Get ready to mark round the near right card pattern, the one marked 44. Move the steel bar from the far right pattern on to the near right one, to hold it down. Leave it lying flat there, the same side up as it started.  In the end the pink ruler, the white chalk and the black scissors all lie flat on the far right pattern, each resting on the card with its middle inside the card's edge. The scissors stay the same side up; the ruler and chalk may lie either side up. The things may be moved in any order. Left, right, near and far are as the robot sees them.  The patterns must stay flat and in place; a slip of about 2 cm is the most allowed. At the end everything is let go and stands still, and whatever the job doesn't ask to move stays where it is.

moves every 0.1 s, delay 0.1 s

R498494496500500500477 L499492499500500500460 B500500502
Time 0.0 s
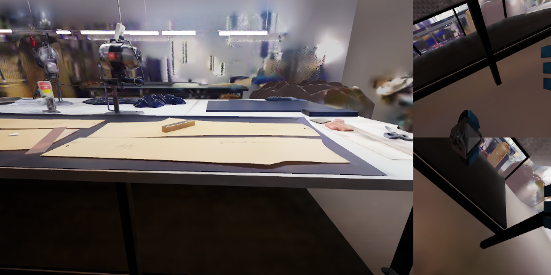C518 R629673359487570570401497485141e626645256 L399702337475539589597505525144e381651250 E500517

R496487492500500500477 L499484497500500500460
R493478488500500500506 L498473496500500500471
R491472485 L497465495500500500465
R491466482 L495459495
R490463481 L494456494501500501505
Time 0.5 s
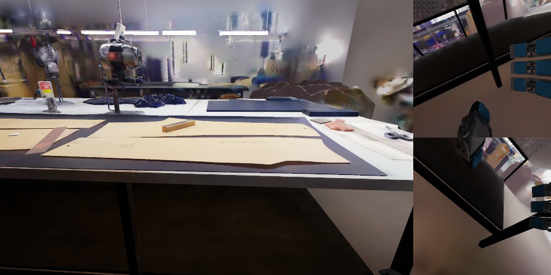C518 R625662353488570570401498486115e631645253 L398688335475539588597505525061e380651251 E500517

R490461482 L494454495
R490461483 L494454496
R492461484 L493453498e475493515
R492460485 L492453498e470490517
R494459487 L491454497
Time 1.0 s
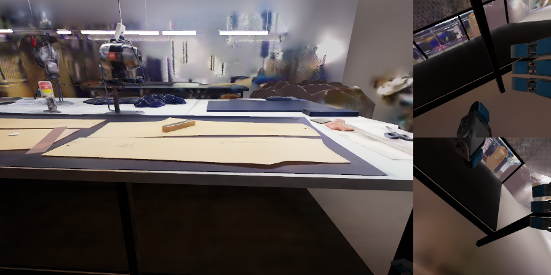C518 R620641343488571570401498486116e635643251 L394664332474539588597505526063e374648258 E500517

R495457488e498484498 L491452498e504476531
R496457490e498482498 L492451499501499500500e513474538
R498457492e498482500 L492450501500499497500e496471528
R499474496e499482497 L496470500501498500500e494478507
R500475497497500500500 L495473500500494498500
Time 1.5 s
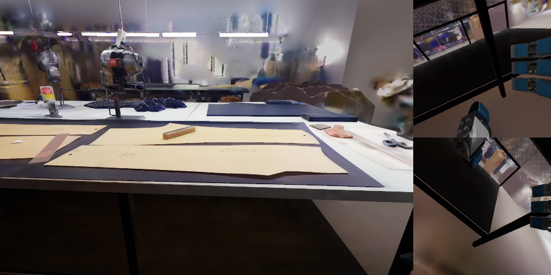C517 R613625340488570570401497486116e630638253 L385645334476540588597503525063e368639273 E500517

R500461494493501499500 L493458498496488492500
R499453494494500500500 L491451501496487491500
R499453495494500500500e492472504 L491451501496487491500
R500452495495500500500e488473505 L489450502497487491500
R500452495495500500500 L488450503497487491500
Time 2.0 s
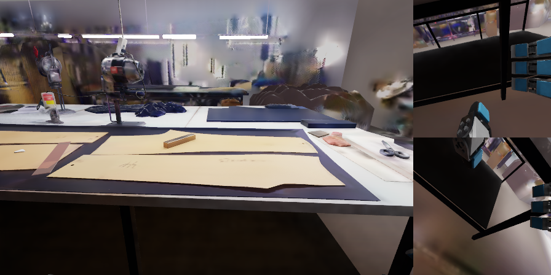C517 R614617338489578561401497486116e628639257 L382636332465552578589492545063e370637278 E500517

R499452497494501499500 L487450503496488491500
R499452498494501499500e466494536 L486450504496488491500e477474531
R498455499495500500500e461494540 L484452506497488491500e470477526
R498458499495500501500 L484455506498488491500
R500458502495500501500 L484455505497488491500
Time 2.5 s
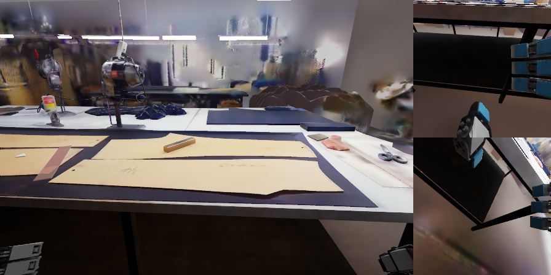C518 R614598335492586550401498488116e615636271 L374616331458566563572482567063e361627287 E500517

R501458505495500500500e459473542 L484455506496488490500e465474508
R505460510495500500500 L483456506496488491500e461476499
R508458516495500500500 L483459505496488492500
R512460520495500500500e499449551 L484459507497488491500
R514460522495500500500e511447546 L485460509496488490500e473473500
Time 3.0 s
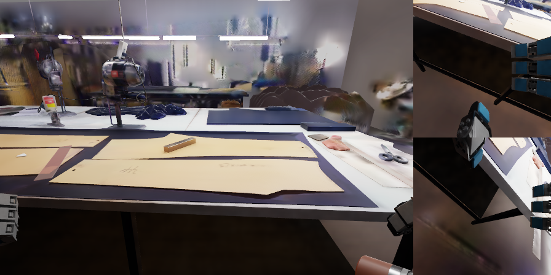C518 R617577340493592539401498488116e599619293 L366592334459578547551477583063e346612292 E500517

R516460523495501499500 L485461514496488490500e474473498
R516462525495501499500 L484463518496487491500
R515465525496501497500e466478502 L485462524496487491500
R507480514496500500500e474483496 L491479516497494495500
R505483514496500500500 L492477516497494495500
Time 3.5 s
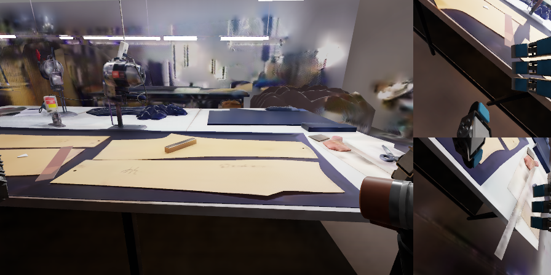C518 R625559352496595531401500490117e596600305 L358574343465588532527477594063e337599293 E500517

R506482511497501500500 L494483513498494496500
R507480513497500499500e496477499 L492478518498493495500
R505482510496500500500 L494484514498495495500
R506480513497500499500 L492478518497494494500
R505482511496500500500e509474502 L494484514497495495500
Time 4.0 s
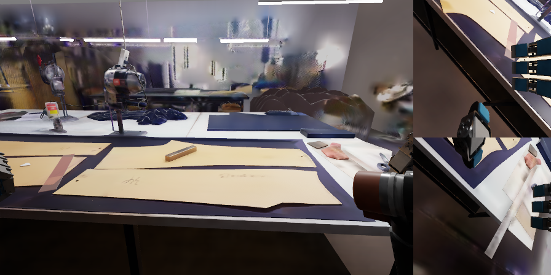C517 R631562357497597525400500491117e597601304 L357576354470592524515480597064e341601296 E500517

R507481514497501499500 L493480517498493495500
R505482512496501500500 L495486514498494496500
R507481514497500499500 L493481518497494495500
R505482512496500501500e514473503 L494486514497495495500e502481496
R508481515497500499500e515473503 L493481518498493494500
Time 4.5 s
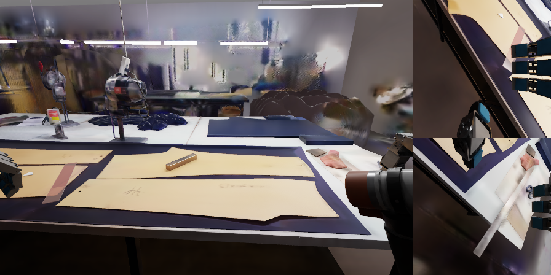C517 R630567367498598519400500491117e598603306 L349582363477596516501484599064e340605296 E500517

R506482512495501500500 L495487515498494495500
R507481515497501498500 L494482519497494495500
R505482513495501500500 L495487515497495496500
R507482516497500498500 L494482521498493495500
R505484513497500500500 L495487516498494495500
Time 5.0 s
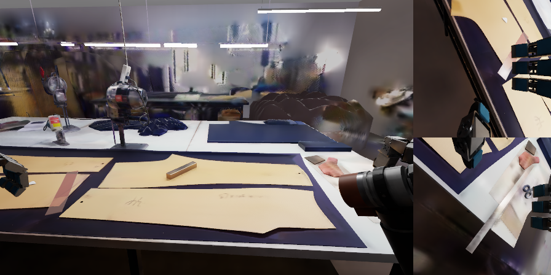C517 R636569372500599514400501492117e605600305 L349585373484598509488489599064e344605296 E500517

R502491504495501503500 L499493504
R505485513497500499500e511475501 L495488516498495495500
R505484514496501499500e514474502 L495488516498495495500
R504489507496502501500 L499491509499498498500
R502490507497501501500 L499494508498497497500
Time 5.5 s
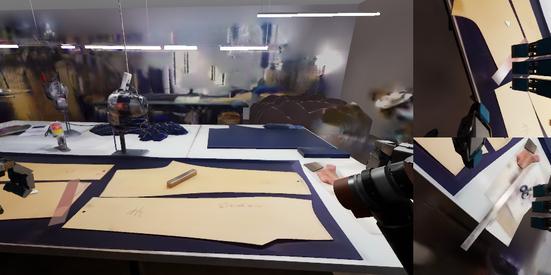C518 R637576378500600507400500493117e608601306 L345593380491599506480492598064e346609297 E500517

R503491507 L498493509498497497500
R503493506498500499500e513485501 L498494508499497498500
R502494505e514485501 L499494507499497498500
R503493504 L499495506499498498500
R502495504498500500500 L499496505499498498500
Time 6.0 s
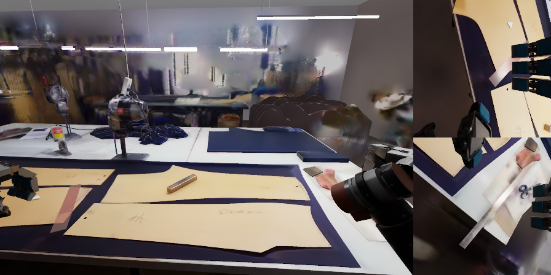C518 R640589380500600504400500494117e613608305 L346606384495600503474496597064e350619296 E500517

R501496504e507487501 L499497505
R501494504e509488501 L499496505499498499500
R502495503 L499496504
R501497502 L499497503500499499500
R501497502499500500500 L500497502
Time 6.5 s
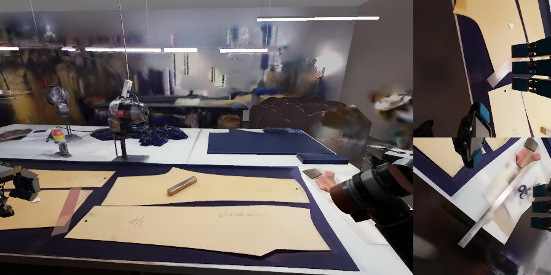C517 R639583384500600503400500493117e613601307 L343601387497600501471498596064e350612297 E500517

R500498503 L500498503
R500497503 L499498503500499499500
R501498502 L499498503
R501497502 L500498502
R500498502 L500498502
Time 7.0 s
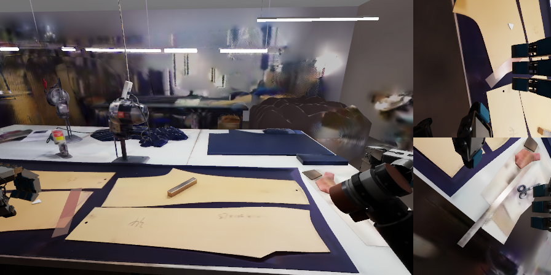C518 R638587386500600502400500493117e611604308 L342605390498600501470498595064e350616299 E500517

R500498502499500500500e503492500 L500498502499500500500
R501497501 L500498502
R501497501 L499498502500499499500
R500498502 L500498502
R500497502 L500498502
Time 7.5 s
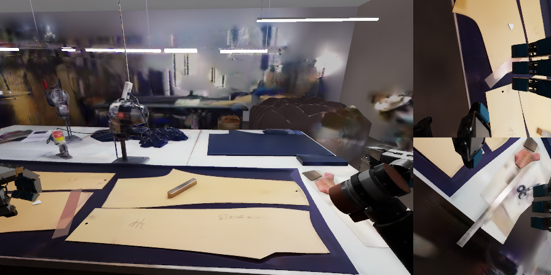C517 R638586386500600501400500493117e611602307 L341604388499600501468499595064e350613297 E500517

R501498502499500500500 L500498503
R501498502e504492500 L500498502
R500497502 L500498502499499499500
R501498501 L499499502
hold
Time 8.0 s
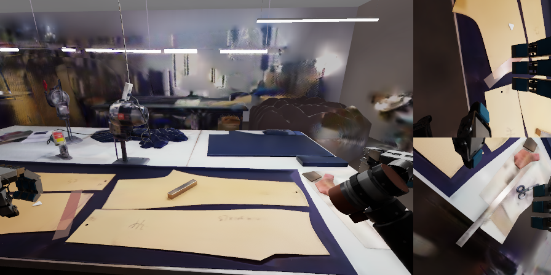C517 R639587387500600501400500493117e611602307 L341605389500600500467500595064e351614297 E500518

hold
hold
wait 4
E500640
E500640
E500598
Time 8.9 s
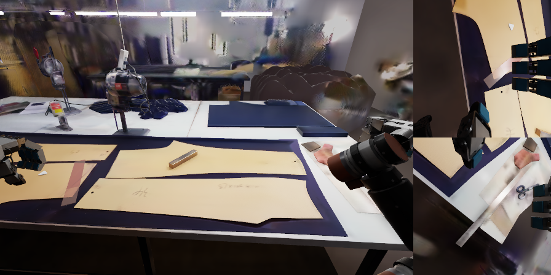C525 R641585386500600501400500494117e612601306 L343604392500600500468500595064e352612300 E500527

E500530
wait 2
B505498500
B509497500
B514495500
B518493500
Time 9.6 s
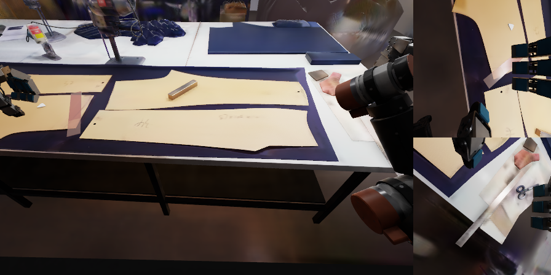C545 R641578380500600501400500493117e613593300 L343596385500600500468500595064e352604293 E500545

B520493500
B520492500
B520492500
B520492499
B520492499
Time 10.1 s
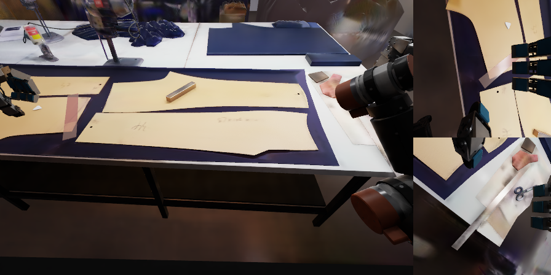C545 R639579383500600501400500493117e610594303 L341597387500600500468500595064e350605295 E500545

B520492500
B521492500
B521492500
B521492500
B521492500
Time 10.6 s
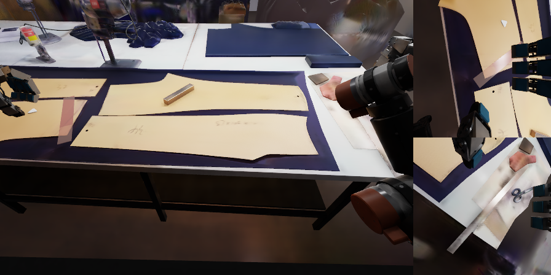C545 R642582386500600501400500493117e615598305 L345601388500600500467500594064e355609296 E500545

B520492500
B520492500
B520493500
B520493500
B520493500
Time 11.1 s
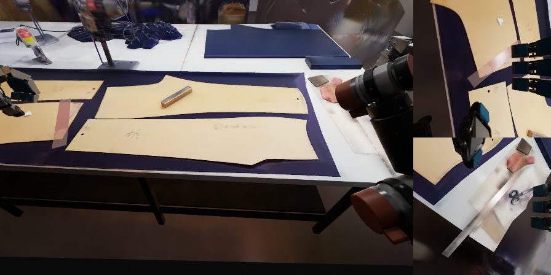C546 R640581383500600501400500492117e613597302 L342600384500600500467500594064e352608292 E500545

B520492500
B520492500
B521492500
B521492500
B521492500
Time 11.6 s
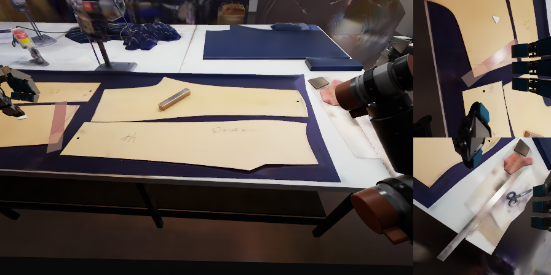C545 R641580383500600501400500493117e613595303 L343598386500600500468500595064e352606294 E500545

B521492500
B520492500
B520492500
B520492500
B520492500
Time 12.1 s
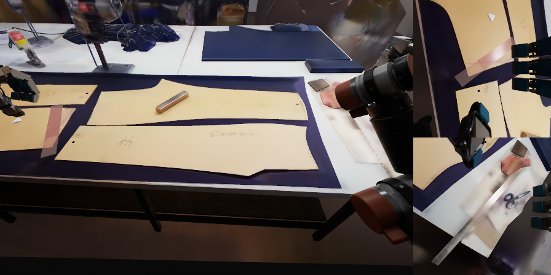C546 R636582381500600501400500492117e608598301 L338600382500600500467500594064e348609290 E500545

B520492500
B520492500
B520492500
B521492500
B521492500
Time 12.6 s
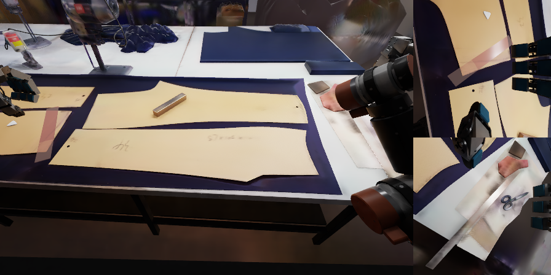C546 R637580382500600501400500494117e609595302 L340598388500600500468500595064e348607296 E500545

B521492500
B521492500
B520493500
B520493500
B520493500
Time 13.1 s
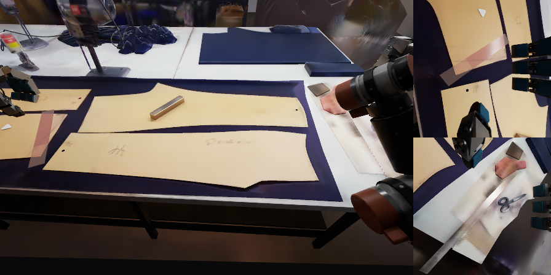C545 R638582384500600501400500494117e610597304 L341600389500600500468500595064e350609297 E500545

B520492500
B520492499
B520492500
B520492500
B521492500
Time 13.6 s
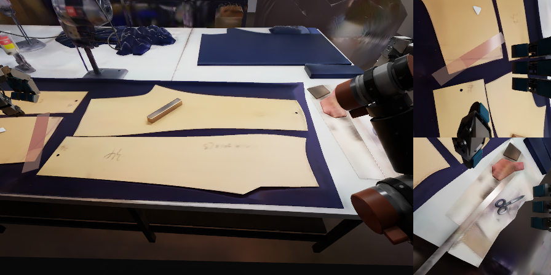C545 R641579385500600501400500493117e614595305 L344598388500600500467500595064e353606296 E500545

B521492500
B521492500
B521492500
B520492500
B520492500
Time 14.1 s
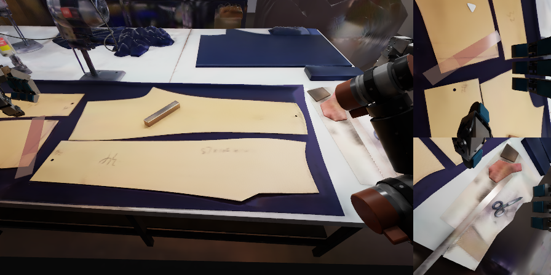C545 R639582382500600501400500493117e611597302 L342600386500600500468500595064e351608294 E500545

B520492500
B520492500
B520492500
B520492500
B520492500
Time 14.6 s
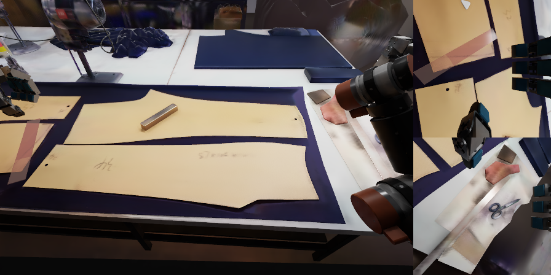C544 R640578386500600501400500492117e613594306 L342596387500600500467500594064e352605295 E500545

B521492500
B521493500
B521493500
B521492500
B520492500
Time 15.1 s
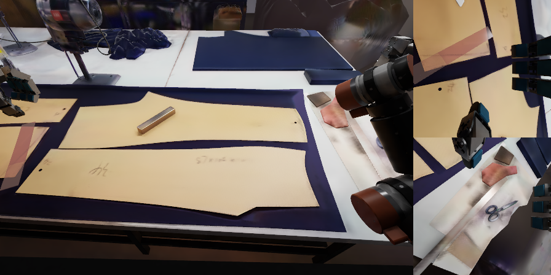C545 R642580382500600501400500493117e614596302 L344599385500600500467500595064e354607293 E500545

B520492500
B520492499
B520492500
B520492500
B520492500
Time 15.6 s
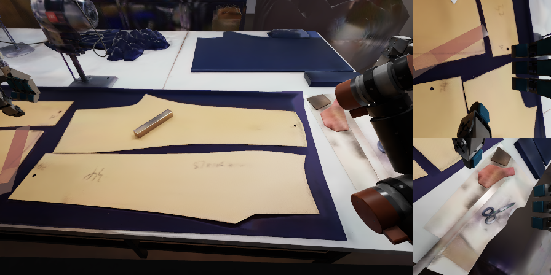C545 R641579384500600501400500493117e614595304 L344598387500600500467500595064e353606294 E500545

B520492500
B521492500
B521492500
B521492500
B521492500
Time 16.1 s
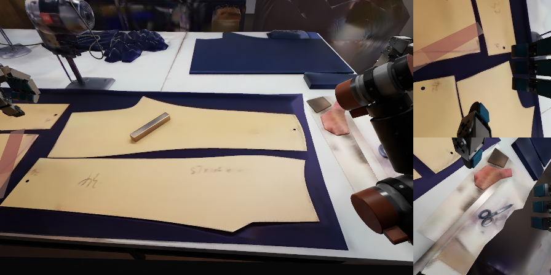C545 R637580382500600501400500493117e609595302 L339598385500600500467500595064e349606293 E500545

B520492500
B520493500
B520493500
B520493500
B520492500
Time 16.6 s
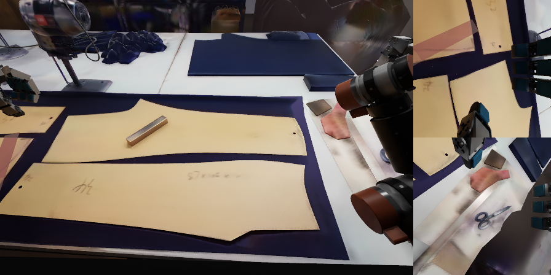C545 R643578385500600501400500493117e615593304 L345596388500600500468500595064e355604296 E500545

B516494500
B511495500
B507497500
hold
hold
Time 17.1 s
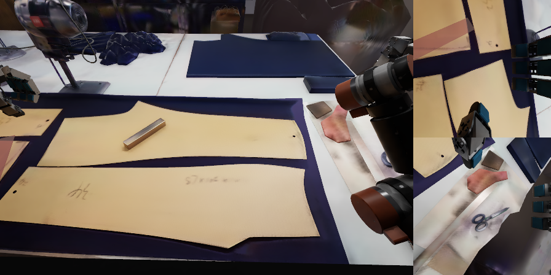C545 R639581383500600501400500493117e611597303 L342600388500600500468500595064e351608296 E500545

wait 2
L501499501e501500500
L504498505502501500500e502500501
L509497510503501500500e504501501
L514495515504501500500e506501502
L518493519506501499500e508502502
L522493521507501499500e509502503
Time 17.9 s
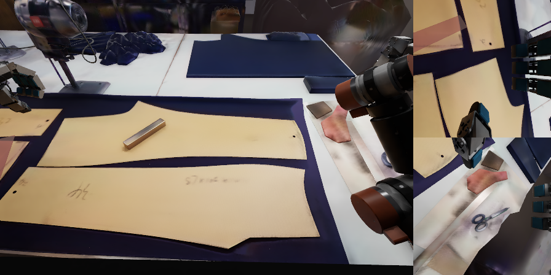C545 R639581383500600501400500493117e611597303 L346598393500600505469495595064e353608296 E500545

L526492524507501499500e511502503
L530490526507502498500e512501504
L533489527508501497500e513501505
L537489528508500496500e515502504
L540490527508500495500e515502504
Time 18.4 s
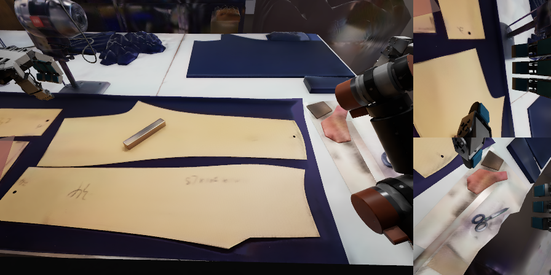C545 R639581383500600501400500493117e611597303 L362593406505598520470482594064e359610298 E500545

L541490526508500495500e516501504
L543492524507499494500e517501504
L544493523505498493500e518500504
L544497521504497494500e518499504
L544500518503497494500e518499503
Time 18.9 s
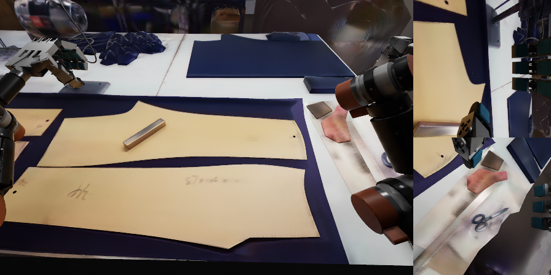C545 R639581383500600501400500493117e611597303 L384589419514593533464474590065e368610300 E500545

L545504514501496493500e518499503
L544507512499495494500e517498503
L543513509497495495500e517497503
L541517505496494496500e516497502
L538521501495494498500e516497502
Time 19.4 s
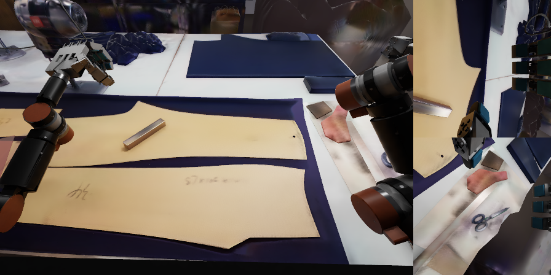C545 R639581383500600501400500493117e611597303 L406594426521592533452480586064e377610301 E500545

L537524497493494498500e518497502
L534527494492493499500e516496502
L532529491492494501500e514495502
L527530487491494503500e513496502
L523530484491493504500e513495502
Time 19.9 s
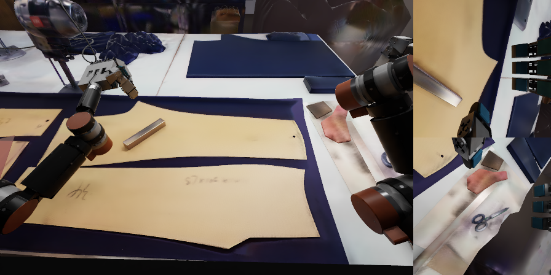C545 R639581383500600501400500493117e611597303 L423609422517596522441492580064e385609302 E500545

L520529482491493505500e512495502
L515528481492494506500e511495501
L512525480492494506500e510496501
L508523480492494507500e509495501
L506519480494495507500e508496501
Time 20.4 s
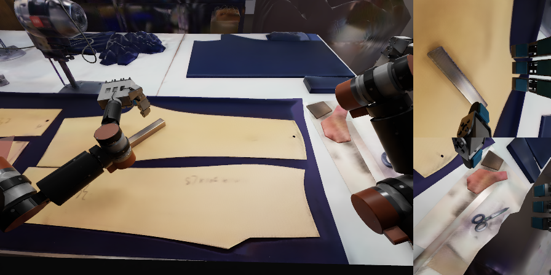C545 R639581383500600501400500493117e611597303 L430625412504600508431498573064e391606302 E500545

L503516481495495507500e506497501
L501513483495496506500e506496501
L500510486496497505500e505497501
L499508489497497504500e504497501
L499505492498498503500e504497501
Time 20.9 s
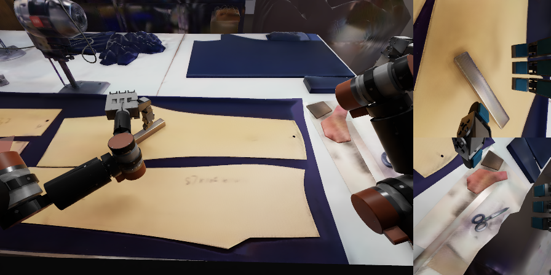C545 R639581383500600501400500493117e611597303 L430633403493600498426496567064e394605303 E500545

L500501496499499502500e502498501
Le502498500
hold
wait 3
L500501500
L500502500
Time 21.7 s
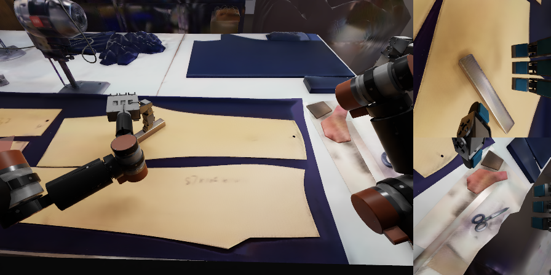C545 R639581383500600501400500493117e611597303 L430634401490599497425495566064e395605303 E500545

L500502500
L501502500
L501502500
L500502500
L500502500
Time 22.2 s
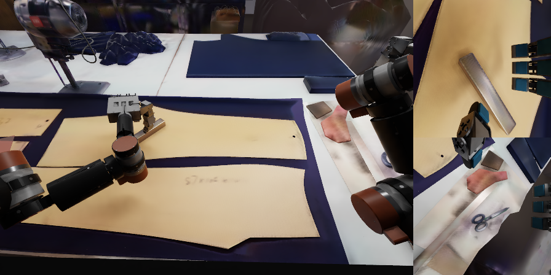C545 R639581383500600501400500493117e611597303 L430635401490599497425495566064e395605303 E500545

hold
L500501500
L500501500
L500502500
L500502501
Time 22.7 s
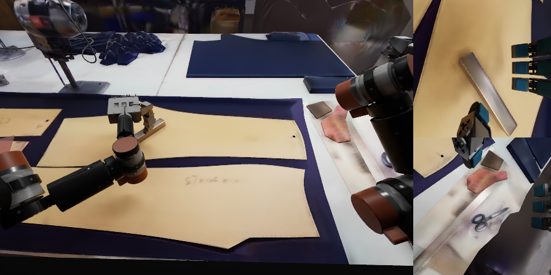C545 R639581383500600501400500493117e611597303 L430636401490599497425495566064e395605302 E500545

L500502501
L500502500
L500502500
hold
L501501500
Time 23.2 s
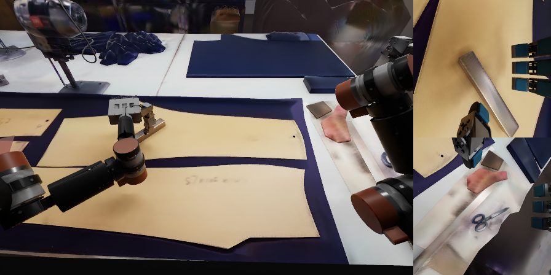C545 R639581383500600501400500493117e611597303 L430637402490599497425495566064e396605302 E500545

hold
L500502500
L500502500
L500502500
L500502500
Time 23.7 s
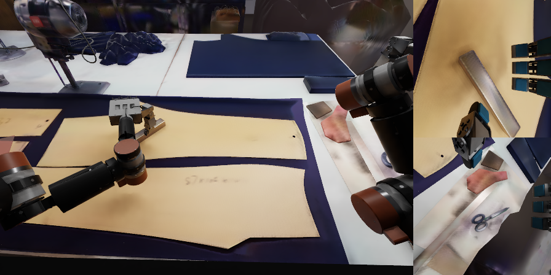C545 R639581383500600501400500493117e611597303 L430638402490599497425495566064e396605302 E500545

L500502500
hold
L500501500
L500502501
L500502501
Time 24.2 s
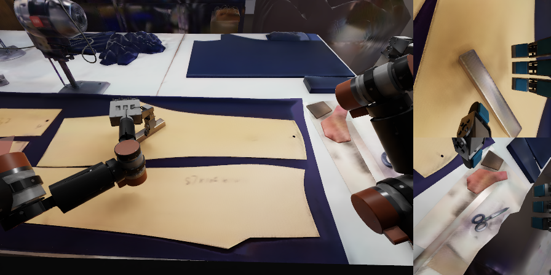C545 R639581383500600501400500493117e611597303 L430639402490599497425495566064e396606302 E500545

L501501500
L501501500
L500502500
L500502500
hold
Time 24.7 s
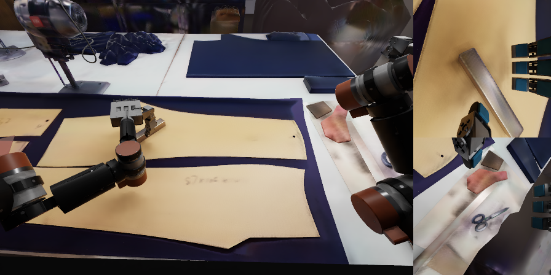C545 R639581383500600501400500493117e611597303 L431640402490599497425495566064e396606302 E500545

L500501500
L500502500
L500502500
L500502500
L500502500
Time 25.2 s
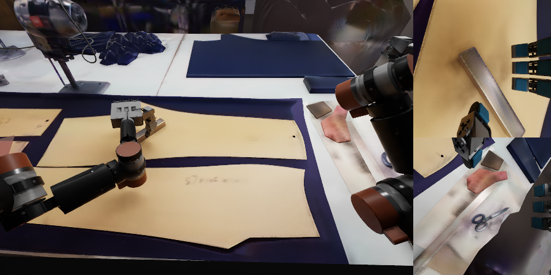C545 R639581383500600501400500493117e611597303 L431642402490599497425495566064e397606302 E500545

L500502501
L500502501
hold
L501501500
L501501500
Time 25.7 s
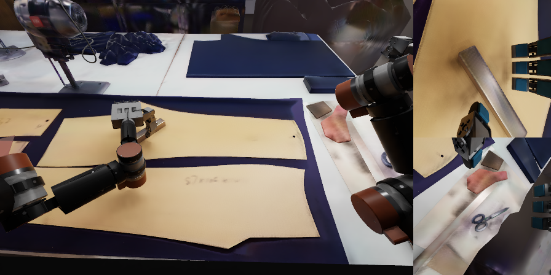C545 R639581383500600501400500493117e611597303 L431643402490599497425495566064e397606301 E500545

L500502500
L500502500
L500502500
L500502500
L500502500
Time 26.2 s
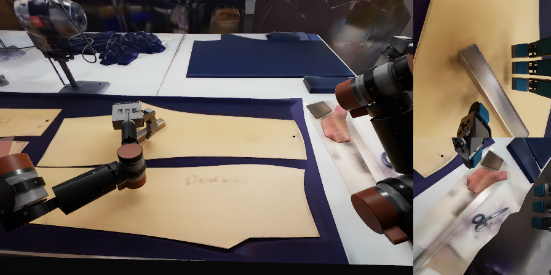C545 R639581383500600501400500493117e611597303 L431644403490599497425495566064e397606301 E500545

hold
L500501500
L500502500
hold
hold
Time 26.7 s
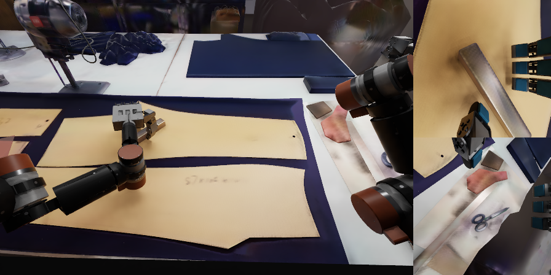C545 R639581383500600501400500493117e611597303 L431645403490599497425495566064e397606301 E500545

L500501500
hold
L500501500
L500502500
hold
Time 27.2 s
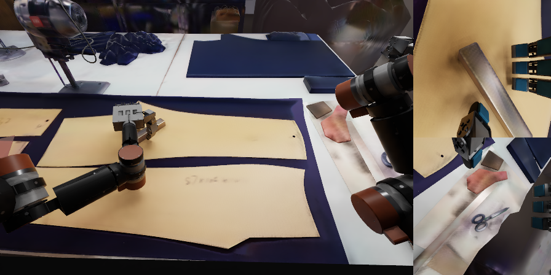C545 R639581383500600501400500493117e611597303 L431645403490599497425495566064e398606301 E500545

L500501500
L501502500
L500502500
L500502500
L500503500
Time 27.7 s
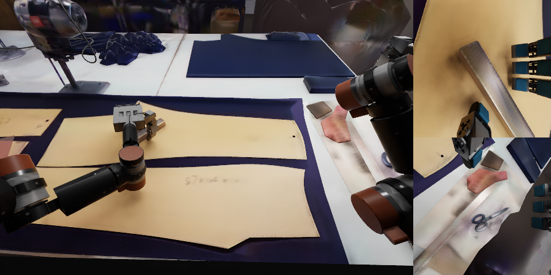C545 R639581383500600501400500493117e611597303 L431646403490599497425495566064e398607301 E500545

L500503500
L500502500
L500502500
L500502500
L500500500
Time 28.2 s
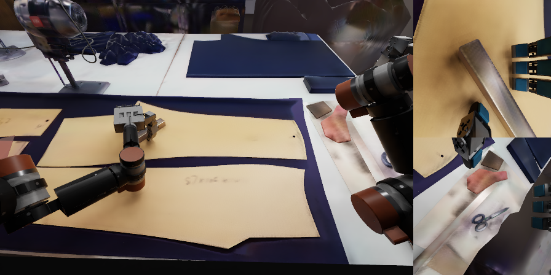C545 R639581383500600501400500493117e611597303 L431648403490599497425495566064e398607301 E500545

hold
hold
L499499500
L499498500
hold
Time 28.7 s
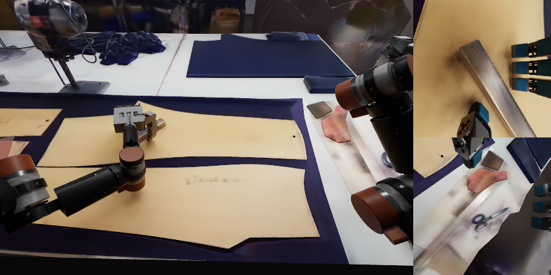C545 R639581383500600501400500493117e611597303 L431647403490599497425495566064e398607301 E500545

hold
hold
L500499501500500500460
L500499501500500500460
L500499500500500500485
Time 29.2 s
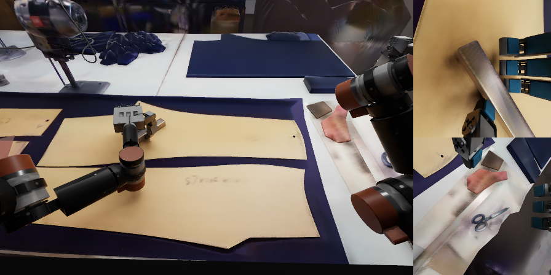C545 R639581383500600501400500493117e611597303 L430647403490599497425495566023e398607301 E500545

L500499500500500500476
L500499500500500500494
hold
hold
hold
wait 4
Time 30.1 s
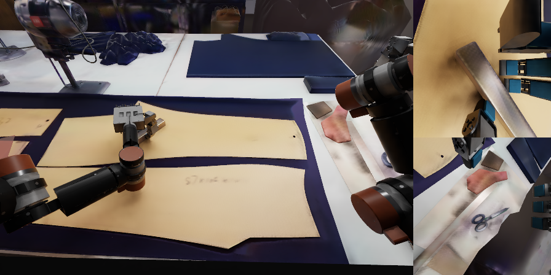C545 R639581383500600501400500493117e611597303 L430647403490599497425495566005e398607301 E500545

L500498500
L500497500
L500494500
L500491500
L500490500
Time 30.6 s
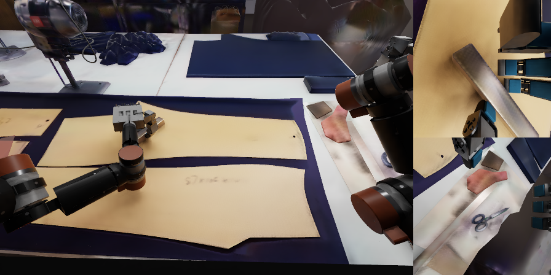C545 R639581383500600501400500493117e611597303 L430646403490599496425495566004e398606301 E500545

L500490500
L501494501
L501498501
hold
hold
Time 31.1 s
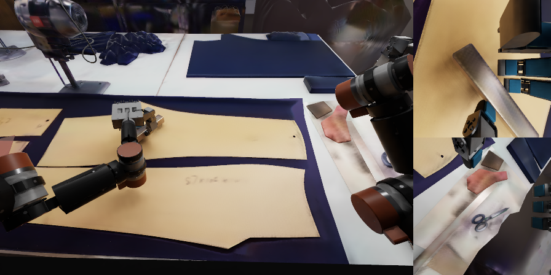C545 R639581383500600501400500493117e611597303 L431643403490599497425495566004e397606301 E500545

hold
L501499498
L502498497500501500500
L504499495500502500500
L506499494500503500500
L508498492500504500500
L508498490500504500500
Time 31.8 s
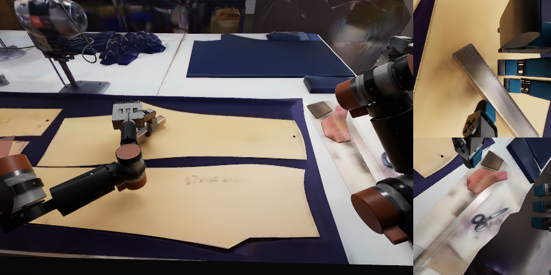C545 R639581383500600501400500493117e611597303 L433642400490599497427495569004e395607301 E500545

L508499490500504500500
L509500490500504500500
L509500490500504500500
L509500490500505500500
L509501490500505500500
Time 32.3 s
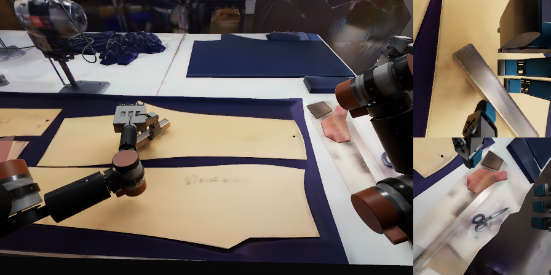C545 R639581383500600501400500493117e611597303 L437641395490599498433495574004e392610299 E500545

L508501490500505500500
L508500490500505500500
L509500490500505500500
L509500490500505500500
L508500490500505500500
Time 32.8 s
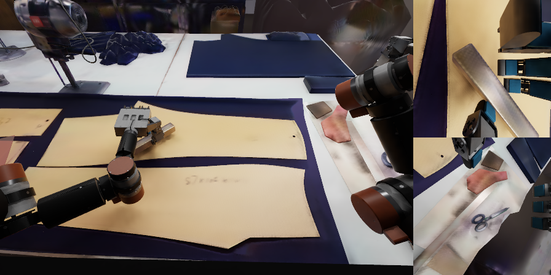C545 R639581383500600501400500493117e611597303 L442642390490599499440494580004e388612298 E500545

L509500491500505500500
L509500491500505500500
L509500490499505500500
L508501490499505500500
L509500490500506500500
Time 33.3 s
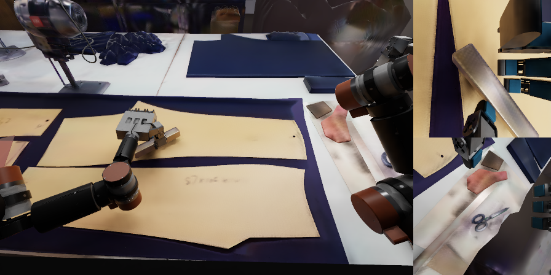C545 R639581383500600501400500493117e611597303 L447642384490599500448495585004e385613297 E500545

L509500490500506500500
L508500490500505500500
L508500490500505500500
L509500490500506500500
L509500490500506500500
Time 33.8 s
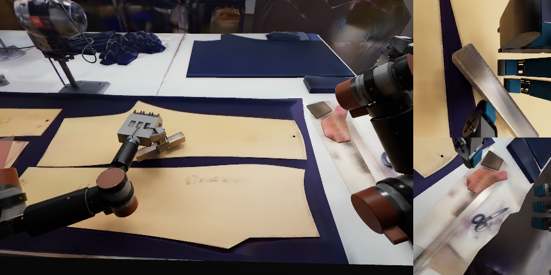C545 R639581383500600501400500493117e611597303 L451642379490599501458495590004e382614296 E500545

L508500490500505500500
L509500490500505500500
L509500490500506500500
L508500490500506500500
L508501491500506500500
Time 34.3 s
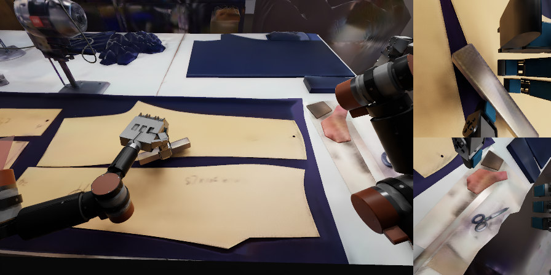C545 R639581383500600501400500493117e611597303 L456641373490599502468494594004e379614296 E500545

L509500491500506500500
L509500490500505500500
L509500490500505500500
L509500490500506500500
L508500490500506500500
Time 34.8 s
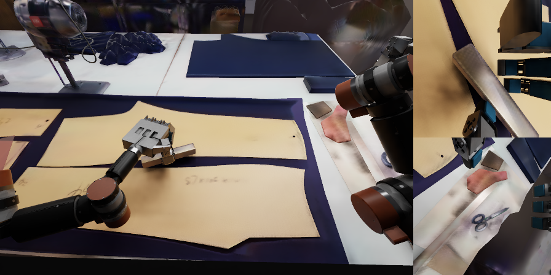C545 R639581383500600501400500493117e611597303 L461642368490599504478494597004e377614295 E500545

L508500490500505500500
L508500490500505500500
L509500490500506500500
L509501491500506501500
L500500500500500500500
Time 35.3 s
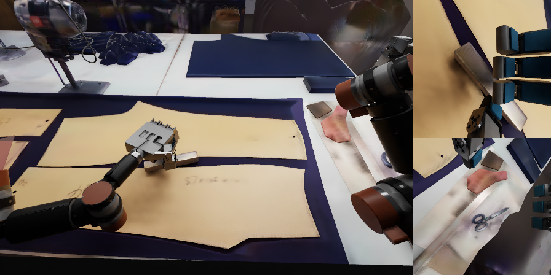C545 R639581383500600501400500493117e611597303 L466641363491599505489494599000e375613295 E500545

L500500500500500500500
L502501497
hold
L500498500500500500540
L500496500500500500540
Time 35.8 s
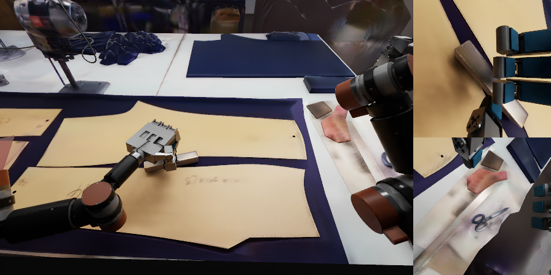C545 R639581383500600501400500493117e611597303 L466641362491599505490494599008e374613295 E500545

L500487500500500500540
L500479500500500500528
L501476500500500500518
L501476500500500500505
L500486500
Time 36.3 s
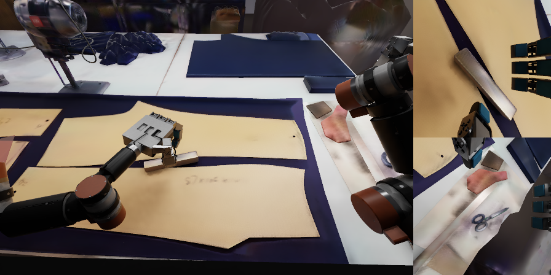C545 R639581383500600501400500493117e611597303 L466633362491599505489494599062e375610298 E500545

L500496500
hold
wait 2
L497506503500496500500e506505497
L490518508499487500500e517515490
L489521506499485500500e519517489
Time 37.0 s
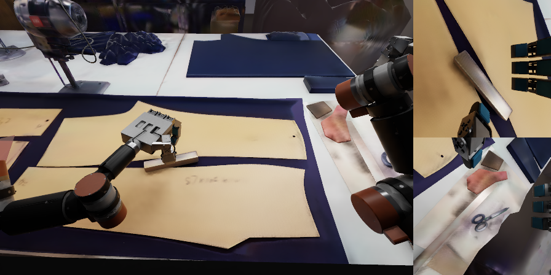C545 R639581383500600501400500493117e611597303 L464632364491599505484494598062e376610299 E500545

L496511501499493500500e510509494
L500503499
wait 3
L500501500
L500502500
hold
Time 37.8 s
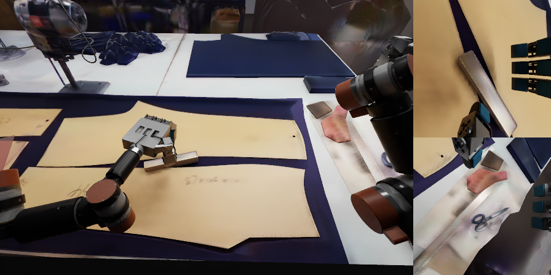C545 R639581383500600501400500493117e611597303 L463637365490599503474495596063e380614296 E500545

L500502500
L500503500
L500502500
L500502500
L500502500
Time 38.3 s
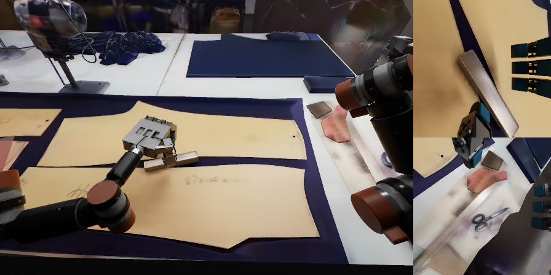C545 R639581383500600501400500493117e611597303 L463638365490599503474495596063e380614295 E500545

L500502500
L500502500
L500503500
L500503500
L500502500
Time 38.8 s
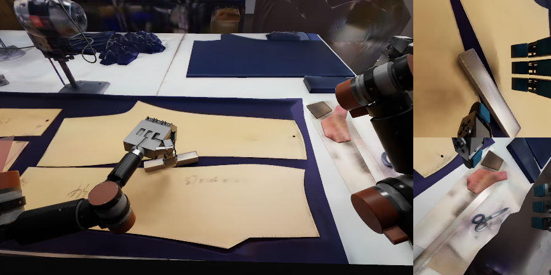C545 R639581383500600501400500493117e611597303 L463639365490599503474495596063e380615295 E500545

L500502500
L500502500
L500502500
L500502500
L500502500
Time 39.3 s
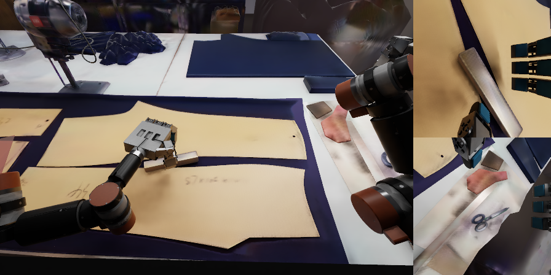C545 R639581383500600501400500493117e611597303 L463640365490599503474495596063e380615295 E500545

L500502500
L500503500
L500503500
L500502500
L500502500
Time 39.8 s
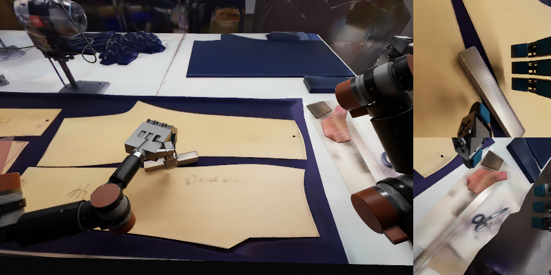C545 R639581383500600501400500493117e611597303 L463642365490599503474495596063e380615294 E500545

L500502500
L500502500
L500502500
L500502500
L500503500
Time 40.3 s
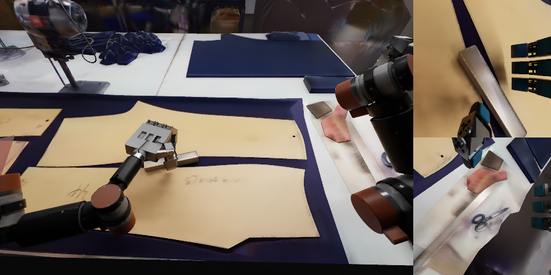C545 R639581383500600501400500493117e611597303 L463643365490599503474495596063e380616294 E500545

L500503500
L500502500
L500502500
L500502500
L500502500
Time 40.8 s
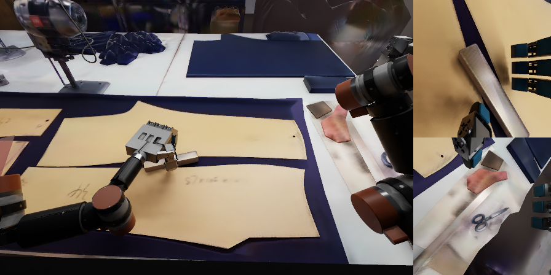C545 R639581383500600501400500493117e611597303 L463644365490599503474495596063e380616293 E500545

L500502500
hold
L500501500
L500502500
hold
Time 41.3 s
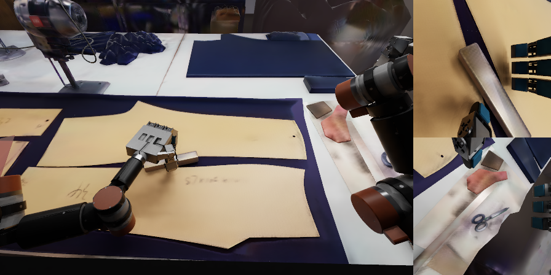C545 R639581383500600501400500493117e611597303 L463645365490599503474495596063e380616293 E500545

L500502500
L500502500
hold
L500501500
L500502500
L500502500
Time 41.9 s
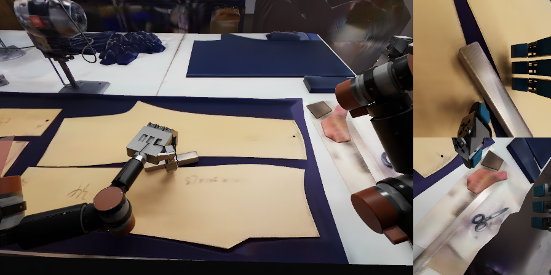C545 R639581383500600501400500493117e611597303 L463646365490599503474495596063e380617293 E500545

L500502500
L500503500
L500503500
L500502500
L500502500
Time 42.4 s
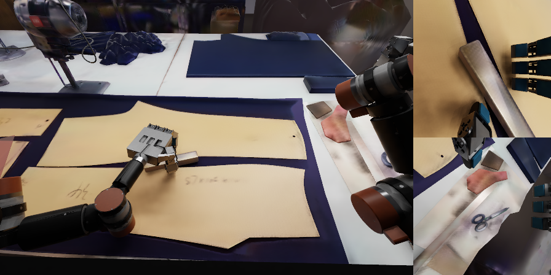C545 R639581383500600501400500493117e611597303 L463647365490599503474495596063e380617293 E500545

L500502500
L500500500
hold
hold
L500499501
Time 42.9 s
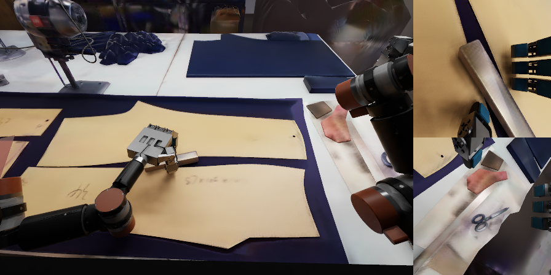C545 R639581383500600501400500493117e611597303 L463648365490599503474495596063e380617292 E500545

L499498501
L499497500
L500498500
hold
hold
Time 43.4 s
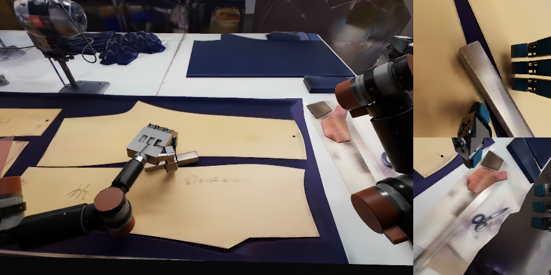C545 R639581383500600501400500493117e611597303 L463647365490599503474495597063e380617293 E500545

L500499500500500500460
L500499500500500500460
L500500500500500500486
L500500500500500500477
L500500500500500500494
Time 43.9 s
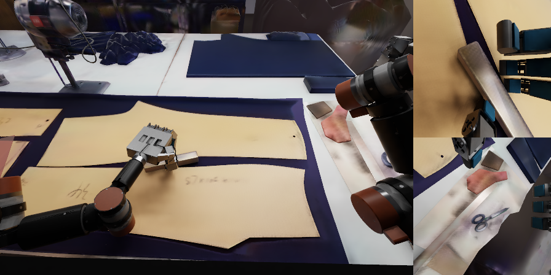C545 R639581383500600501400500493117e611597303 L463647365490599503474495596008e380617293 E500545

hold
hold
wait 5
L500498500
L500497500
L500494500
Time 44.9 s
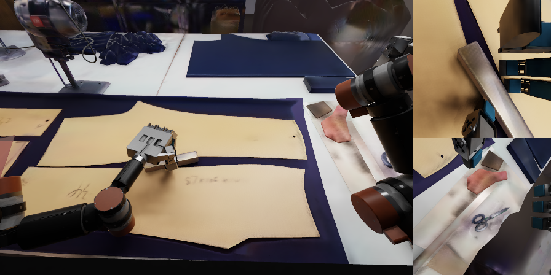C545 R639581383500600501400500493117e611597303 L463647365490599503474495596005e380617293 E500545

L500491500
L500490500
L501490500
L501493501
L500497501
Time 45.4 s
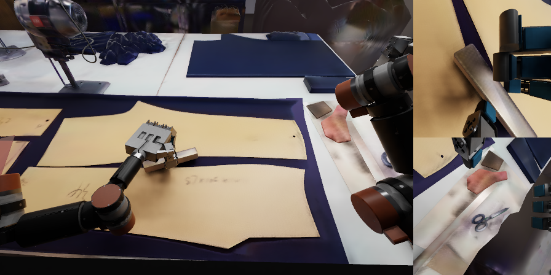C545 R639581383500600501400500493117e611597303 L462643365490599503474495596000e380616294 E500545

hold
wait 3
L502499498
L503498497500501500500
L506498496500502500500
L507498495500503500500
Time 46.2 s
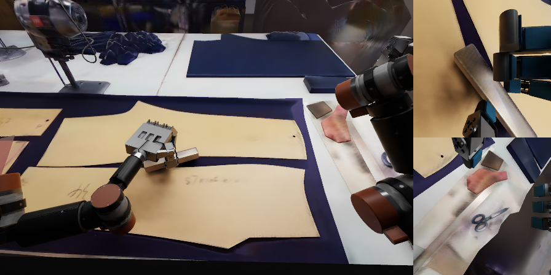C545 R639581383500600501400500493117e611597303 L463642364490599503475495597000e380615294 E500545

L508498493500504500500
L509498492500504500500
L510498491500505500500
L510499491500505500500
L509500492500505500500
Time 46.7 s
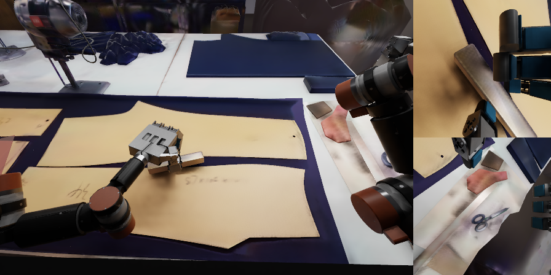C545 R639581383500600501400500493117e611597303 L468641360490599503483495598000e380615294 E500545

L510500491500506500500
L510499491500506500500
L510499492500505500500
L509500492500505500500
L509500492500505500500
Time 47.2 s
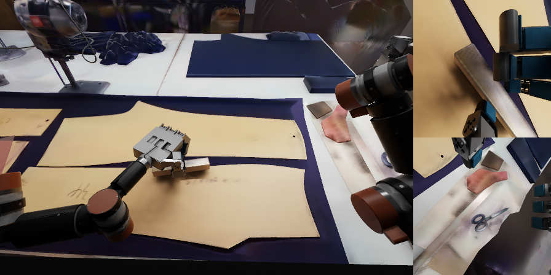C545 R639581383500600501400500493117e611597303 L473641355491599504493495600000e380615295 E500545

L505499495500503500500
L505499496500503500500
L507500494500504500500
L506500495500503500500
L505501495500502500500
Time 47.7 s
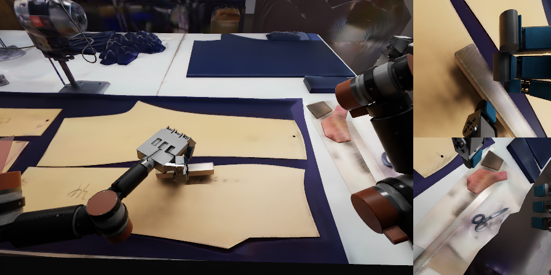C545 R639581383500600501400500493117e611597303 L477642352491599505500495600000e379614295 E500545

L506501495500503500500
L506502495
L504501497500502500500
L504502497
L503502497500502500500
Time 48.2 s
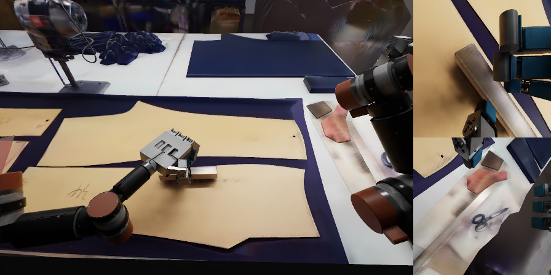C545 R639581383500600501400500493117e611597303 L480642350492599505504495600000e380615295 E500545

L503502496
L502502498
L503502498
L502501498500501500500
L502501498
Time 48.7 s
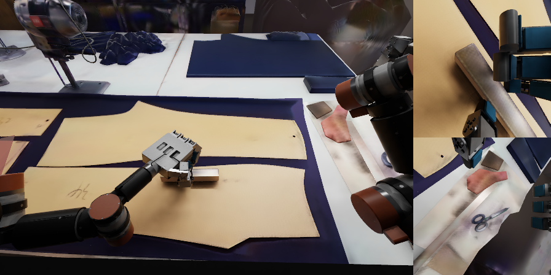C545 R639581383500600501400500493117e611597303 L481643349492599506506495600000e380615294 E500545

L501502499
L501502499
L501502499500501500500
L501502499
L500502499
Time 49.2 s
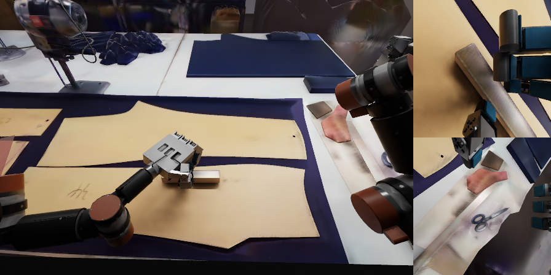C545 R639581383500600501400500493117e611597303 L482644348492599506508495600000e380615294 E500545

L501502499
L501502499
L501502499
L501502499
L501502499500501500500
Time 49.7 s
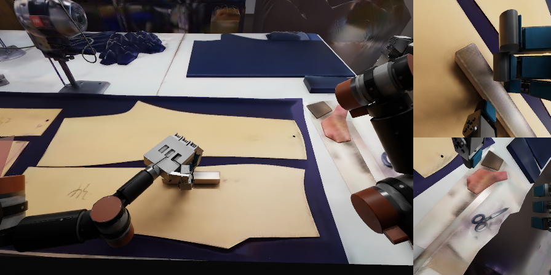C545 R639581383500600501400500493117e611597303 L482645348492599506508495600000e380616294 E500545

L501502499
hold
hold
hold
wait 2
L500500499500500500540
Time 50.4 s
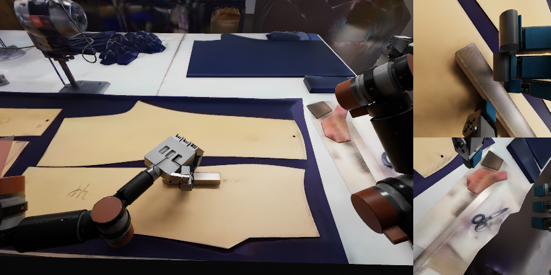C545 R639581383500600501400500493117e611597303 L482646347492599506508495599000e380616293 E500545

L500500500500500500540
L500500500500500500540
L500500500500500500523
L500499500500500500512
hold
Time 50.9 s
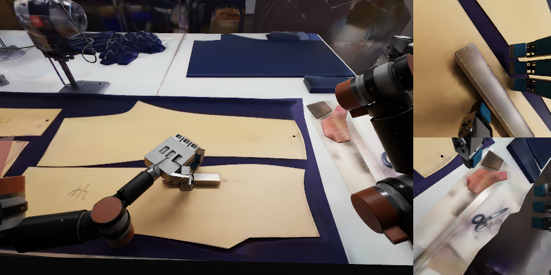C545 R639581383500600501400500493117e611597303 L482646347492600506509495599057e380616293 E500545

hold
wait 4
L500497500
L500494500
L500488500
L500483500
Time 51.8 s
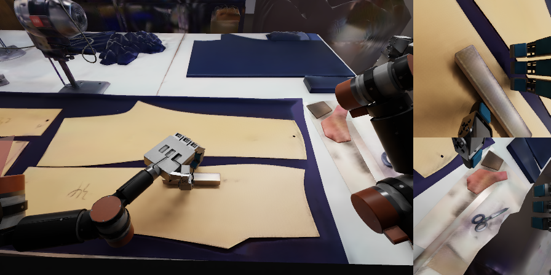C545 R639581383500600501400500493117e611597303 L482644347492599506508495600058e380615294 E500545

L500478500
L500475500
L501474500
L501475500
L501477500
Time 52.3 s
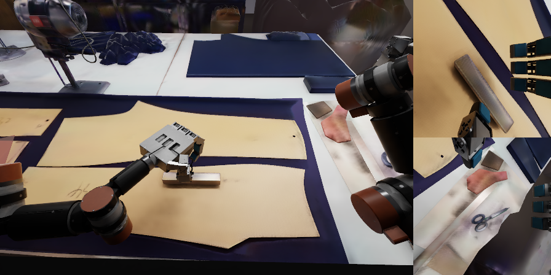C545 R639581383500600501400500493117e611597303 L482632347492599506508495600059e381610299 E500545

L501479500
L500488500
L500497500
hold
hold
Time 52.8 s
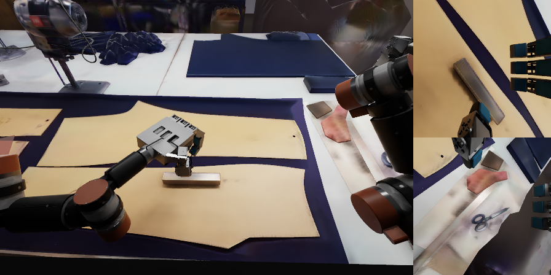C545 R639581383500600501400500493117e611597303 L482626347492599506509495599059e380607301 E500545

hold
L479503519501493501500e493501498
L420512563504473505500e477505493
L344518597508452511500e459508486
L392511559506468508500e473505490
L367505543508464510500e469503487
L395501531506472508500e476502490
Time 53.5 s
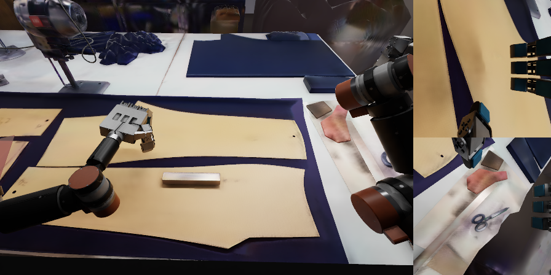C545 R640581383500600501400500494117e611597303 L432631379476597508457482588060e369609297 E500545

L369495517508468511500e470500486
L330483508512458516500e462499481
L399489499506475510500e478499488
L453492495504488505500e489499494
L473494497503494503500e493499497
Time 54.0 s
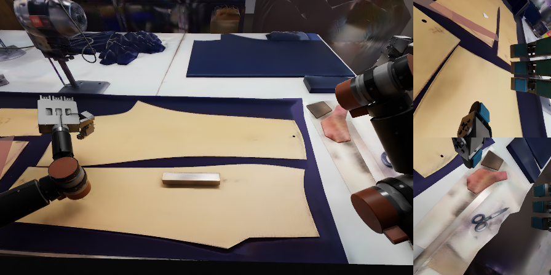C545 R639581383500600501400500493117e611597303 L370627387455589503423459550060e355609291 E500545

L491499499
hold
hold
hold
L484502498500494498500e501500500
L442509489500478492500e499502498
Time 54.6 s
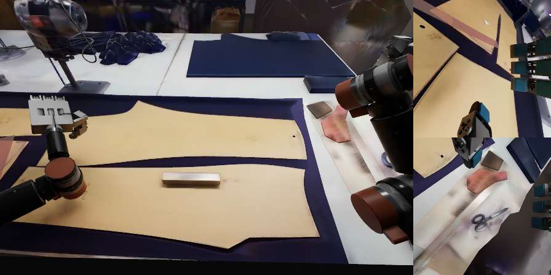C545 R639581383500600501400500493117e611597303 L364626387454589502421458545060e353609290 E500545

L400519470501462486500e496503495
L382526448503452483500e494504493
L391529431504449484500e494504494
L418526430503456487500e495502495
L453517452502473492500e495501497
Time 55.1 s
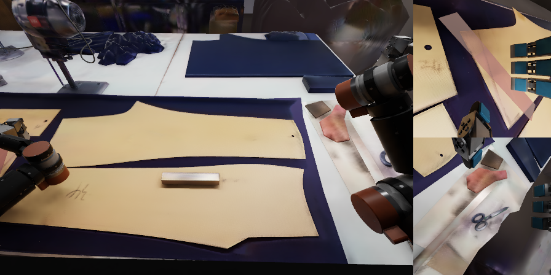C545 R639581383500600501400500493117e611597303 L312638364487598482405482473060e351611288 E500545

L483506481501490497500e498500498
L497500496
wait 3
L500501500
L500502500
L500502499
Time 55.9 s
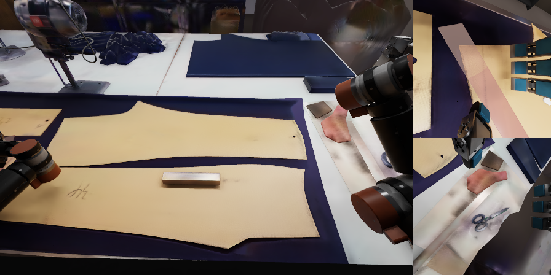C545 R639581383500600501400500493117e611597303 L304641355494598482410487458060e350611287 E500545

L500502499500500499500
L500502499
L500502499
L500502499501500499500
hold
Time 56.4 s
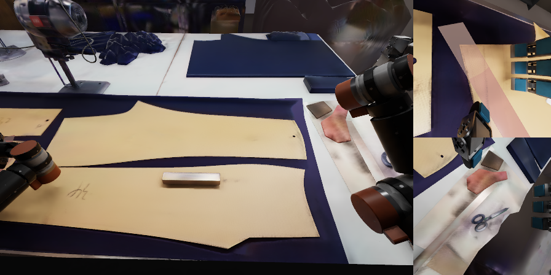C545 R639581383500600501400500493117e611597303 L304643355496598482410488458060e350612287 E500545

L499501499
L500502499
L500502500
L500502500
L500502499500500499500
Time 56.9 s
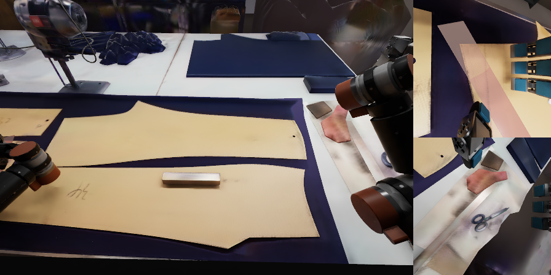C545 R639581383500600501400500493117e611597303 L304643355496598483410489458060e349612286 E500545

L500502499
L500502499
L500502499
L500502500
L500502500
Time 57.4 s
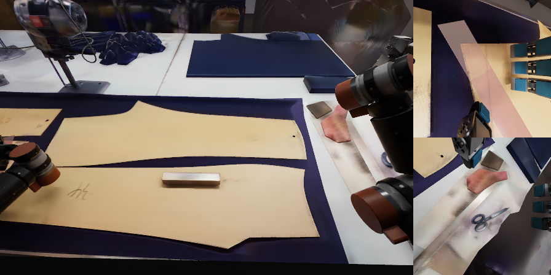C545 R639581383500600501400500493117e611597303 L304645354497598483410490458060e349612285 E500545

hold
L500501500
L500502500
hold
L500501500
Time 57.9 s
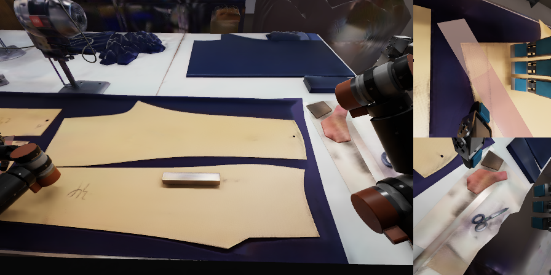C545 R639581383500600501400500493117e611597303 L304645354497598483410490458060e349613285 E500545

L500502500
L500502500
L500502500
L500502500
L500502500
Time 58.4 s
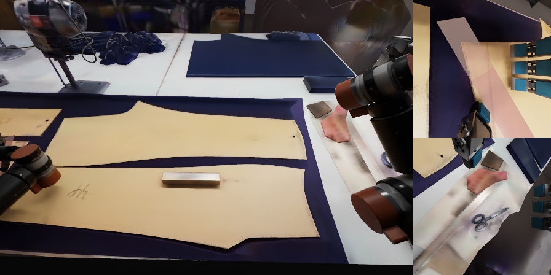C545 R639581383500600501400500493117e611597303 L304646354497598483410490458060e350613285 E500545

L500503500
L500503500
L500502500
L500502500
L500502500
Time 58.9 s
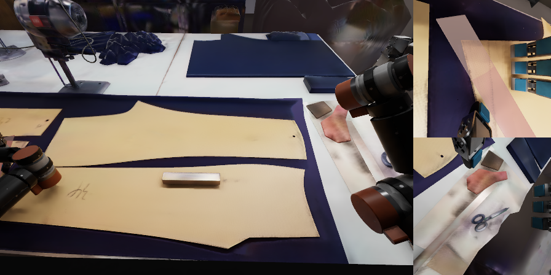C545 R639581383500600501400500493117e611597303 L304648354497598483410490458060e350613285 E500545

L500500500
hold
hold
L500499500
L499498500
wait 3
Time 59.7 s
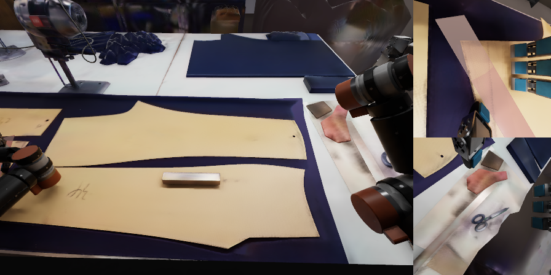C545 R639581383500600501400500493117e611597303 L304648354497598483410490458060e350613285 E500545

hold
L506499502
L511499505
L510500505
L510500504
L511500505
L510500505
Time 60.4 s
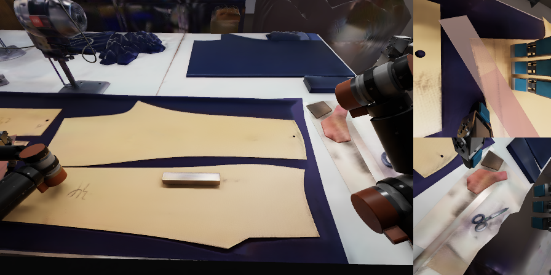C545 R639581383500600501400500493117e611597303 L309647356497598483410490458060e353614287 E500545

L506499503
L506499503
L507500503
L507500503
L506500503
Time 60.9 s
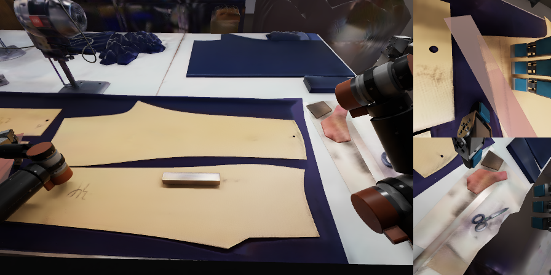C545 R639581383500600501400500493117e611597303 L313647358497598483410490458061e356614289 E500545

L505500503
L501499502
L497499501
L495499501
L495499501
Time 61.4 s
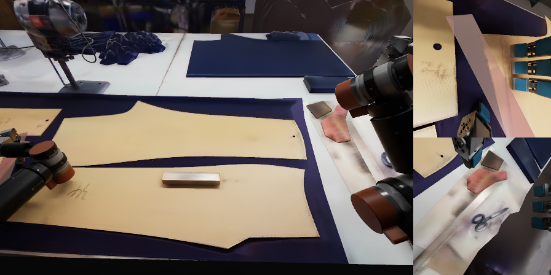C545 R639581383500600501400500493117e611597303 L313647359497598483410490458061e358613290 E500545

L496500501
L497500501
L497499500
L497499500
L498500501
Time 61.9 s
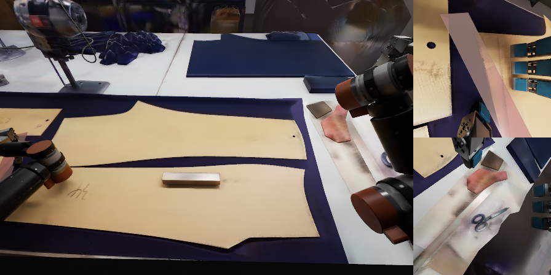C545 R639581383500600501400500493117e611597303 L311647359497598483410490458061e357613290 E500545

L498500501
L498499500
L497499500
L497500500
L498500500
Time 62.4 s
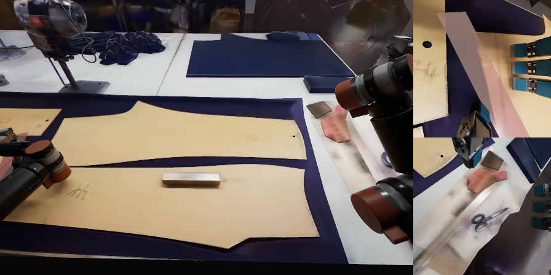C545 R639581383500600501400500493117e611597303 L310647360497598483410490458061e356613290 E500545

L498499501
L498499501
L498499501
L497500500
L498500500
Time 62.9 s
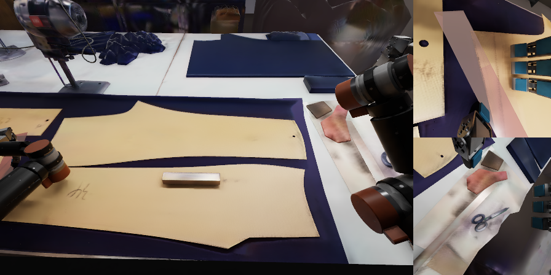C545 R639581383500600501400500493117e611597303 L309647360497598483410490458061e356612290 E500545

hold
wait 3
L501500501500501501494
L502500501500503501494
L502501501499503501500
L502500501499502501500
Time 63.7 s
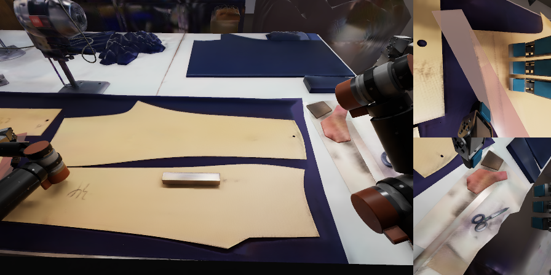C545 R639581383500600501400500493117e611597303 L309647360496598483409489460053e355613290 E500545

L502500501500502501500
L502500501500503501500
L502500501499503501500
L502500501499502502500
L501501500
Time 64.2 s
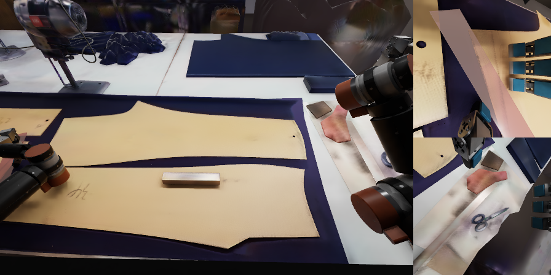C545 R639581383500600501400500493117e611597303 L310648361493598482408487464053e355613288 E500545

L501502500
L500502500500501501500
L500502500
L500502500499500502500
hold
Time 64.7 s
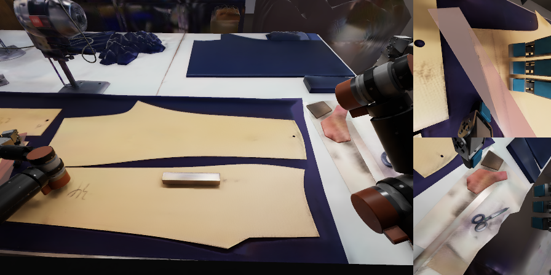C545 R639581383500600501400500493117e611597303 L310649361491598482408485465052e355614288 E500545

hold
L501500501
hold
hold
hold
L501500500
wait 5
L500501500
hold
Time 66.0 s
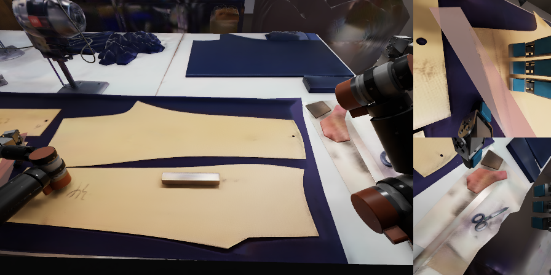C545 R639581383500600501400500493117e611597303 L311649361490598481408484465052e356614288 E500545

hold
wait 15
L500501500
hold
hold
hold
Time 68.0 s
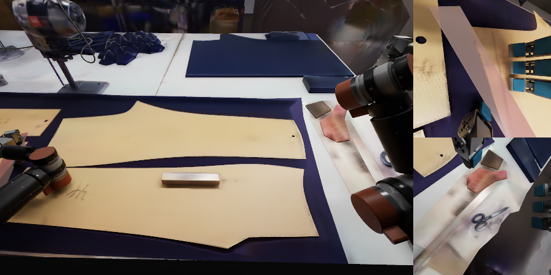C545 R639581383500600501400500493117e611597303 L311649361490598481408484465052e356614288 E500545

hold
L500500500 B500500500
B500500500
L503496500
L505492500
L503489501
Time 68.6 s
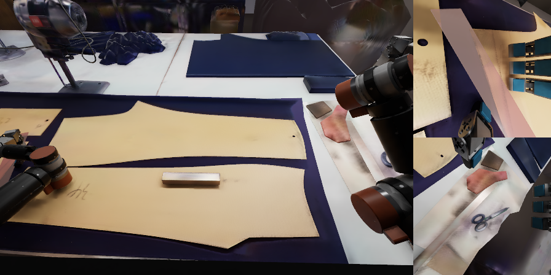C545 R639581383500600501400500493117e611597303 L312648361490598481408484465052e356614289 E500545

L501493501
L500498501
hold
hold
hold
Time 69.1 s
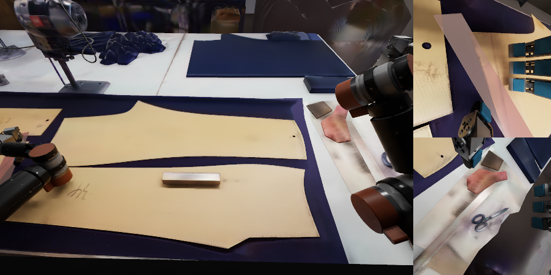C545 R639581383500600501400500493117e611597303 L312646361490598481408484465052e356613289 E500545

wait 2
L500498500501500500507
L500496500501500500507
L499488499
L500480500
L500487501
L500496501
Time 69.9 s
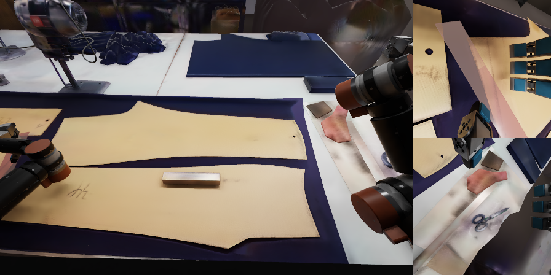C545 R639581383500600501400500493117e611597303 L312641361490598481408484465058e354612290 E500545

hold
hold
L500500499
L499501499
L499502500
L500503500
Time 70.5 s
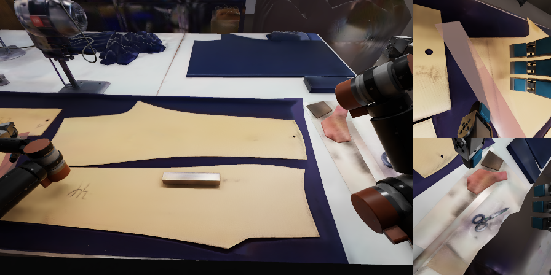C545 R639581383500600501400500493117e611597303 L312640361490598482408484465058e354612290 E500545

L500503500
L500502500
hold
L500502500
L500502500499501500500
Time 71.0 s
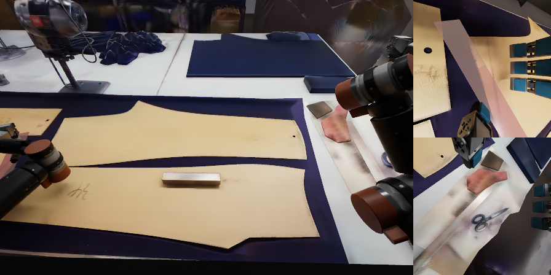C545 R639581383500600501400500493117e611597303 L312642361490598482408484465058e354612290 E500545

L500502499
L500502499
L500503500
L500503500
hold
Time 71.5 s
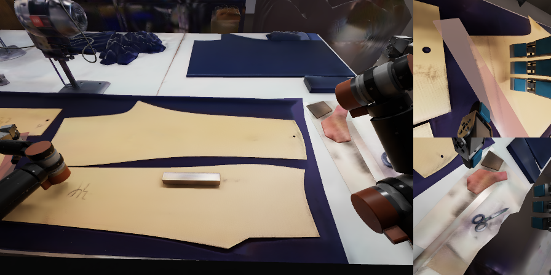C545 R639581383500600501400500493117e611597303 L312643361490598481408484466058e354612289 E500545

L500501500
L499502500
L499502500
L500502500
L500502500
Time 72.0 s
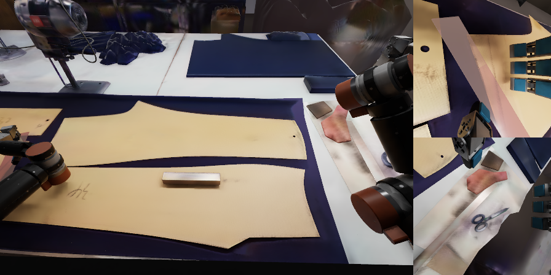C545 R639581383500600501400500493117e611597303 L311644361490598481408484466058e355613289 E500545

L500503499
L500502499
L500502500
hold
hold
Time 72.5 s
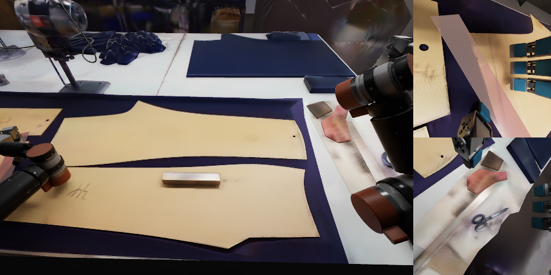C545 R639581383500600501400500493117e611597303 L311645361490598481408484466058e355613289 E500545

L500501500
L501502500
hold
L500502500
L500502500
L500502500
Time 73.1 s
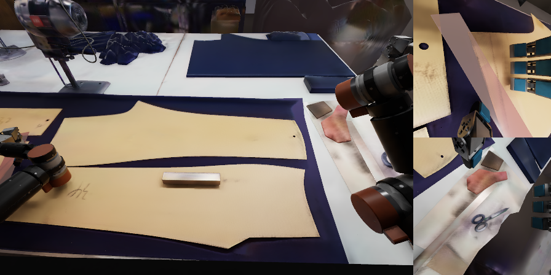C545 R639581383500600501400500493117e611597303 L311646361490598481408484466058e355613289 E500545

L500503500
L500503500
L500502500
L500502500
L500503500
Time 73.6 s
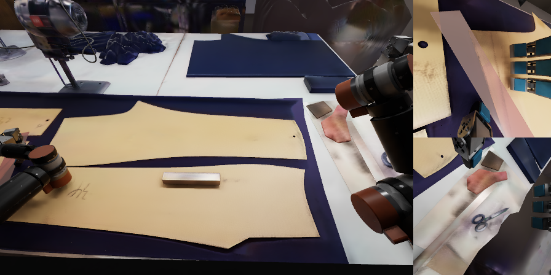C545 R639581383500600501400500493117e611597303 L311647361490598481408484466058e356614289 E500545

L500503500
L500502500
L500502500
L500502500
L500500500
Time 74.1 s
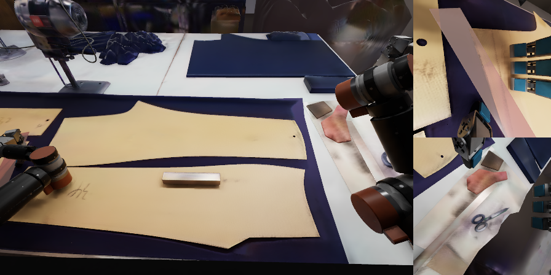C545 R639581383500600501400500493117e611597303 L311648362490598481408484466058e356614289 E500545

hold
hold
L500498500
L500497500
hold
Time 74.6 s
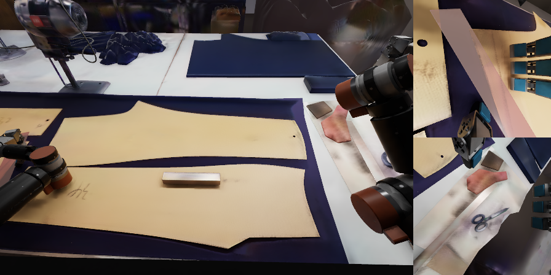C545 R639581383500600501400500493117e611597303 L312648361490598481407484466058e356614289 E500545

hold
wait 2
L500501500500500500496
L500502500
L500502500
L500503500
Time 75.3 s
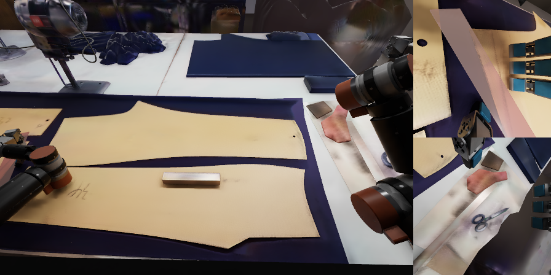C545 R639581383500600501400500493117e611597303 L311648362490598481407484466054e356614289 E500545

L500502500
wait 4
L500501500
L500502500
hold
hold
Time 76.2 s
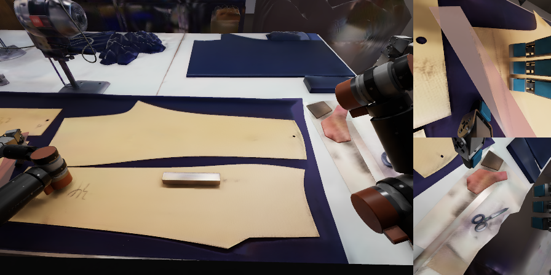C545 R639581383500600501400500493117e611597303 L311649362490598481408484466054e356614289 E500545

L500500500
hold
L502496499
L503495499
L501498500
hold
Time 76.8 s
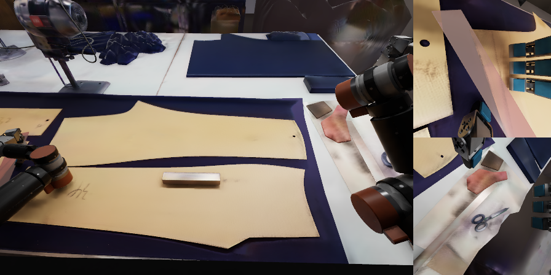C545 R639581383500600501400500493117e611597303 L312648362490598481407484466054e356614289 E500545

hold
L500501500
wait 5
L500501500
hold
hold
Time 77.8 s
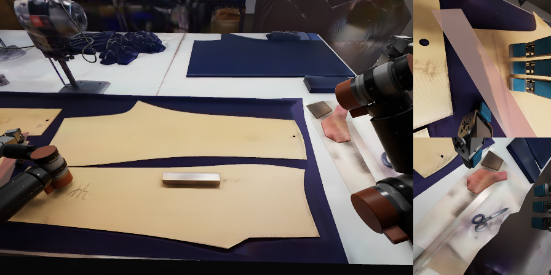C545 R639581383500600501400500493117e611597303 L312648362490598481407484466054e356614289 E500545

hold
hold
hold
L500501500501500499500
hold
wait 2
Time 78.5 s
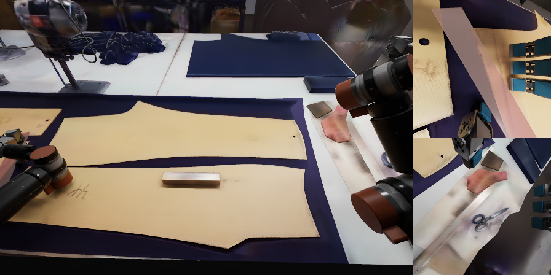C545 R639581383500600501400500493117e611597303 L312648362491598481407485466054e356614289 E500545

hold
hold
L500501500
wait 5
L500501500499500501500
hold
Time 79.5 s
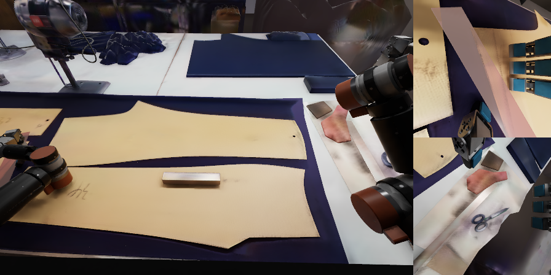C545 R639581383500600501400500493117e611597303 L312649362490598482407484466054e356614289 E500545

hold
hold
hold
hold
L500501499500500501481
L500501499500500501481
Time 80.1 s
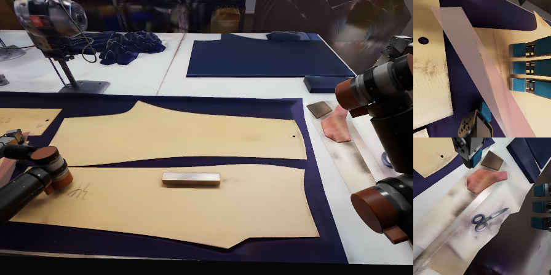C545 R639581383500600501400500493117e611597303 L312649362489598481408483466046e357614289 E500545

hold
hold
hold
hold
hold
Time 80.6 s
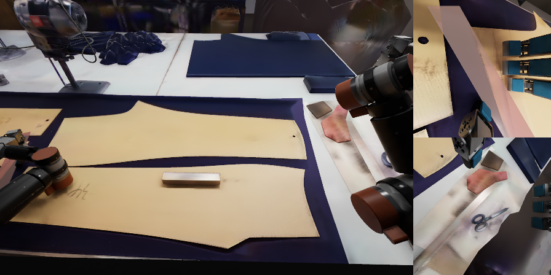C545 R639581383500600501400500493117e611597303 L312649362489598482408483466037e357614289 E500545

L500499500
L500498500
L500495500
L500492500
L500491500
L500490500
L500494501
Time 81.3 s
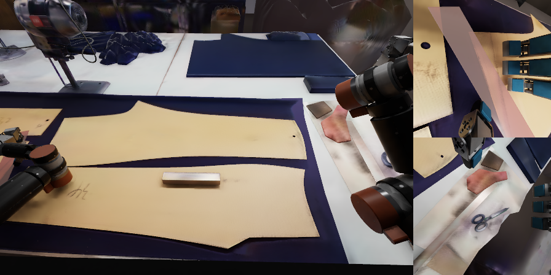C545 R639581383500600501400500493117e611597303 L312646361489598481408483466037e356613289 E500545

hold
hold
hold
L502499501
L504498501500501500500
L506498502500502500500
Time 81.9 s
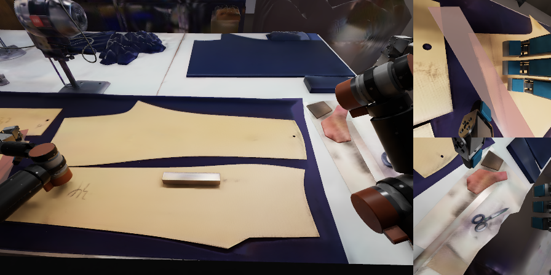C545 R639581383500600501400500493117e611597303 L313644362489598481408483466037e356613289 E500545

L507498503500503500500
L510498505500503500500
L512498505500504500500
L512498505500504500500
L511499505500504500500
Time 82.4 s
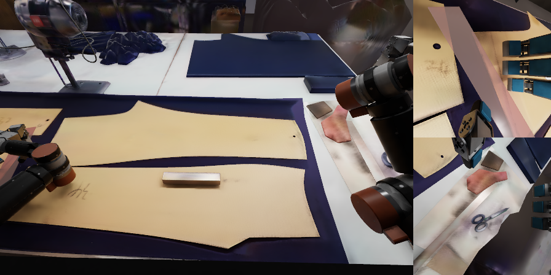C545 R639581383500600501400500493117e611597303 L318643364488598482406483472037e356613289 E500545

L513500505500504500500
L512500504499504500500
L512500505499504500500
L513500506500504500500
L512500505500504500500
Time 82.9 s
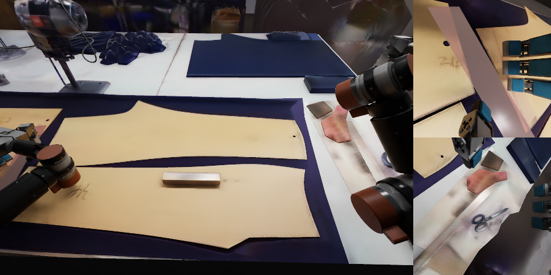C545 R639581383500600501400500493117e611597303 L324643366486597482404483479037e357614289 E500545

L512500505500504500500
L513500505500505500500
L512500505500505500500
L512500505500504500500
L513500505500505500500
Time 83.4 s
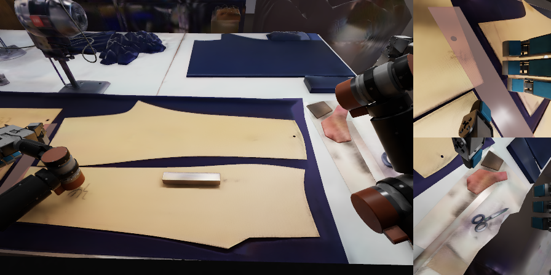C545 R639581383500600501400500493117e611597303 L331643369485597483402483487037e358615288 E500545

L512500505500505500500
L511501504500504500500
L513500505500505500500
L512500505500505500500
L512500505500505500500
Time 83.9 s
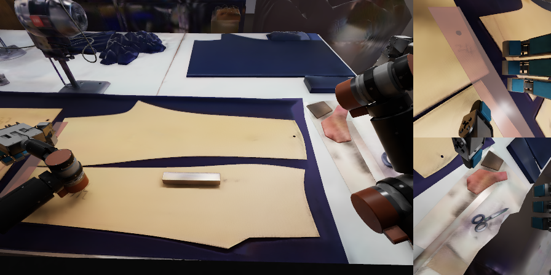C545 R639581383500600501400500493117e611597303 L338643371484597485402483496037e359616288 E500545

L513500505500505500500
L512500505500505500500
L512500505500505500500
L512500505500505500500
L512500504500505500500
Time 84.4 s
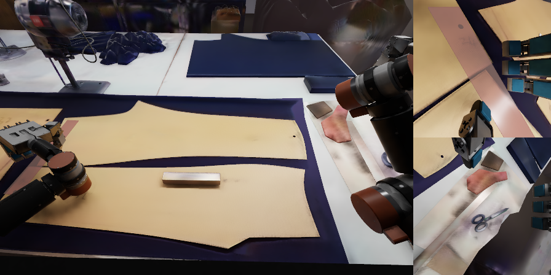C545 R639581383500600501400500493117e611597303 L344643374482598487402483505037e359616288 E500545

L512500504500505500500
L512501505500505500500
L512500505500505500500
L512500505500505500500
L513500505500505500500
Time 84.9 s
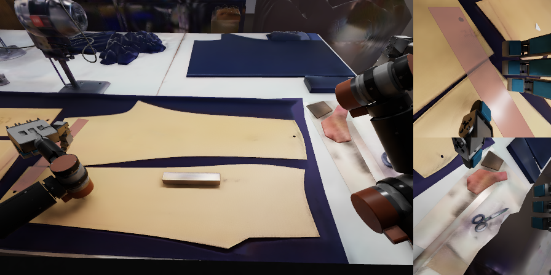C545 R639581383500600501400500493117e611597303 L351643376481598488403483514037e359616287 E500545

L512500505500505500500
L512500505500505500500
L512500505500505500500
L512500505500505500500
L512499505500505500500
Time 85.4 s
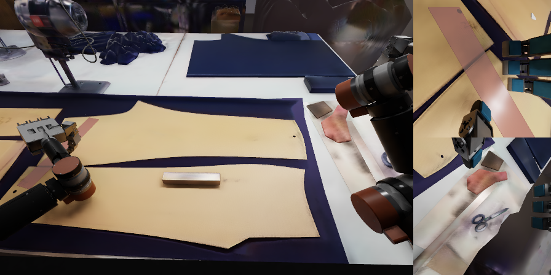C545 R639581383500600501400500493117e611597303 L357643379480598490404483523037e360617287 E500545

L513499505500505500500
L512500505500505500500
L512500505500505500500
L512500505500506500500
L512500505500505500500
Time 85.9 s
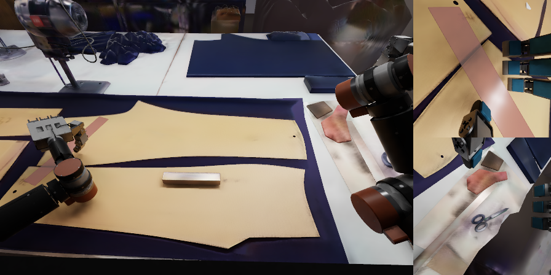C545 R639581383500600501400500493117e611597303 L364643382479598492407483533037e360617287 E500545

L512500505500505500500
L513499505500505500500
L511499505500505500500
L512500505500505500500
L512500505500505500500
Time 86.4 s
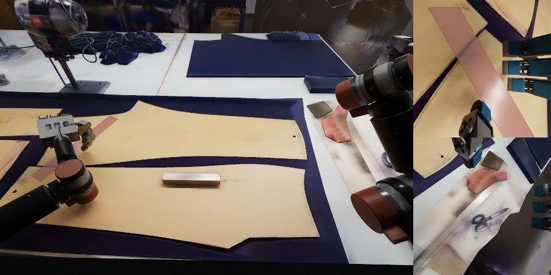C545 R639581383500600501400500493117e611597303 L371643384479598494411483542037e360616288 E500545

L512499505500505500500
L512499505500505500500
L513500505500505500500
L512500505500505500500
L512500505500505500500
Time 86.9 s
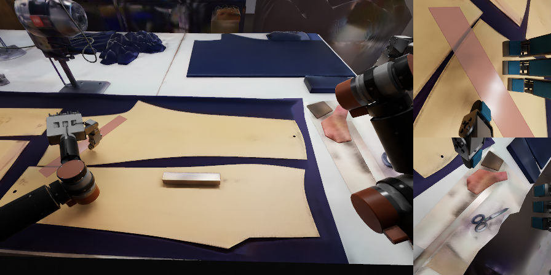C545 R639581383500600501400500493117e611597303 L377643387478598496415483550037e361616288 E500545

L512500505500505500500
L512499505500504500500
L512499505500504500500
L512500505500505500500
L511500505500505500500
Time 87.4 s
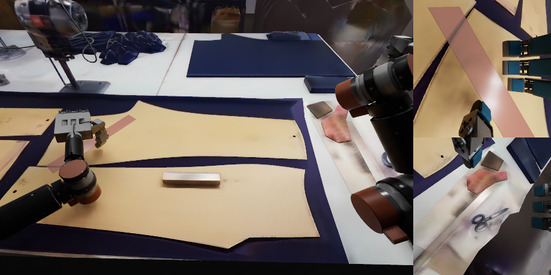C545 R639581383500600501400500493117e611597303 L384643389478598498420483557037e361615289 E500545

L512500505500504500500
L513499505500504500500
L512499505500505500500
L511500505500505500500
L512500505500504500500
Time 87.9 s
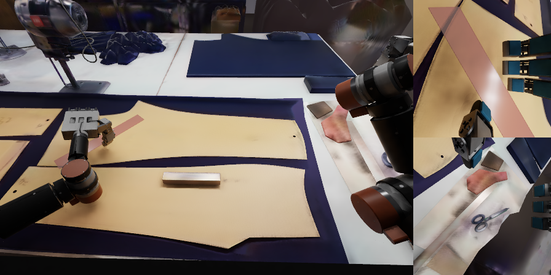C545 R639581383500600501400500493117e611597303 L391643392478598500425483564037e362615290 E500545

L512499505500504500500
L511500505500504500500
L510500505500503500500
L510500504500503500500
L508500503
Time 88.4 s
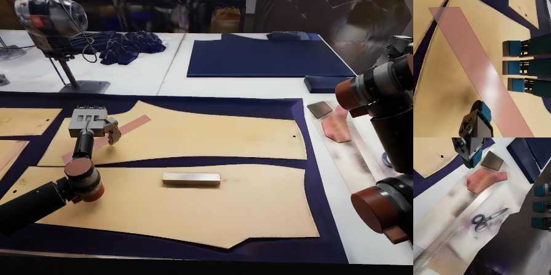C545 R639581383500600501400500493117e611597303 L397643394478598502430483569037e364614291 E500545

L507500503500502500500
L507500503500503500500
L506501503
L506501502500502500500
L506501502
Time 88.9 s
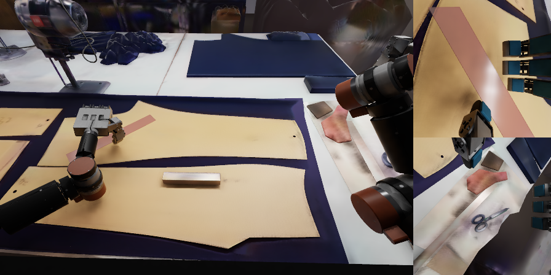C545 R639581383500600501400500493117e611597303 L400644395478598502433483572037e365614292 E500545

L504501502
L504501502500501500500
L504501502
L503501501500501500500
L503501501
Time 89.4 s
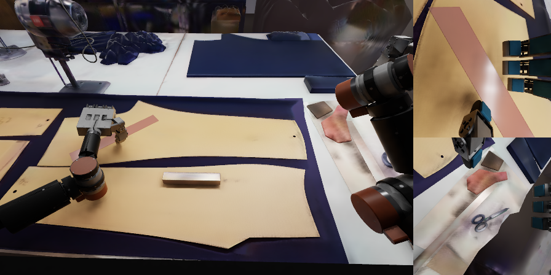C545 R639581383500600501400500493117e611597303 L403645396478598503434483573037e366614293 E500545

L502501501
L502501501500501500500
L501502501
L501502501
L501502500
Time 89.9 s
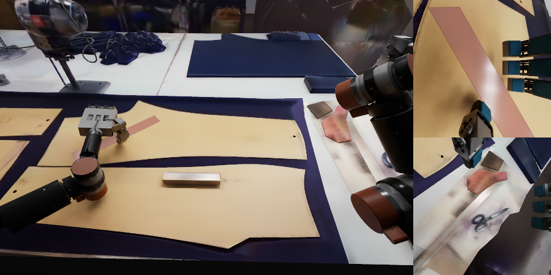C545 R639581383500600501400500493117e611597303 L404645397478598503435483574037e366614293 E500545

L501502500
L502502500
L502502500500501500500
L501502501
L501502501
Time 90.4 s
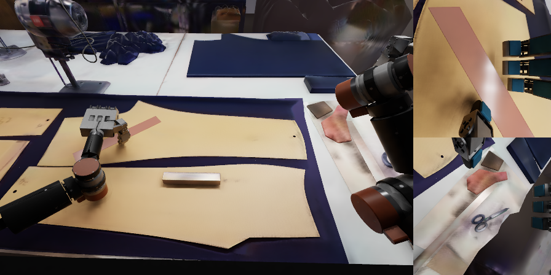C545 R639581383500600501400500493117e611597303 L404646397478598503436483575037e367614293 E500545

L501502500
L501502500
hold
hold
hold
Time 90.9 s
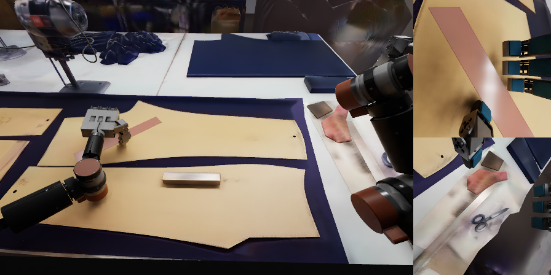C545 R639581383500600501400500493117e611597303 L405647397478598503436483575037e367614293 E500545

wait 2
L500499500500501500526
L500498500500501500526
L500494500500500500511
L500491500
L500484501
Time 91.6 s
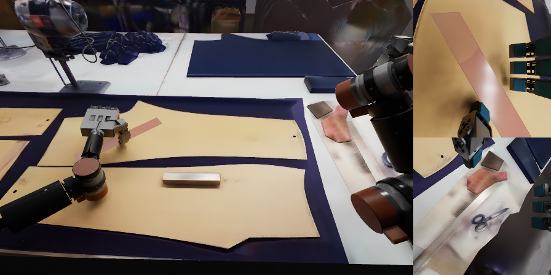C545 R639581383500600501400500493117e611597303 L405646397478598503436483575056e367614293 E500545

L500478501
L501472501
L501469500
L500468500
L500468501
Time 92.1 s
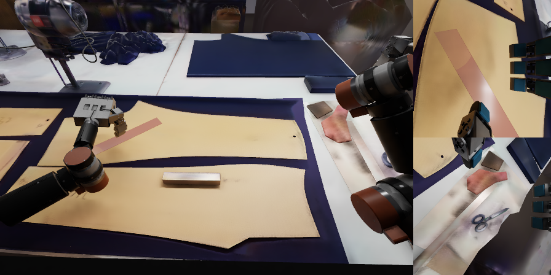C545 R639581383500600501400500493118e611597303 L405633397478597503436483575057e365610296 E500545

L501471501
L501474501
L500485501
L500495501
hold
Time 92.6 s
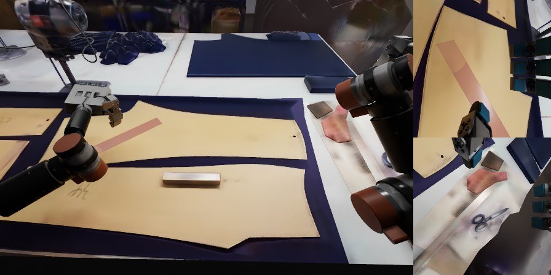C545 R639581383500600501400500493117e611597303 L405622397478598503436483575057e365606299 E500545

hold
B501505502
B501510505
B502515506
B502518508
B503520510
B503520510
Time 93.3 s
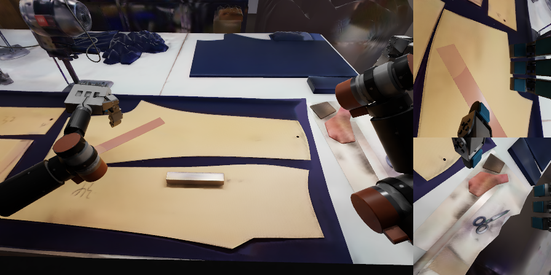C546 R638581382500600501400500493117e610597302 L403621395478598503436483575057e364606296 E500545

B504520510
B504520510
B504520510
B504520510
B504520511
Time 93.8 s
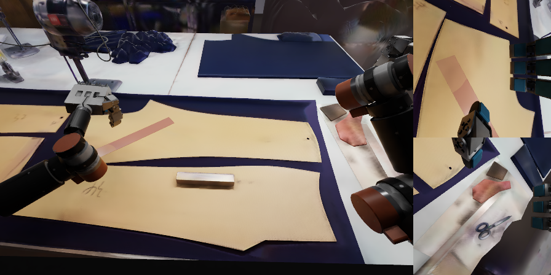C545 R641582381500600501400500493117e613597301 L407622394478598503436483575057e367606296 E500545

B504520511
B504521511
B504521511
B504521510
B504520510
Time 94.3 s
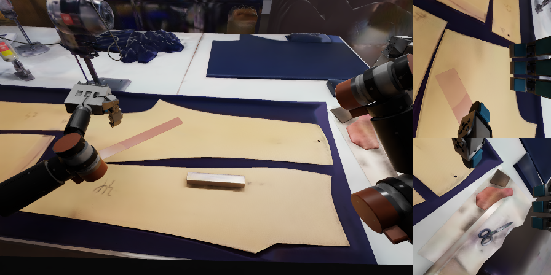C546 R639583379500600501400500493117e611598299 L404623393478598503436483575057e364607294 E500545

B504520510
B504520510
B504520510
B504520510
B504520510
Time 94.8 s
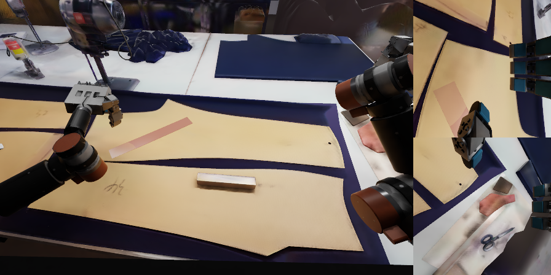C546 R640580383500600501400500493117e612596303 L405621398478598504436483575057e365605299 E500545

B504520511
B504520511
B504520511
B504520510
B504520510
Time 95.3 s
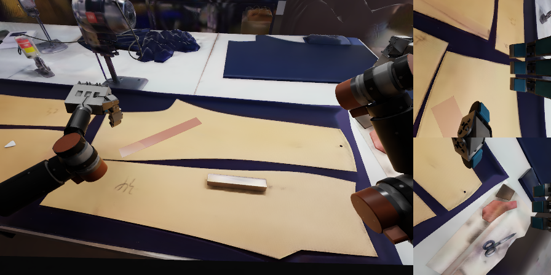C545 R637579386500600501400500493117e609595306 L402619400478598503436483575057e363604301 E500545

B504520510
B504520510
B504520510
B504520511
B504521511
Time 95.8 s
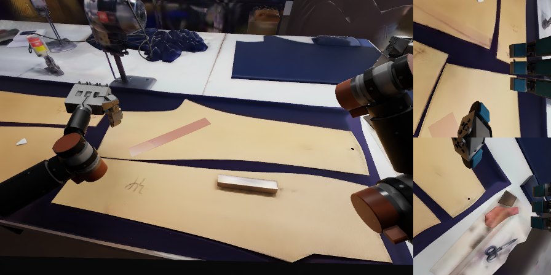C544 R640579386500600501400500492117e613594306 L405619397478598503435483574057e366603298 E500545

B504521511
B504521511
B504520510
B503520510
B503520510
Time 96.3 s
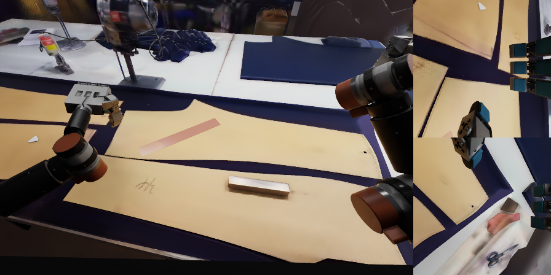C546 R639580383500600501400500493117e611595302 L404620395478598503436483575057e365604297 E500545

B503520510
B503520510
B503520510
B502515508
B502511505
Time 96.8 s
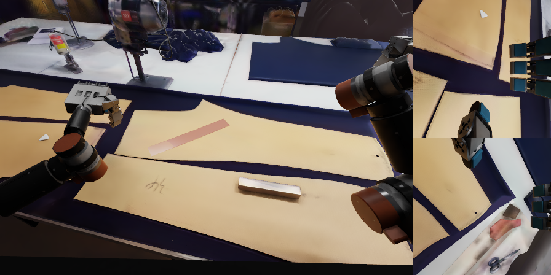C546 R643580381500600501400500493117e615596301 L408621394478598503436483575057e369605296 E500545

B501506504
hold
hold
hold
hold
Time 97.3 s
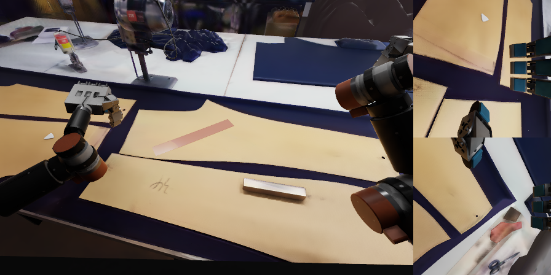C546 R639580377500600501400500493117e611595297 L405620391478598503436483575057e364605292 E500545

hold
L485503505500496499500e498501498
L443513516500486497500e494505494
L394526522500474495500e488508490
L361537513500468495500e485509487
L354540496500468496500e483509486
L374537482499473497500e485507488
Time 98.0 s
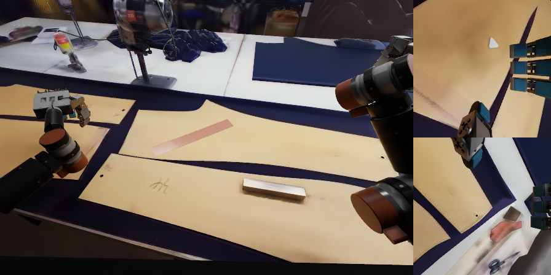C545 R639580377500600501400500493117e611595297 L357632399486599497411489544058e360607288 E500545

L420524482499483498500e491504493
L469509491499493499500e497501497
L494502498
hold
hold
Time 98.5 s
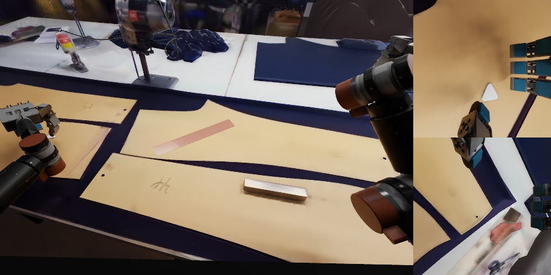C545 R639580377500600501400500493118e611595297 L329640394490599493404491525058e356609285 E500545

hold
L500500500500501500481
L500501501500501500481
L500503500500500501505
L500502500
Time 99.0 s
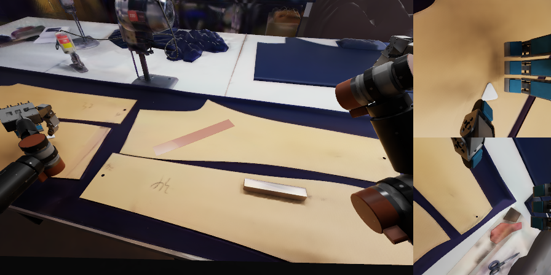C545 R639580377500600501400500493117e611595297 L329641394489599494404491525037e356609285 E500545

L500503500
L500503501500501500500
L500503501
L499502500
L500502500500501500500
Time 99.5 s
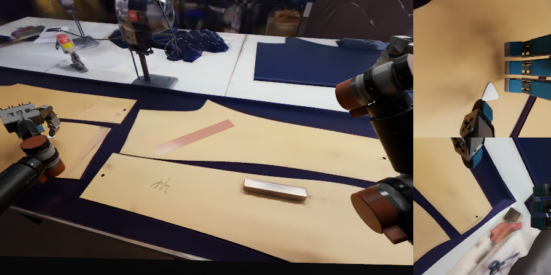C545 R639580377500600501400500493117e611595297 L329642395489599494404491526037e356609285 E500545

L500502500
L499503500
L499503501500501500500
L500503501
L500502500
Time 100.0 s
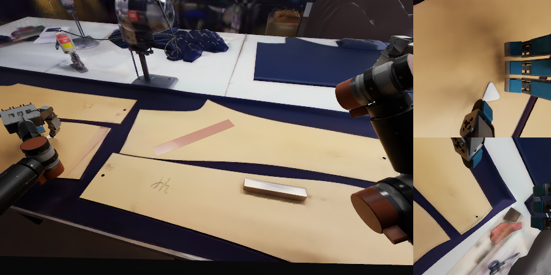C545 R639580377500600501400500493117e611595297 L328643395489599494404491527037e356610285 E500545

L500502500500502500500
L500502500
L499503500
L500503500
hold
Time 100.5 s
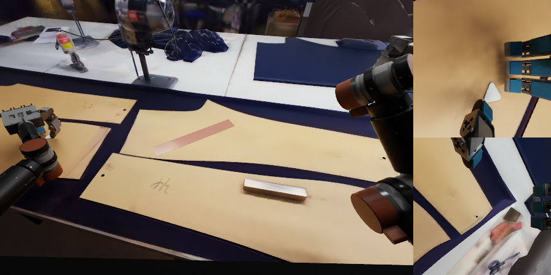C545 R639580377500600501400500493117e611595297 L328644395489599494405491528037e355610284 E500545

L500502500
L500502500
L500503500
L500503500
L500503500
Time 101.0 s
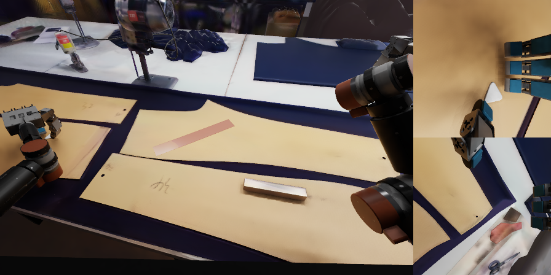C545 R639580377500600501400500493118e611595297 L328645395489599494405491528038e355610284 E500545

L500503500
L500502500
L500502500
L500503500
L500503500
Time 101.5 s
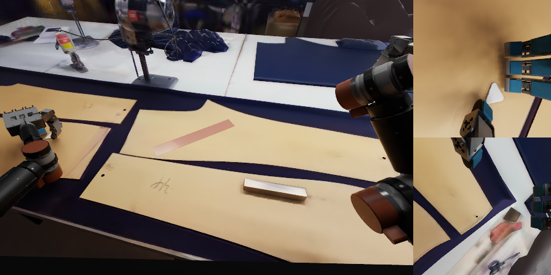C545 R639580377500600501400500493118e611595297 L328646395489599494405491528038e356610284 E500545

L500503500
L500503500
L500503500
L500503500
L501503500
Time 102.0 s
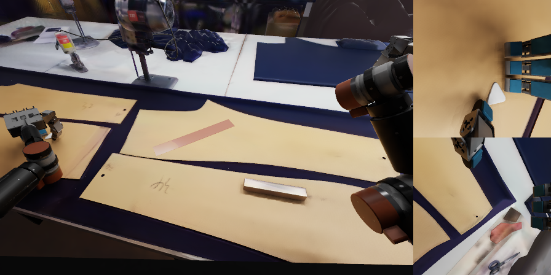C545 R639580377500600501400500493118e611595297 L328648395489599494405491528038e356610284 E500545

L501503500
L500500500
L500500500
L500500500
L500499500
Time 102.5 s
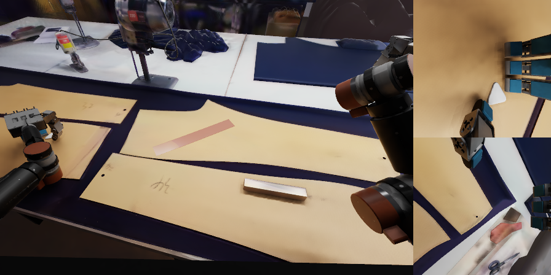C545 R639580377500600501400500493118e611595297 L328648395489599494405491528038e356610284 E500545

L500498500
hold
hold
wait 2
L499500500500499500492
L498501499500499500492
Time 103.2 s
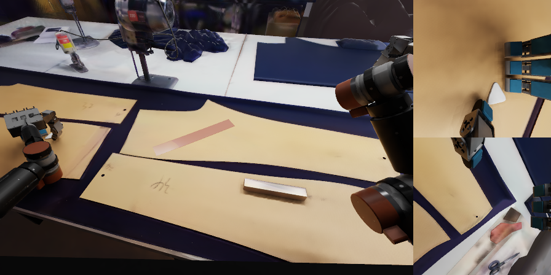C545 R639580377500600501400500493118e611595297 L328647395489599494405491528036e356610284 E500545

hold
L500502500
L500502500
L500502500
L500503499
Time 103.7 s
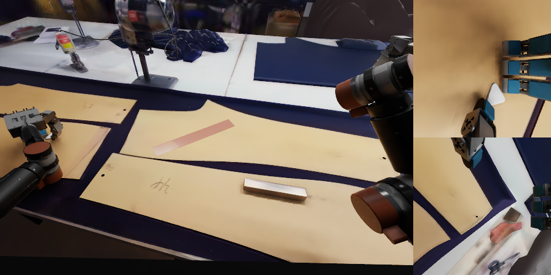C545 R639580377500600501400500493118e611595297 L328648395489599495404491528028e356610284 E500545

L500502499
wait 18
L499502499
L499502499500499501500
hold
hold
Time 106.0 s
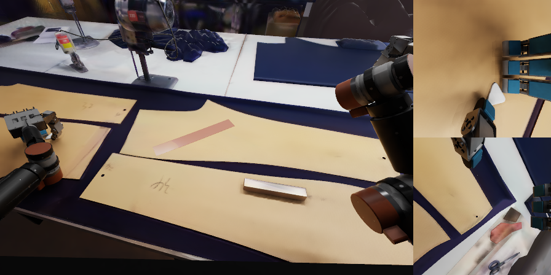C545 R639580377500600501400500493118e611595297 L328648395488599495404490527028e357611285 E500545

hold
hold
L500502499500500500488
L500502500500500500488
L500500499
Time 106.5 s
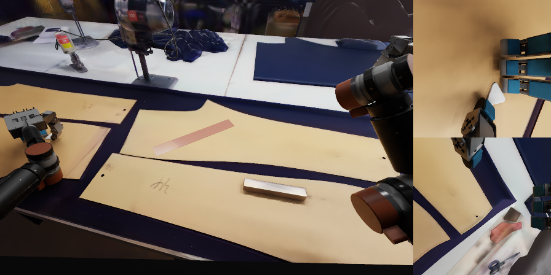C545 R639580377500600501400500493118e611595297 L328648395488599495404490527019e357611284 E500545

L500500500 B500500500
L500500500
hold
hold
hold
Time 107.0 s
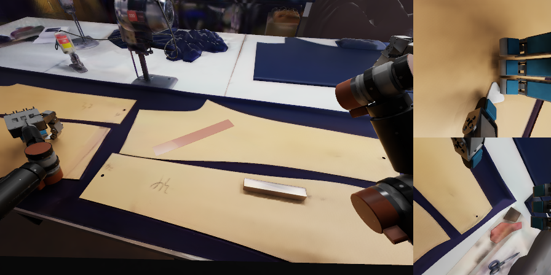C545 R639580377500600501400500493118e611595297 L328648395488599495404490527016e357611284 E500545

L500499500
L500497500
L500494500
L500492500
L500490500
L500490500
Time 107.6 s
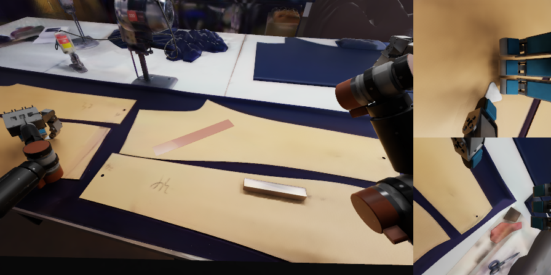C545 R639580377500600501400500493118e611595297 L328645395488599495404490527016e356610284 E500545

L500494500
L500498500
hold
hold
L499497500500500500523
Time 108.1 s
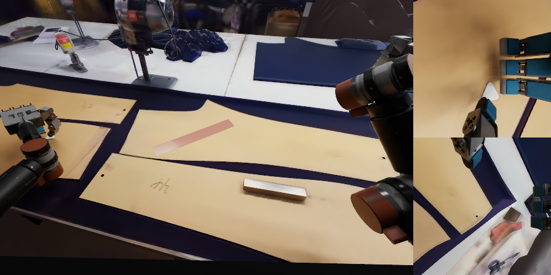C545 R639580377500600501400500493118e611595297 L328643395488599495404490527017e355610284 E500545

L499496500500500500523
L500491501501500500511
L500486501
L500490500
L500497500
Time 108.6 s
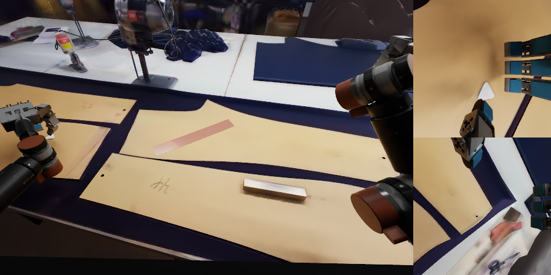C546 R639580377500600501400500493118e611595297 L328640395488599496404490527037e355609285 E500545

hold
hold
L500501500
L500502499
L501502499
L500502500499501500500
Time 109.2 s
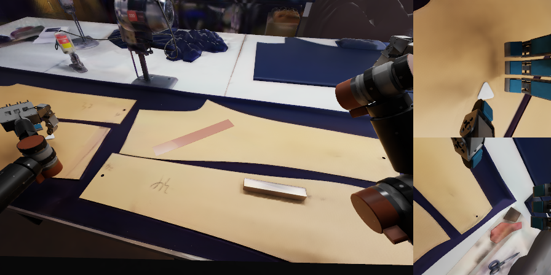C546 R639580377500600501400500493118e611595297 L328640395488599496404490527037e354609284 E500545

L500502500
L500502499
L500502499
L500502499
L500502500
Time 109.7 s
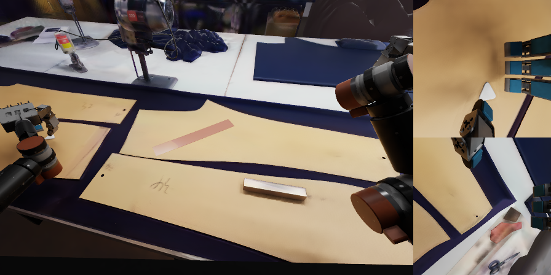C546 R639580377500600501400500493118e611595297 L328641394488599495405490528037e354610284 E500545

L500503500
L501503499499500499500
L501502499
L500501500
L500502500
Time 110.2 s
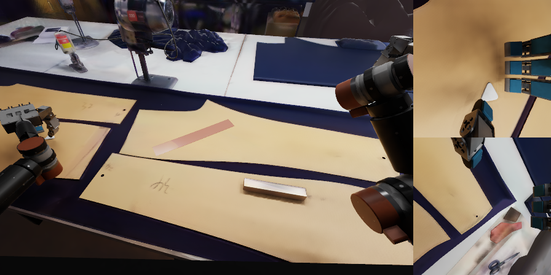C546 R639580377500600501400500493118e611595297 L328642394489599494404491528037e354610284 E500545

L500502500
L500503499
L500503499500501500500
L500502499
L500502499
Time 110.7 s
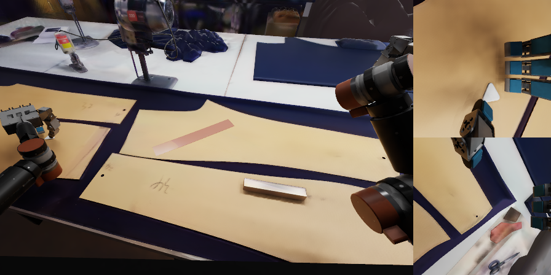C546 R639580377500600501400500493118e611595297 L328643394489599494405491529037e354610283 E500545

L501502500
L500502500
L500502500
L500503500
L500503500
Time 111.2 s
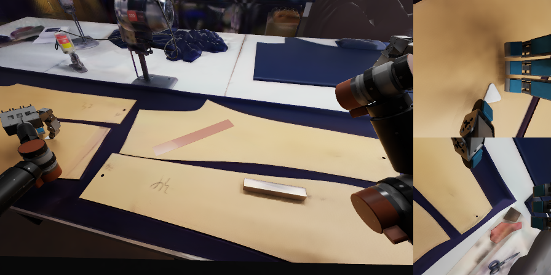C546 R639580377500600501400500493118e611595297 L328644394489599494405491529037e354610283 E500545

L500503500
L501502500
L501502500
L500503500
L500503500
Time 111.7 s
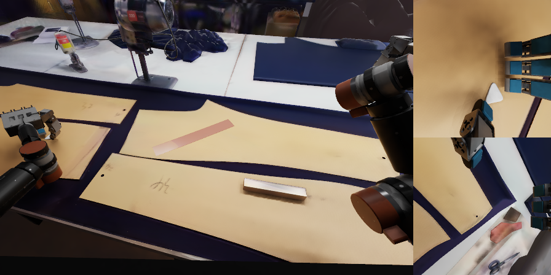C546 R639580377500600501400500493118e611595297 L328646394489599494405491529037e354611283 E500545

L500502499
L500502500
L500503500
L500502500
L500502500
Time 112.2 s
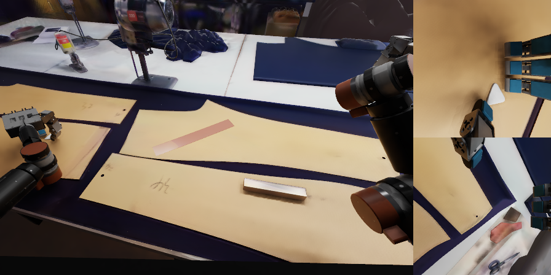C546 R639580377500600501400500493118e611595297 L328647394489599494405491529037e355611283 E500545

L500502500
L500503500
L500503500
L501502500
L500500500
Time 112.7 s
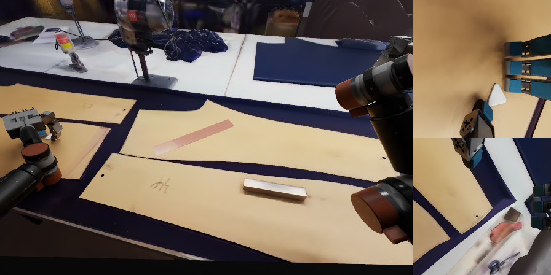C546 R639580377500600501400500493118e611595297 L328648394489599494405491529037e355611283 E500545

hold
L500499500
hold
L500498500
hold
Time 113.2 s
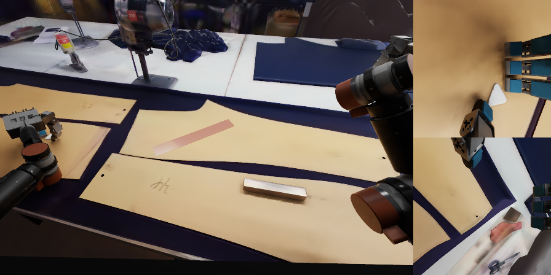C546 R639580377500600501400500493118e611595297 L328648394489599494405491529038e355611283 E500545

hold
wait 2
L500500501500500500492
L499501501500500500492
L500502500
L500502500
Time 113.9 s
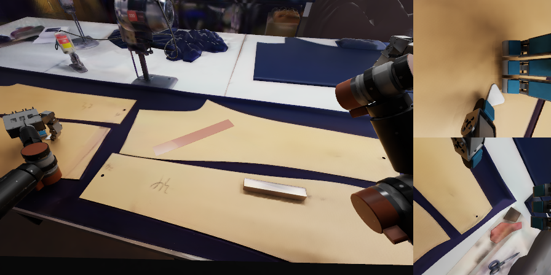C546 R639580377500600501400500493118e611595297 L328648394489599494405491529028e355611283 E500545

L500502500
L500503500
L500502500
hold
hold
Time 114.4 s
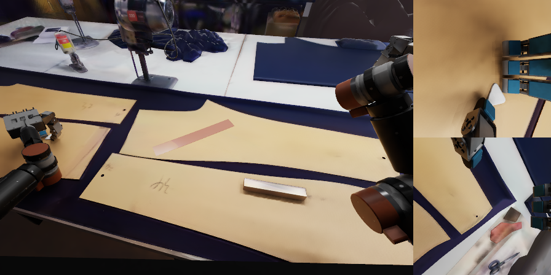C546 R639580377500600501400500493118e611595297 L328648394489599495405491529027e355611283 E500545

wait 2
L500502499500500500488
L500502499500500500488
hold
L500501500
hold
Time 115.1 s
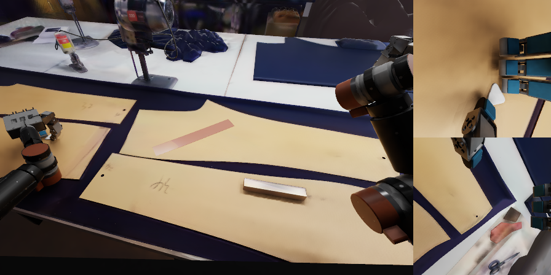C546 R639580377500600501400500493118e611595297 L328648394489599495405491529018e355611283 E500545

L500499500
hold
hold
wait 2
L500499500
L500497500
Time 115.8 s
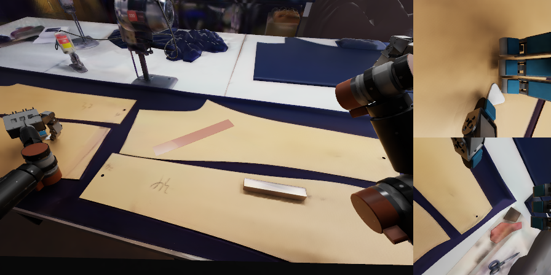C546 R639580377500600501400500493118e611595297 L328648394489599495405491529017e355611283 E500545

L500494500
L500492500
L500491500
L500490500
L500494501
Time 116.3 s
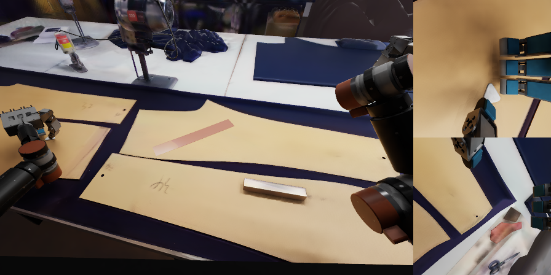C546 R639580377500600501400500493118e611595297 L328644394489599494405491529017e354611283 E500545

L500498501
hold
hold
L500497500500500500523
L500495500500500500523
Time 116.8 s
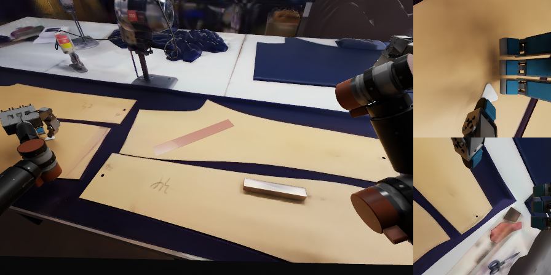C546 R639580377500600501400500493118e611595297 L328643394489599494405491529022e354610283 E500545

L500490500500500500511
L500486500
L500491500
L500498500
hold
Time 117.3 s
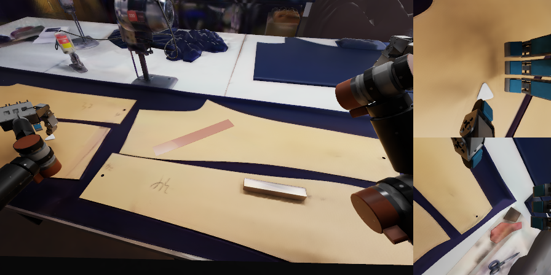C546 R639580377500600501400500493118e611595297 L328639394489599494405491529037e353609284 E500545

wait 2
L501501500
L501502500
L501503499
L500503499
L500502500
L501502500
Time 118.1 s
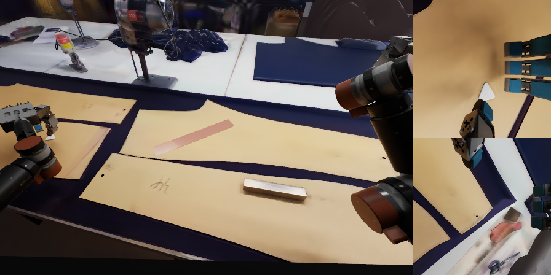C546 R639580377500600501400500493118e611595297 L328640394489599494405491529037e353610283 E500545

L501502499500499500500
L501502499
L501502500
L500502500
L501502499
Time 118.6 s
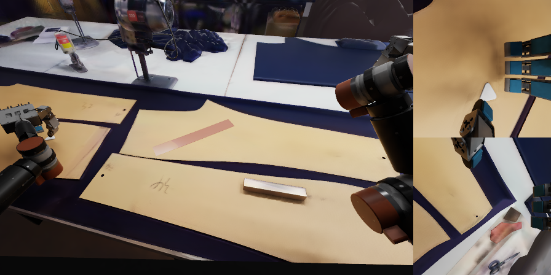C546 R639580377500600501400500493118e611595297 L329641393489599494404491528037e354610283 E500545

L501503499500499500500
L501503500
hold
L500501500
L500502499
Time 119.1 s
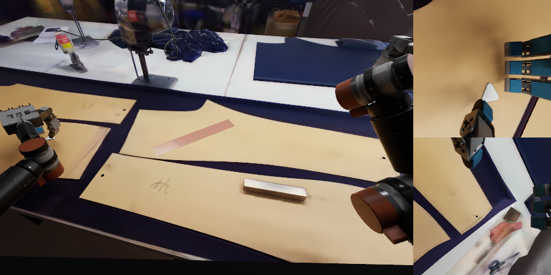C546 R639580377500600501400500493118e611595297 L329643393489599494404491527037e355610283 E500545

L501503499499499500500
L501502500
L501501500
L501502500
L500502500
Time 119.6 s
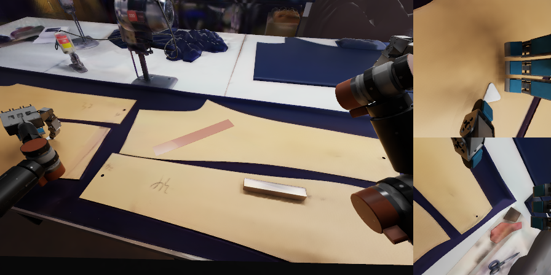C546 R639580377500600501400500493118e611595297 L329644393489599493404491526037e355611284 E500545

L500502500
hold
L501501500
L501502500
L500503500
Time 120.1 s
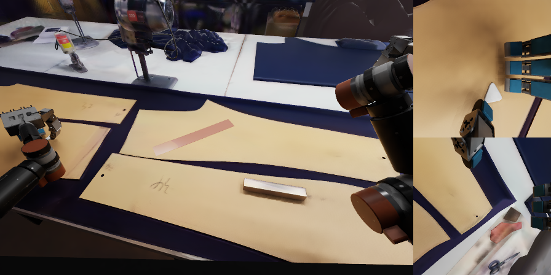C546 R639580377500600501400500493118e611595297 L329645393489599493404491526037e356611284 E500545

L500503500
L500502500
L500502500
L500502500
L500502500
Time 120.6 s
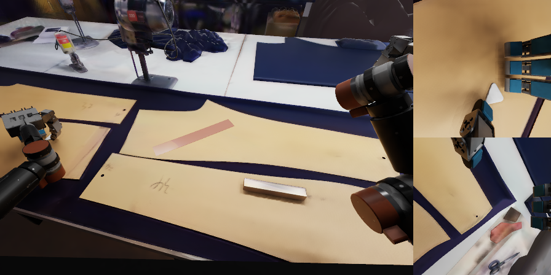C546 R639580377500600501400500493118e611595297 L329646393489599493404491526037e356611284 E500545

L501503500
L501503500
L500502500
L500502500
L500503500
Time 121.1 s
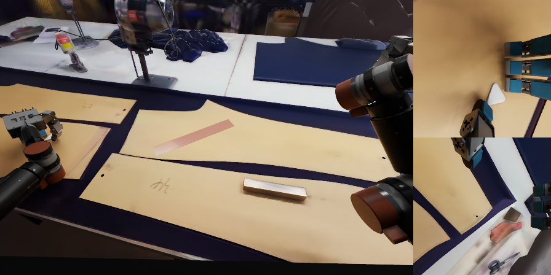C546 R639580377500600501400500493118e611595297 L329647393489599493404491526037e356611284 E500545

L500503500
L500502500
L500500500
hold
L500499500
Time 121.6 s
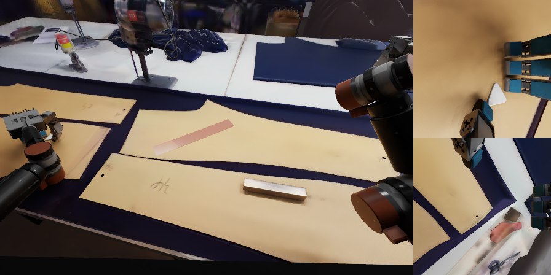C546 R639580377500600501400500493118e611595297 L329648393489599493404491526037e356611284 E500545

L499499500
L499498500
hold
hold
hold
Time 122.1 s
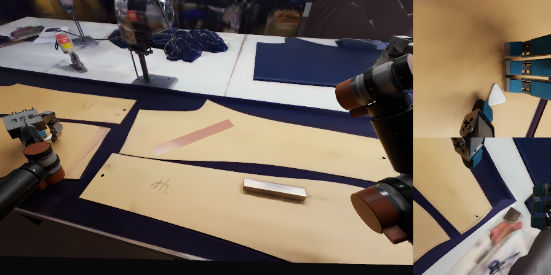C546 R639580377500600501400500493118e611595297 L329647393489599493404491526037e356611284 E500545

hold
L501500500500499500492
L501501500500499500492
hold
L500502500
L500502500
L500502500
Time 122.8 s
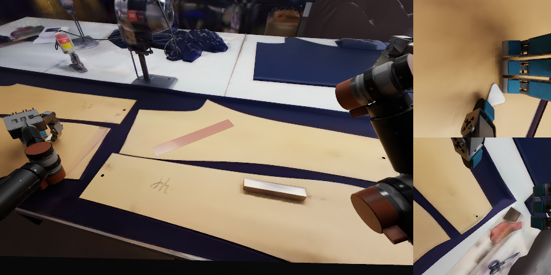C546 R639580377500600501400500493118e611595297 L329648393489599493404491526028e357611284 E500545

L500502500
hold
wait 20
L500502499
hold
hold
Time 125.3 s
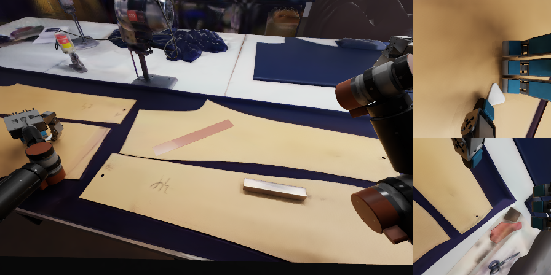C546 R639580377500600501400500493118e611595297 L329648393489599494404491526028e357611284 E500545

hold
hold
L500501499500500501488
L500502499500500501488
L500502499
L500501499
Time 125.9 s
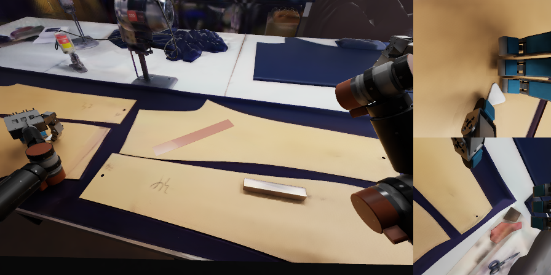C546 R639580377500600501400500493118e611595297 L329648393488599494404490526018e357612284 E500545

hold
hold
hold
hold
L501499500
L501498500
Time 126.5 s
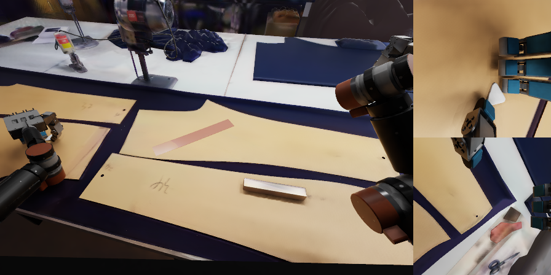C546 R639580377500600501400500493118e611595297 L329648393488599494404490526018e357612284 E500545

L500495500
L500492500
L500491500
L500491500
L500494500
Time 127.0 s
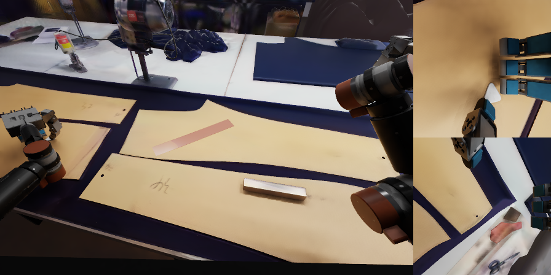C546 R639580377500600501400500493118e611595297 L329645393488599493404490526017e356611284 E500545

L500498500
hold
hold
L500498500500500500523
L500496500500500500523
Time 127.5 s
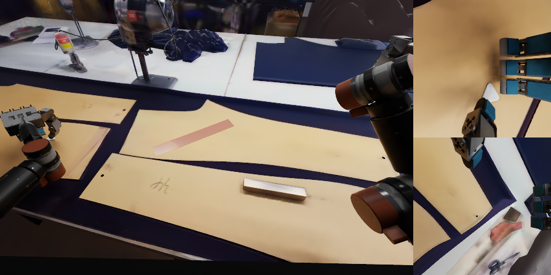C546 R639580377500600501400500493118e611595297 L329644393488599494404490526023e356611284 E500545

L500489500500500500510
L500484500
L500490501
L500497501
hold
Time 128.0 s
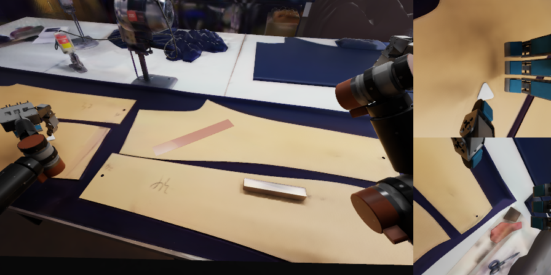C546 R639580377500600501400500493118e611595297 L329639393488599494404490526037e355610284 E500545

hold
L500501499
L500502499
L500503499
L501503499500499500500
L501502500
L501502500
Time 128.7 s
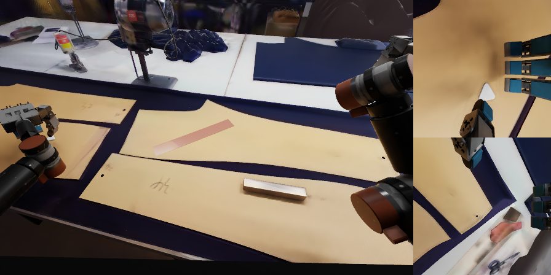C546 R639580377500600501400500493118e611595297 L329640393488599494404490525037e355610284 E500545

L500502499
L500502499
L500502499
L501503499
L501503500500499500500
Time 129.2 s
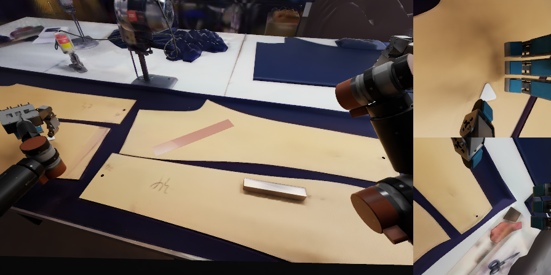C546 R639580377500600501400500493118e611595297 L329641392488599494404490525037e356610284 E500545

L500503500
L500502500
L500502499
L501502499
L501502499
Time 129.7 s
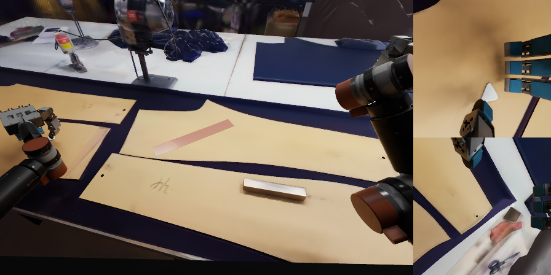C546 R639580377500600501400500493118e611595297 L329642392489599494403490524037e356611284 E500545

L501503499500499499500
L500503499
L500502500
L501502500
L501502499
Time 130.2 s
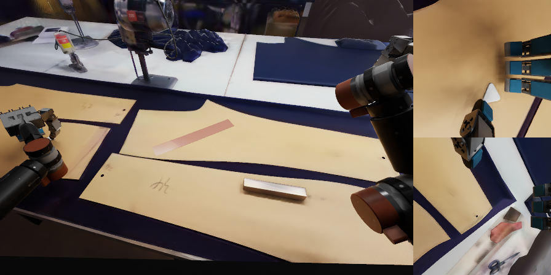C546 R639580377500600501400500493118e611595297 L330644392489599494403491523037e357611284 E500545

L500502499
L500503500
L500503500
L500502500
L500502500
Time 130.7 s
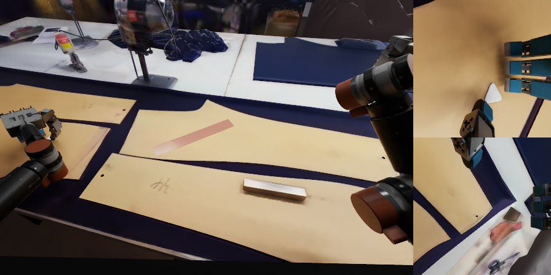C546 R639580377500600501400500493118e611595297 L330645392489599494403491523037e357611284 E500545

L500503500
L500503499
L500502499
L500502500
L500503500
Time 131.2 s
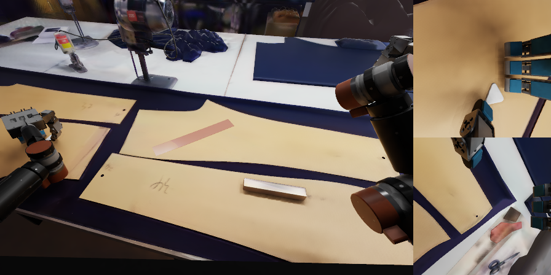C546 R639580377500600501400500493118e611595297 L330646392489599494403491523037e357612284 E500545

L501503500
L501502500
L500502500
L500503500
L500503499
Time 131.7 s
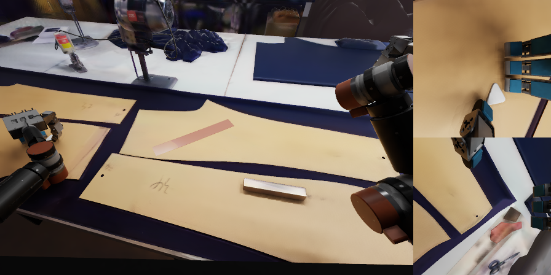C546 R639580377500600501400500493118e611595297 L330647392489599494403491523037e358612284 E500545

L500502499
L500502500
L500500500
L500500500
L500500500
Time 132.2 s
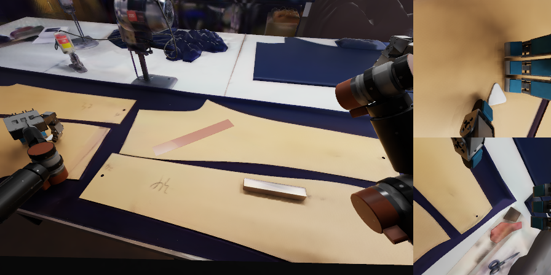C546 R639580377500600501400500493118e611595297 L330648392489599494403491523037e358612284 E500545

L500499500
L500498500
hold
hold
hold
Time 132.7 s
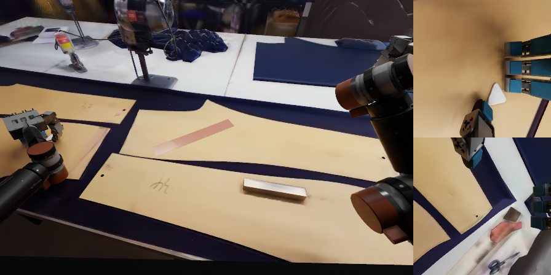C546 R639580377500600501400500493118e611595297 L330648392489599493403491523037e358612284 E500545

L499500500500500500493
L499500500500500500493
L500501500
L500502500
L500502500
L500503500
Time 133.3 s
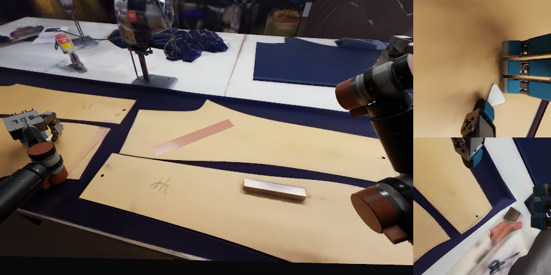C546 R639580377500600501400500493118e611595297 L330648392489599494403491523028e358612284 E500545

L500502499
hold
hold
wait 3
L500502500
hold
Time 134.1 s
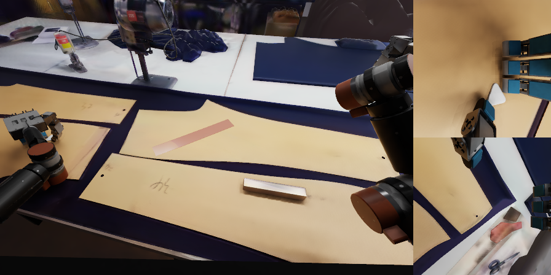C546 R639580377500600501400500493118e611595297 L330648392489599494403491523028e358612284 E500545

hold
hold
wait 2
L500501499500500501488
L500502499500500501487
L500502499
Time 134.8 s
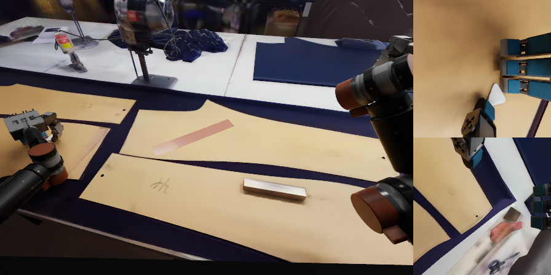C546 R639580377500600501400500493118e611595297 L330648392489599494403490523020e358612284 E500545

L500501499
hold
L500499499
L500498499
hold
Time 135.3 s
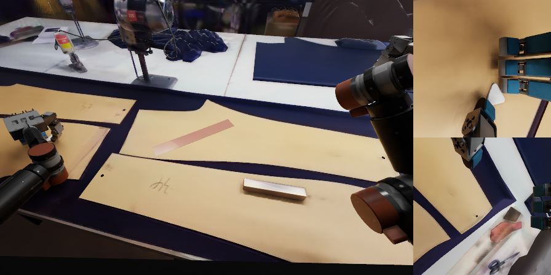C546 R639580377500600501400500493118e611595297 L330648392489599494403490523017e358612284 E500545

hold
hold
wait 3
L500499500
L500497500
L500494500
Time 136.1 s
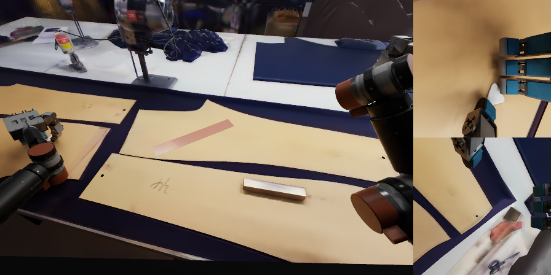C546 R639580377500600501400500493118e611595297 L330647392489599494403490523017e357612283 E500545

L500492500
L500491500
L500490500
L500494501
L500498501
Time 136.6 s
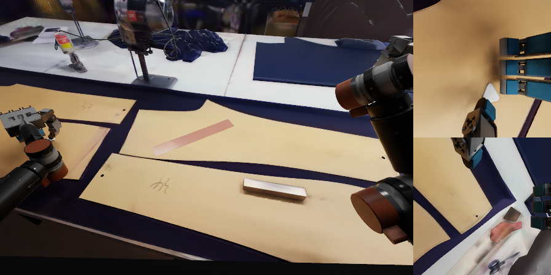C546 R639580377500600501400500493118e611595297 L330644392489599494403490523017e357611284 E500545

hold
hold
L500497500500500500523
L500495500500500500523
L500491500500500499511
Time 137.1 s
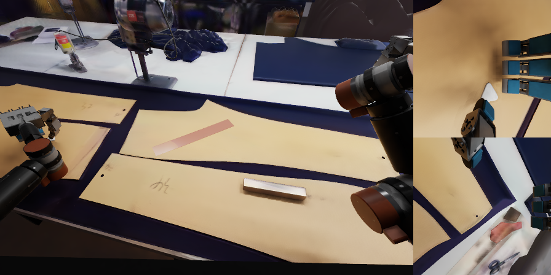C546 R639580377500600501400500493118e611595297 L330643392489599494403490523032e356611284 E500545

L500487500
L500491500
L500497500
hold
hold
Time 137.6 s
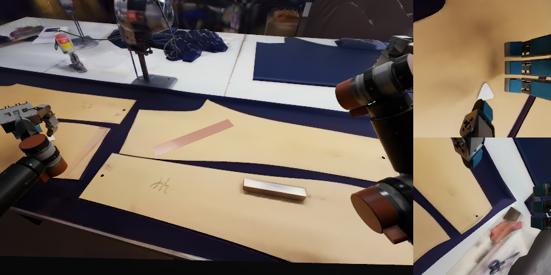C546 R639580377500600501400500493118e611595297 L330639392489599494403491523037e356610284 E500545

hold
L501501500
L501502500
L500502500
L500502500
L501502500
L501503499
L501503499
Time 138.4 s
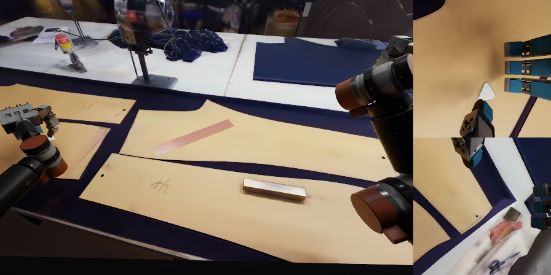C546 R639580377500600501400500493118e611595297 L330640392489599494403491523037e356611284 E500545

L501502500500499501500
L500502500
L501502500
L501502500
L501502500
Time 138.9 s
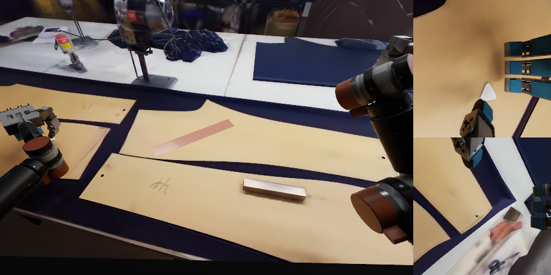C546 R639580377500600501400500493118e611595297 L330641391489599494403490522037e357611284 E500545

L501502499
L500503499
L500503500
L501502500
L501502500
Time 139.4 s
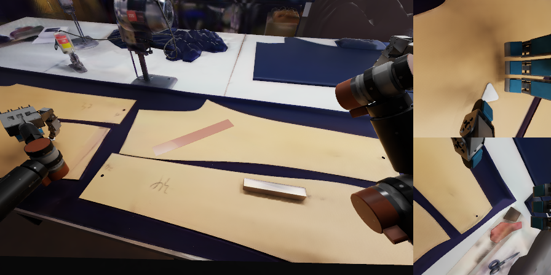C546 R639580377500600501400500493118e611595297 L330643391489599494403490522037e357612284 E500545

L501502500
L501502499500499500500
L500503499
L500503500
L501502500
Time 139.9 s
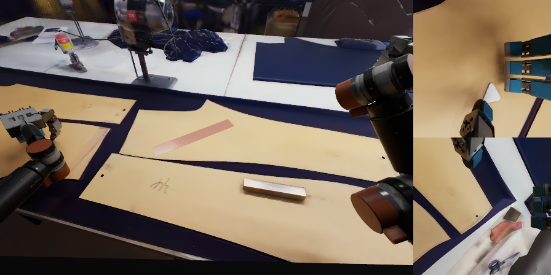C546 R639580377500600501400500493118e611595297 L330644391489599494403490521037e358612284 E500545

L501502500
L500502500
L500502500
L500503500
L501503500
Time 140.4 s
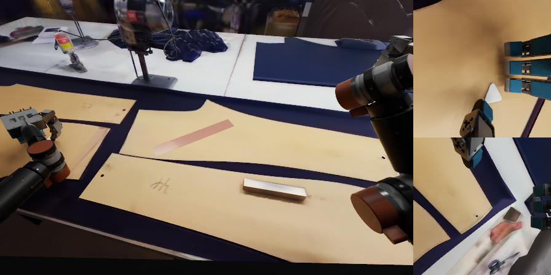C546 R639580377500600501400500493118e611595297 L330645391489599494403490521037e358612284 E500545

L501502500
L500502500
L500503500
L500503500
L501502500
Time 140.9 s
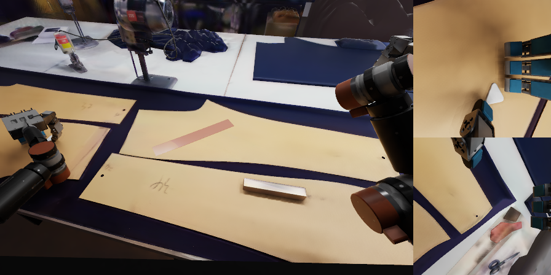C546 R639580377500600501400500493118e611595297 L330646391489599494403490521037e358612284 E500545

L501502500
L500503500
L500503500
L500502500
L500502500
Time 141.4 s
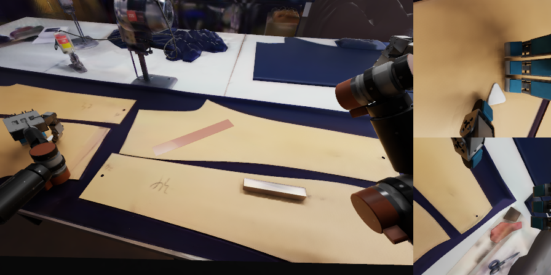C546 R639580377500600501400500493118e611595297 L330648391489599494403490521037e358613284 E500545

L501502500
L501503500
L500500500
L500500500
L500500500
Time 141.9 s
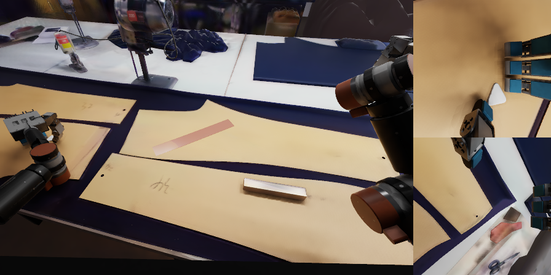C546 R639580377500600501400500493118e611595297 L330648391489599494403490521037e359613284 E500545

L501499500
L500498500
L500498501
hold
hold
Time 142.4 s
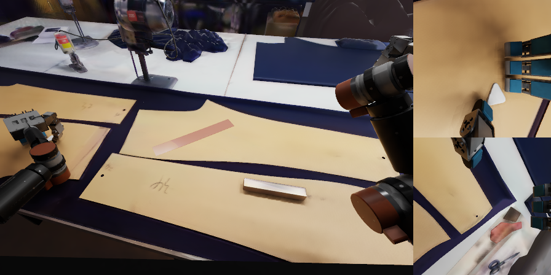C546 R639580377500600501400500493118e611595297 L330648391489599494403490521037e359612284 E500545

hold
L500500500500500500493
L500500499500500500493
L500501499
L500503500
L500503500
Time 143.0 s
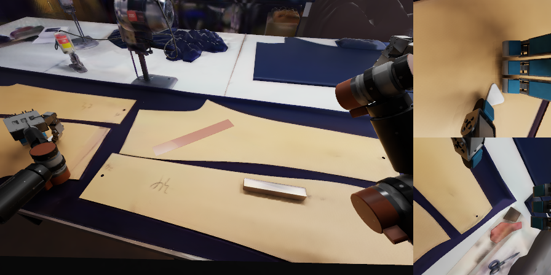C546 R639580377500600501400500493118e611595297 L330648391489599494403490521029e359612284 E500545

L500502499
L500502499
hold
hold
hold
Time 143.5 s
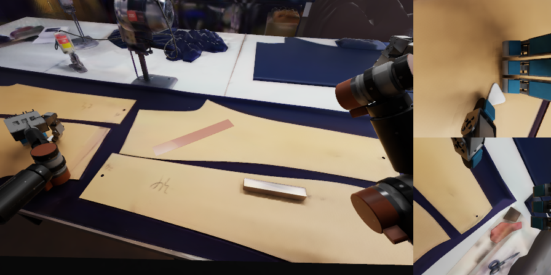C546 R639580377500600501400500493118e611595297 L331648391489599494403490521028e359613284 E500545

hold
L499501499500500500488
L500501499500500500488
L500501499
hold
hold
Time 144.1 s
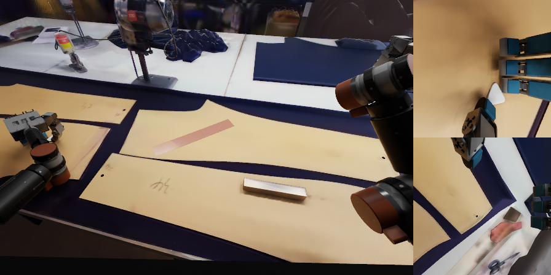C546 R639580377500600501400500493118e611595297 L331648391489599494403490521019e359613284 E500545

hold
hold
L500499499
L500498499
L500495500
L500492500
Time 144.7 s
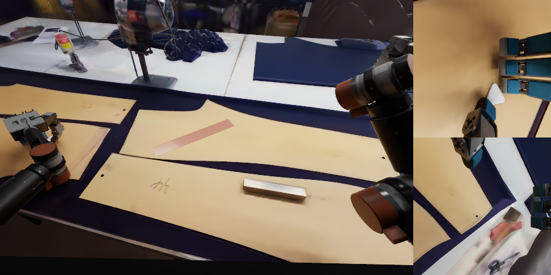C546 R639580377500600501400500493118e611595297 L331647391489599494403490521017e358613284 E500545

L500491500
L500491500
L500494500
L500498500
hold
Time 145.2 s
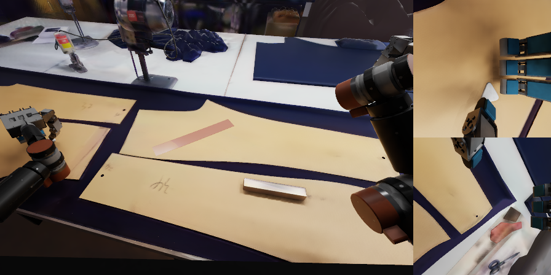C546 R639580377500600501400500493118e611595297 L331644391489599494403490521017e357612284 E500545

hold
L500500499500502500525
L500500498500503500524
L500501497500503500511
hold
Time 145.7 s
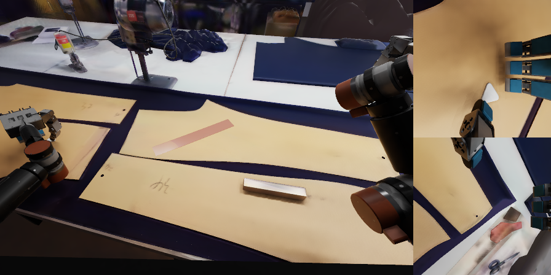C546 R639580377500600501400500493118e611595297 L331644390489599494403490524039e356612282 E500545

L501501499499503500500
L501501498499504500500
L500500497500504500500
hold
L500501499
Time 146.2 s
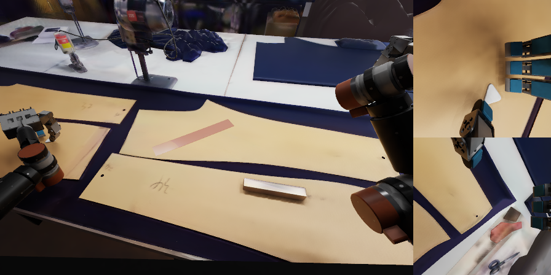C546 R639580377500600501400500493118e611595297 L331644389489599494405491529039e352612280 E500545

L501502500
L501503500
L501503500
L500502500
L500502500
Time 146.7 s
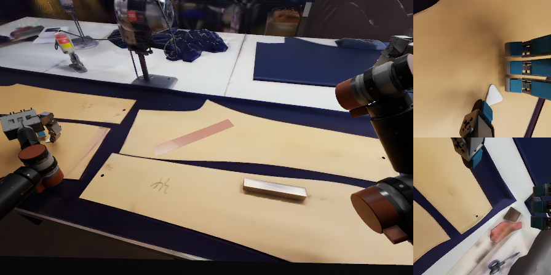C546 R639580377500600501400500493118e611595297 L331645390488599494405491529039e353613280 E500545

L500502500
L501503500
L501503499
L500502499
L500502500
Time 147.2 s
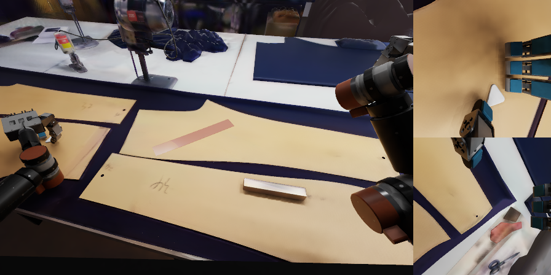C546 R639580377500600501400500493118e611595297 L331647389489599494405491529039e353613280 E500545

L500503500
L501502500
L501502500
L500503500
L500503500
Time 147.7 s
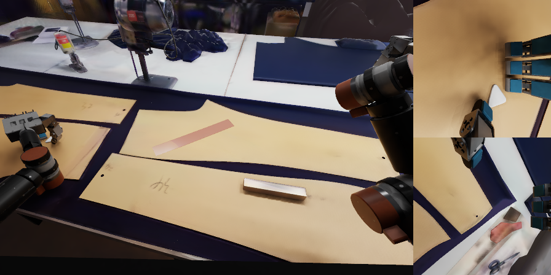C546 R639580377500600501400500493118e611595297 L331648390488599494405491529039e353613280 E500545

L500500500
L500500500
L500500500
L500498500
L500498500
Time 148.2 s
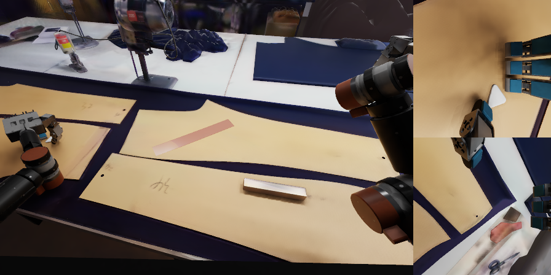C546 R639580377500600501400500493118e611595297 L331648390488599494405491529039e353613280 E500545

hold
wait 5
L501500500500496500500
L502500499500492500500
L504499500500491499500
L503499501500495499500
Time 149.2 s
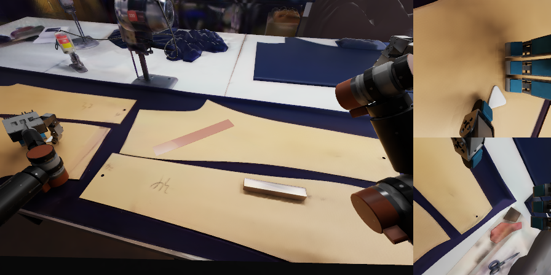C546 R639580377500600501400500493118e611595297 L331648389489599493403491522039e357613282 E500545

L502499501
hold
hold
hold
L499500500500500500495
L498501500500500500495
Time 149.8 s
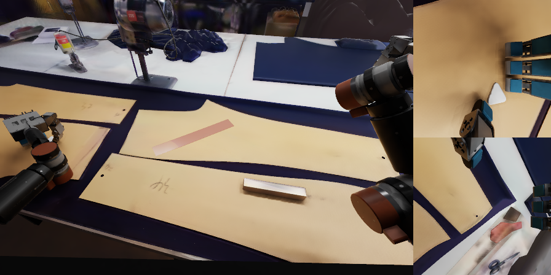C546 R639580377500600501400500493118e611595297 L331647390490599493402491519039e359613283 E500545

L499502500
hold
hold
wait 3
L500501500
hold
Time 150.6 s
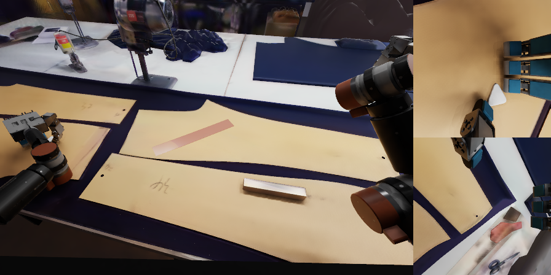C546 R639580377500600501400500493118e611595297 L331648390490599493402491519033e359613283 E500545

hold
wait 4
L500501500
hold
hold
hold
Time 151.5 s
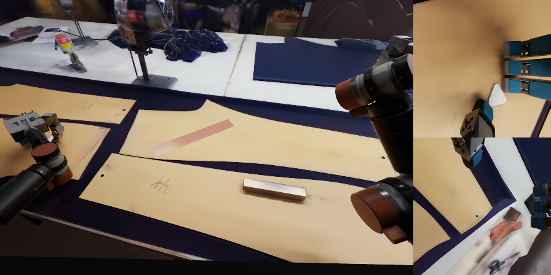C546 R639580377500600501400500493118e611595297 L331648390490599493402491519033e359613283 E500545

hold
hold
L500501500
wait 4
L500501499500500500483
L500501499500500500483
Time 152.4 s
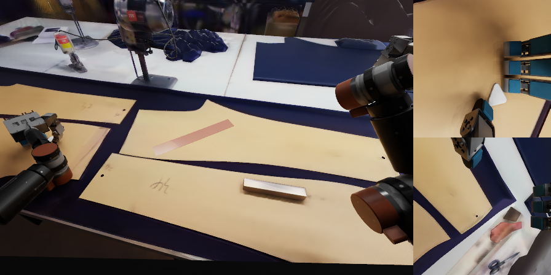C546 R639580377500600501400500493118e611595297 L331648390490599493402491519027e359613283 E500545

L500501500
hold
hold
hold
hold
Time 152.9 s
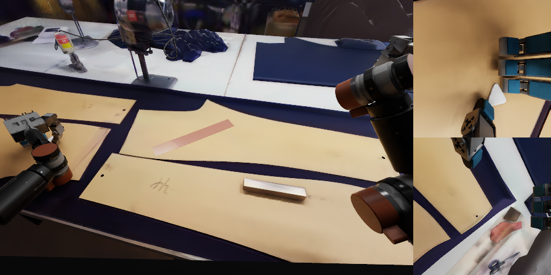C546 R639580377500600501400500493118e611595297 L331648390490599493402491519019e359613283 E500545

hold
L500498500
L500497500
L500494500
L499491500
L499490500
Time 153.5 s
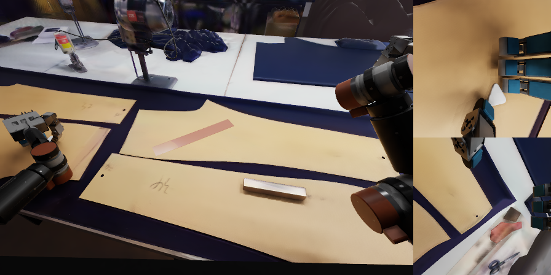C546 R639580377500600501400500493118e611595297 L331647389490599493402491519019e359613283 E500545

L500490500
L500494501
L500498501
hold
hold
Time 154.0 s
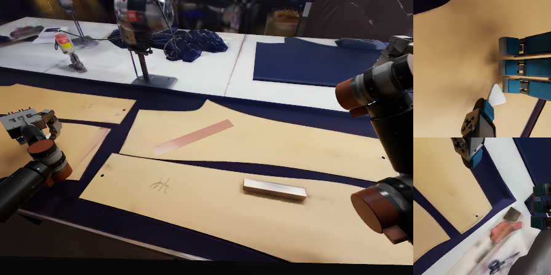C546 R639580377500600501400500493118e611595297 L331644389490599493402491519019e358613284 E500545

L502499500
L504499500
L506500501500502500500
L508500501
L511500500500503500500
L514500501500503500500
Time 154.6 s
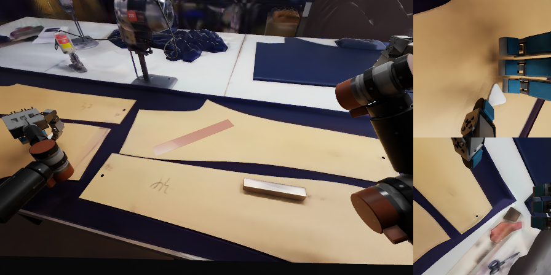C546 R639580377500600501400500493118e611595297 L334644390490599494403491522019e359613283 E500545

L513500500500503500500
L513500501500503500500
L513500501500503500500
L513500501500503500500
L513500500500503500500
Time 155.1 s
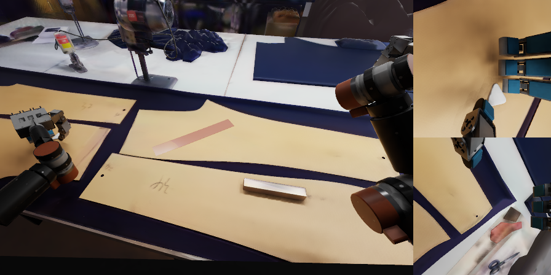C546 R639580377500600501400500493118e611595297 L341644390489599494404491527018e359614282 E500545

L514500501500504500500
L513500501500504500500
L513500500500503500500
L514501500500503500500
L513501501500504500500
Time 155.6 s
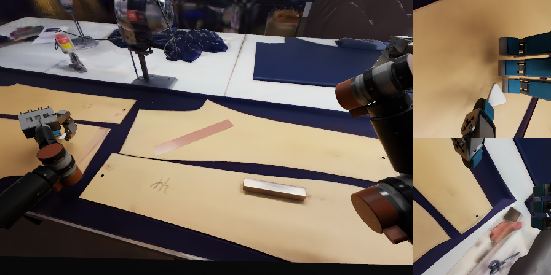C546 R639580377500600501400500493118e611595297 L349644390489599495406491533018e360615282 E500545

L513500501500504500500
L513500501500504500500
L513500501500503500500
L513500500499503500500
L514500501500504500500
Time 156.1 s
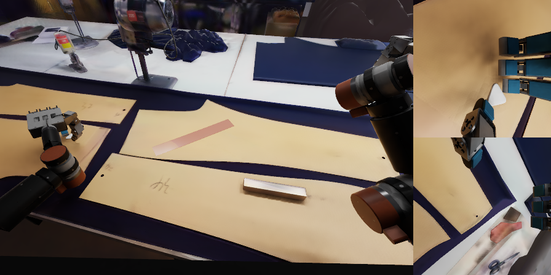C546 R639580377500600501400500493118e611595297 L356644390488599495409491540018e361616281 E500545

L513500501500504499500
L513500500500504500500
L514499501500504500500
L513500501500504500500
L513500501500504500500
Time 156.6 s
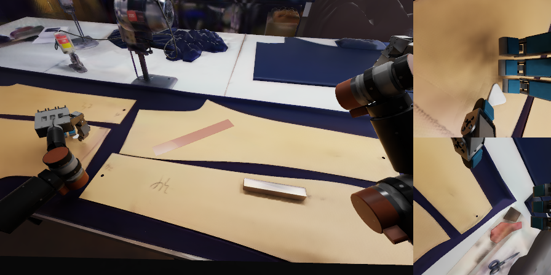C546 R639580377500600501400500493118e611595297 L363644391489599496412492546018e361617280 E500545

L514501500500504500500
L513500501500504500500
L513500501500504500500
L514500501500504500500
L513500501500504500500
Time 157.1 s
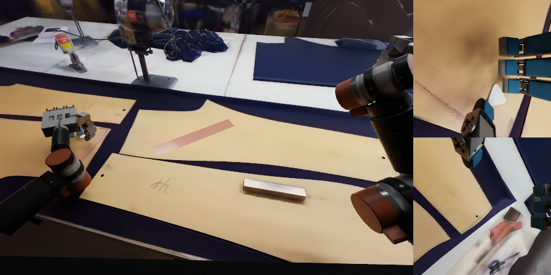C546 R639580377500600501400500493118e611595297 L370644391488599497416491553018e362617280 E500545

L513500501500504500500
L513500500500504500500
L513500500500504500500
L513500501500504500500
L514500501500504500500
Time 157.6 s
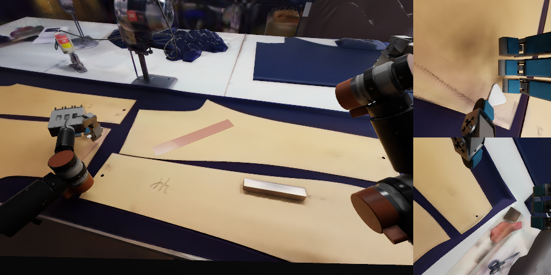C546 R639580377500600501400500493118e611595297 L377644391488599498420491559018e362617280 E500545

L513499501500504500500
L513499501500504500500
L513500501500504500500
L513500501500504500500
L513500501500504500500
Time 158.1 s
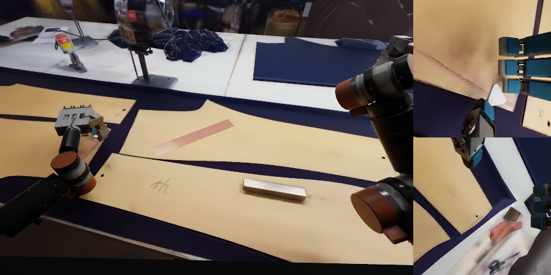C546 R639580377500600501400500493118e611595297 L384644391488599499425492565018e363617280 E500545

L514499501500504500500
L513499501500504500500
L513500501500504500500
L513500501500504500500
L513500501500503500500
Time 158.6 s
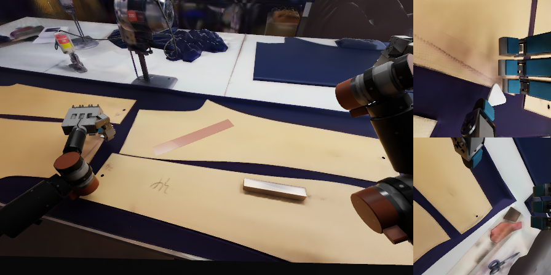C546 R639580377500600501400500493118e611595297 L391644392488599500430492571018e364617281 E500545

L513499501500503500500
L514499501500504500500
L513500501500504500500
L513500500500504500500
L514500501500504500500
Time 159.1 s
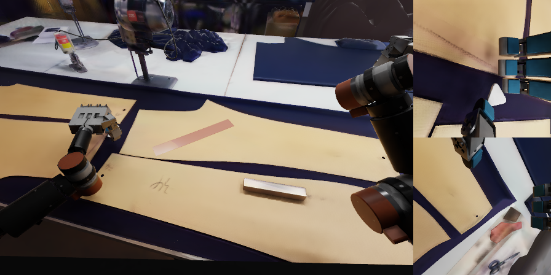C546 R639580377500600501400500493118e611595297 L398644392488599501435492575018e366617281 E500545

L513499501500503500500
L513499501500503500500
L514500501500504500500
L513500501500504500500
L512499501500503500500
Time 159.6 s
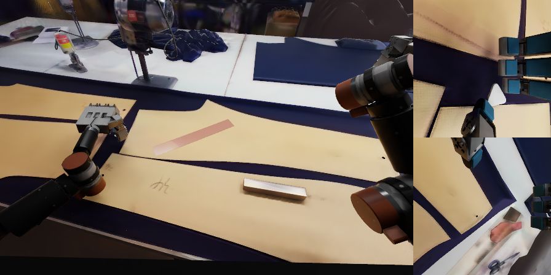C546 R639580377500600501400500493118e611595297 L406644392488599501440492580019e367617282 E500545

L513499501500503500500
L513500501500504500500
L512500501500503500500
L511500501500502500500
L511499500500503500500
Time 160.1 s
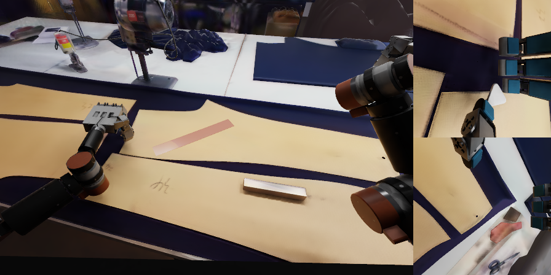C546 R639580377500600501400500493118e611595297 L412644393488599502445492583019e369617283 E500545

L509499500
L508500501500502500500
L508501501
L507501500500501500500
L506500500500502500500
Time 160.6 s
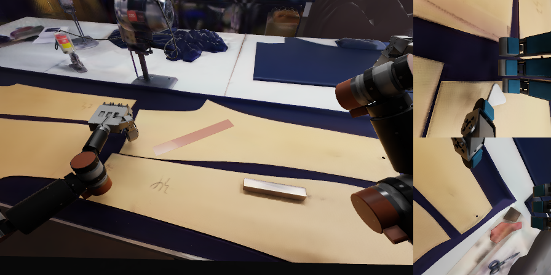C546 R639580377500600501400500493118e611595297 L417644393488599502448492585019e371617284 E500545

L505501501
L505501501
L505501500500501500500
L504501500
L503501500
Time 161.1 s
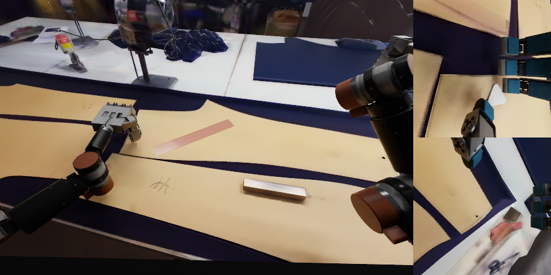C546 R639580377500600501400500493118e611595297 L420645393488599503450492586019e373617284 E500545

L503501500500501500500
L503501500
L502501500
L502501500
L502502501
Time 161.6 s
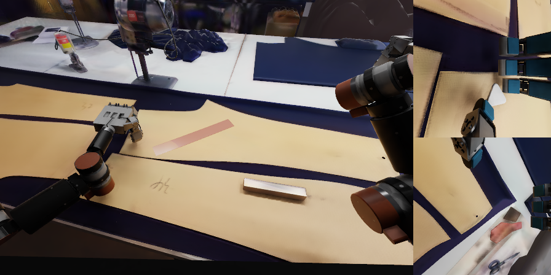C546 R639580377500600501400500493118e611595297 L421645393488599503451492587019e373617284 E500545

L502502500
L501501500500501500500
L501502500
L501502500
L502502500
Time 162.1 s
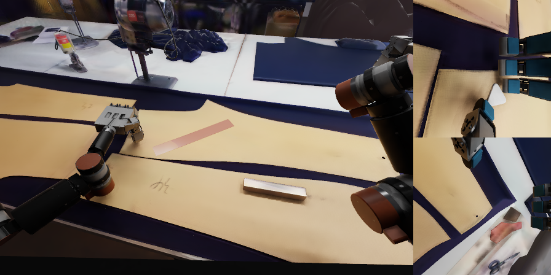C546 R639580377500600501400500493118e611595297 L422646393488599503452492587019e374617284 E500545

L502502500
L502502500
L502501500
hold
hold
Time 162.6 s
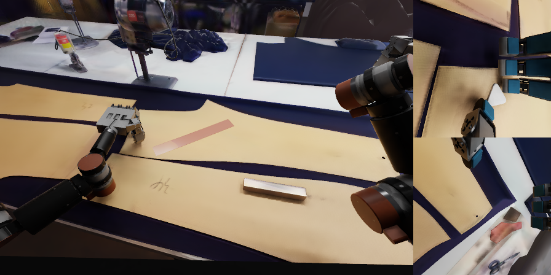C546 R639580377500600501400500493118e611595297 L423647393488599503452492587019e374617284 E500545

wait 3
L500499500500501500522
L500498500500501500522
L499495500500500500509
L500491500
L500486500
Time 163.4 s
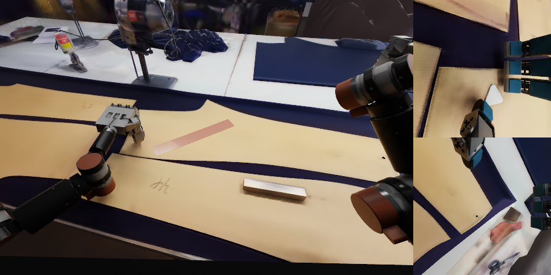C546 R639580377500600501400500493118e611595297 L423646393488599503452492587035e374617285 E500545

L500483500
L501478501
L501475501
L501473500
L501472500
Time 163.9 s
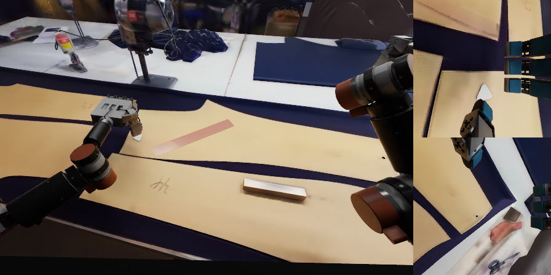C546 R639580377500600501400500493118e611595297 L423635393488599503452492587036e373613288 E500545

L501472501
L500473501
L500477500
L501480500
L501489500
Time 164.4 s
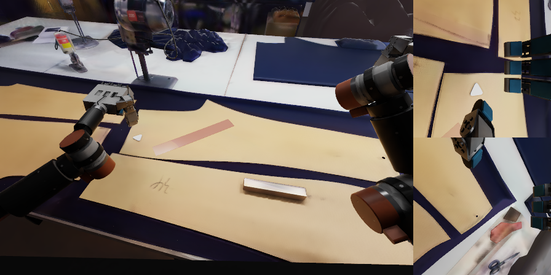C546 R639580377500600501400500493118e611596297 L423622393488599503452492587036e371608292 E500545

L501496500
L500500500
hold
R514514495498504502500e507504498
R549548481494515508500e525516491
R586581458491527513500e544528482
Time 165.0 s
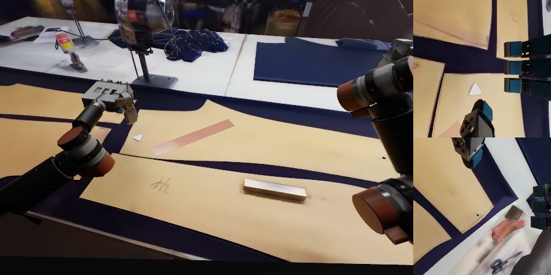C546 R645586375496600499400496499118e615598295 L423620393488599503452492587036e371607293 E500545

R607594433490535514500e556533471
R607587416490538511500e557530464
R588564417492534507500e548522465
R554535442496522503500e531513475
R521513477498508500500e512505489
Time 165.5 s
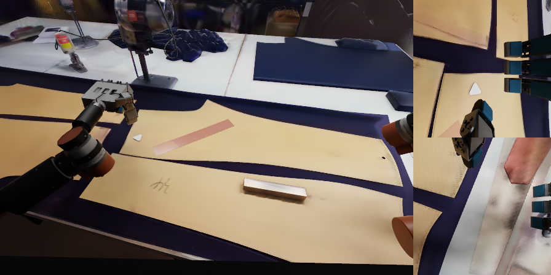C546 R692626337473596495420481557118e638611281 L423620393488599503452492587036e371607293 E500545

R504502496
hold
hold
hold
R506501499501500499500e505501496
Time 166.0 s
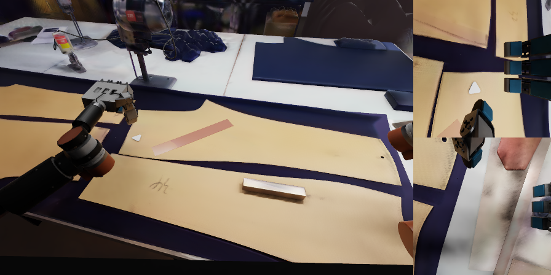C546 R695627334473596495422482560117e642612278 L423620393488599503452492587036e371607292 E500545

R522504498501500495500e516501488
R541509494501501490500e529500479
R556513487501501488500e538498470
R563516479499501487500e541495464
R563518472498501488500e540491463
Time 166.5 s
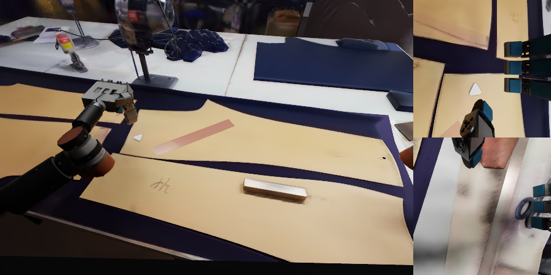C546 R714632331488599498421491560118e653611268 L423620393488599503452492587036e371607293 E500545

R559516468497501490500e535488465
R548512470497502492500e526488472
R529507479498501495500e515492483
R511503491e506497493
R502501498
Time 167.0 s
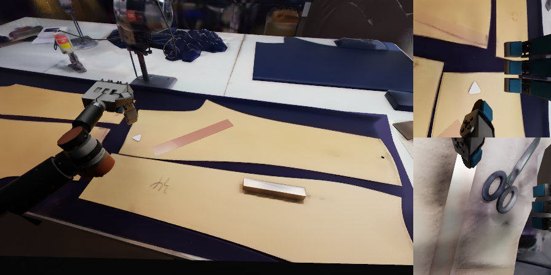C546 R737639318501600495422504562118e667607253 L423620393488599503452492587036e371607293 E500545

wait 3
R501500500
R502501499
R502501499
R502501499
R502502499
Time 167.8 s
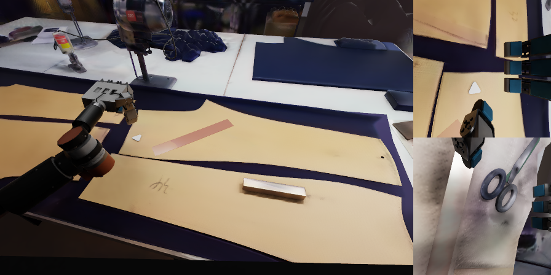C546 R737639318502600495421504562118e667607253 L423620393488599503452492587036e371607293 E500545

R502502499
hold
R501501500
R502501500
R502501499
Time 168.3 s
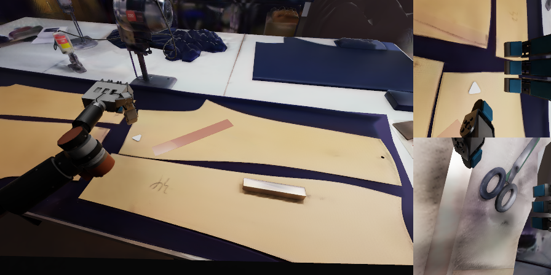C546 R738640318502600495421504562118e667607252 L423620393488599503452492587036e371607293 E500545

R502502499
R502502500
R502501500
R501501499
R501501499
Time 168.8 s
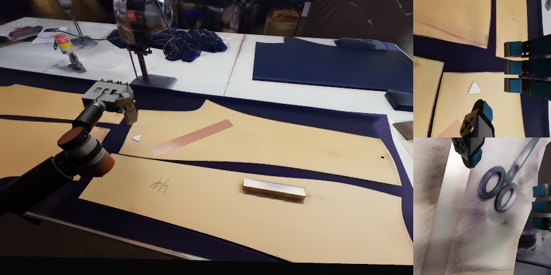C546 R739641317502600495421504562118e667607252 L423620393488599503452492587036e371607293 E500545

R502501500499499500500
R502502500
R502502499
R502501499
R502501499
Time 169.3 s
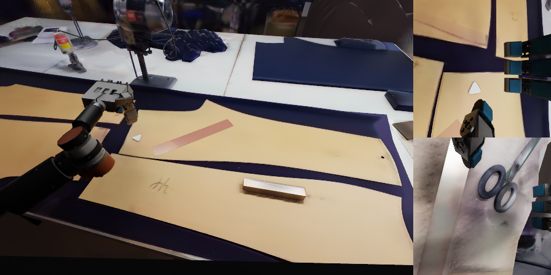C546 R740641317502600494421505561118e668607252 L423620393488599503452492587036e371607293 E500545

R501501499
R501501499
R502502500
R502502500
R502501499
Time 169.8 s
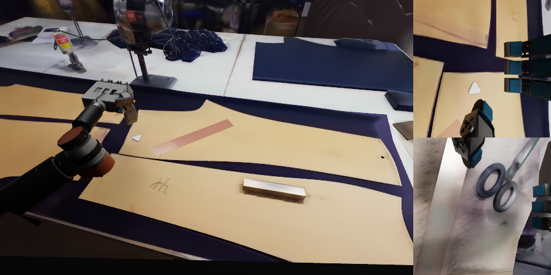C546 R741642317502600494421505561118e668607252 L423620393488599503452492587036e371607293 E500545

R502501499
R502502499
hold
R501501500
R500502500
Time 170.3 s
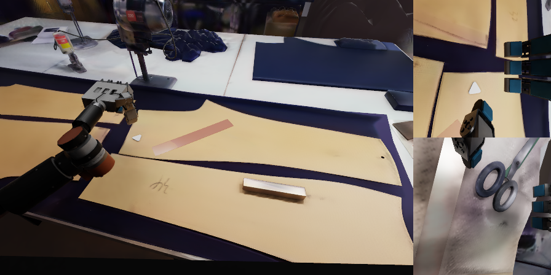C546 R741643316502600494421505561118e668607251 L423620393488599503452492587036e371607293 E500545

hold
R500502500
R500502500
hold
R500501500
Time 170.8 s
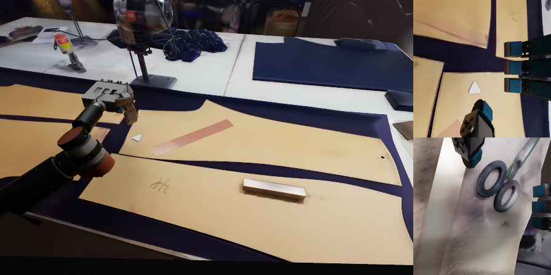C546 R741644316502600494421505561118e667607251 L423620393488599503452492587036e371607293 E500545

R501502500
hold
R500501500
R500502500
R500503500
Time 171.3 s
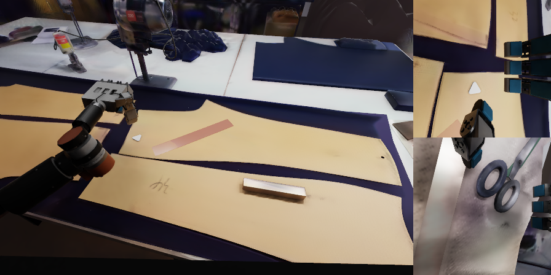C546 R741645316502600494421505561118e667607252 L423620393488599503452492587036e371607293 E500545

R500503500
R500502500
R500502500
R500503500
R500503500
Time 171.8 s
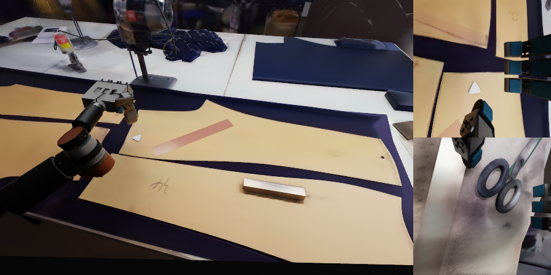C546 R741646316502600494421505561118e667608252 L423620393488599503452492587036e371607293 E500545

R500502500
R500500500
hold
hold
R500499500
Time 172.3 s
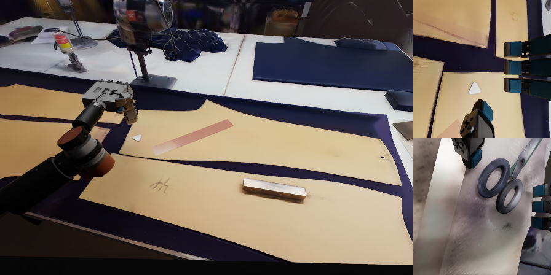C546 R741646316502600494421505561117e667608252 L423620393488599503452492587036e371607293 E500545

R500498500
hold
hold
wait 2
R500500500500500500495
R500501500500500500495
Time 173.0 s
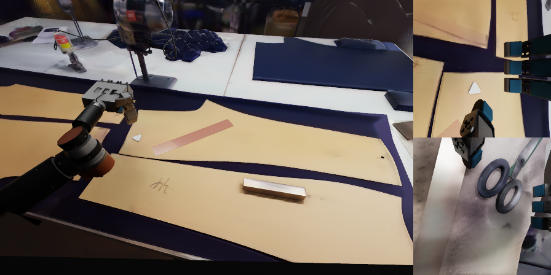C546 R741646316502600494421505561116e667608252 L423620393488599503452492587036e371607293 E500545

R500502500500500500495
R500502500500500500495
R500501500500500500495
hold
hold
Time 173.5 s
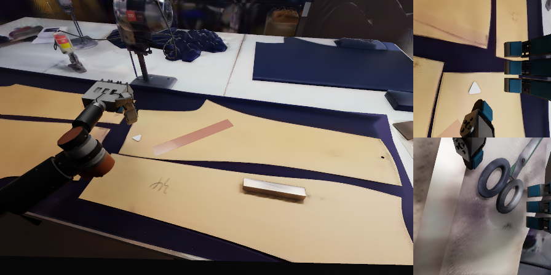C546 R741646316502600494421505561104e667608252 L423620393488599503452492587036e371607293 E500545

hold
hold
hold
R500501500
hold
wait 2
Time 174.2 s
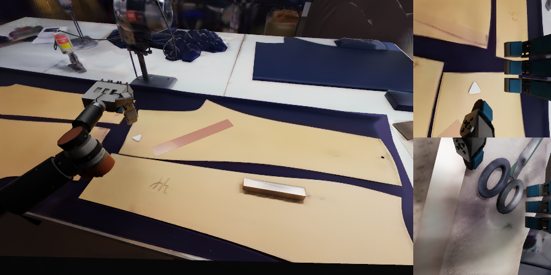C546 R741647316502600494421505561103e667608252 L423620393488599503452492587036e371607293 E500545

hold
hold
hold
R500501500
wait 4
R500500500500500500460
R500500500500500500460
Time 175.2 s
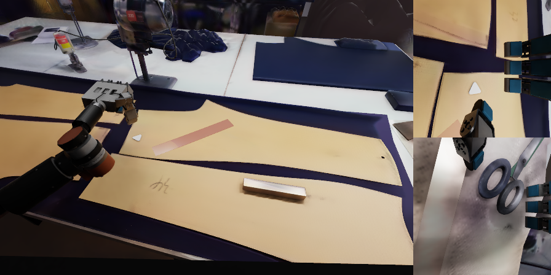C546 R742647316502600494421505561088e667608252 L423620393488599503452492587036e371607293 E500545

hold
R500500500
hold
hold
hold
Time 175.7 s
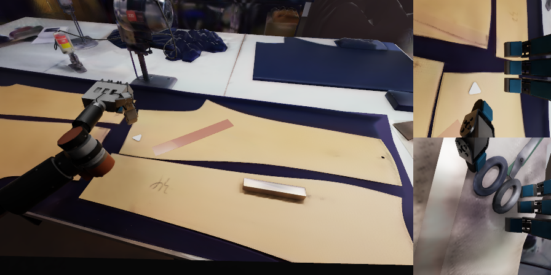C546 R741647316502600494421505561069e667608252 L423620393488599503452492587036e371607293 E500545

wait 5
R500498500
R500496500
R500491500
R500487500
R500485500
R500486501
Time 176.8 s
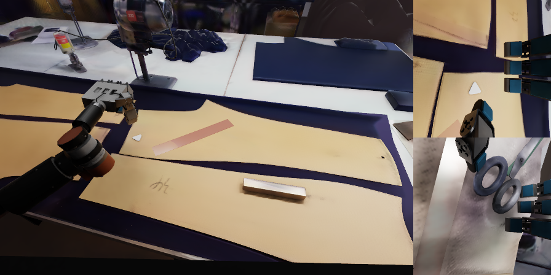C546 R741642316502600494421505561069e668607251 L423620393488599503452492587036e371607293 E500545

R500484501
R500480500
R501477500
R501476501
R500475501
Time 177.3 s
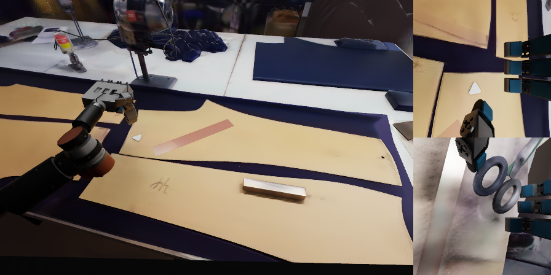C546 R741632316502600494421505561069e670604251 L423620393488599503452492587036e371607293 E500545

R500474500
R501473500
R501472501
R500472501
R500473501
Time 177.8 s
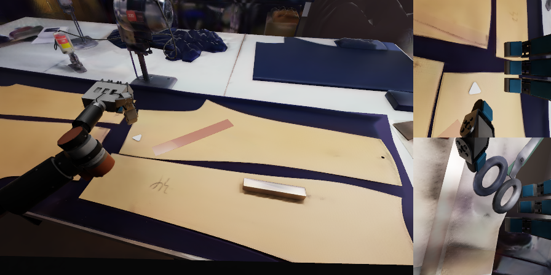C546 R741618316502600494421505561069e672599253 L423620393488599503452492587036e371607293 E500545

R500474501
R500475501
R500477501
R500479500
R501482500
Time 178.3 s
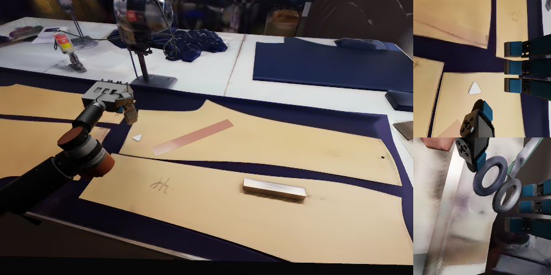C546 R741606316501600494421505561069e674595255 L423620393488599503452492587036e371607293 E500545

R501485501
R500492501
R500498500
hold
hold
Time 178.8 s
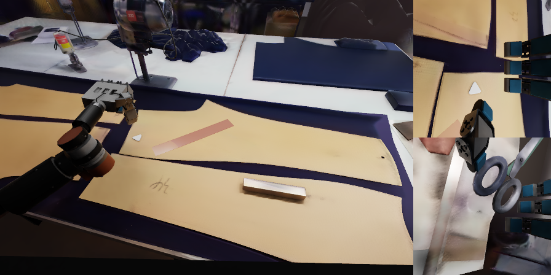C546 R741601316502600494421505561069e674593257 L423620393488599503452492587036e371607293 E500545

R500498504500498498500e500500499
R498496515501493495500e501502497
R494493530502487492500e501503494
R487492543503481490500e502504492
R475495554503474488500e502505488
R459502560502469488500e503506485
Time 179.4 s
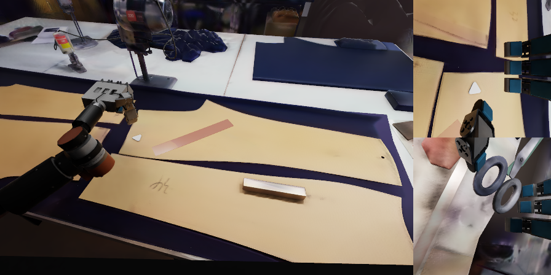C546 R737597333516599501410514540069e675595254 L423620393488599503452492587036e371607293 E500545

R441511560500465491500e503506485
R424522556498462494500e503505484
R410535545496461497500e503504484
R401545530493462500500e503503484
R398552513491464502500e502503485
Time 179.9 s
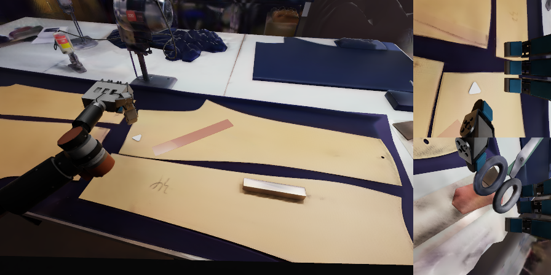C546 R698609363522597514407525472069e676597245 L423620393488599503452492587036e371607293 E500545

R401554496490466504500e502502485
R412552483489471505500e502501486
R428544477489477504500e502500490
R447533478491483504500e501500493
R470519485495490503500e501500495
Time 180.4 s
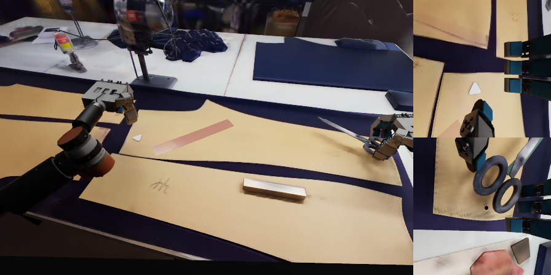C546 R651634359507600504435508425069e677598239 L423620393488599503452492587036e371607293 E500545

R490507494498497501500e500500498
hold
hold
hold
hold
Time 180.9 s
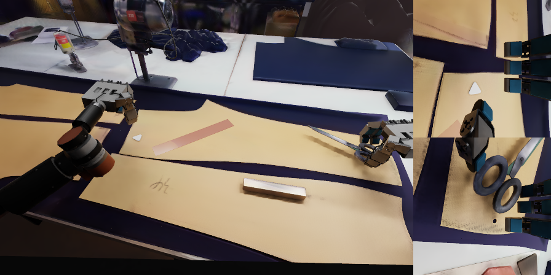C546 R646637357506600501439504421069e677598238 L423620393488599503452492587036e371607293 E500545

R500503500
R500506500
R500506500
R500505500
R500505501
R500505501
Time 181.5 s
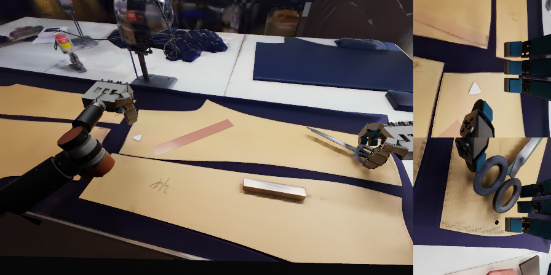C546 R646640357505600501439504421069e676599238 L423620393488599503452492587036e371607293 E500545

R500504500
R500504500
R500503500
R500503500
R500502500
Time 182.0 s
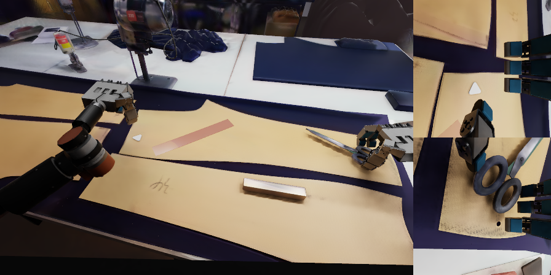C546 R646642357505600501439504421069e676600238 L423620393488599503452492587036e371607293 E500545

R500502500
R500502500
R500503500
R501503500
R501502500
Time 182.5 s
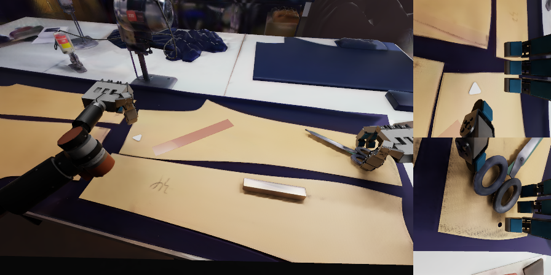C546 R646643357505600501439504421069e675601238 L423620393488599503452492587036e371607293 E500545

R500502500
R500502500500499499500
R500502500
R500502500
R500502500
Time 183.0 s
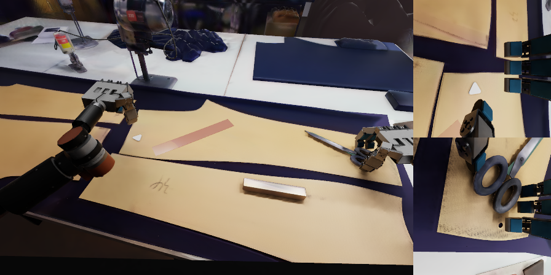C546 R646644357506600501440505420069e675601238 L423620393488599503452492587036e371607293 E500545

R500502500
hold
hold
hold
hold
R501499500500501500540
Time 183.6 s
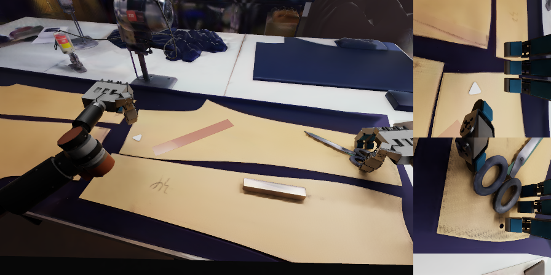C546 R645645357506600501440505420069e675602238 L423620393488599503452492587036e371607293 E500545

R501498500500500500540
R499495500500500500525
R501491500500501500512
R500484500500500501506
R500479500
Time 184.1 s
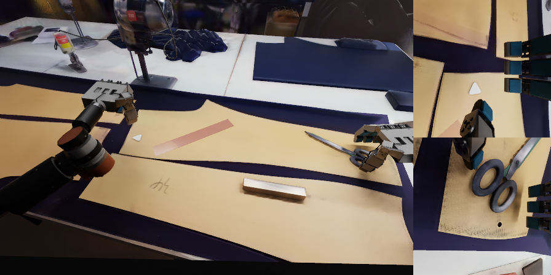C546 R646642357506600501439505421107e676600238 L423620393488599503452492587036e371607293 E500545

R500474500
R500470500
R500469501
R500470501
R500473500
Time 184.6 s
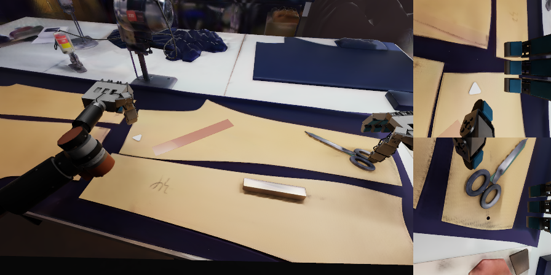C546 R646628357506600501439504421108e679594239 L423620393488599503452492587036e371607293 E500545

R500476500
R500486500
R500496500
hold
hold
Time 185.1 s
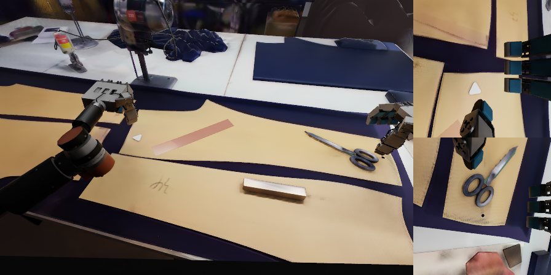C546 R645620357506600502439505421108e680591240 L423620393488599503452492587036e371607293 E500545

hold
hold
hold
hold
hold
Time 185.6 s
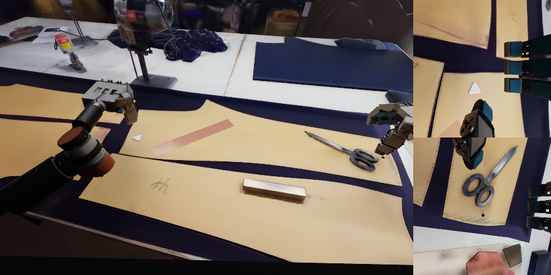C546 R646620357506600501439505421108e680591240 L423620393488599503452492587036e371607293 E500545

hold
hold
hold
hold
hold
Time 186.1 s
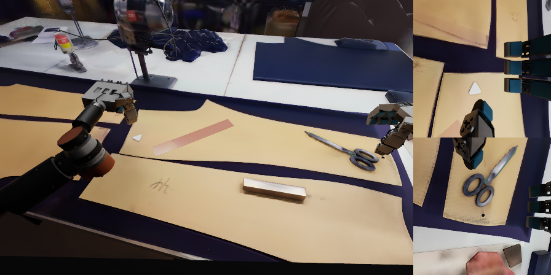C546 R646620357506600501439505421108e680591240 L423620393488599503452492587036e371607293 E500545

done
